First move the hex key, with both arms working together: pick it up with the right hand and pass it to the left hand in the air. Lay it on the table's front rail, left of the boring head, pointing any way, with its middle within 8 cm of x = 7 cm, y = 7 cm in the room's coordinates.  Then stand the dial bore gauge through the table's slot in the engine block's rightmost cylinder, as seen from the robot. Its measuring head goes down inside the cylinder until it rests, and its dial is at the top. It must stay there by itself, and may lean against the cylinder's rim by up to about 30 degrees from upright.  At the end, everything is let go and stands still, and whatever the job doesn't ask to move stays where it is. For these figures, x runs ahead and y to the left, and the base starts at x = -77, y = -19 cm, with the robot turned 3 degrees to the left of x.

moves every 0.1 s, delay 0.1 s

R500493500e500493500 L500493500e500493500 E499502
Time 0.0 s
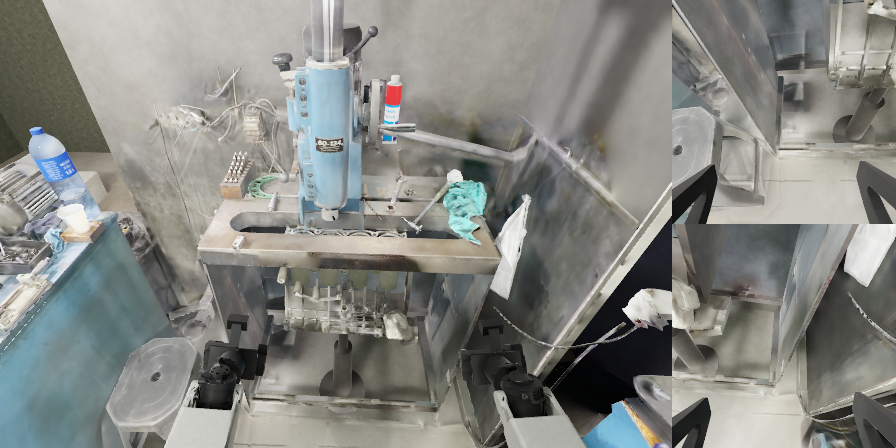C538 R589684363509560579599484501089e581655212 L443685366492560579599515498089e451655214 E500538

R501488499e500486499 L501489499e500486499
R501481499e500480499 L501483499e500480499
R501479499e500478499 L501480499e500478499
R501478499e500477500 L501479499e501477499
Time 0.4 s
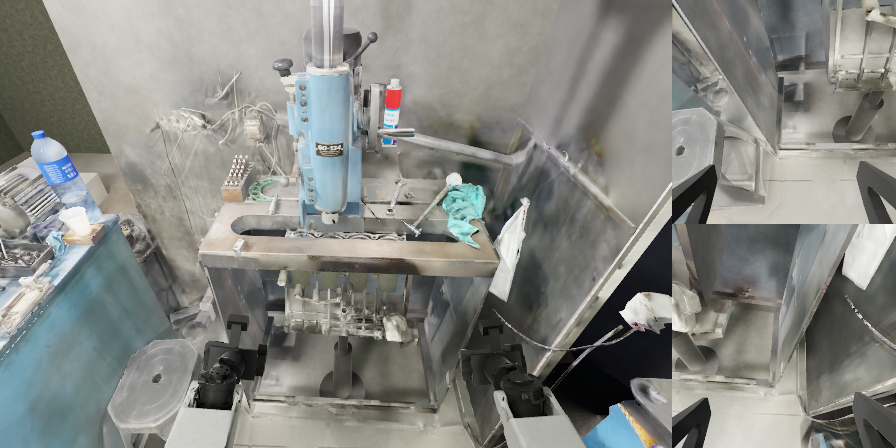C538 R587683358509560579599484500089e579654207 L441684361492561579599515498089e448654210 E500538

R501478499e500477500 L501479499e501477499
R501478499e500477500 L501479499e500477499
R501478500e500477500 L500479499e500477499
R501477500e500477500 L501479499e500477499
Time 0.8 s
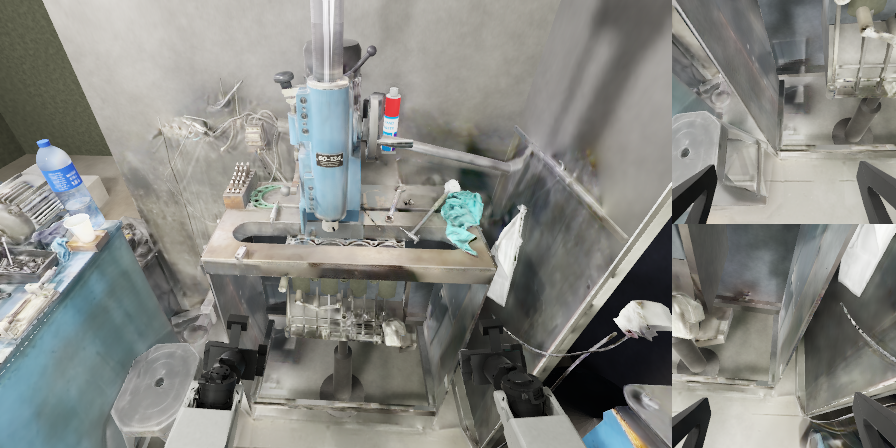C538 R589683362508560579599484502089e582654211 L442684363491561579599515499089e452654212 E500538

R500477500e500477500 L501478499e500477499
R500478500e500477500 L501478499e500477499
R500477500e500477500 L501479499e500477499
R500478499e500477500 L501479499e500477499
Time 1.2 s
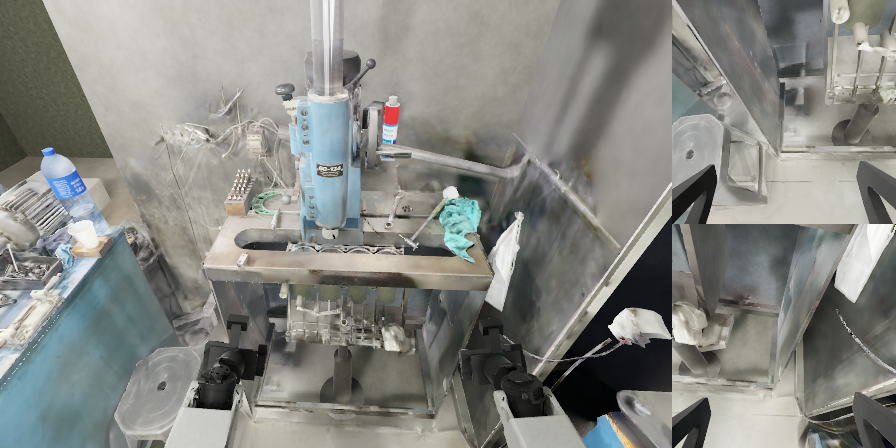C538 R588683363510560579599484500089e579654211 L442684366492561579599515498089e449654215 E500538

R500477500e500477500 L501479499e501477499
R500477500e500477500 L501478499e501477499
R500477500e500477500 L500478499e500477499
R501477500e500477500 L500478499e500476499
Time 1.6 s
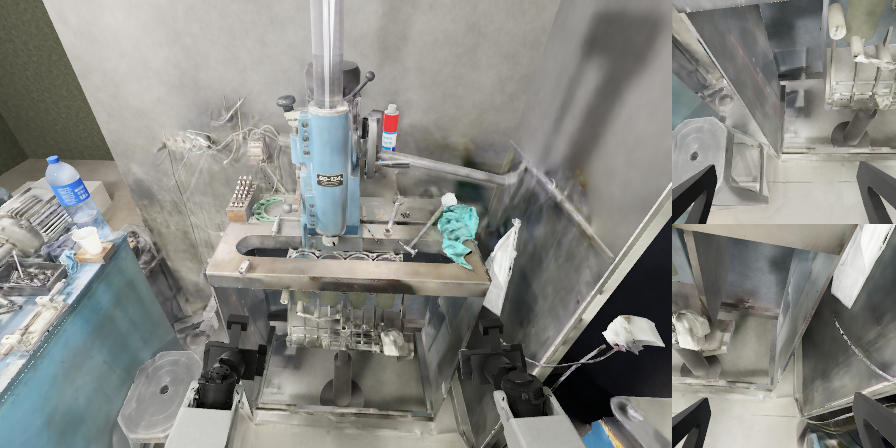C538 R587685363509560579599484501089e579656212 L440686366492561579599515498089e449656214 E500538

R500477500e500476500 L500478499e500476499
R500479500e500478500 L500479499e500478499
R500486500e500485500 L500486499e500485499
R500493500e500492500 L500493499e500492500
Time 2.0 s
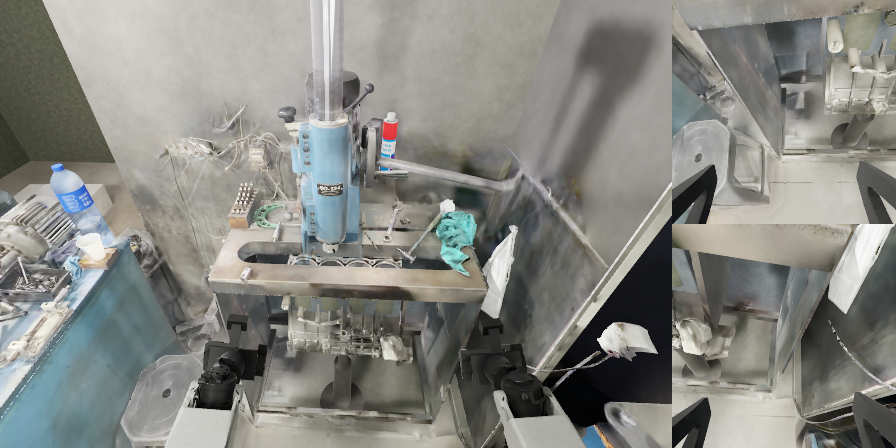C538 R589681363509560580599484501089e582653211 L443682364491561579599515499089e452653213 E500538

R500497499e500497500 Le500497500
Re500498500 Le500498500
Re500498500 Le500498500
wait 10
R502488491501498501493 L509487484500504499493
R504476481501497503493 L518475467500509497493
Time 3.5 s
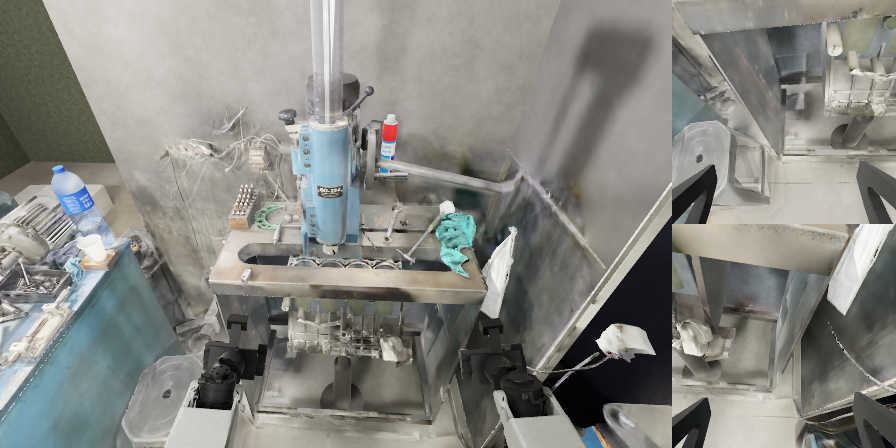C539 R586683360508559580599484501086e579656207 L441685363494560579599515496086e446656209 E500538

R507471474501496504487 L521470455500511497487
R509474473501496503491 L517475452499510498491
R506474474501496503487 L519475453499510498487
R505473474501496503492 L521474454500511497492
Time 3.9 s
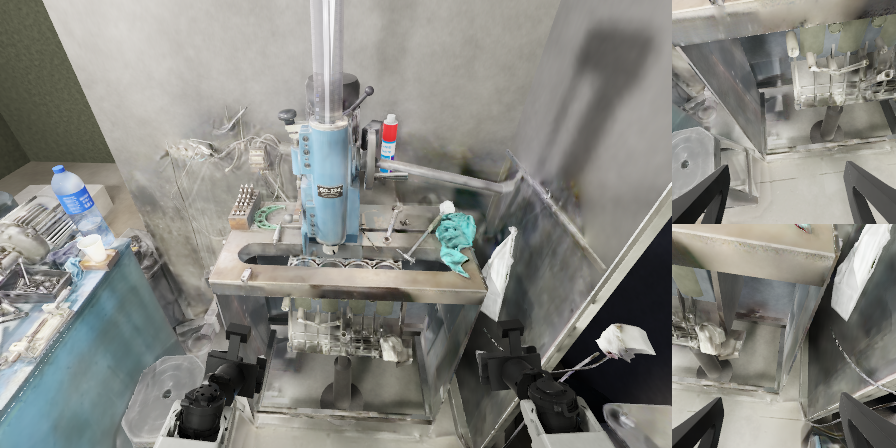C539 R588672351501558582599489507068e584655199 L449673346509560580598510482069e440654195 E500538

R505472474502496503487 L521472455500511497488
R505473474502496503492 L520472455500511497492
R505474474501496504487 L520473455500511497487
R504473474501495504492 L519472455500510498492
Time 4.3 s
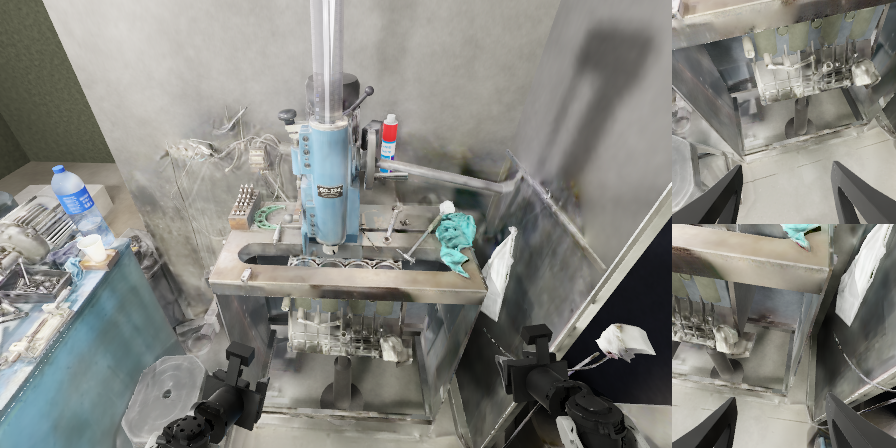C539 R590661341493555583599494512051e589653190 L459661329525558578594505466052e433650181 E500538

R505472474501496503487 L519472455499510498487
R506473474501496503492 L521472455499511497492e474478469
R504473474501495503487e521486477 L519472456500511497487e473476470
R504473474501495503492e522485477 L519472455500511498492
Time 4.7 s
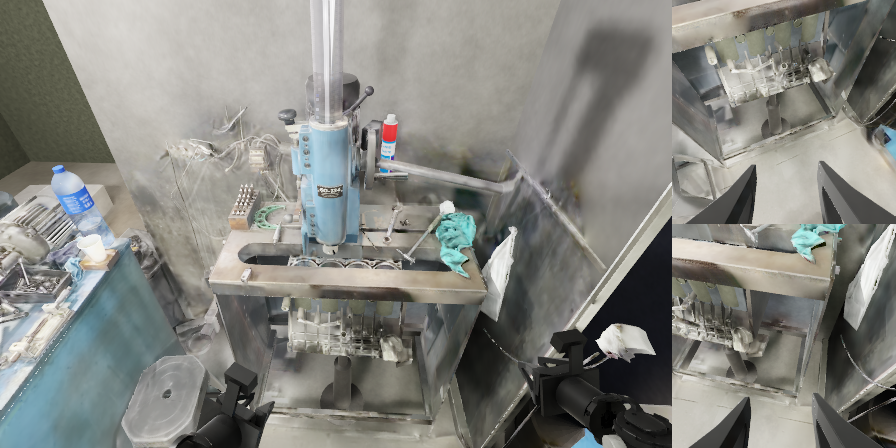C539 R591650332485552584598499518034e594650182 L467650312538557573588502453035e425643170 E500538

R504484483 L511483472500506499500
R502495493 L505494488
R497502498
L498500501
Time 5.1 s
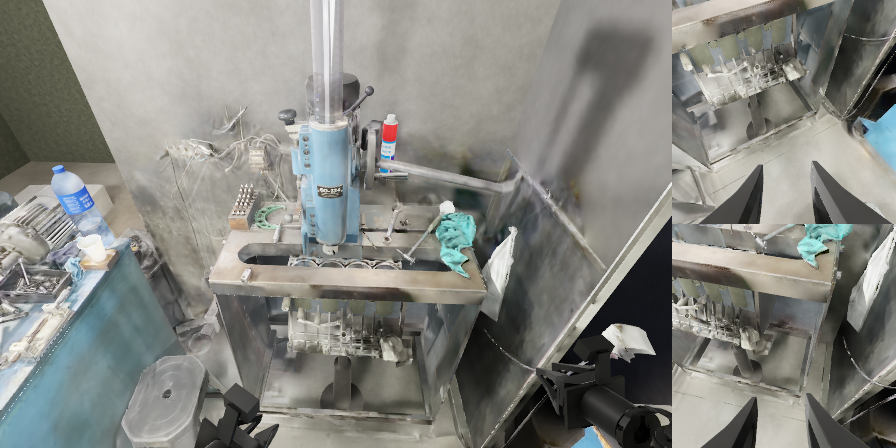C539 R593646327483552584598499520029e599647178 L471646304543556570585500447030e421639164 E500538

L499499501
L499499501
L499499501
hold
hold
L499498500
L500498500
L500498500
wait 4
B505502500
B509504499
B514506498
B517508498
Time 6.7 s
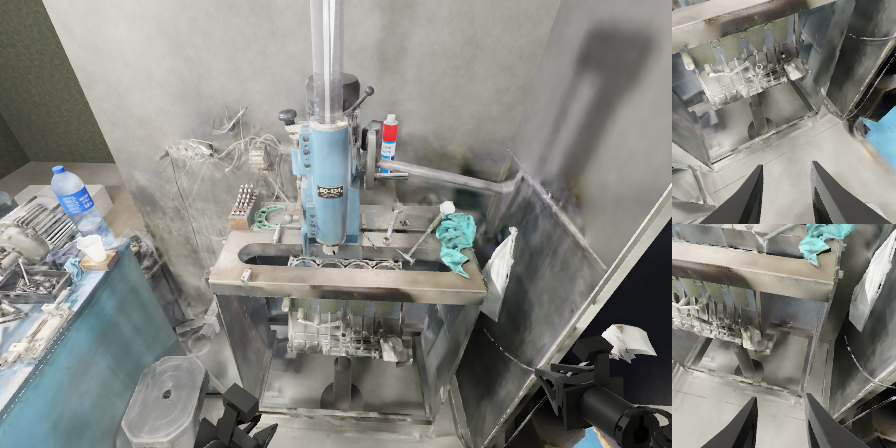C539 R592646328483552584598500521030e598647179 L470646306543556571585501448030e420639165 E500538

B518509498
B518509498
B518509497
B518509497
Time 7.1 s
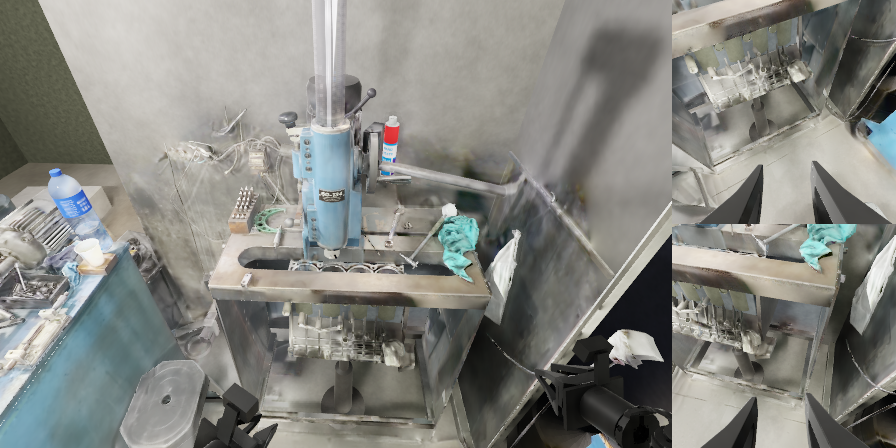C538 R593645328483552584598500520030e598647179 L471645307543556570585501447030e421638166 E500538

B518509497
B518509498
B518510498
B518510498
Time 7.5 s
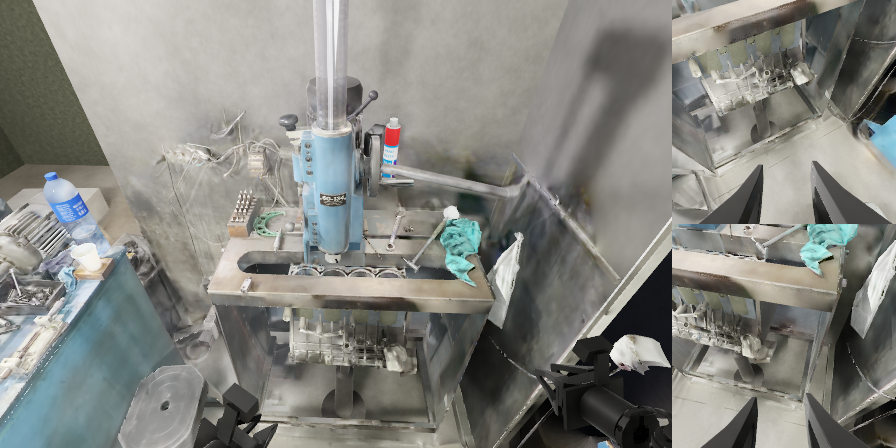C538 R592650328483552584598500520030e597651179 L470650307543556570585501447030e419643167 E500538

B518510498
B518509497
B518509497
B518509498
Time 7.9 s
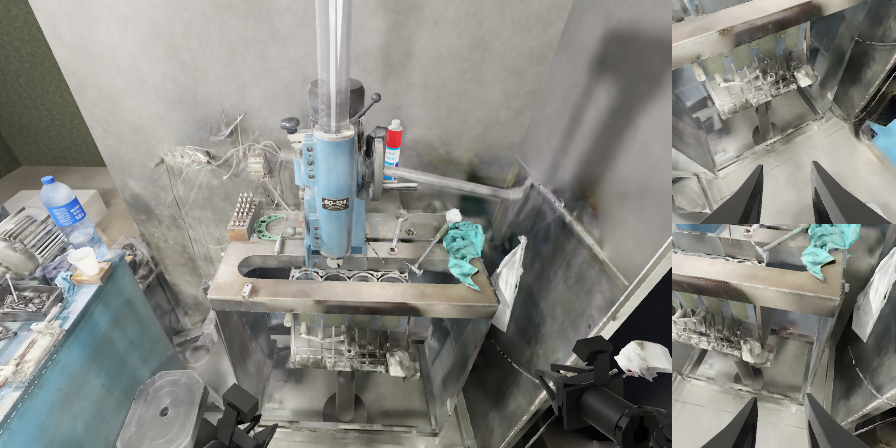C538 R596645328484552584598500519030e600647179 L473646308544556570585501447030e422638167 E500538

B518509498
B518509498
B518509497
B518509497
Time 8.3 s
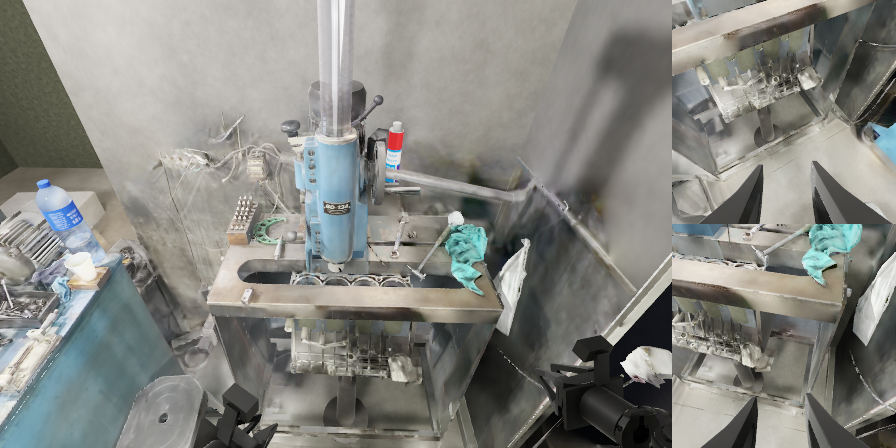C538 R598648329483552584598500520030e604650180 L476649307543556571585501448030e426641166 E500538

B518509498
B518510498
B518510498
B518510497
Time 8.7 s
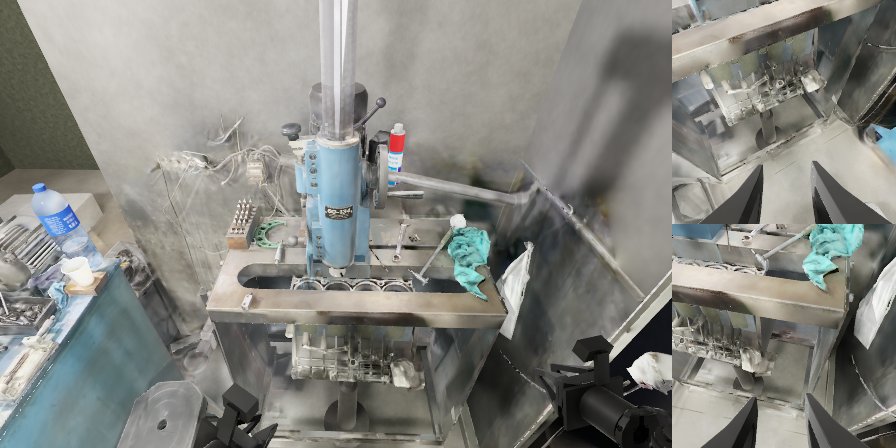C538 R596643328483552584598500520030e602645179 L474644306543556571585501448030e424636166 E500538

B518509497
B518509497
B518509498
B518509498
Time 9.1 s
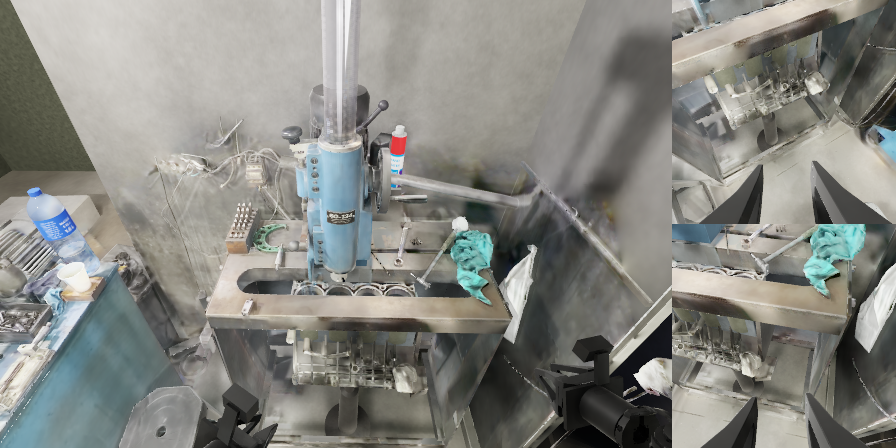C537 R592642330483552584598500520030e598644181 L470643308543556571585501448030e420635167 E500538

B518509498
B518509498
B518509497
B518509497
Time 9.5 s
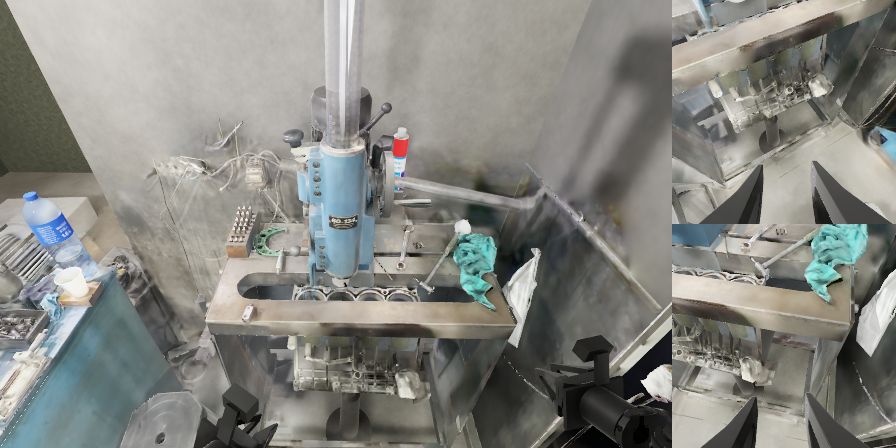C538 R595644332482552583598500521030e601646182 L473644309543556571585501448030e423637168 E500538

B518510498
B518510498
B518510498
B519509497
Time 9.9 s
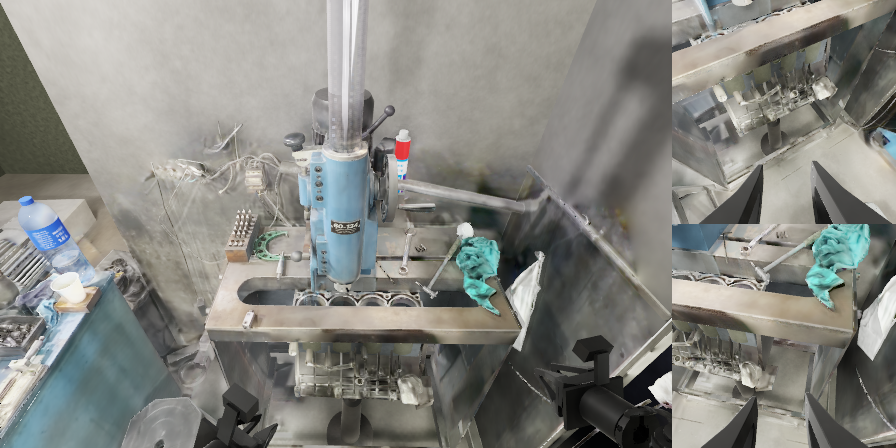C537 R595645329483552584598500520030e600646180 L473645308543556570585501447030e422637167 E500538

B519509497
B519509497
B518509498
B518509498
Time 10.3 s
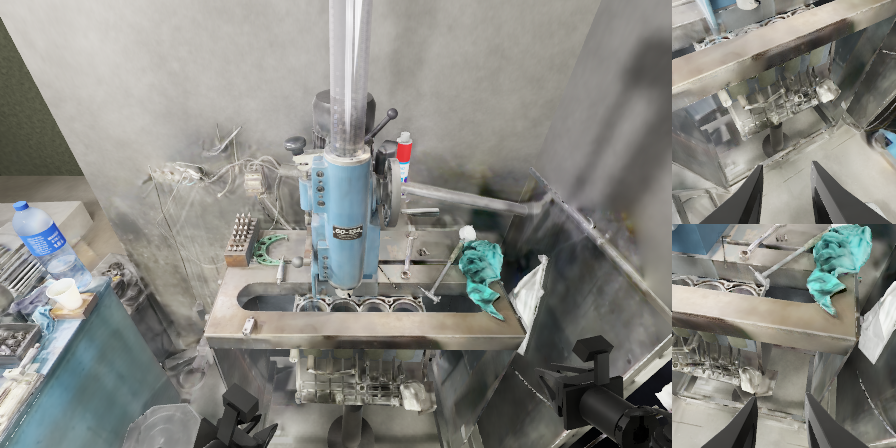C538 R598647331483552584598500520030e604649182 L476648310543556571585501448030e426640169 E500538

B518509498
B518509498
B518510497
B518510497
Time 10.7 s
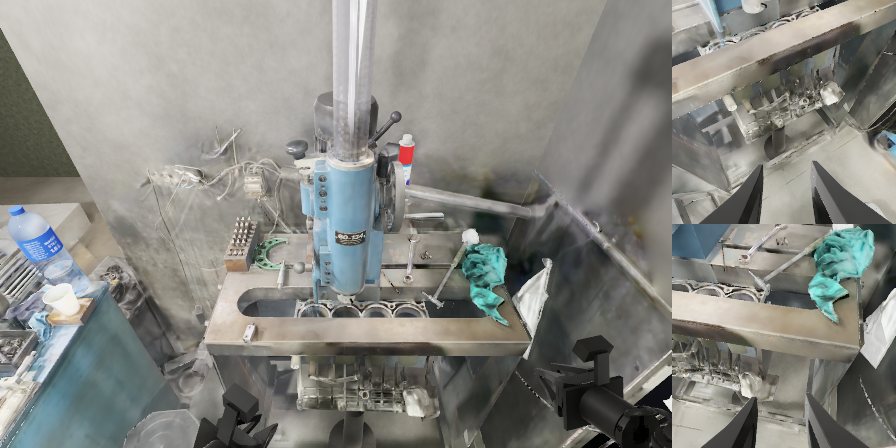C538 R595645331483552584598500520030e601647181 L473645309543556571585501448030e423638168 E500538

B518510497
B518509498
B518509498
B518509498
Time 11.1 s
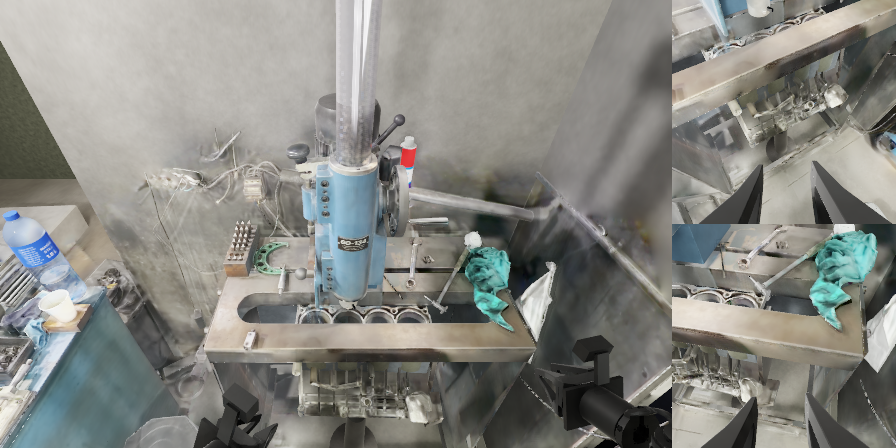C538 R596647332482552583598500521030e603648183 L474647309542556571586501448030e425640168 E500538

B518509497
B518509497
B518509498
B518509498
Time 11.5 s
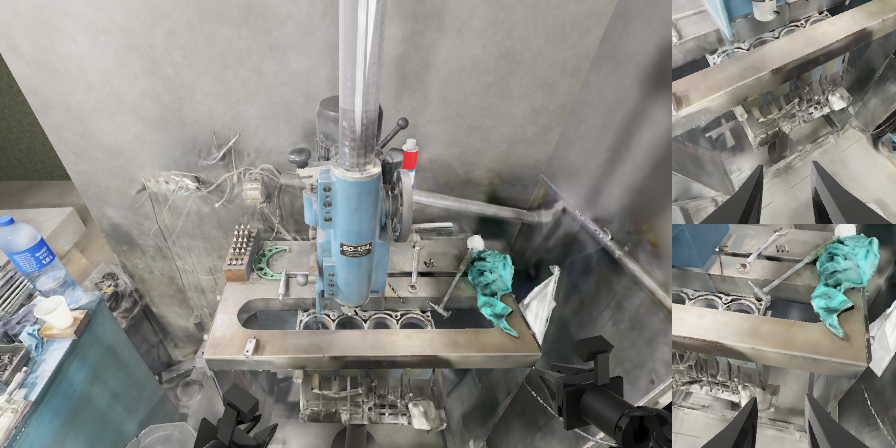C538 R594644328483552584598500520030e599646179 L472645307543556570585501447030e422637166 E500538

B518510498
B518510497
B518510497
B518509498
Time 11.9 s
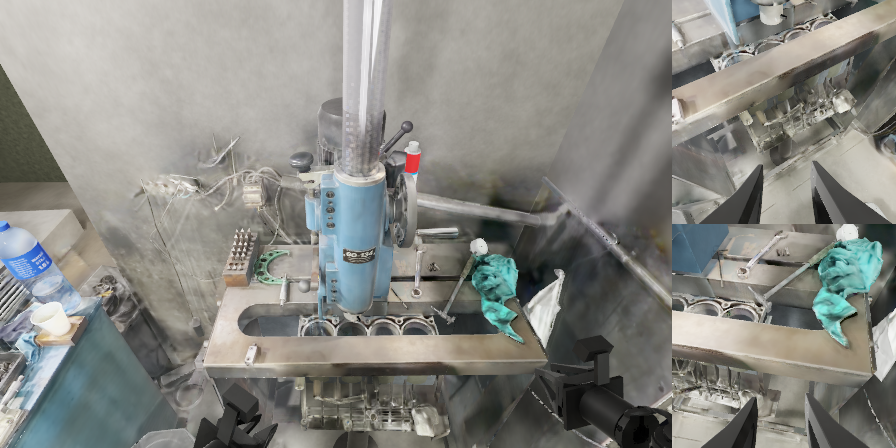C538 R594645331483552584598500520030e599646182 L472645310543556570585501447030e421638169 E500538

B518509498
B518509497
B518509497
B518509498
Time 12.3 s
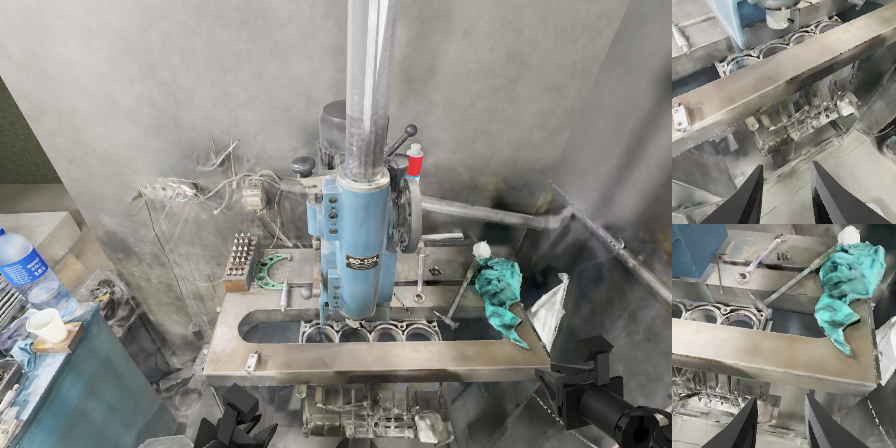C538 R594646328483552584598500520030e600648179 L472646306543556571585501448030e422639165 E500538

B518509498
B518510498
B518510498
B518510497
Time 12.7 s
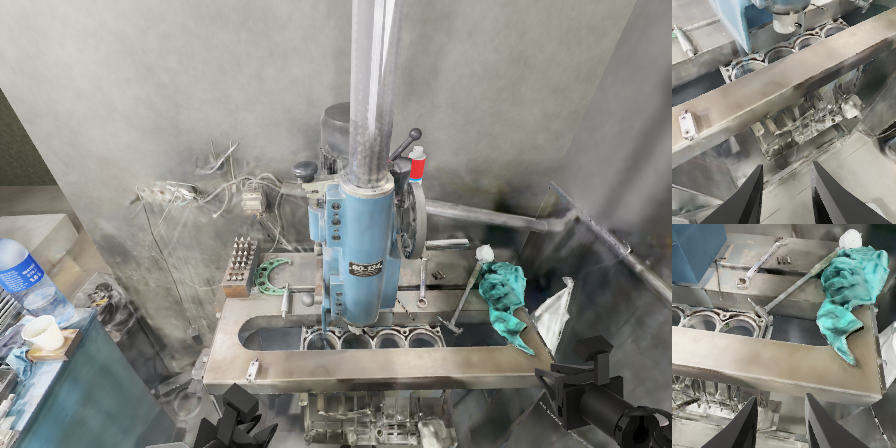C538 R590644330484552584598500519030e594646180 L468645309544556570585501447030e416637169 E500538

B518509497
B518509497
B518509498
B518509498
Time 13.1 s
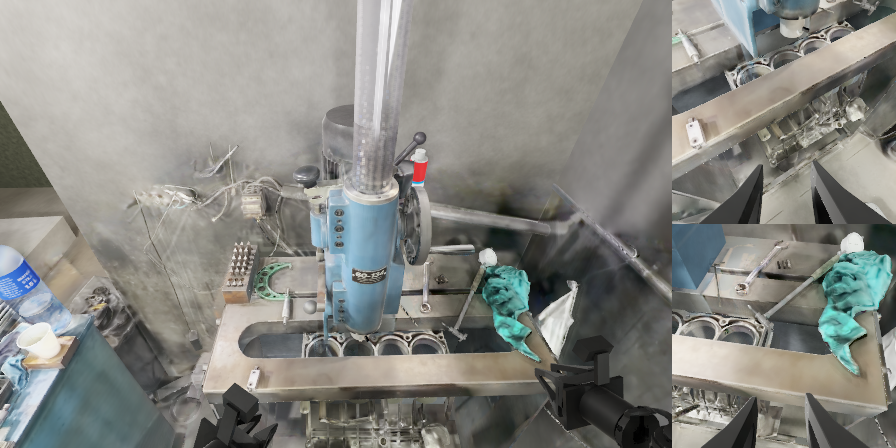C538 R593643324483552584598500520030e598645175 L471643302543556571585501448030e421636162 E500538

B518509498
B518509497
B518510497
B518510498
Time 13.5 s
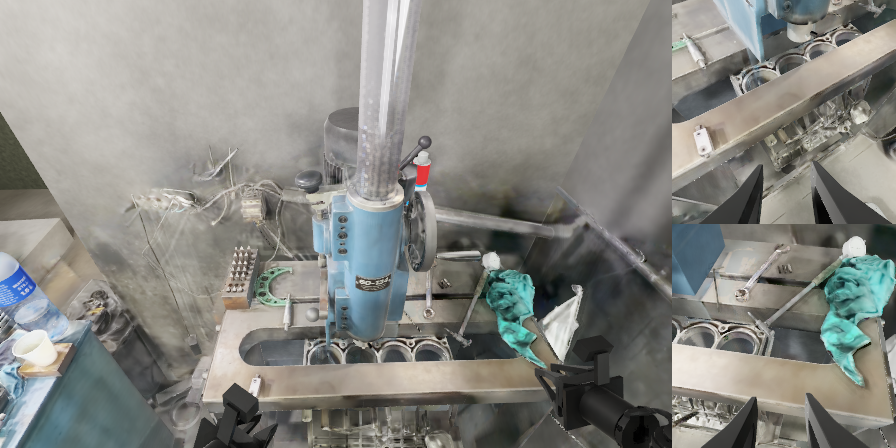C537 R598648328484552584598500519030e602650179 L476648307544556570585501447030e424641167 E500538

B518510498
B518509498
B518509497
B518509497
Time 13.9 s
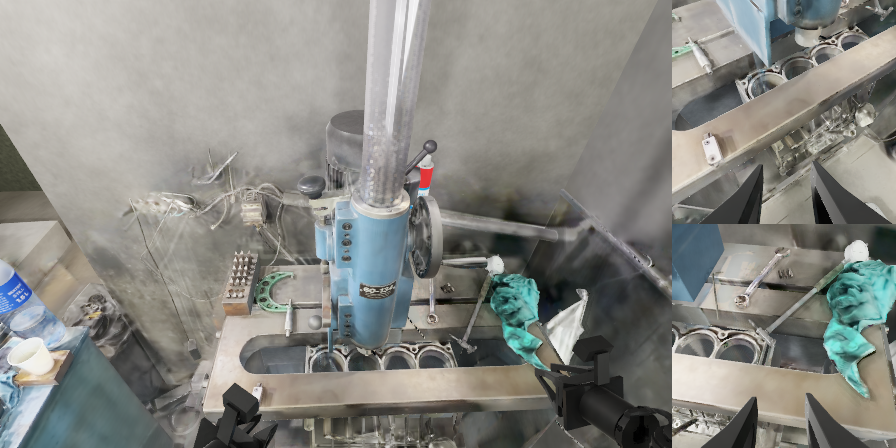C538 R593645330483552584598500520030e598647181 L470645308543556570585501447030e420638168 E500538

B518509498
B518509498
B518509498
B518510497
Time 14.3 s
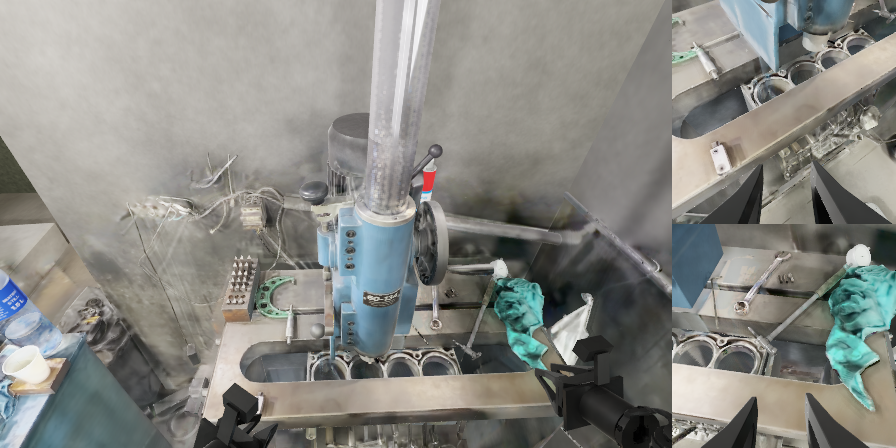C538 R594642331482552583598500521030e601644182 L472643308542556571586501448030e423635167 E500538

B518510497
B518510498
B518509498
B518509498
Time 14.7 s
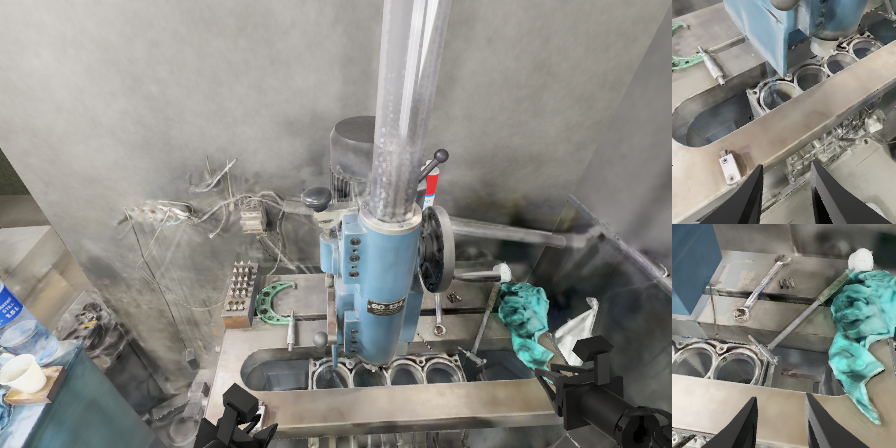C538 R595646330482552583598500521030e603647181 L474646307542556571586501449030e425639165 E500538

B518509498
B518509497
B518510497
B518510497
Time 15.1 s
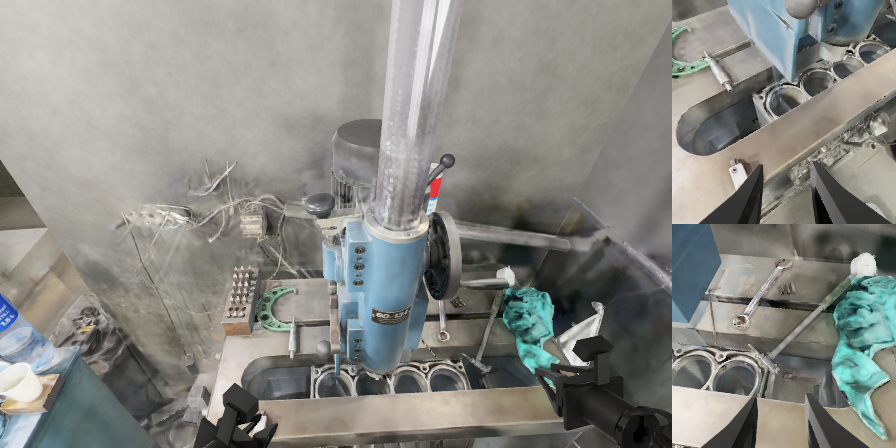C538 R593644325483552584598500520030e599645176 L471644303543556571585501448030e421637162 E500538

B514507498
B509505499
B505503500
hold
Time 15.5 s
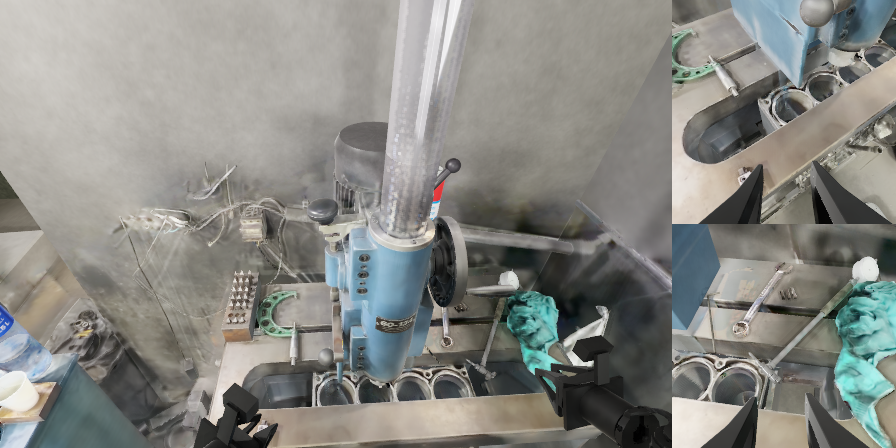C538 R595647329483552584598500520030e601648180 L473647307543556571585501448030e423639166 E500538

hold
hold
hold
E477598
E477598
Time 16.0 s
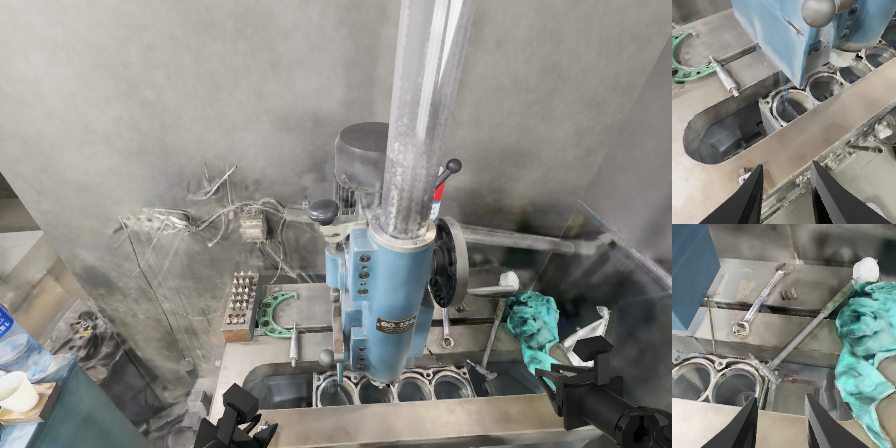C538 R595647329483552584598500520030e601648180 L473647307543556571585501448030e423639166 E499543

E487555
E498508
hold
hold
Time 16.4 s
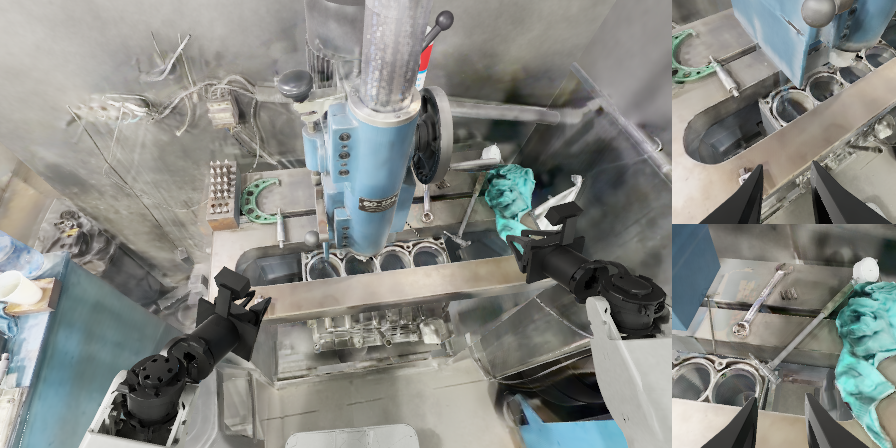C557 R589640331477552582596500527030e605641184 L468640301538556573589501454030e429632157 E496557

R489508506499498499500
R479517511498495499500
R474520514497493499500
R478517516498493498500
R479517517498493497500e516498523
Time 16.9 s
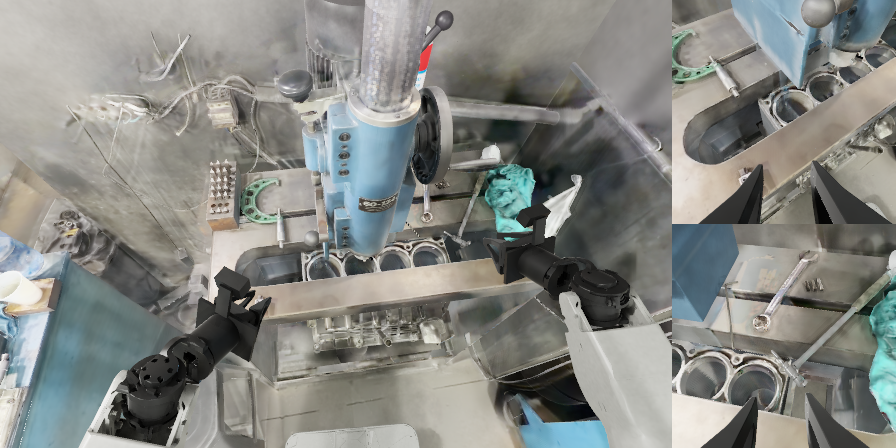C557 R579648335471556578594501535030e606642189 L468640301538556573589501454030e429632157 E496557

R476518516498493498500e516498524
R478518516498493498494
R479517517498493498494
R478517516498493498500
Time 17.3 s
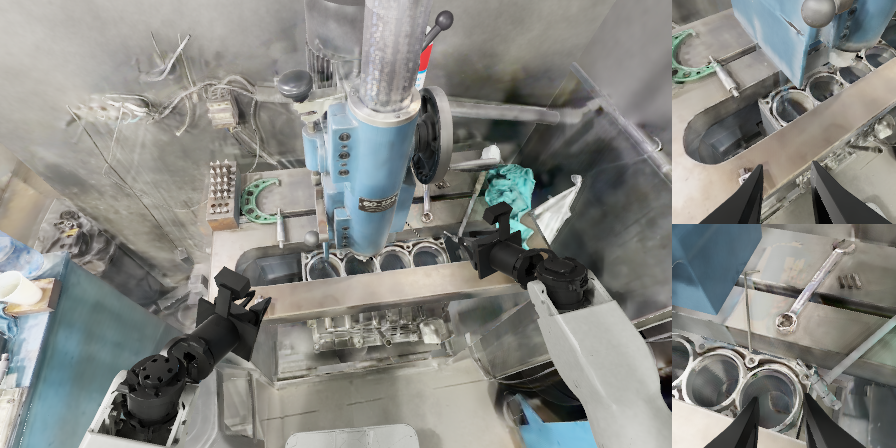C557 R568657341463560571590502544024e610642197 L468640301538556573589501454030e429632157 E496557

R478516518499494498500
R478517519499495498500
R479516518499495498500
R483512519500497498500e501500525
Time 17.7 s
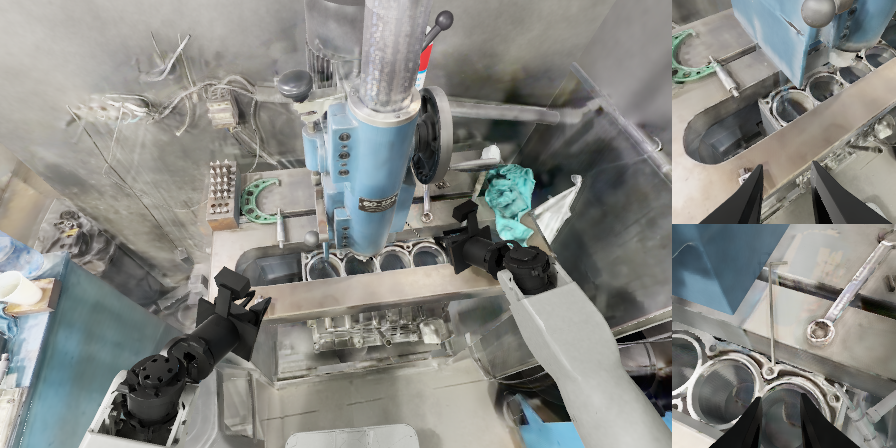C557 R558666346459562566586502552024e610644206 L468640301538556573589501454030e429632157 E496557

R488509519e500499522
R491506517500499499500
R496502511
R497501509
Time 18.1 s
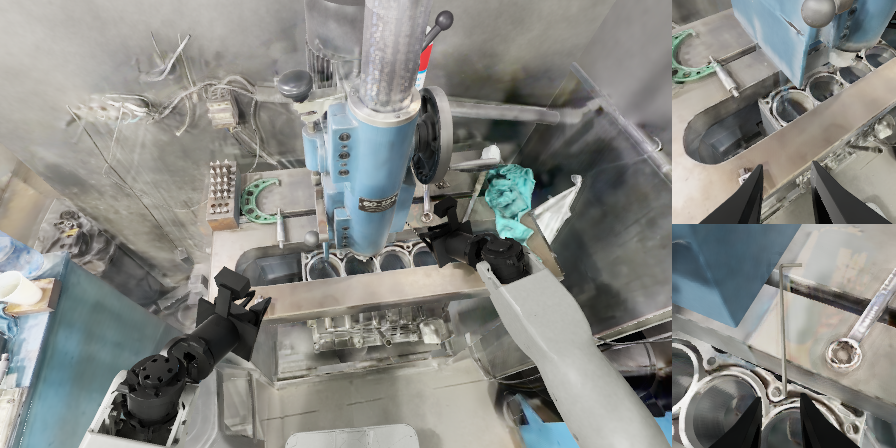C557 R554670352459563566585501553024e609644213 L468640301538556573589501454030e429632157 E496557

R495503508
R494504507
R494501507
R495500507
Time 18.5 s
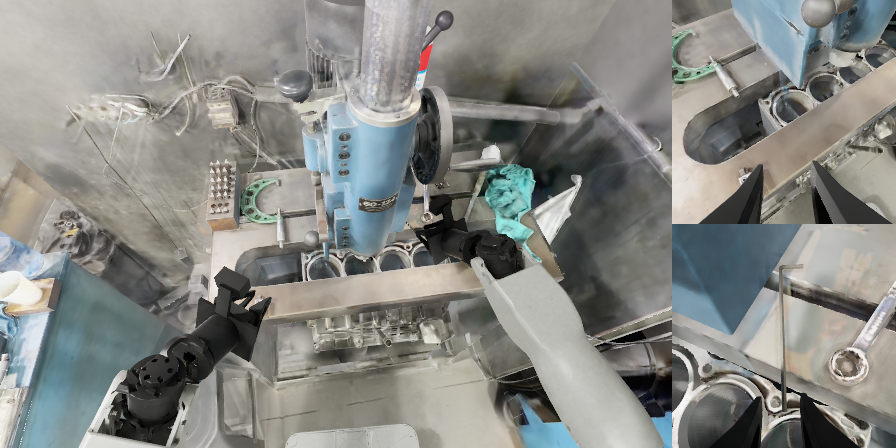C557 R552672354458563565585501553024e608645216 L468640301538556573589501454030e429632157 E496557

R496501507
R496502507
R497501506
R498499505e504497505
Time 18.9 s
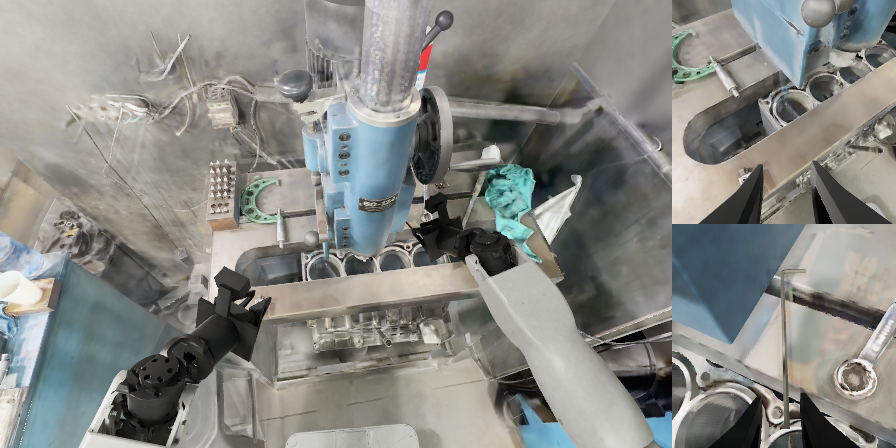C557 R550673356458563565585501553024e607645218 L468640301538556573589501454030e429632157 E496557

R500497503e505497503
R500497501
R504497502
R503497501
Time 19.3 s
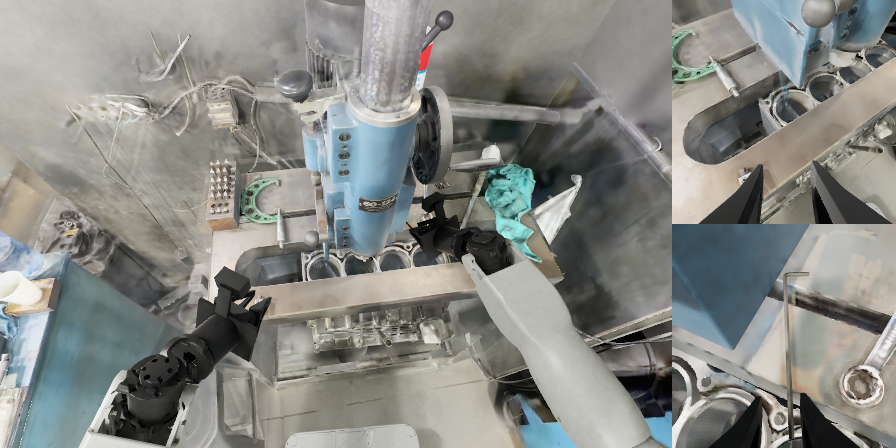C557 R550673356458563565585501553024e607645219 L468640301538556573589501454030e429632157 E496557

R502497501
R502498501
R501498501
R501498501
R500498500
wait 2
R499500503
R497500505
R497499506
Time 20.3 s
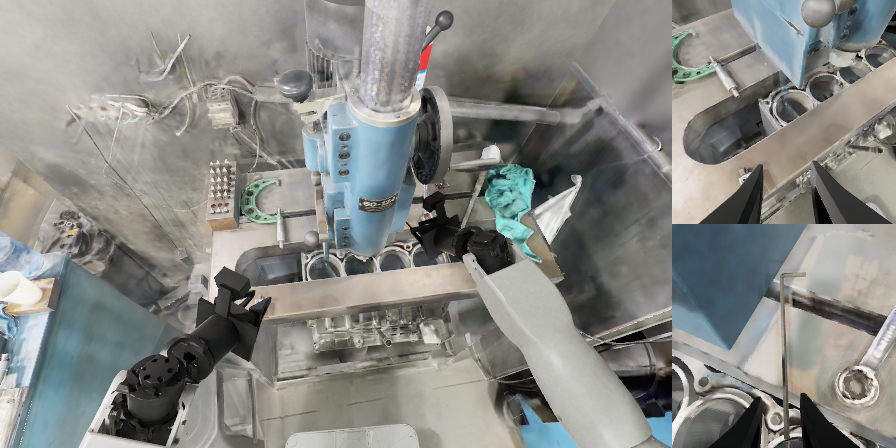C557 R550673358459563566585500553024e607645219 L468640301538556573589501454030e429632157 E496557

R495500505501499501500
R494501505
R494502503
R494501504e502497508
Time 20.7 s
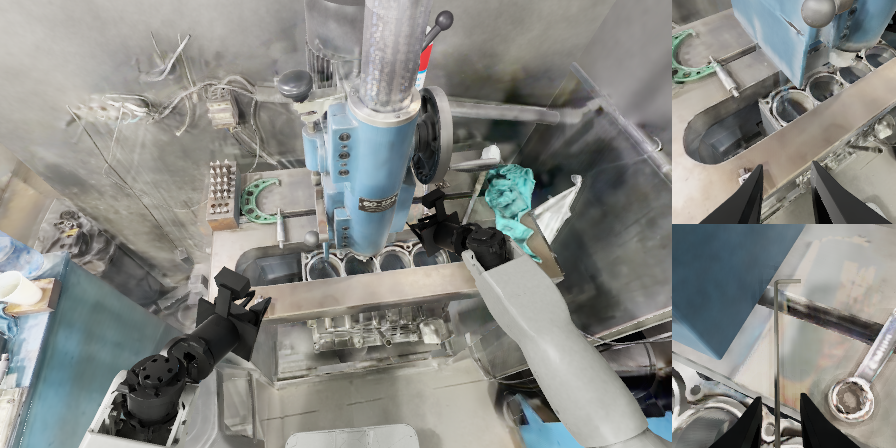C557 R550674360458562566585500553024e607644221 L468640301538556573589501454030e429632157 E496557

R494500506500499500500e503497510
R495500505
R499499507
R497500506500499500500
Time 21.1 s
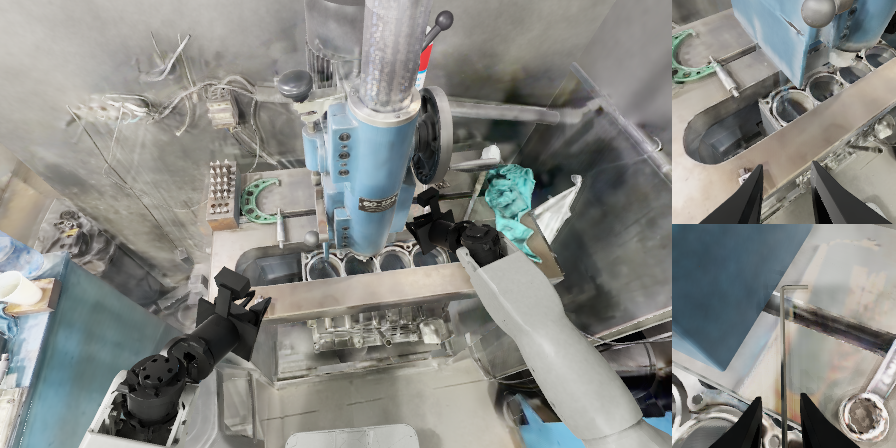C557 R548674362457562566584500554024e607644224 L468640301538556573589501454030e429632157 E496557

R496501505
R495502504
R496502505
R496503503
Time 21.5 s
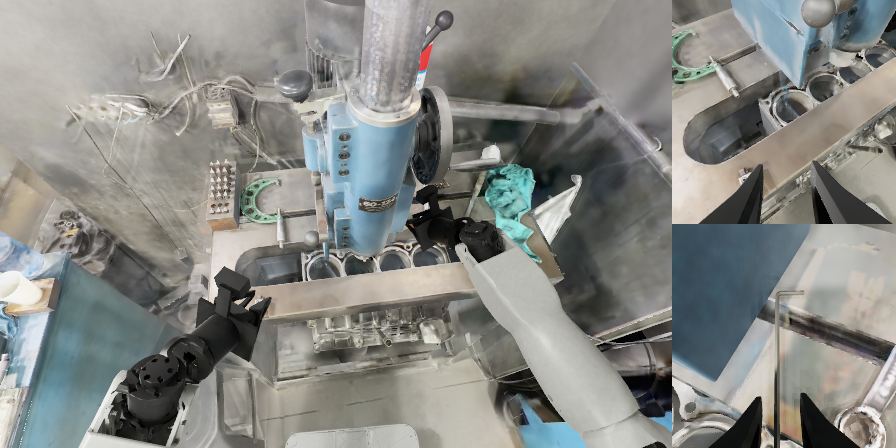C557 R548675364457562566584500554024e607644226 L468640301538556573589501454030e429632157 E496557

R496504501e503497504
R496505499e503497502
R498505499
R502504501
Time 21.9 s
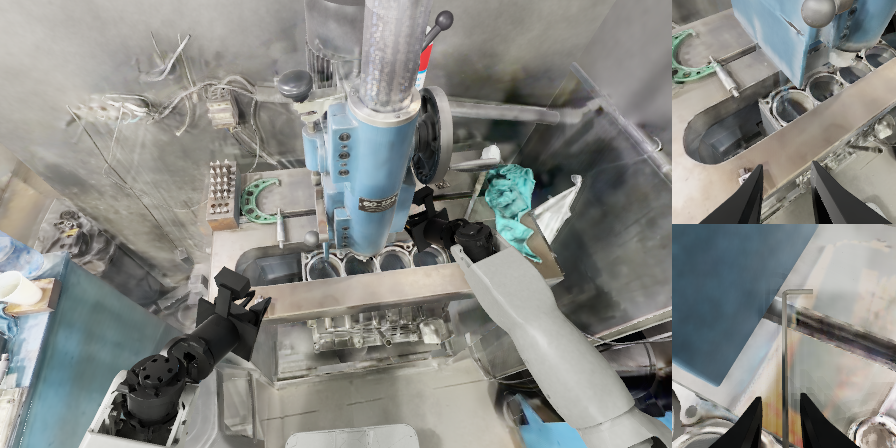C557 R546677364456562565583501555024e607644227 L468640301538556573589501454030e429632157 E496557

R501505500
R501507499
R501509499
R500500500500500500500
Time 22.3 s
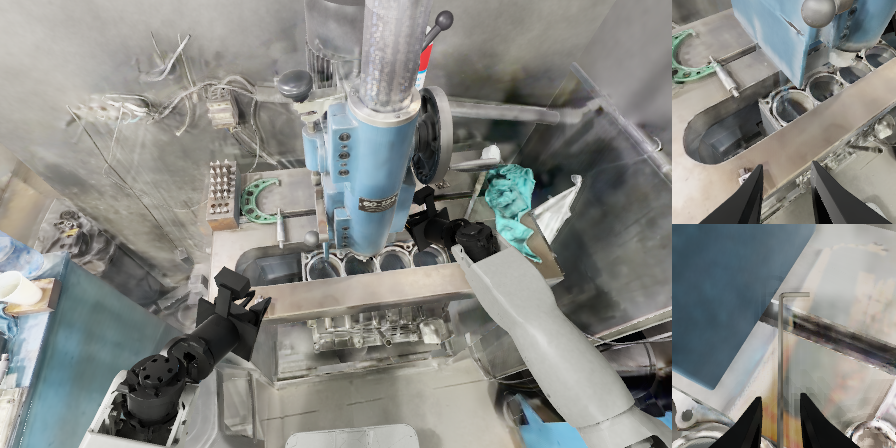C557 R546677365456560566583501555024e607644227 L468640301538556573589501454030e429632157 E496557

R500500500
hold
hold
R499501499500500500476
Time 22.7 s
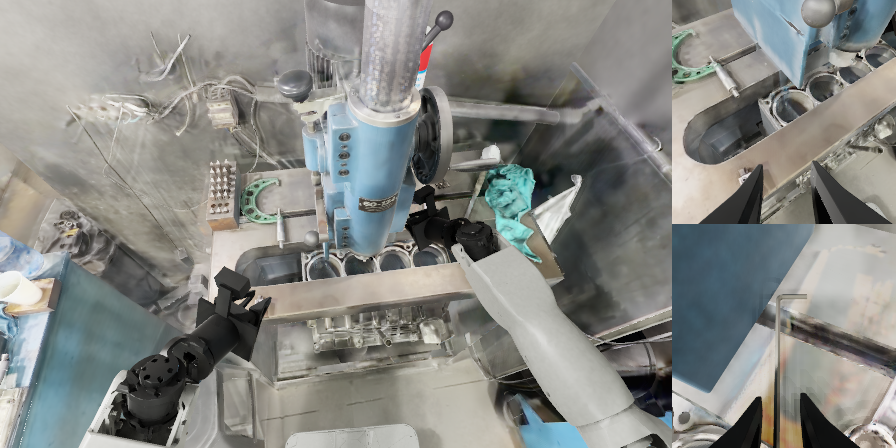C557 R546677365456560566583500555024e607644228 L468640301538556573589501454030e429632157 E496557

R499501499500500500476
R500501499500500500490
hold
hold
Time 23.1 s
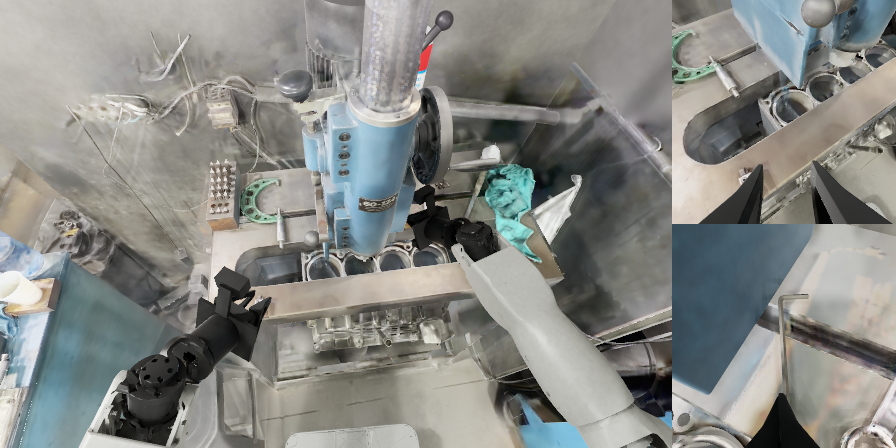C557 R546677366455560567583500555000e607644227 L468640301538556573589501454030e429632157 E496557

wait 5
R501495498499500499514
R502490496499500499512
R503490494497500498520
R505492495496500497511
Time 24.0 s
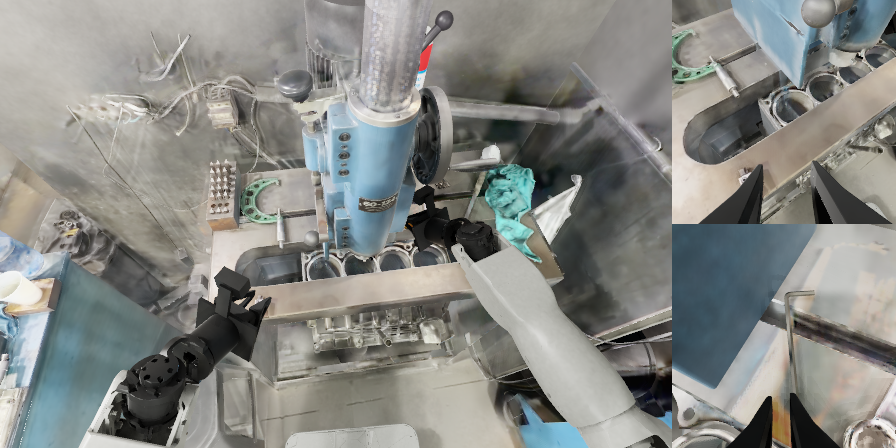C557 R546677363456563564583501556015e608644227 L468640301538556573589501454030e429632157 E496557

R505491497495500496506
R505490497495500496500
R503490499497500498500
R500489502e509494506
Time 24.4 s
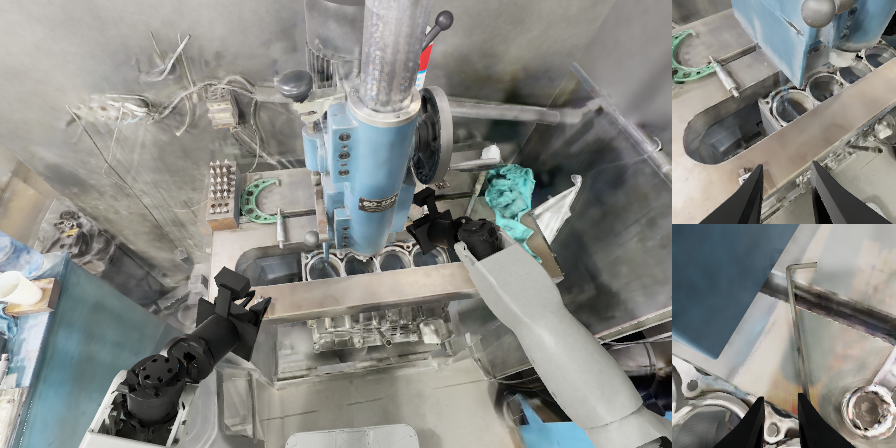C557 R549677360460570559583501555021e610643228 L468640301538556573589501454030e429632157 E496557

R499491503e508495505
R500491503
R500490504
R499490504
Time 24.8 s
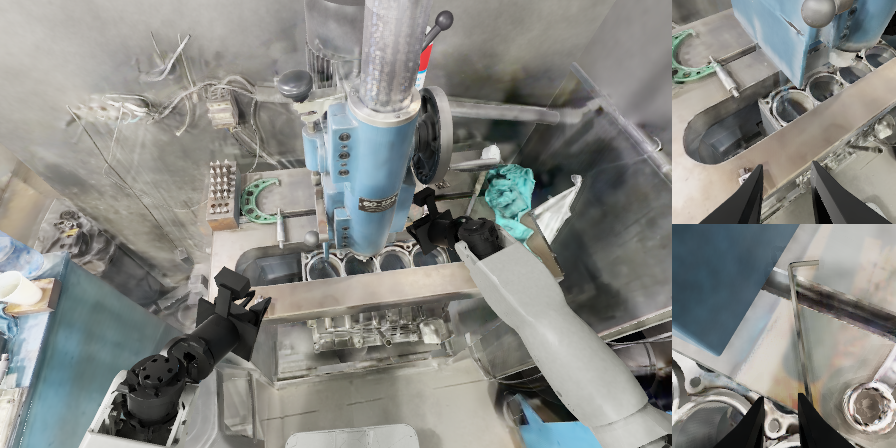C557 R548677360460570559583501555021e611642228 L468640301538556573589501454030e429632157 E496557

R500493503
R500496502
R500497501
R500498500
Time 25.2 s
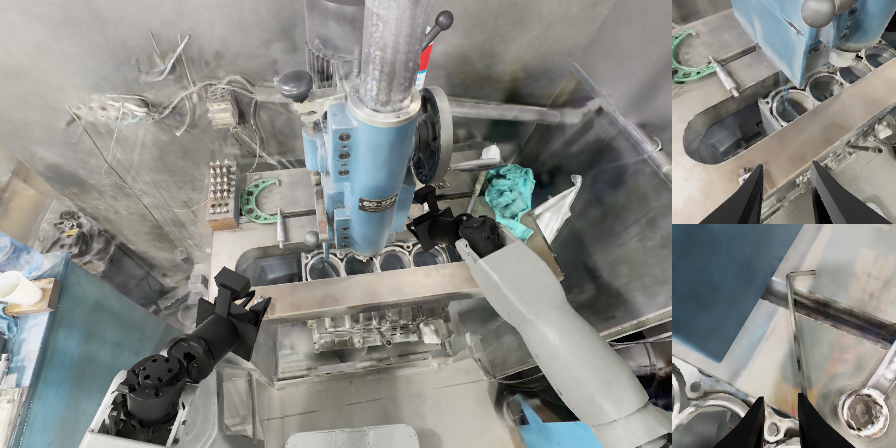C557 R548675361460570559583501555021e612641229 L468640301538556573589501454030e429632157 E496557

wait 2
R503499501499497499500
R506499502499495498500
R509497504499494498500
R511498505499494498500
R510499503498493498500e523484516
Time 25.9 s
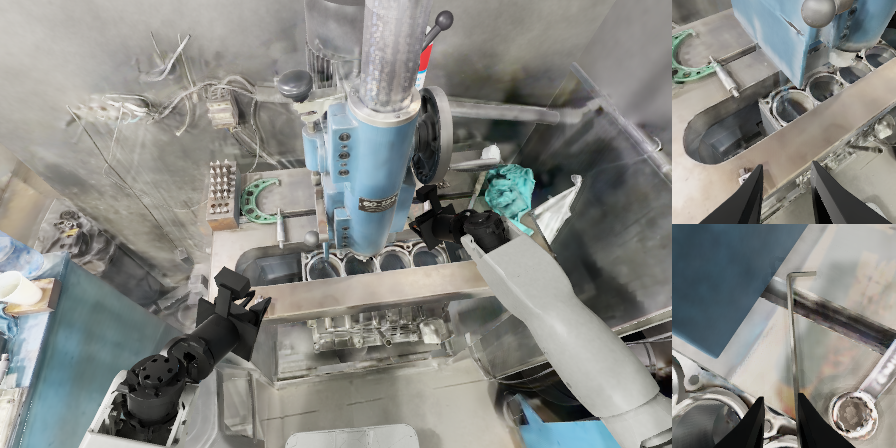C557 R550675362456571555579501562021e617639232 L468640301538556573589501454030e429632157 E496557

R506500502499496498500e517487511
R505498503
R503498502
R498500499
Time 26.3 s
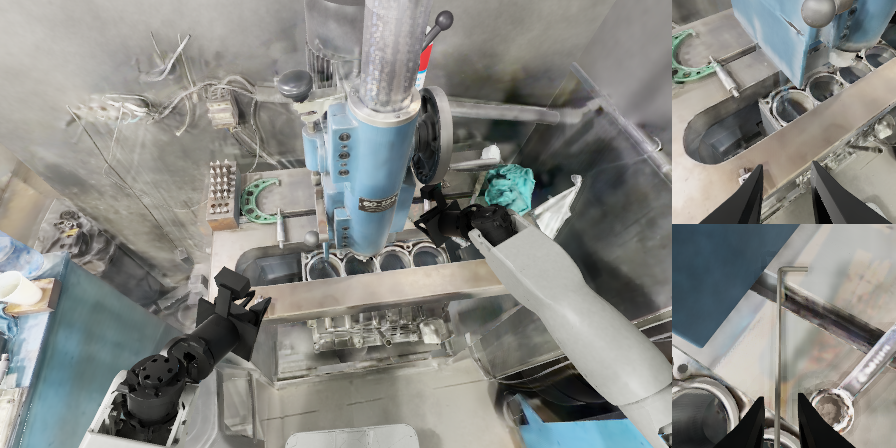C557 R553675363456573553577499564021e622636235 L468640301538556573589501454030e429632157 E496557

R498500498
R498500498
R498500499
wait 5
R497501499
R495502499499501500500
R495502499
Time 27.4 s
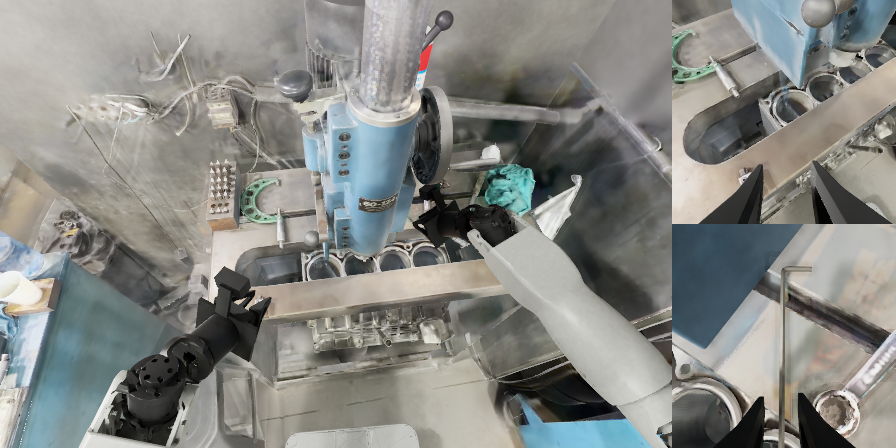C557 R552675362456573553577500564021e621636235 L468640301538556573589501454030e429632157 E496557

R497503499
R500505500e505495502
R502504500e507494503
R502504499
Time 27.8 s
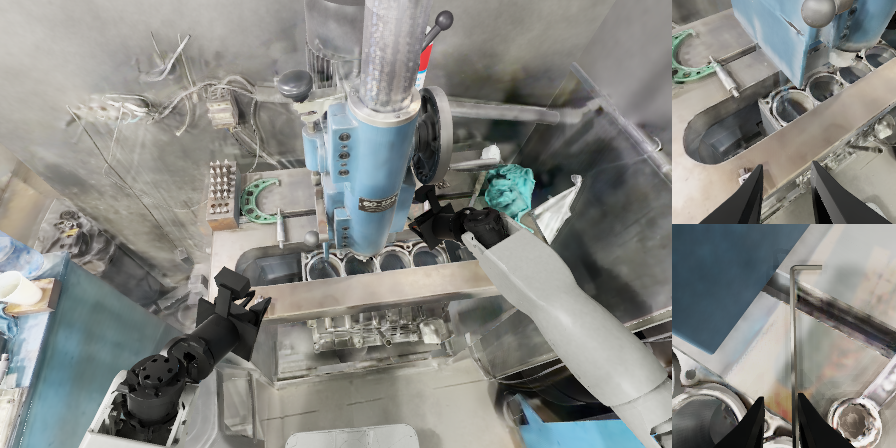C557 R549677362455572553577501564021e620636236 L468640301538556573589501454030e429632157 E496557

R506505501
R504505501
R500500500500500500500
hold
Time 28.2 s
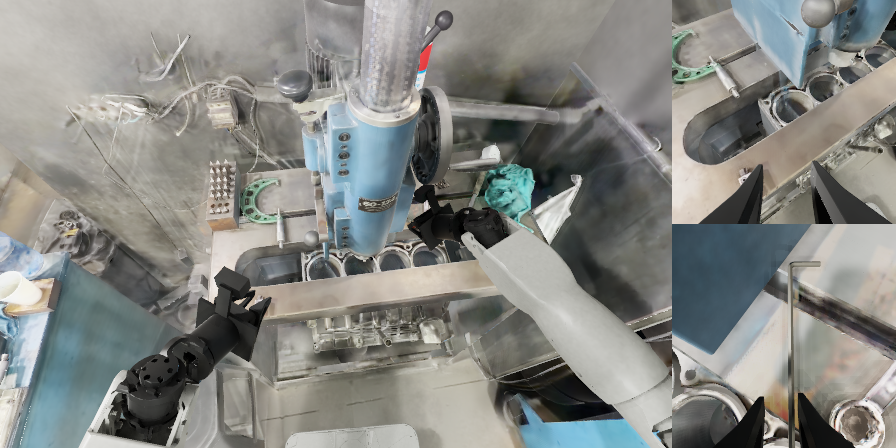C557 R549677362455572552577501564021e621636236 L468640301538556573589501454030e429632157 E496557

hold
hold
R502501500500500499479
R502502500500500499479
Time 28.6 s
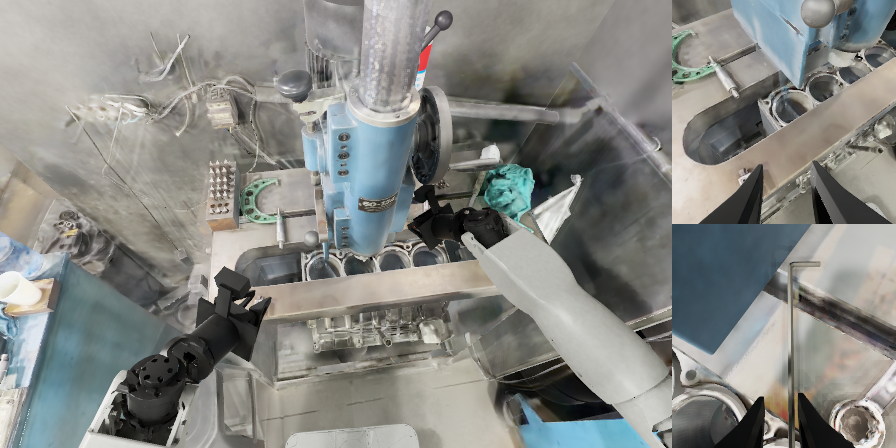C557 R548677361453572551576503565009e621636236 L468640301538556573589501454030e429632157 E496557

R505502503501501498492
R506502504501502498495
R506502504501502498495
R507502504501501498495
R507502504
R507502504
R506503503
R506503503
R506503503
R506503503
R509498502 L507501499499506501500
R512492500 L513503497498512502500
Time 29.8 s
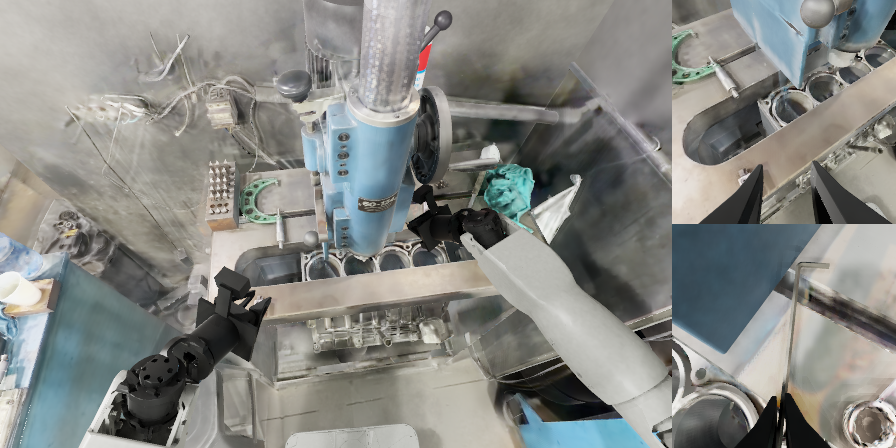C557 R548677361453572551576503565005e622635235 L469640301539557573588500452030e426632158 E496557

R521485492 L515503498498514504500
R527479485 L511502500499513504500
R519485483 L509501500500509502500
R515491477e526485483 L506501501500508502500
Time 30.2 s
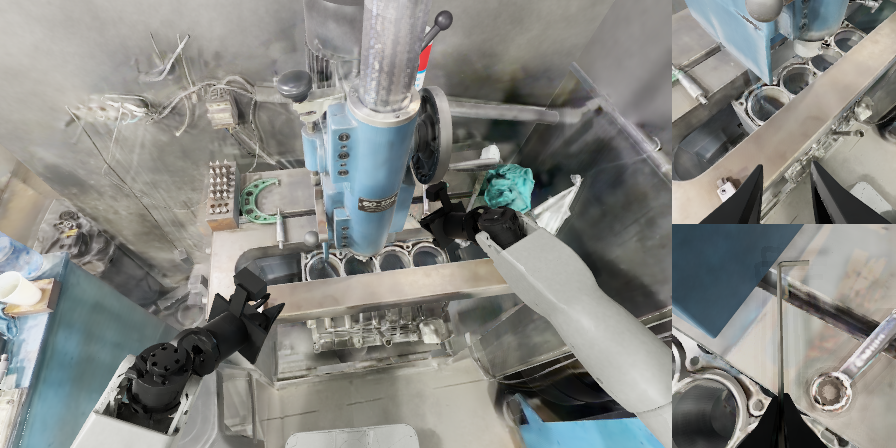C557 R557671358455572553577500564003e628633231 L475642299549560563578502437030e416630164 E496557

R512488470500500500500e527484478 L509502499499509502500e473491517
R513485466 L510501499499510503500e472490519
R515488466501500498497 L507500500500509504500
R511488464 L508501501500509503500
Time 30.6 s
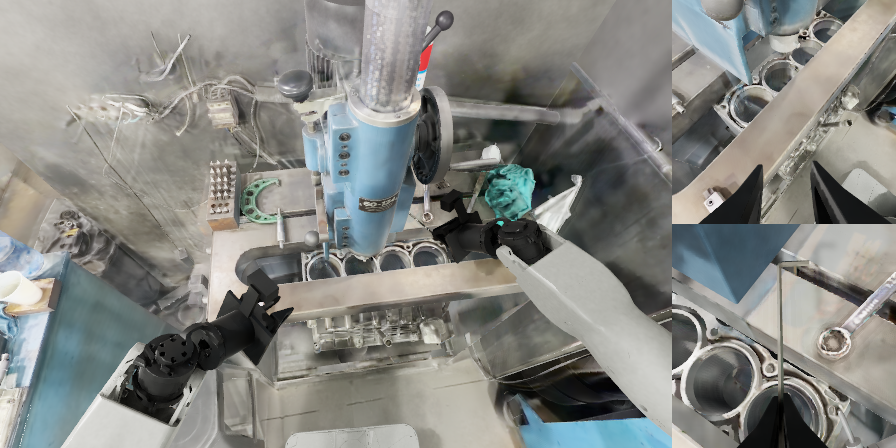C557 R561666347456572554577500564003e637628223 L478643299554562556570504429030e408628169 E496557

R507488461e526479473 L510502499499510502500
R505494475e522481486 L505500501500506501500
R504493476500497498497 L503499502500506502500e482491516
R502487473501495498497 L507501500499508502500e480490519
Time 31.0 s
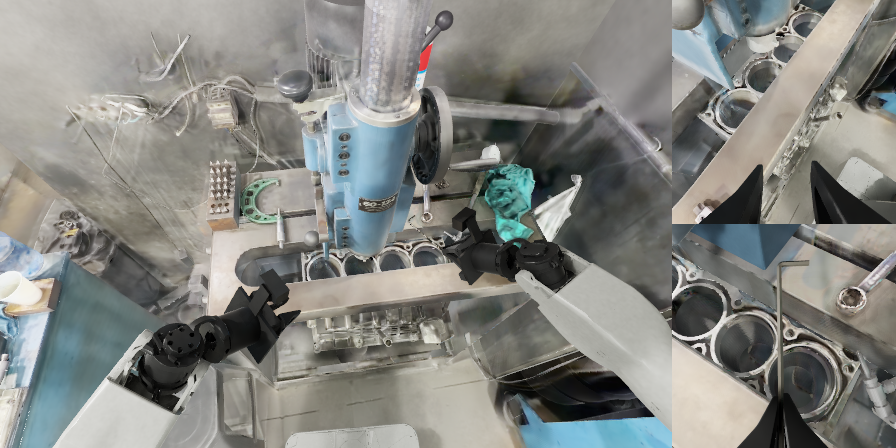C557 R563664336456573553577500564003e645622214 L482644298559564550563503422030e402626176 E496557

R498484463501493500497 L509501499499510503500
R493491461500490499497 L507500501500510503500
R486493463500487499497e527467500 L509500501500511503500
R486493472500488499497e524471507 L507501501500509503500
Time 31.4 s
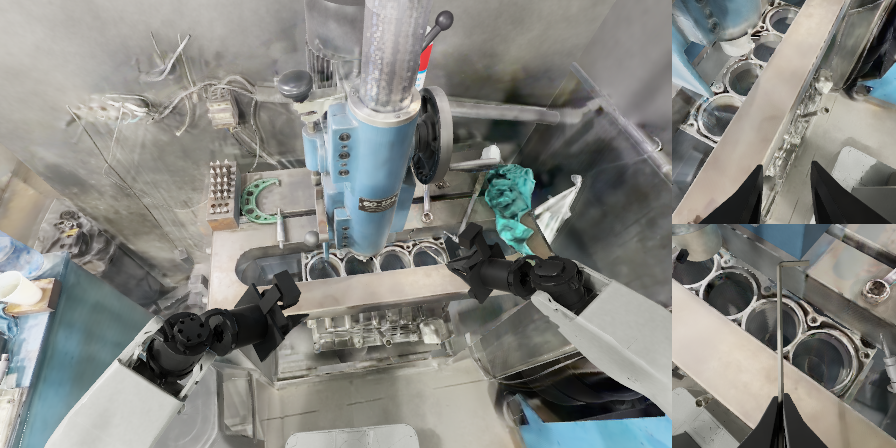C557 R559661321450573547568499574003e652614211 L487646296564567539550503413030e396624184 E496557

R484489479501486499497 L508500502500510503500
R479488482502483499497 L511502500499512503500
R473490478501481500497 L513502500499514503500
R474489480501482500497 L511500504501513503500e487492535
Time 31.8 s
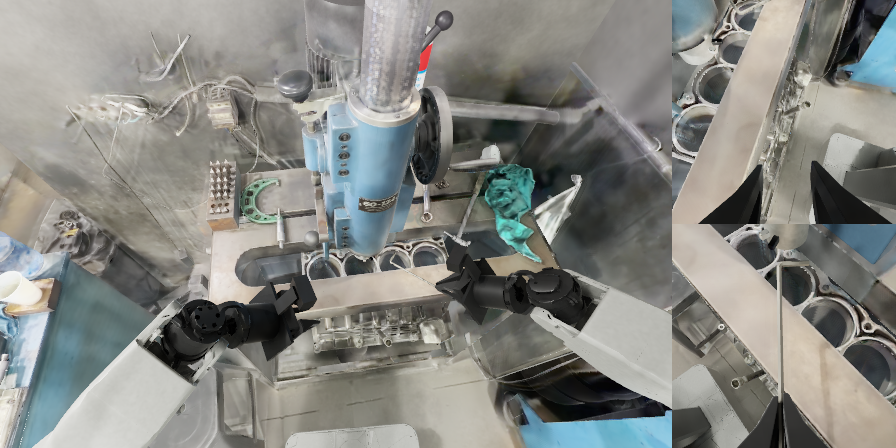C557 R550660310440573533549500587003e657607215 L492648294567569526535502406030e392622194 E496557

R475489482502482500497 L511501504501513503500e489492536
R474488482502481500497 L511501502500514504500
R475489482502483500497 L510500504500513504500
R479489487502486500497 L509498505500511503500
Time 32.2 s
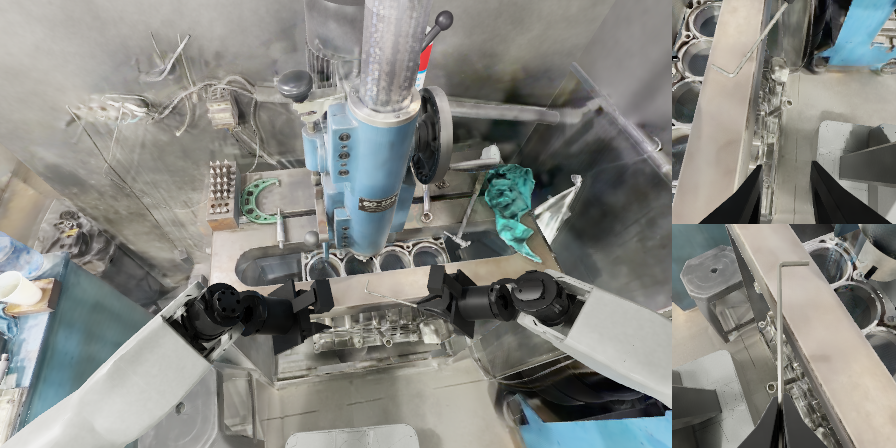C557 R539658300434573517525500597003e658606221 L498650293568572512516501401030e389621205 E496557

R483490490502489500497 L507498505501508502500
R490492496502494500497 L504498504501504501500
R490493496501495501497 L504499502500504501500
R490495494501494501497 L505500500499504501500
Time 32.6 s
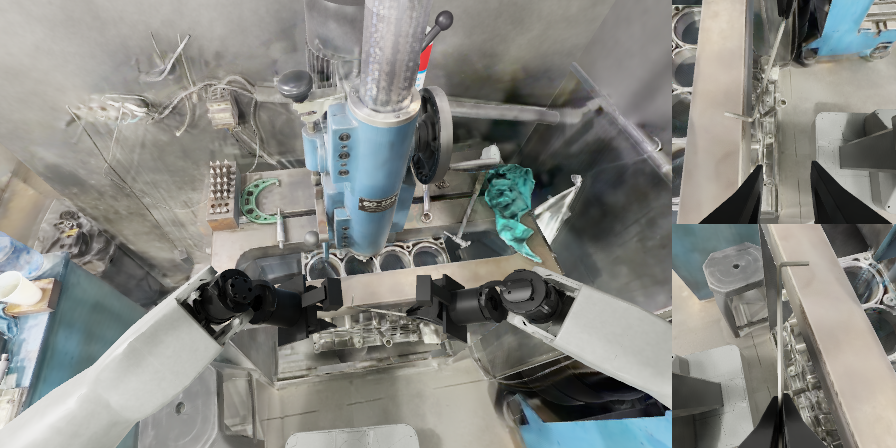C557 R535657297433573511515499599003e657607225 L499651294567574506507502400030e389620212 E496557

R490494494501494501497 L505499501500504501500
R492494496501495500497 L504498502501504500500
R493494496501495500497 L504499501500503500500
R492494496501496501497 L504499501500503501500
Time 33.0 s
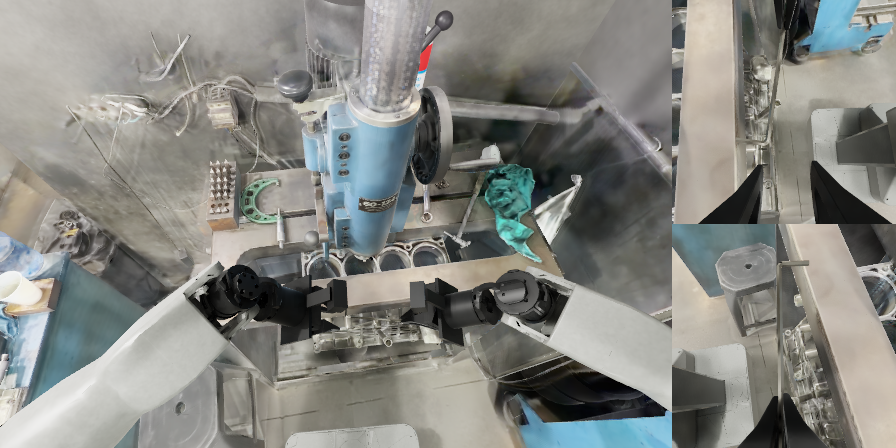C557 R532657294432573506507499600003e656608227 L501651294566575503502501400030e390621215 E496557

R492494497501496501497 L504499500500503501500
R493495496500496500497 L504498501500503500500
R494495498 L502498502
R497495501 L502498501
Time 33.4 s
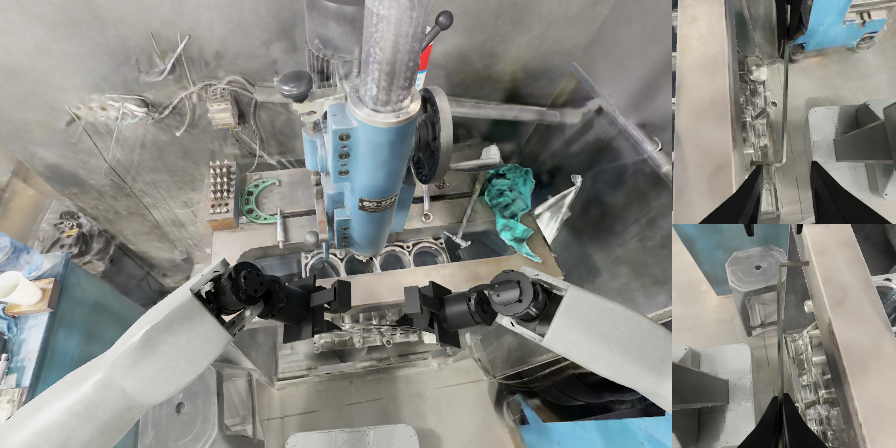C557 R530656293431573503503499600003e655608228 L502652293566575500499501400030e390621217 E496557

R499496500 L501498501
R499497500
R499497500
R500498500
R499497500
R499498500
R500498500
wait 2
L505504500
L509508500
L511510499
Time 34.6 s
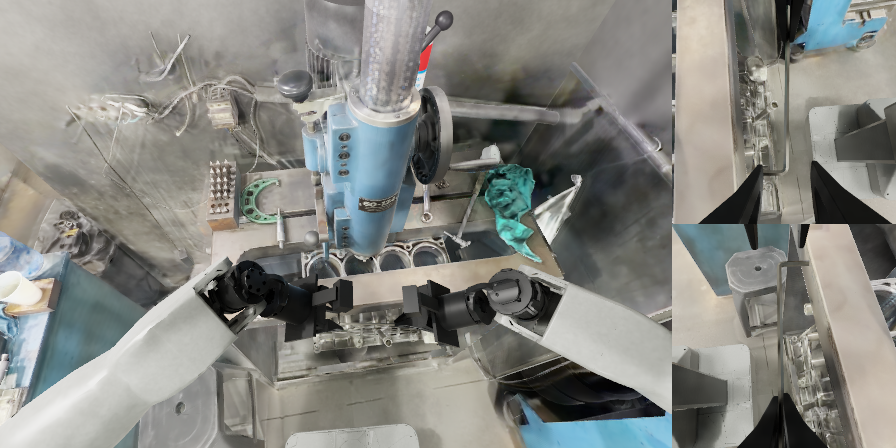C557 R530655293431573503503499600003e655609229 L504654293566575499498500400030e392622218 E496557

L510507500501501500500
L507505501
L504501502
L503501502
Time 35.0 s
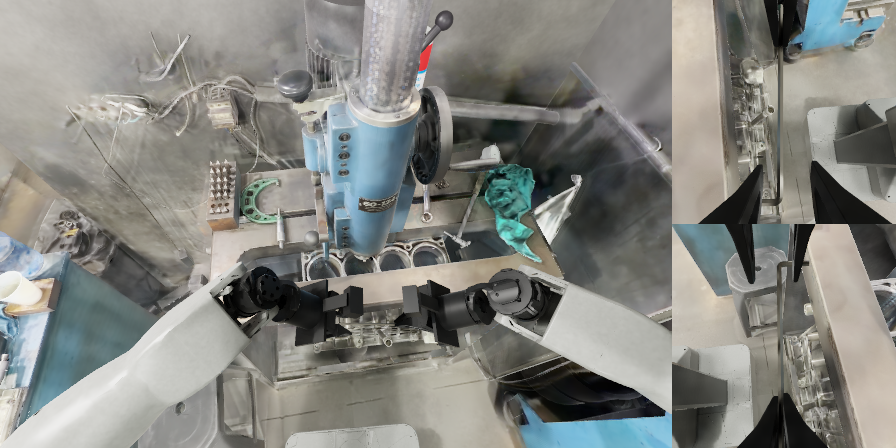C557 R530655293431573503503499600003e655609229 L507656293566575499497501400030e394624218 E496557

L504503502
L506504501
L506504501
L504503501
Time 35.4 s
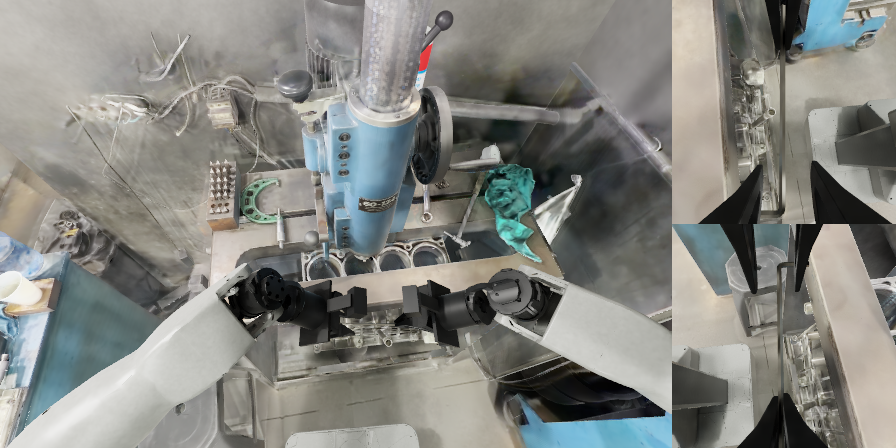C557 R530655293431573503503499600003e655609229 L509658293566575499497501400030e395625218 E496557

L501501501500500500470
L500499501500500500470
L500499501500500500484
hold
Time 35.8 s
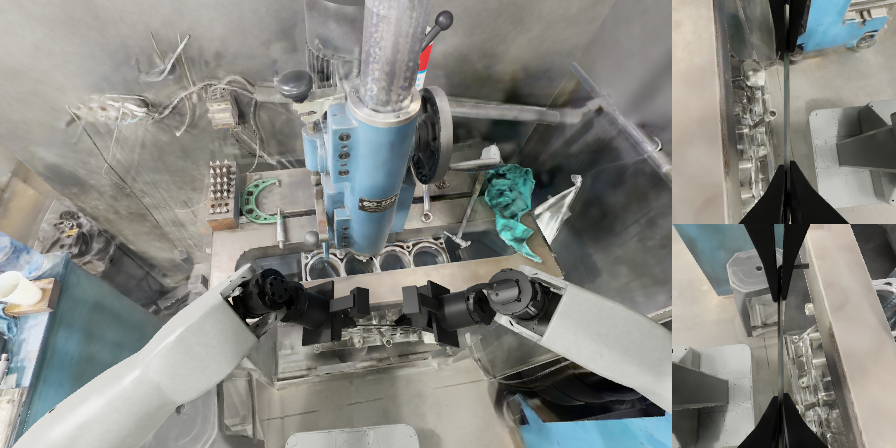C557 R530655293431573502502499600003e655609229 L509659293566575499497501400004e396626219 E496557

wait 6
R500499500500500500527
R500499500500500500527
R500499500500500500521
L499498500
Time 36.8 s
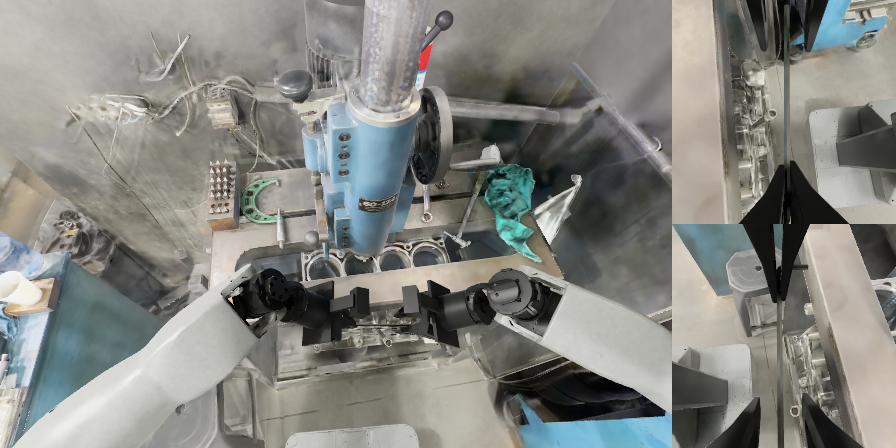C557 R530655293431573503503499600029e655609229 L509659293566575499497501400004e396626219 E496557

L500498500
L499498500
hold
R510487500
R521477500
R522479501
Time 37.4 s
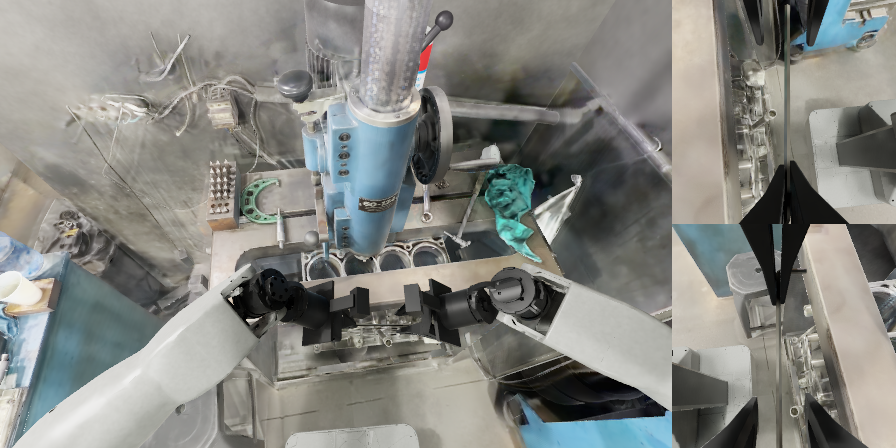C557 R532650294430572503503498600029e657606228 L509659293566575499497501400004e396625219 E496557

R527489503500504498500 L487503507500498501497
R529492504498509499500 L475507514500496501497
R528493503499508499500 L473507514500496502497
R530499505499510498500 L470511513499496502497
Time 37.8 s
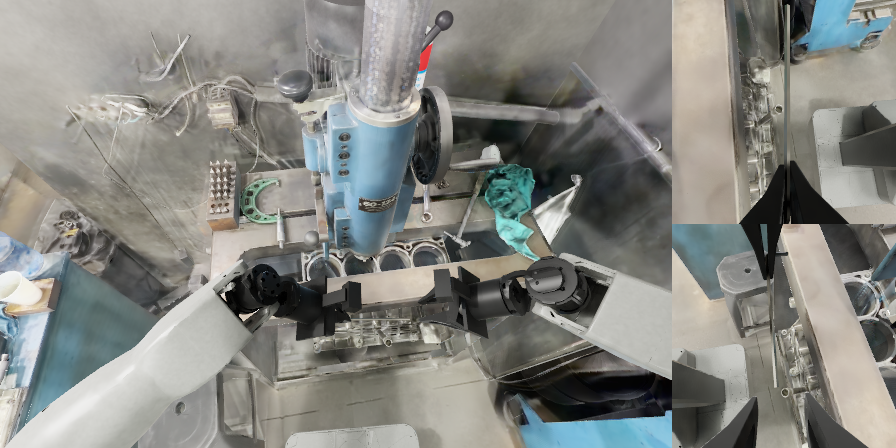C557 R543646297432573510512497599029e664595225 L503660298565576502501502400004e394624218 E496557

R530503508498513498500 L470510513499496501497
R526505506497511498500 L474508512499496501497
R526505506497511498500 L471510513499495503497
R529503510498513499500 L470509514499496502497
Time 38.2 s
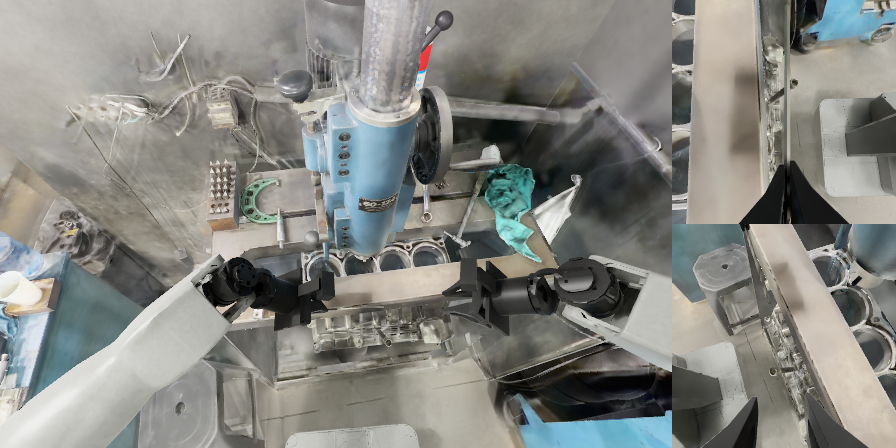C557 R552646301435573520528499596029e669586222 L493664303564577504505501400004e391621216 E496557

R527504507498511498500 L473508512500496501497
R528506506498511497500 L471510514500496502497
R528504509498514498500 L471512513499496501497
R525503507498511499500 L476510511499497501497
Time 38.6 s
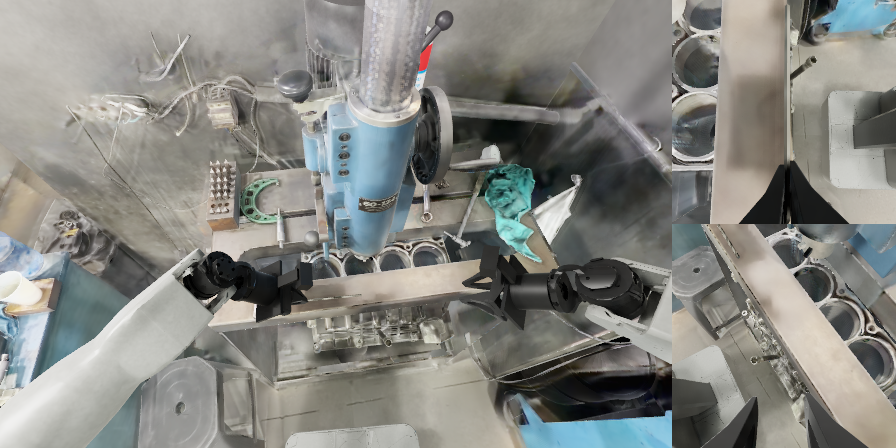C557 R562646306440574531546499589029e673577220 L483667309563578507510502400004e388619216 E496557

R528505507498512498500 L481512510499497501497
R530504510498514498500e507472500 L487515508
R523504505498509498500e505480500 L494509505
R513505499498505499500 L497504502
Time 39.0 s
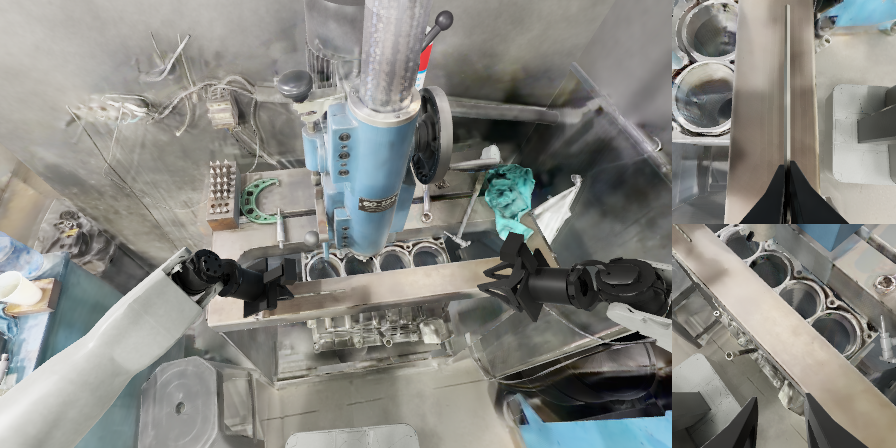C557 R572646311447575540559499581029e675568220 L475673313561579509513501401004e388618215 E496557

R516506501497508499500 L498507503
R515503504498507499500 L500506502
R519501507499507498500 L498511504
R517502505499507499500 L498506504
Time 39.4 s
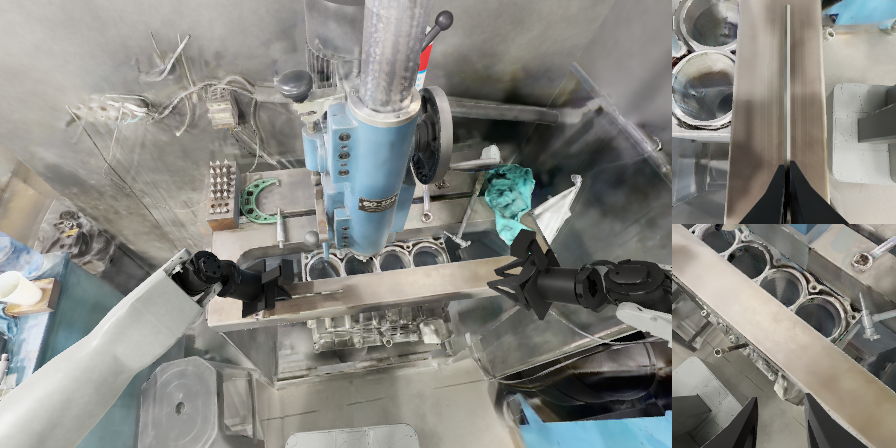C557 R577647313451575544568501574029e676561223 L475675313562578508513500401004e388619216 E496557

R514504502499505498500 L499503503
R521505507498509497500 L500503502
R528503515497515499500 L500505502
R522500514498510498500 L501504501
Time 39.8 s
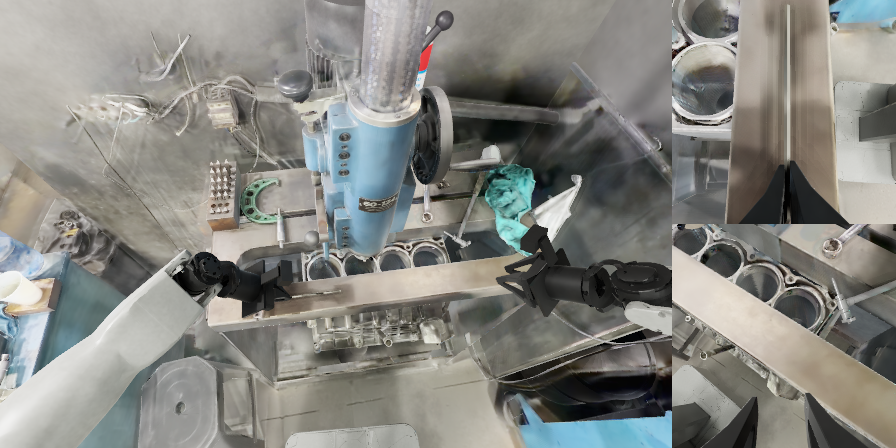C557 R585651314459578547578503563029e677553227 L475678314562578508512500401004e389619216 E496557

R520495524501510498500e500514491
R518499522499512499500
R515502517498512501500
R507500510500507501500
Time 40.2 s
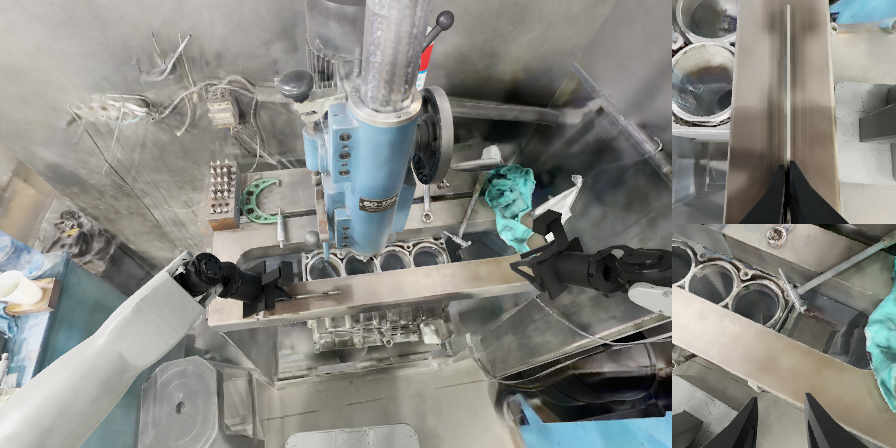C557 R593649324468579552586501551029e676557225 L475678314562578508512500401004e389620216 E496557

R507500509499506500500 L500500501500500501519
R508499515499507500500 L500500501501500501519
R512500526498512501500e488557483 L500500501501500500516
R509500522498511501500e489545490
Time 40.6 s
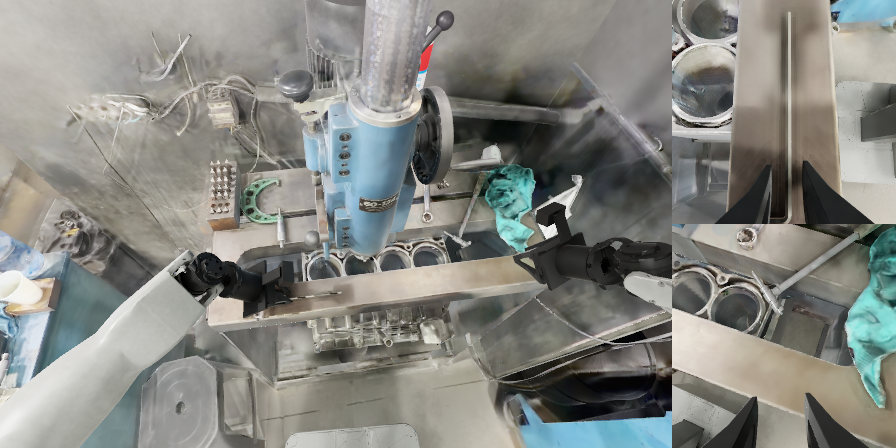C557 R596651328474581553590501543029e674569221 L475678314562578509512502401021e389620216 E496557

R508500528498513501500e484550498
R509500535497514500500
R507498534498512500500e483539512
R505499538497513501500e480539520 L499488500
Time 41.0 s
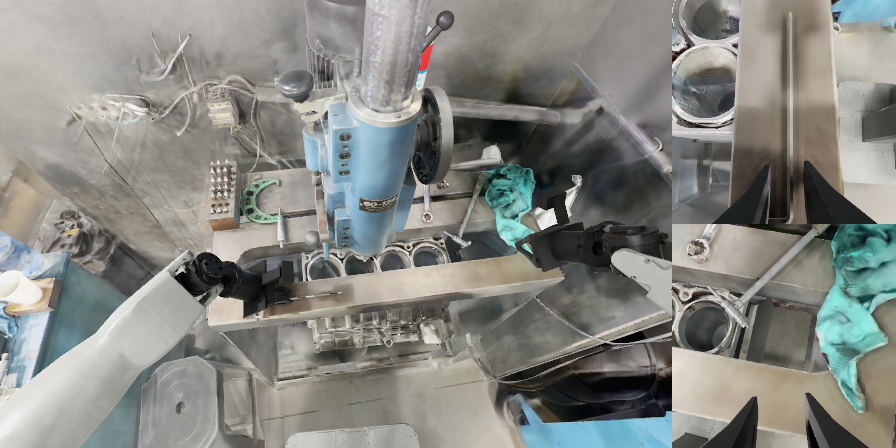C557 R600653336483583553596502529029e669585221 L475678314562578509512502401021e389619216 E496557

R504500542496515501500e476540527 L498477499
R505499543497515500500e477535530 L497475499
R502500547496515501500e473536536 L499473496501499496500
R501501549495516501500e469535541 L501475491502497493500
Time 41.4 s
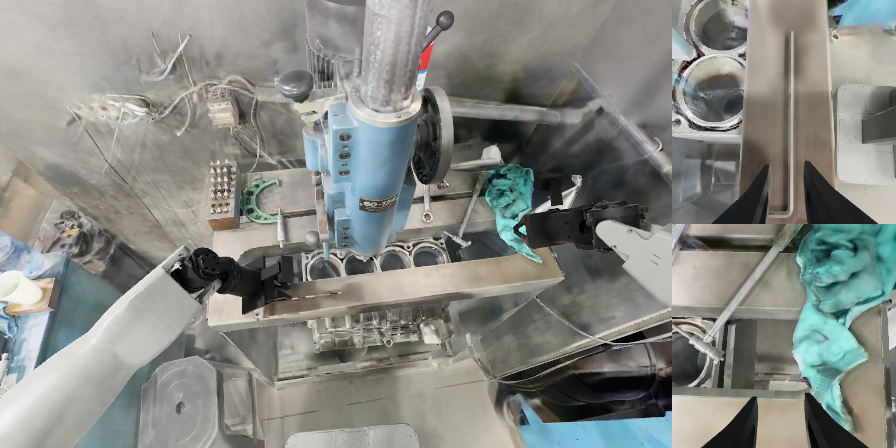C557 R603655347491586551599502514029e664596228 L475671315563577510514502401022e388618215 E496557

R502500549495516501500e471529543 L501481488502496493500
R501500552495517501500e469527547 L504488483501497491500
R501500554495517500500e466524551 L505489483502496489500
R500499551495516500500e469517550 L504491484502496490500
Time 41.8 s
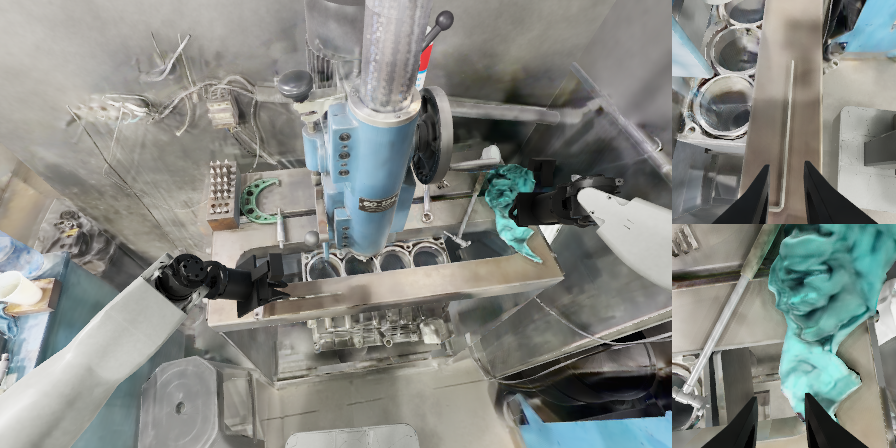C557 R605657359500588547600502497029e656603238 L475664313571568519522504403022e386617207 E496557

R499500552495516501500e467514552 L504491483502496491500
R500500554495517501500e471501557 L505489484503496489500
R501499551495516500500e483480560 L505489485503496490500
R500500553494516500500e489462567 L505491484502496490500
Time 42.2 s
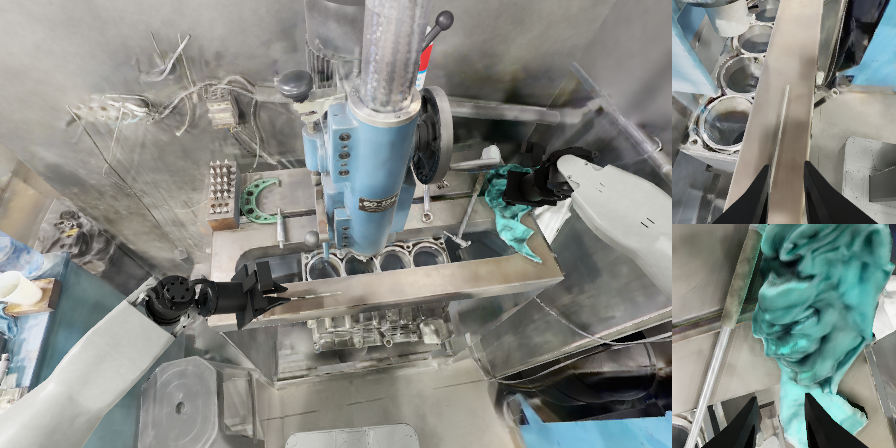C557 R605660371505591541598502483029e649606251 L476661309578557527529506405022e386616198 E496557

R503501557493517500500e487452574 L506488483503496488500
R507500558494518500500e486449574 L505488486503496489500e506500474
R507503565493519500500e476452579 L506488484503495489500e508502471
R504506568492519501500e466457582 L509486484503495487500
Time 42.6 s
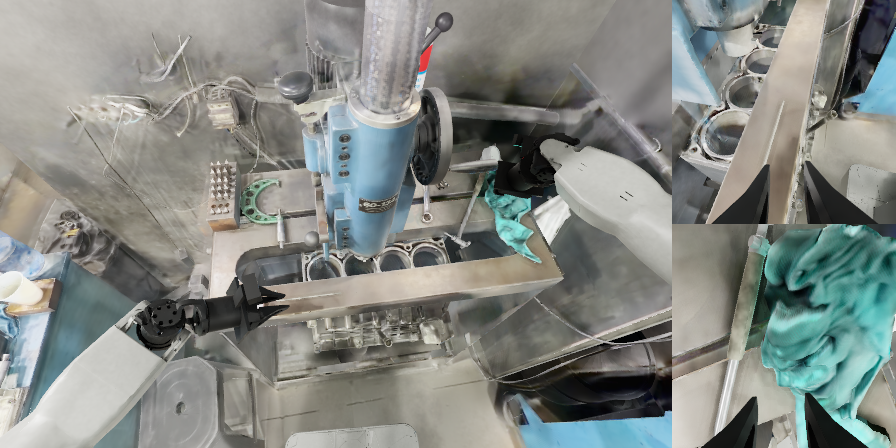C557 R604663378507593536597502475029e647601262 L476658305582544536537506407022e387616188 E496557

R504504563492518500500e466462574 L508489484502497489500
R504503564493517500500e461467571 L506491487502497491500
R503500562493516500500e458472566 L504489491503496492500
R502498558494514500500e458477559 L505488491502497492500
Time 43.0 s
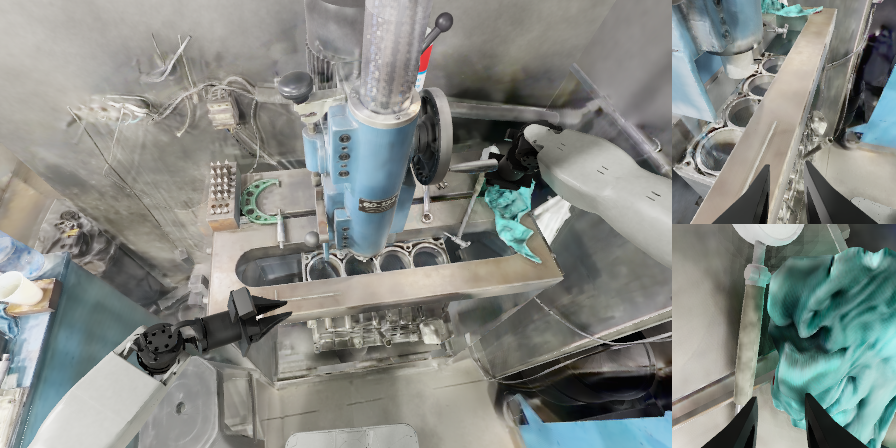C557 R604668388510595529594501465029e640596275 L478655301585531543544505410022e390617180 E496557

R500496551496512501500e460483550 L506491490501498493500
R497493540498508501500e467488538 L504492493501499495500
R494491524500504501500e481492522 L502490495502498495500
R493493508 L503489495503498494500
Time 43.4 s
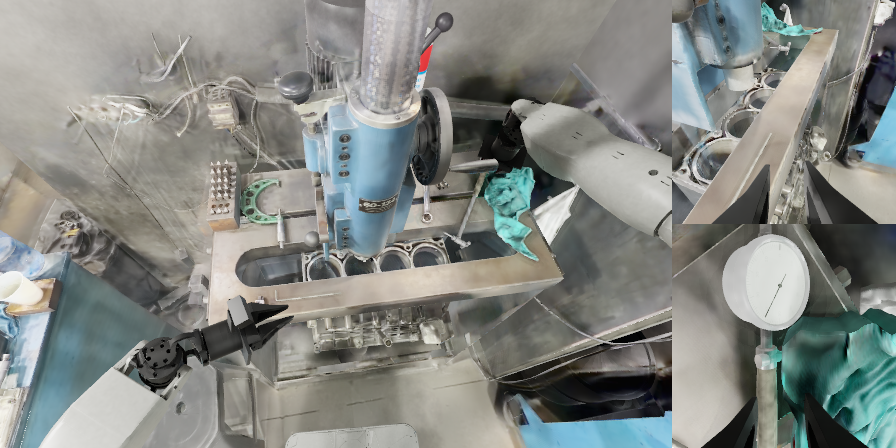C557 R603666402511596525589501455029e631593287 L479653299585525546546503412022e392617175 E496557

L504489493502498493500
R502503498 L504490492502498493500
R502501499 L504490492502497494500
L503491494502498495500
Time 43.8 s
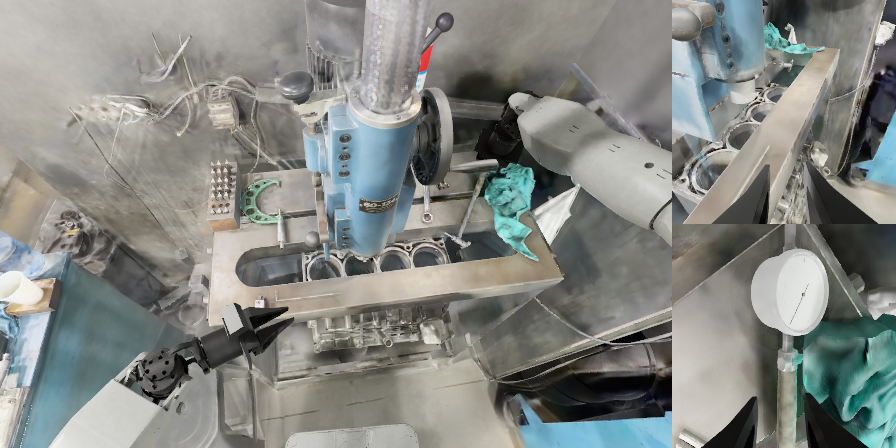C557 R603666402511596524589501455029e630592288 L480651297585517550550502414022e394618172 E496557

L503493495501500497500
L502494498
L501494499
L501494499
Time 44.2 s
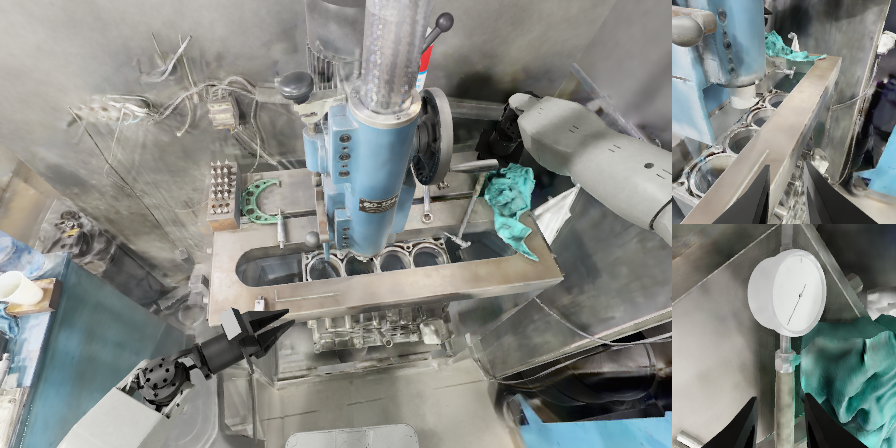C557 R603666402511596524589501455029e630592288 L480651296585514551551501414022e395618170 E496557

L501494499
L500496499
L500497499
L500498499
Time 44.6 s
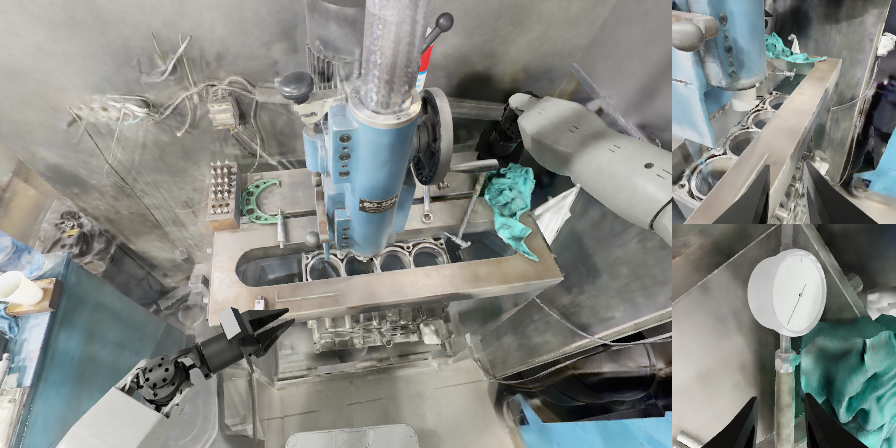C557 R603667402511596524589501455029e630592288 L481650296585514551551501414022e395618170 E496557

L500498500
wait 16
R499500497497499501500
R498502494494498502500
R499502495494498502500
R497498498495497502500
R495496499494497503500
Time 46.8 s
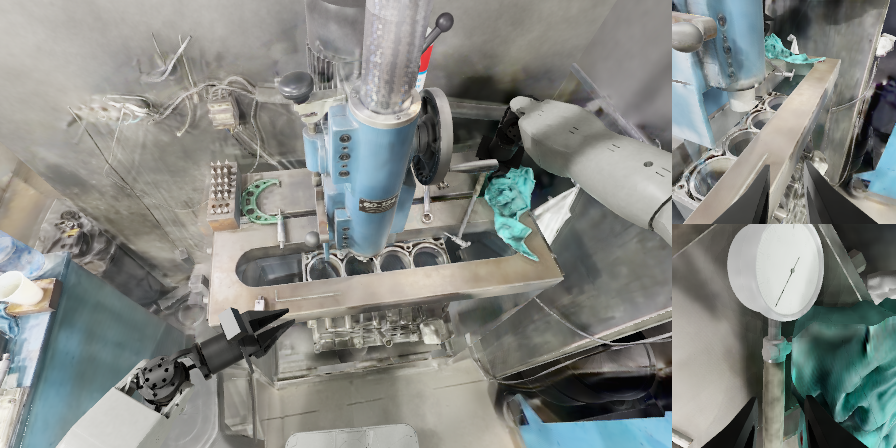C557 R603670398508598516591500458029e629591289 L481650296585514551551501414022e395618170 E496557

R496497499495498502500
R498499500497499501500
R497500500498499501500
R498502500
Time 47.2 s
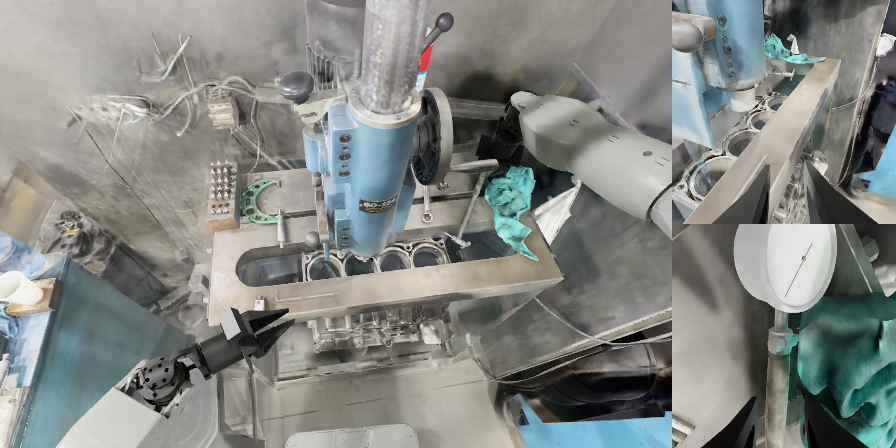C557 R602670398505599510592500460029e628589291 L481650296585514551551501414022e395618170 E496557

R498504500
R498505501
R499504501
R500505501
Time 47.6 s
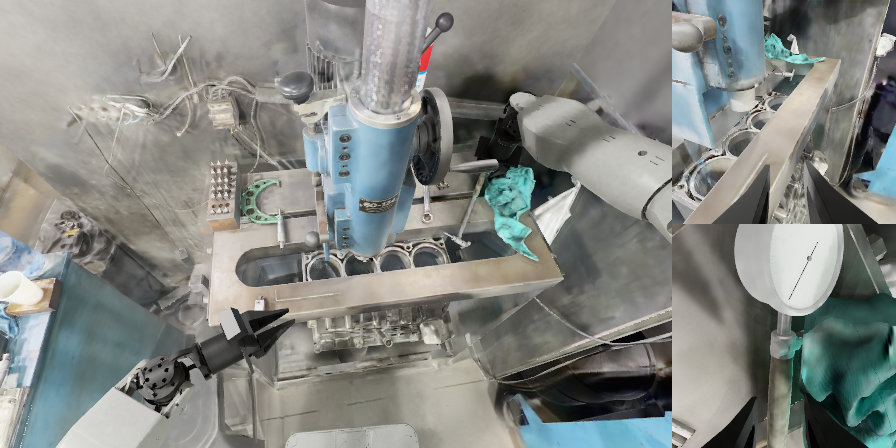C557 R602672398505599510591500460029e627589292 L481650296585514551551501414022e395618170 E496557

R499506501
R500506500
R499507499
R499507500
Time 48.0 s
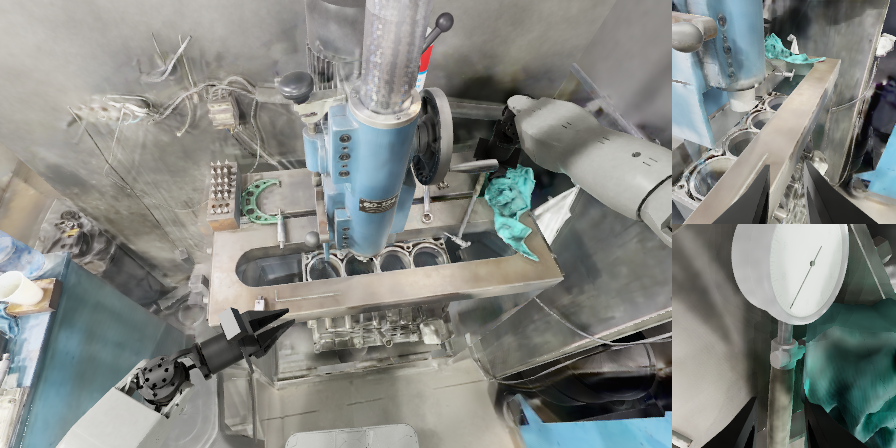C557 R602674399504599510591500460029e626590292 L481650296585514551551501414022e395618170 E496557

R500506500
R500506500
R499507500
R499506500e493507499
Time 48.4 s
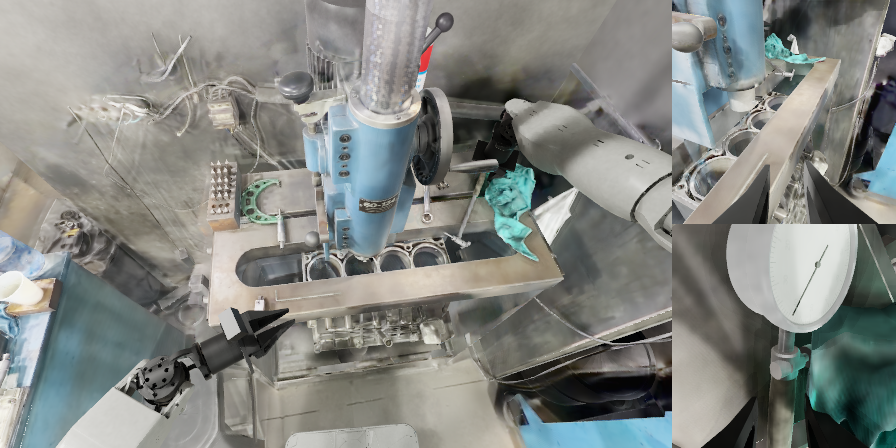C557 R602676399504599511591500459029e624591293 L481650296585514551551501414022e395618170 E496557

R499504499499499500471e495506499
R499503498499499500471
R499502498499499500484
R498501499500500500485
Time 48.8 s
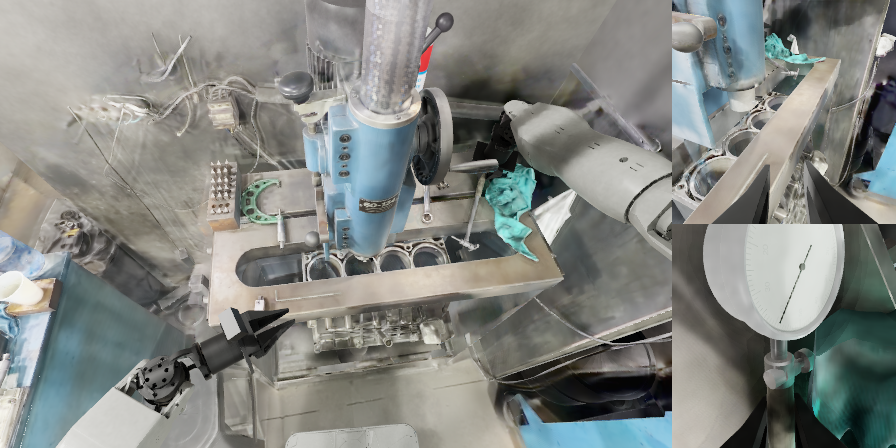C557 R603677399505599510592500461016e623592293 L481650296585514551551501414022e395618170 E496557

R498501499500500500485
R499501499500500500485
R499501499
R498501499
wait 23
R496491500
R493482501
R489471501503496501490
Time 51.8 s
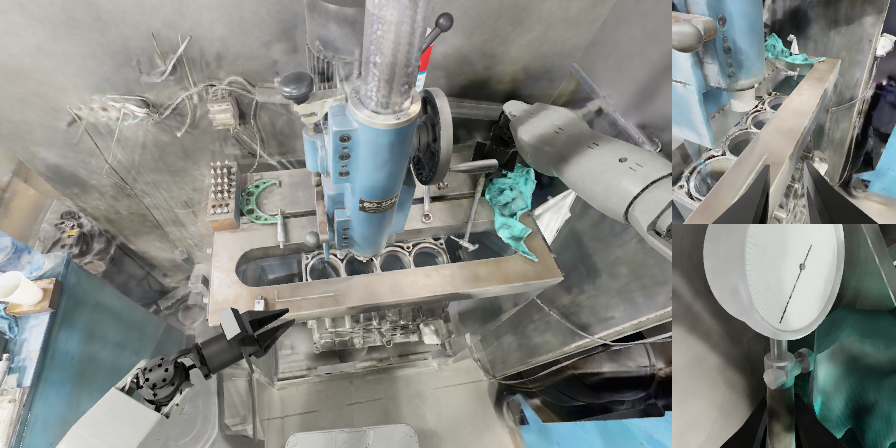C557 R601677398506599509592498460016e625592292 L481650296585514551551501414022e395618170 E496557

R487462503507493501490
R491455504512490499490
R496453506515488497490
R495453505516487498490
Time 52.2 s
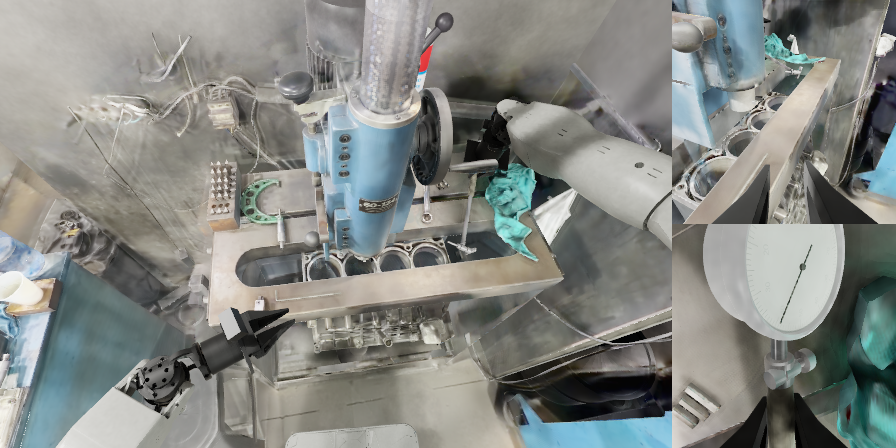C557 R593667396503598521597502475016e632590288 L481650296585514551551501414022e395618170 E496557

R493454504516487498490
R491454503516487498490
R491454503516488498490e526474489
R494454501517490500490e528474486
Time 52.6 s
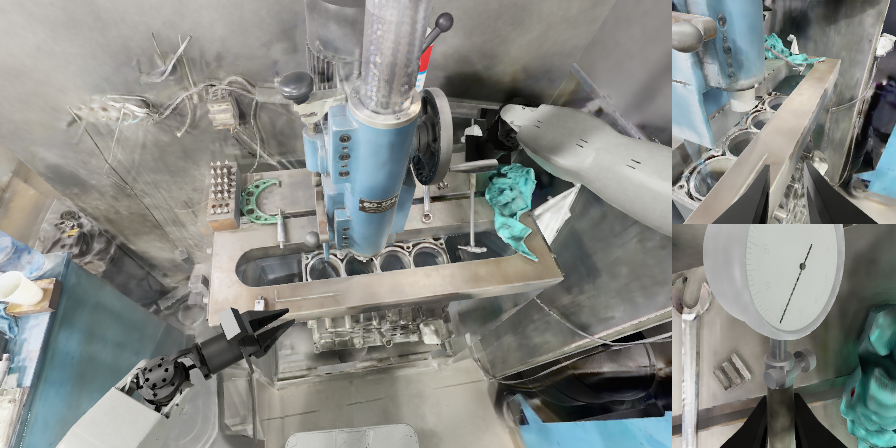C557 R586657393499592539600503494016e642585281 L481650296585514551551501414022e395618170 E496557

R496451501519491502490
R501452500521494504490
R505460494520496506490
R507470489518497508490
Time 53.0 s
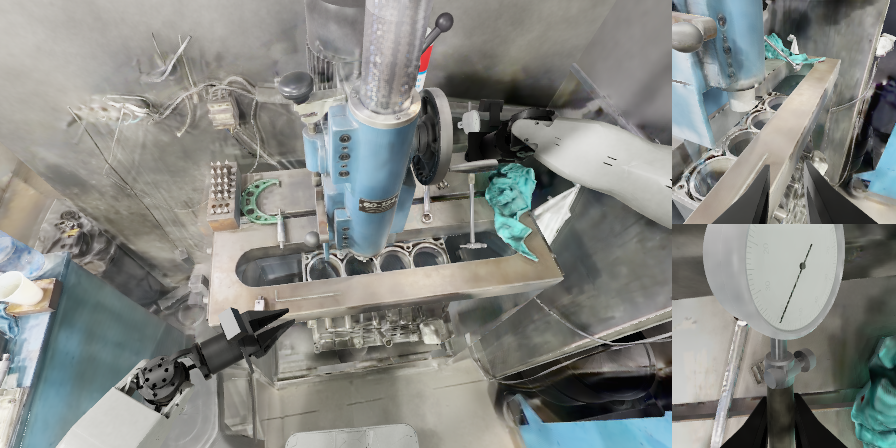C557 R582645391488579560599509508016e652580273 L481650296585514551551501414022e395618170 E496557

R508474487517498509490
R508473488518500510490
R507470489519500510490
R505470488519499510490
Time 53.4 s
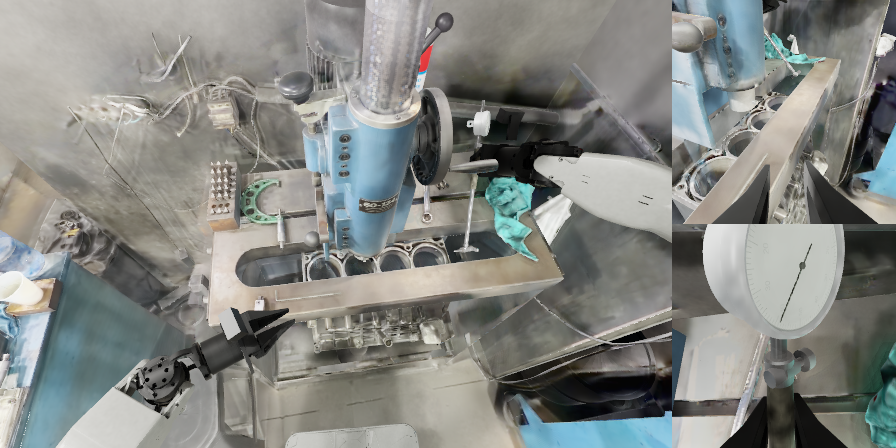C557 R582641383476562574597521514016e660578261 L481650296585514551551501414022e395618169 E496557

R504471487519498510490
R499476483519498509490
R494481478520498508490
R487488476517497506490
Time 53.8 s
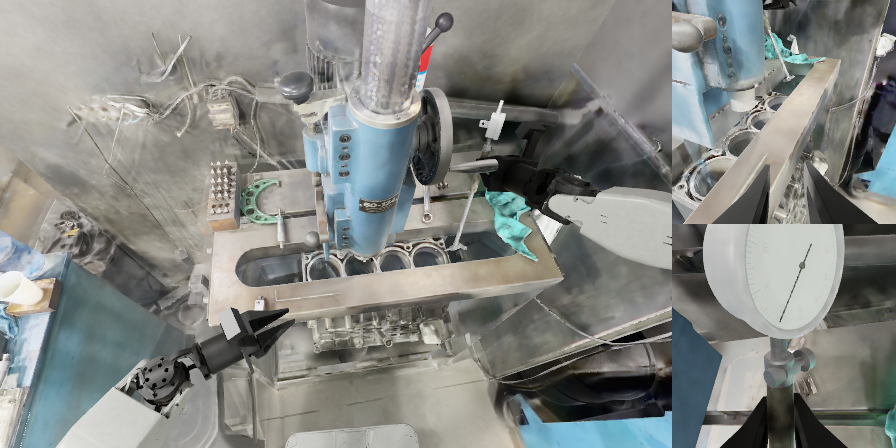C557 R581636375467539586593529522016e665577252 L481650296585514551551501414022e395618169 E496557

R485493479513497505490
R487490486512497504490e501507490
R493484496509499502490e500504494
R494485497508499502490
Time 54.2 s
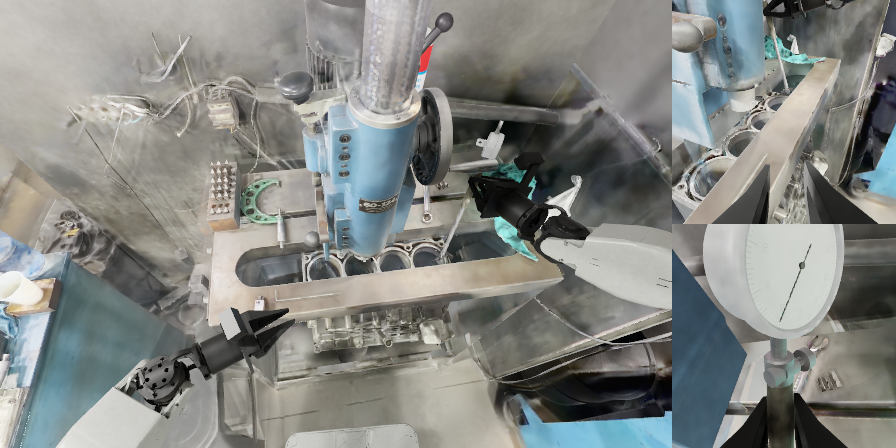C557 R576639366463528589591530529016e666580248 L481650296585514551551501414022e395618169 E496557

R492486496508499502490
R491485497508499503490
R493485498507499502490
R494484500507499502490
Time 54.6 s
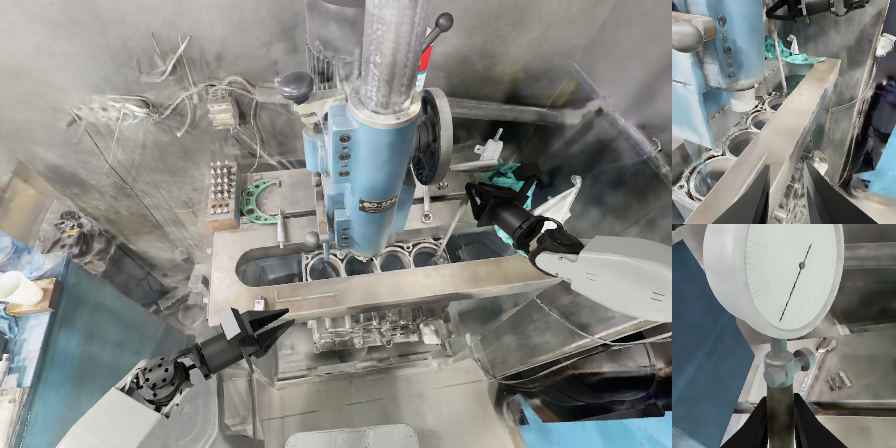C557 R573640363461522589590530532016e666581246 L481650296585514551551501414022e395618169 E496557

R495483501507499502490
R494484500507499502490
R494484500507499501490
R495485501505499501490
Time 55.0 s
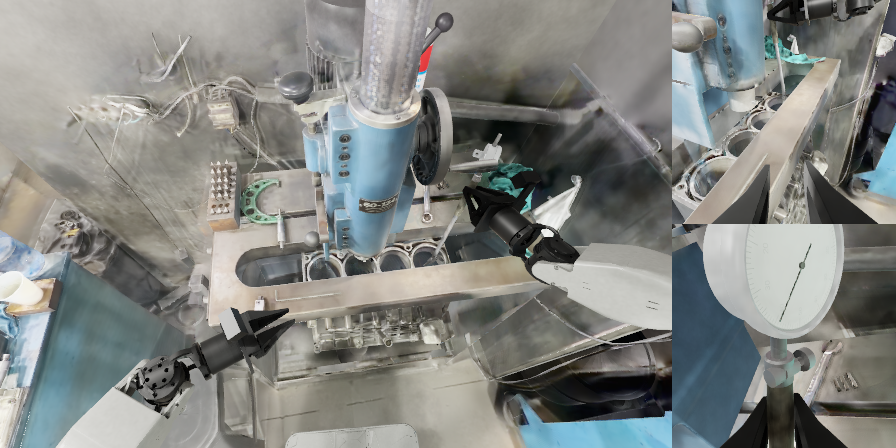C557 R572640361460518590589529534016e665582246 L481650296585514551551501414022e395618169 E496557

R497483504504499501490
R499482506504500501490
R500481507504500501490
R500481507504500501490
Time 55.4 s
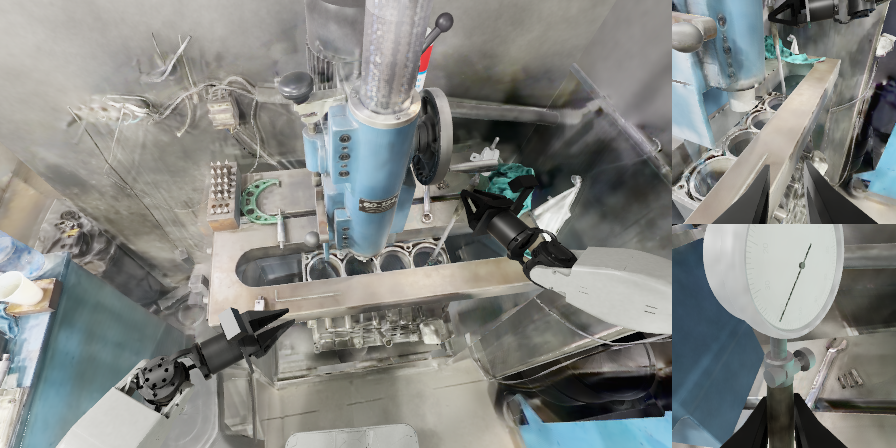C557 R571641360460518590589530534016e665583246 L481650296585514551551501414022e395618169 E496557

R500481507505500501490
R500481507504500501490
R500484506504500501490
R500489504
R501495502
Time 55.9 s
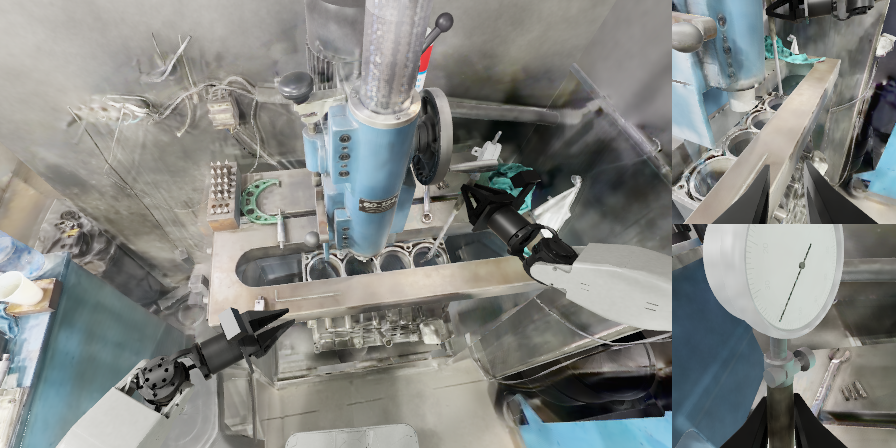C557 R571637361459514590589529536016e665582246 L481650296585514551551501414022e395618169 E496557

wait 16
R500501499
R501504499
R501505498
R500508497500500499490
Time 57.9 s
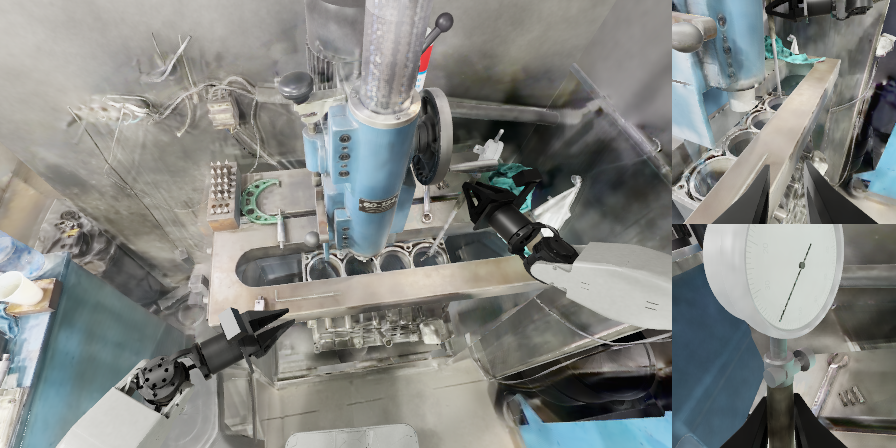C557 R572637362460513591589529535016e665582246 L481650296585514551551501414022e395618169 E496557

R500509496
R499508497
R499508498
R498508498
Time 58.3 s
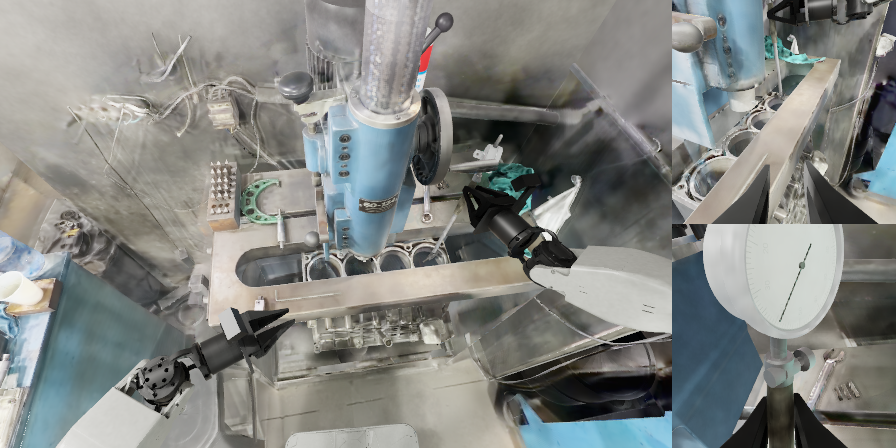C557 R572640361460513591589528536016e665583246 L481650296585514551551501414022e395618169 E496557

R498508498
R498508498
R499508499
R499506499
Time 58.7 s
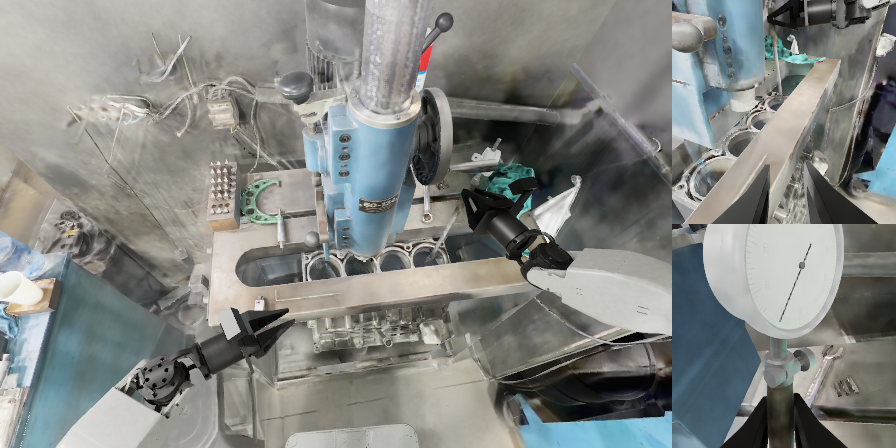C557 R572642362460513591589528536016e664584247 L481650296585514551551501414022e395618169 E496557

R500507499
R500508500
R501507500
R501507500
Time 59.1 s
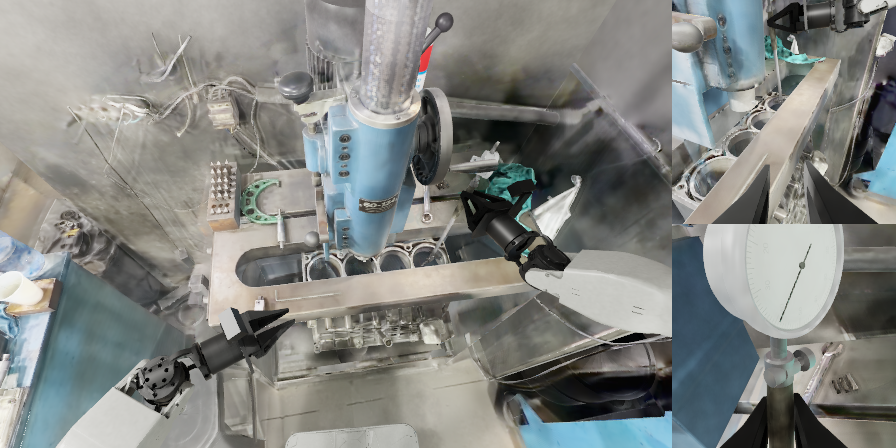C557 R573645362459514590589528536016e664585247 L481650296585514551551501414022e395618169 E496557

R500507500
R500506500
R499507499
R500507499
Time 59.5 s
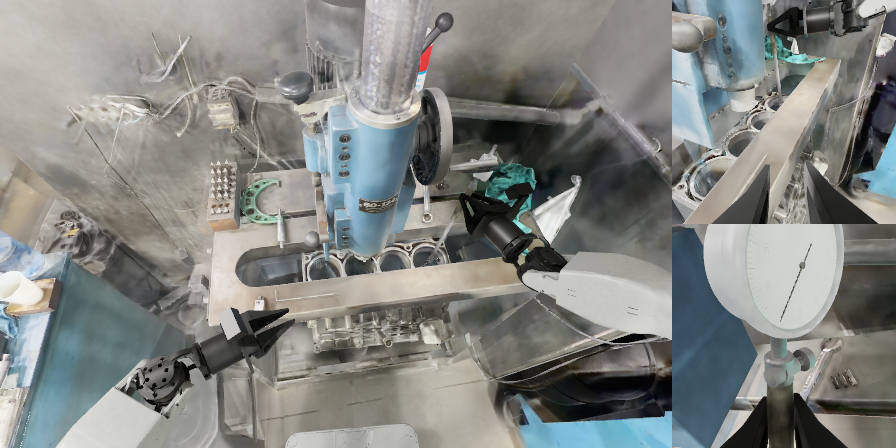C557 R573647362459514590589528536016e663586247 L481650296585514551551501414022e395618169 E496557

R500507499
R499504498
hold
hold
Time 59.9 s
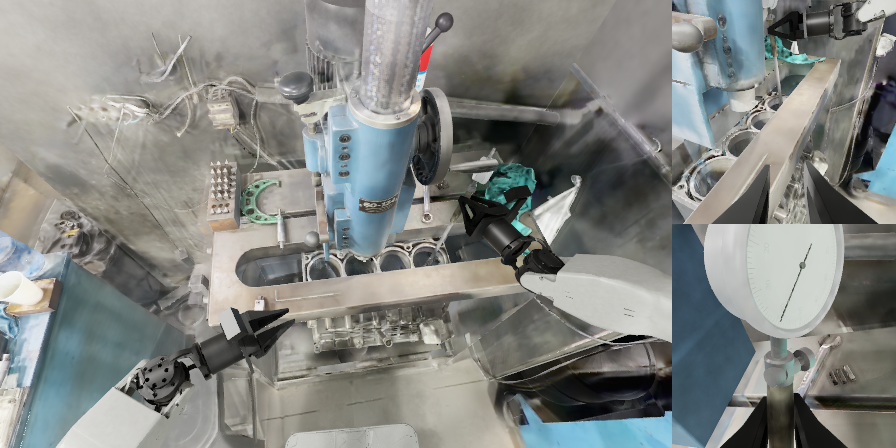C557 R573649362459514590589528536016e663587247 L481650296585514551551501414022e395618169 E496557

hold
hold
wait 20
R495509500500502496490
R489518499500504492490
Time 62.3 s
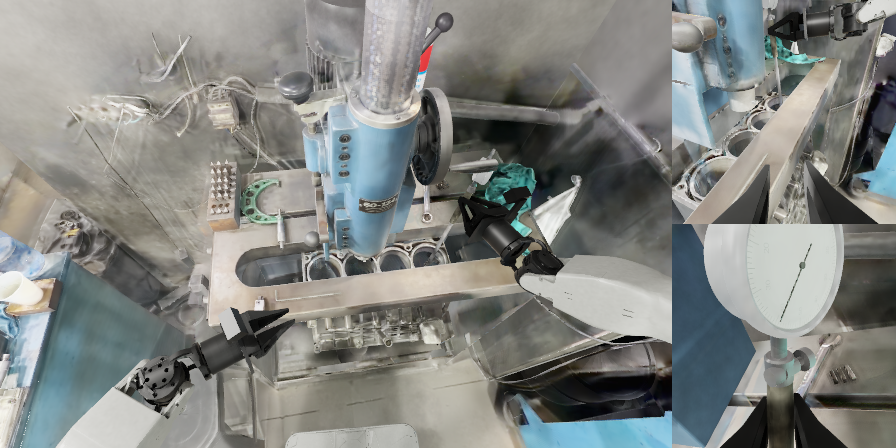C557 R573650362461514591590526535016e662589248 L481650296585514551551501414022e395618169 E496557

R484525498500504491490
R484525499500504491490
R485524500500504491490
R484523499499504491490
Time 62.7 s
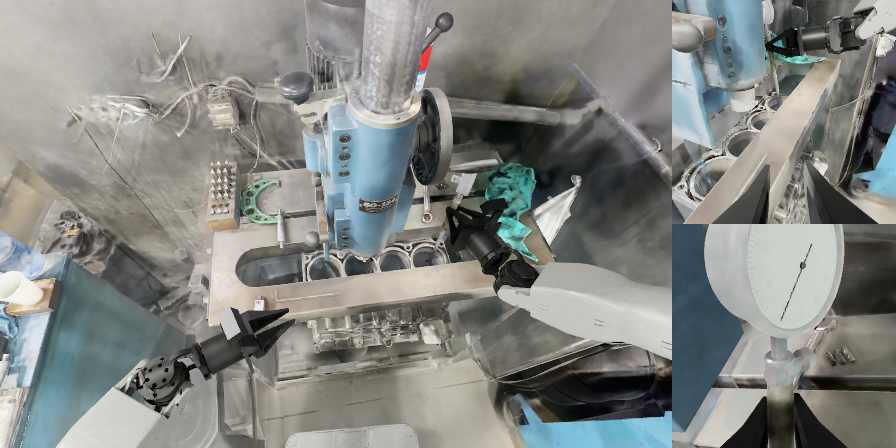C557 R567660361469519593595514529016e657595251 L480650296585514551551501414022e395618169 E496557

R484523498497504490490
R483523497495504489490
R484521498495504489490e484517506
R488516500496503490490e486515504
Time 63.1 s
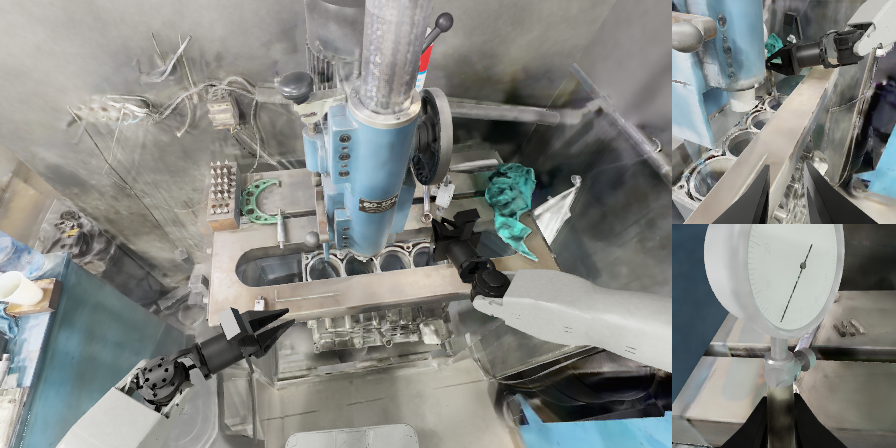C557 R560669360477528593597502523016e651601255 L480650296585514551551501414022e395618169 E496557

R491516498496503492490
R495511496497502495490
R499512497497501497490
R500513496497500498490
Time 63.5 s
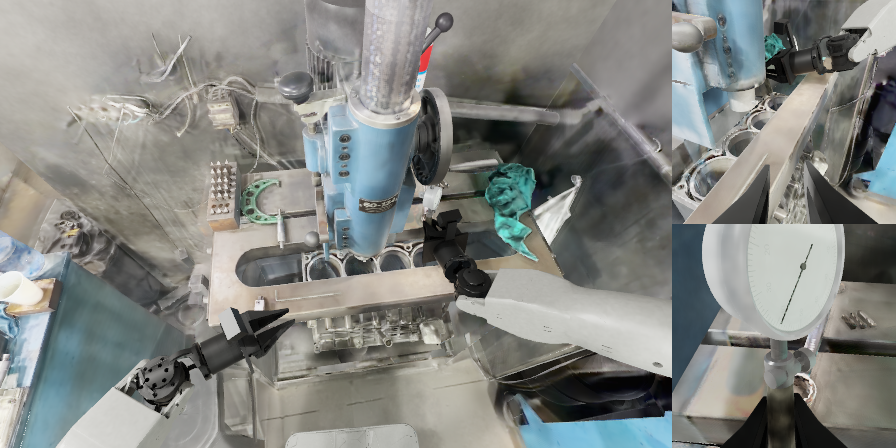C557 R557672360481531593598496521016e648605256 L480650296585514551551501414022e395618169 E496557

R500514496497501498490
R500512496498501498490
R501512496e496507494
R501512496e497507493
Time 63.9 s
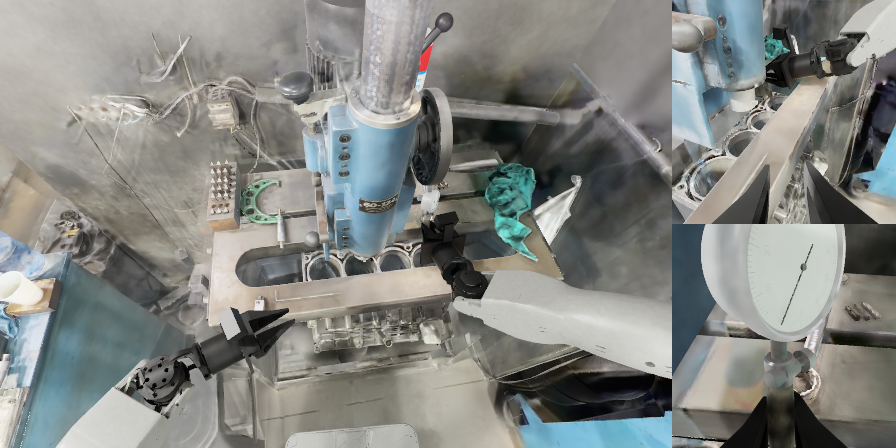C557 R557675361482532593598495521016e646606256 L480650296585514551551501414022e395618169 E496557

R501511497
R501511496
R502508497
R501507496
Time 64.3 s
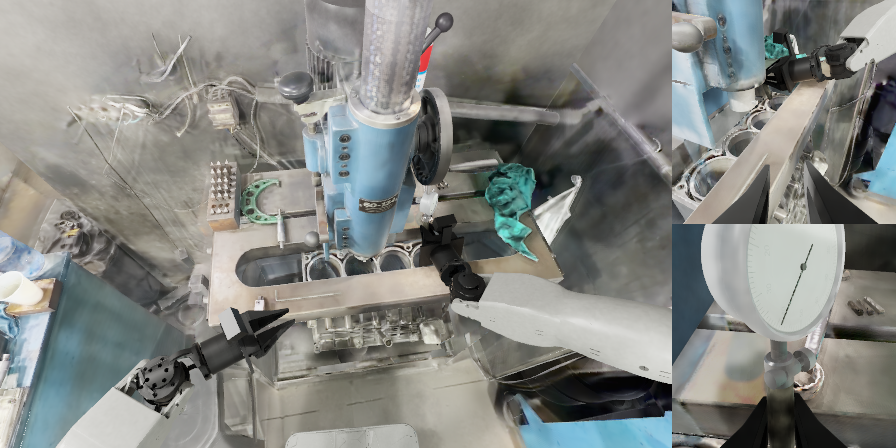C557 R557677360482532593598495520016e646608255 L480650296585514551551501414022e395618169 E496557

R501506497
R501507496
R501505497
R501504498
R501503498
R501502498
R501502498
R501502498
R501502498
R501502498
R501502498
R501502498
R501501498
R501501498
R501501498
hold
hold
R501501499
hold
R501501498
R501501499
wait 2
R501501499499500499527
R501501499499500499527
R501500499500500500523
R499493503502500500505
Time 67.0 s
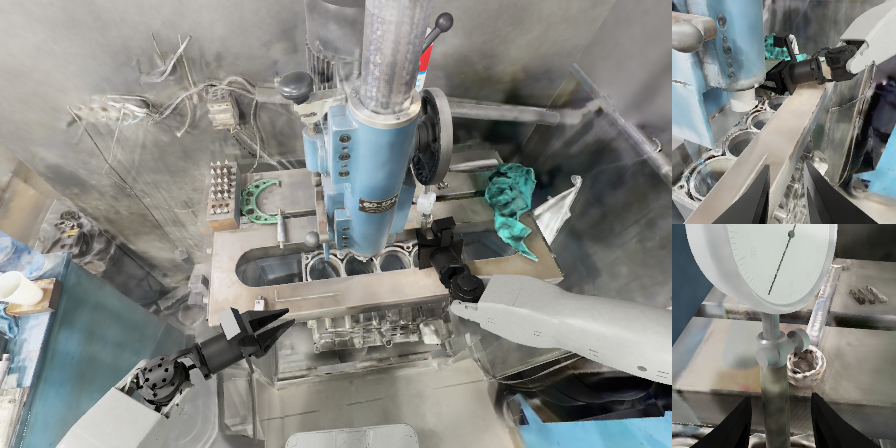C557 R557679359483534592598495520041e645608255 L480650296585514551551501414022e395618169 E496557

R499493503
R499493503
R500494503
R501489493
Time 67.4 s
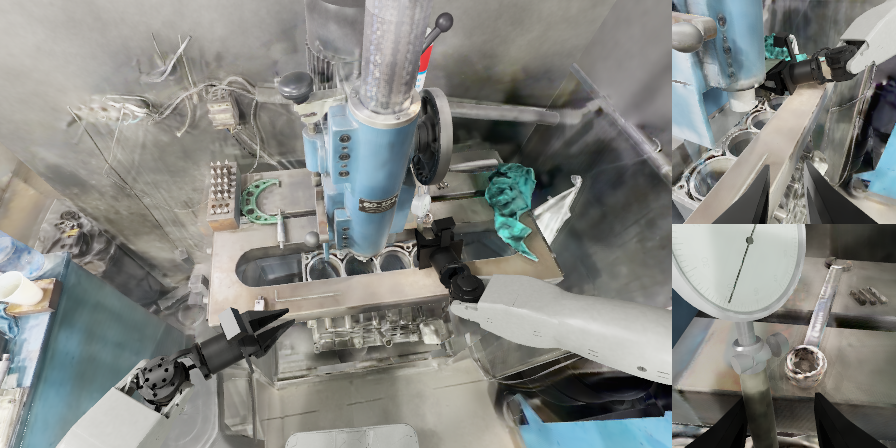C557 R557679359482533593598495521041e646608255 L480650296585514551551501414022e395618169 E496557

R503484482
R506480475500499501500
R513482475500498500500
R521476469500495499500e530475473
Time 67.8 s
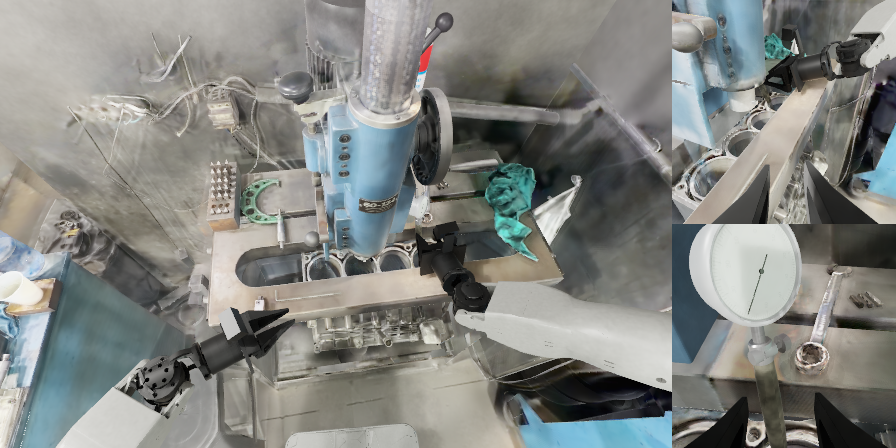C557 R557673351480533592597496522041e651604250 L480650296585514551551501414022e395618169 E496557

R525469462501492499500e537465466
R530467455500490499500
R531470456500490499500
R523476472500492499500e526461477
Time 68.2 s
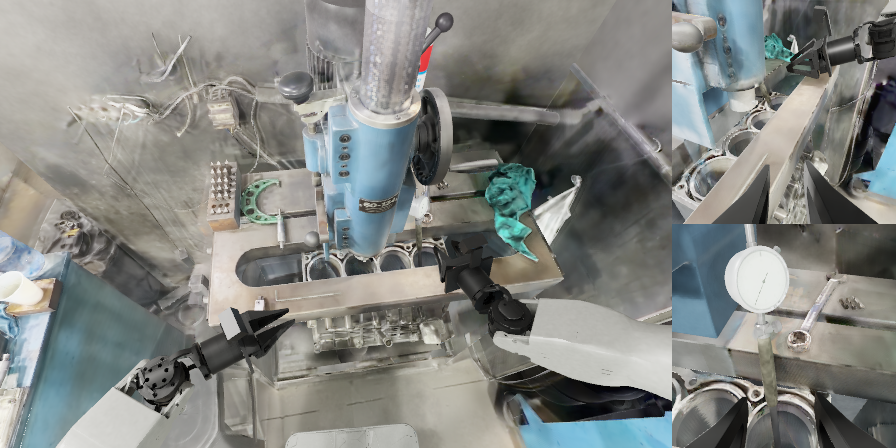C557 R565664336470533589594495534041e661594241 L480650296585514551551501414022e395618170 E496557

R514484487501496500500e514477487
R506493497
R499496500
R499496500
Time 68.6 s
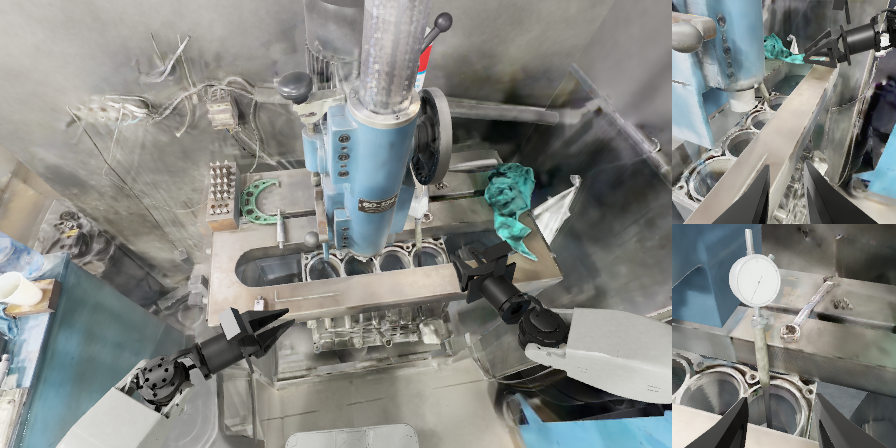C557 R569660333467533588593495537041e666586237 L480650296585514551551501414022e395618169 E496557

R499496501
R499497501
R499497501
R500497500
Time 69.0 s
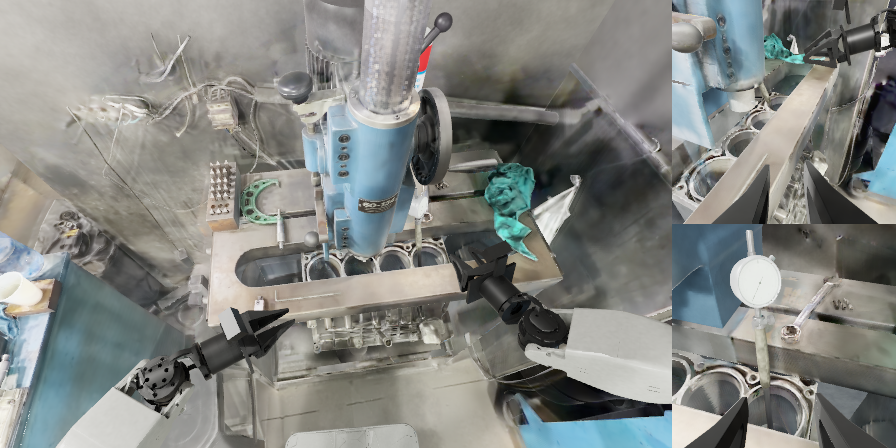C557 R568660333467533588593495537041e666586237 L480650296585514551551501414022e395618169 E496557

R500498500
hold
hold
hold
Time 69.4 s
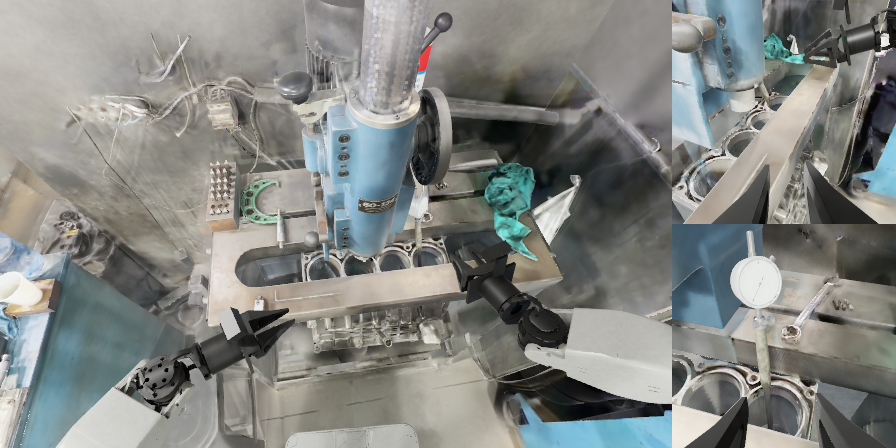C557 R568660333467533588593495537041e666587237 L480650296585514551551501414022e395618169 E496557

hold
hold
hold
hold
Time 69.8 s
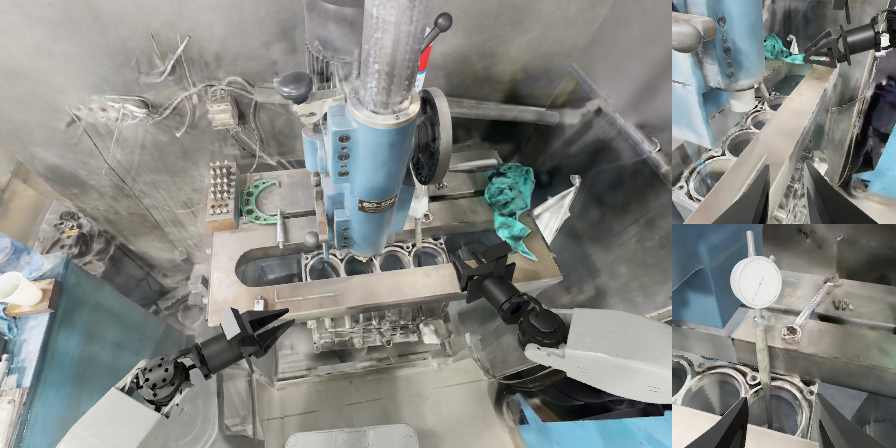C557 R568660333467533588593495537041e666587237 L480650296585514551551501414022e395618169 E496557

hold
hold
hold
hold
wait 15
done
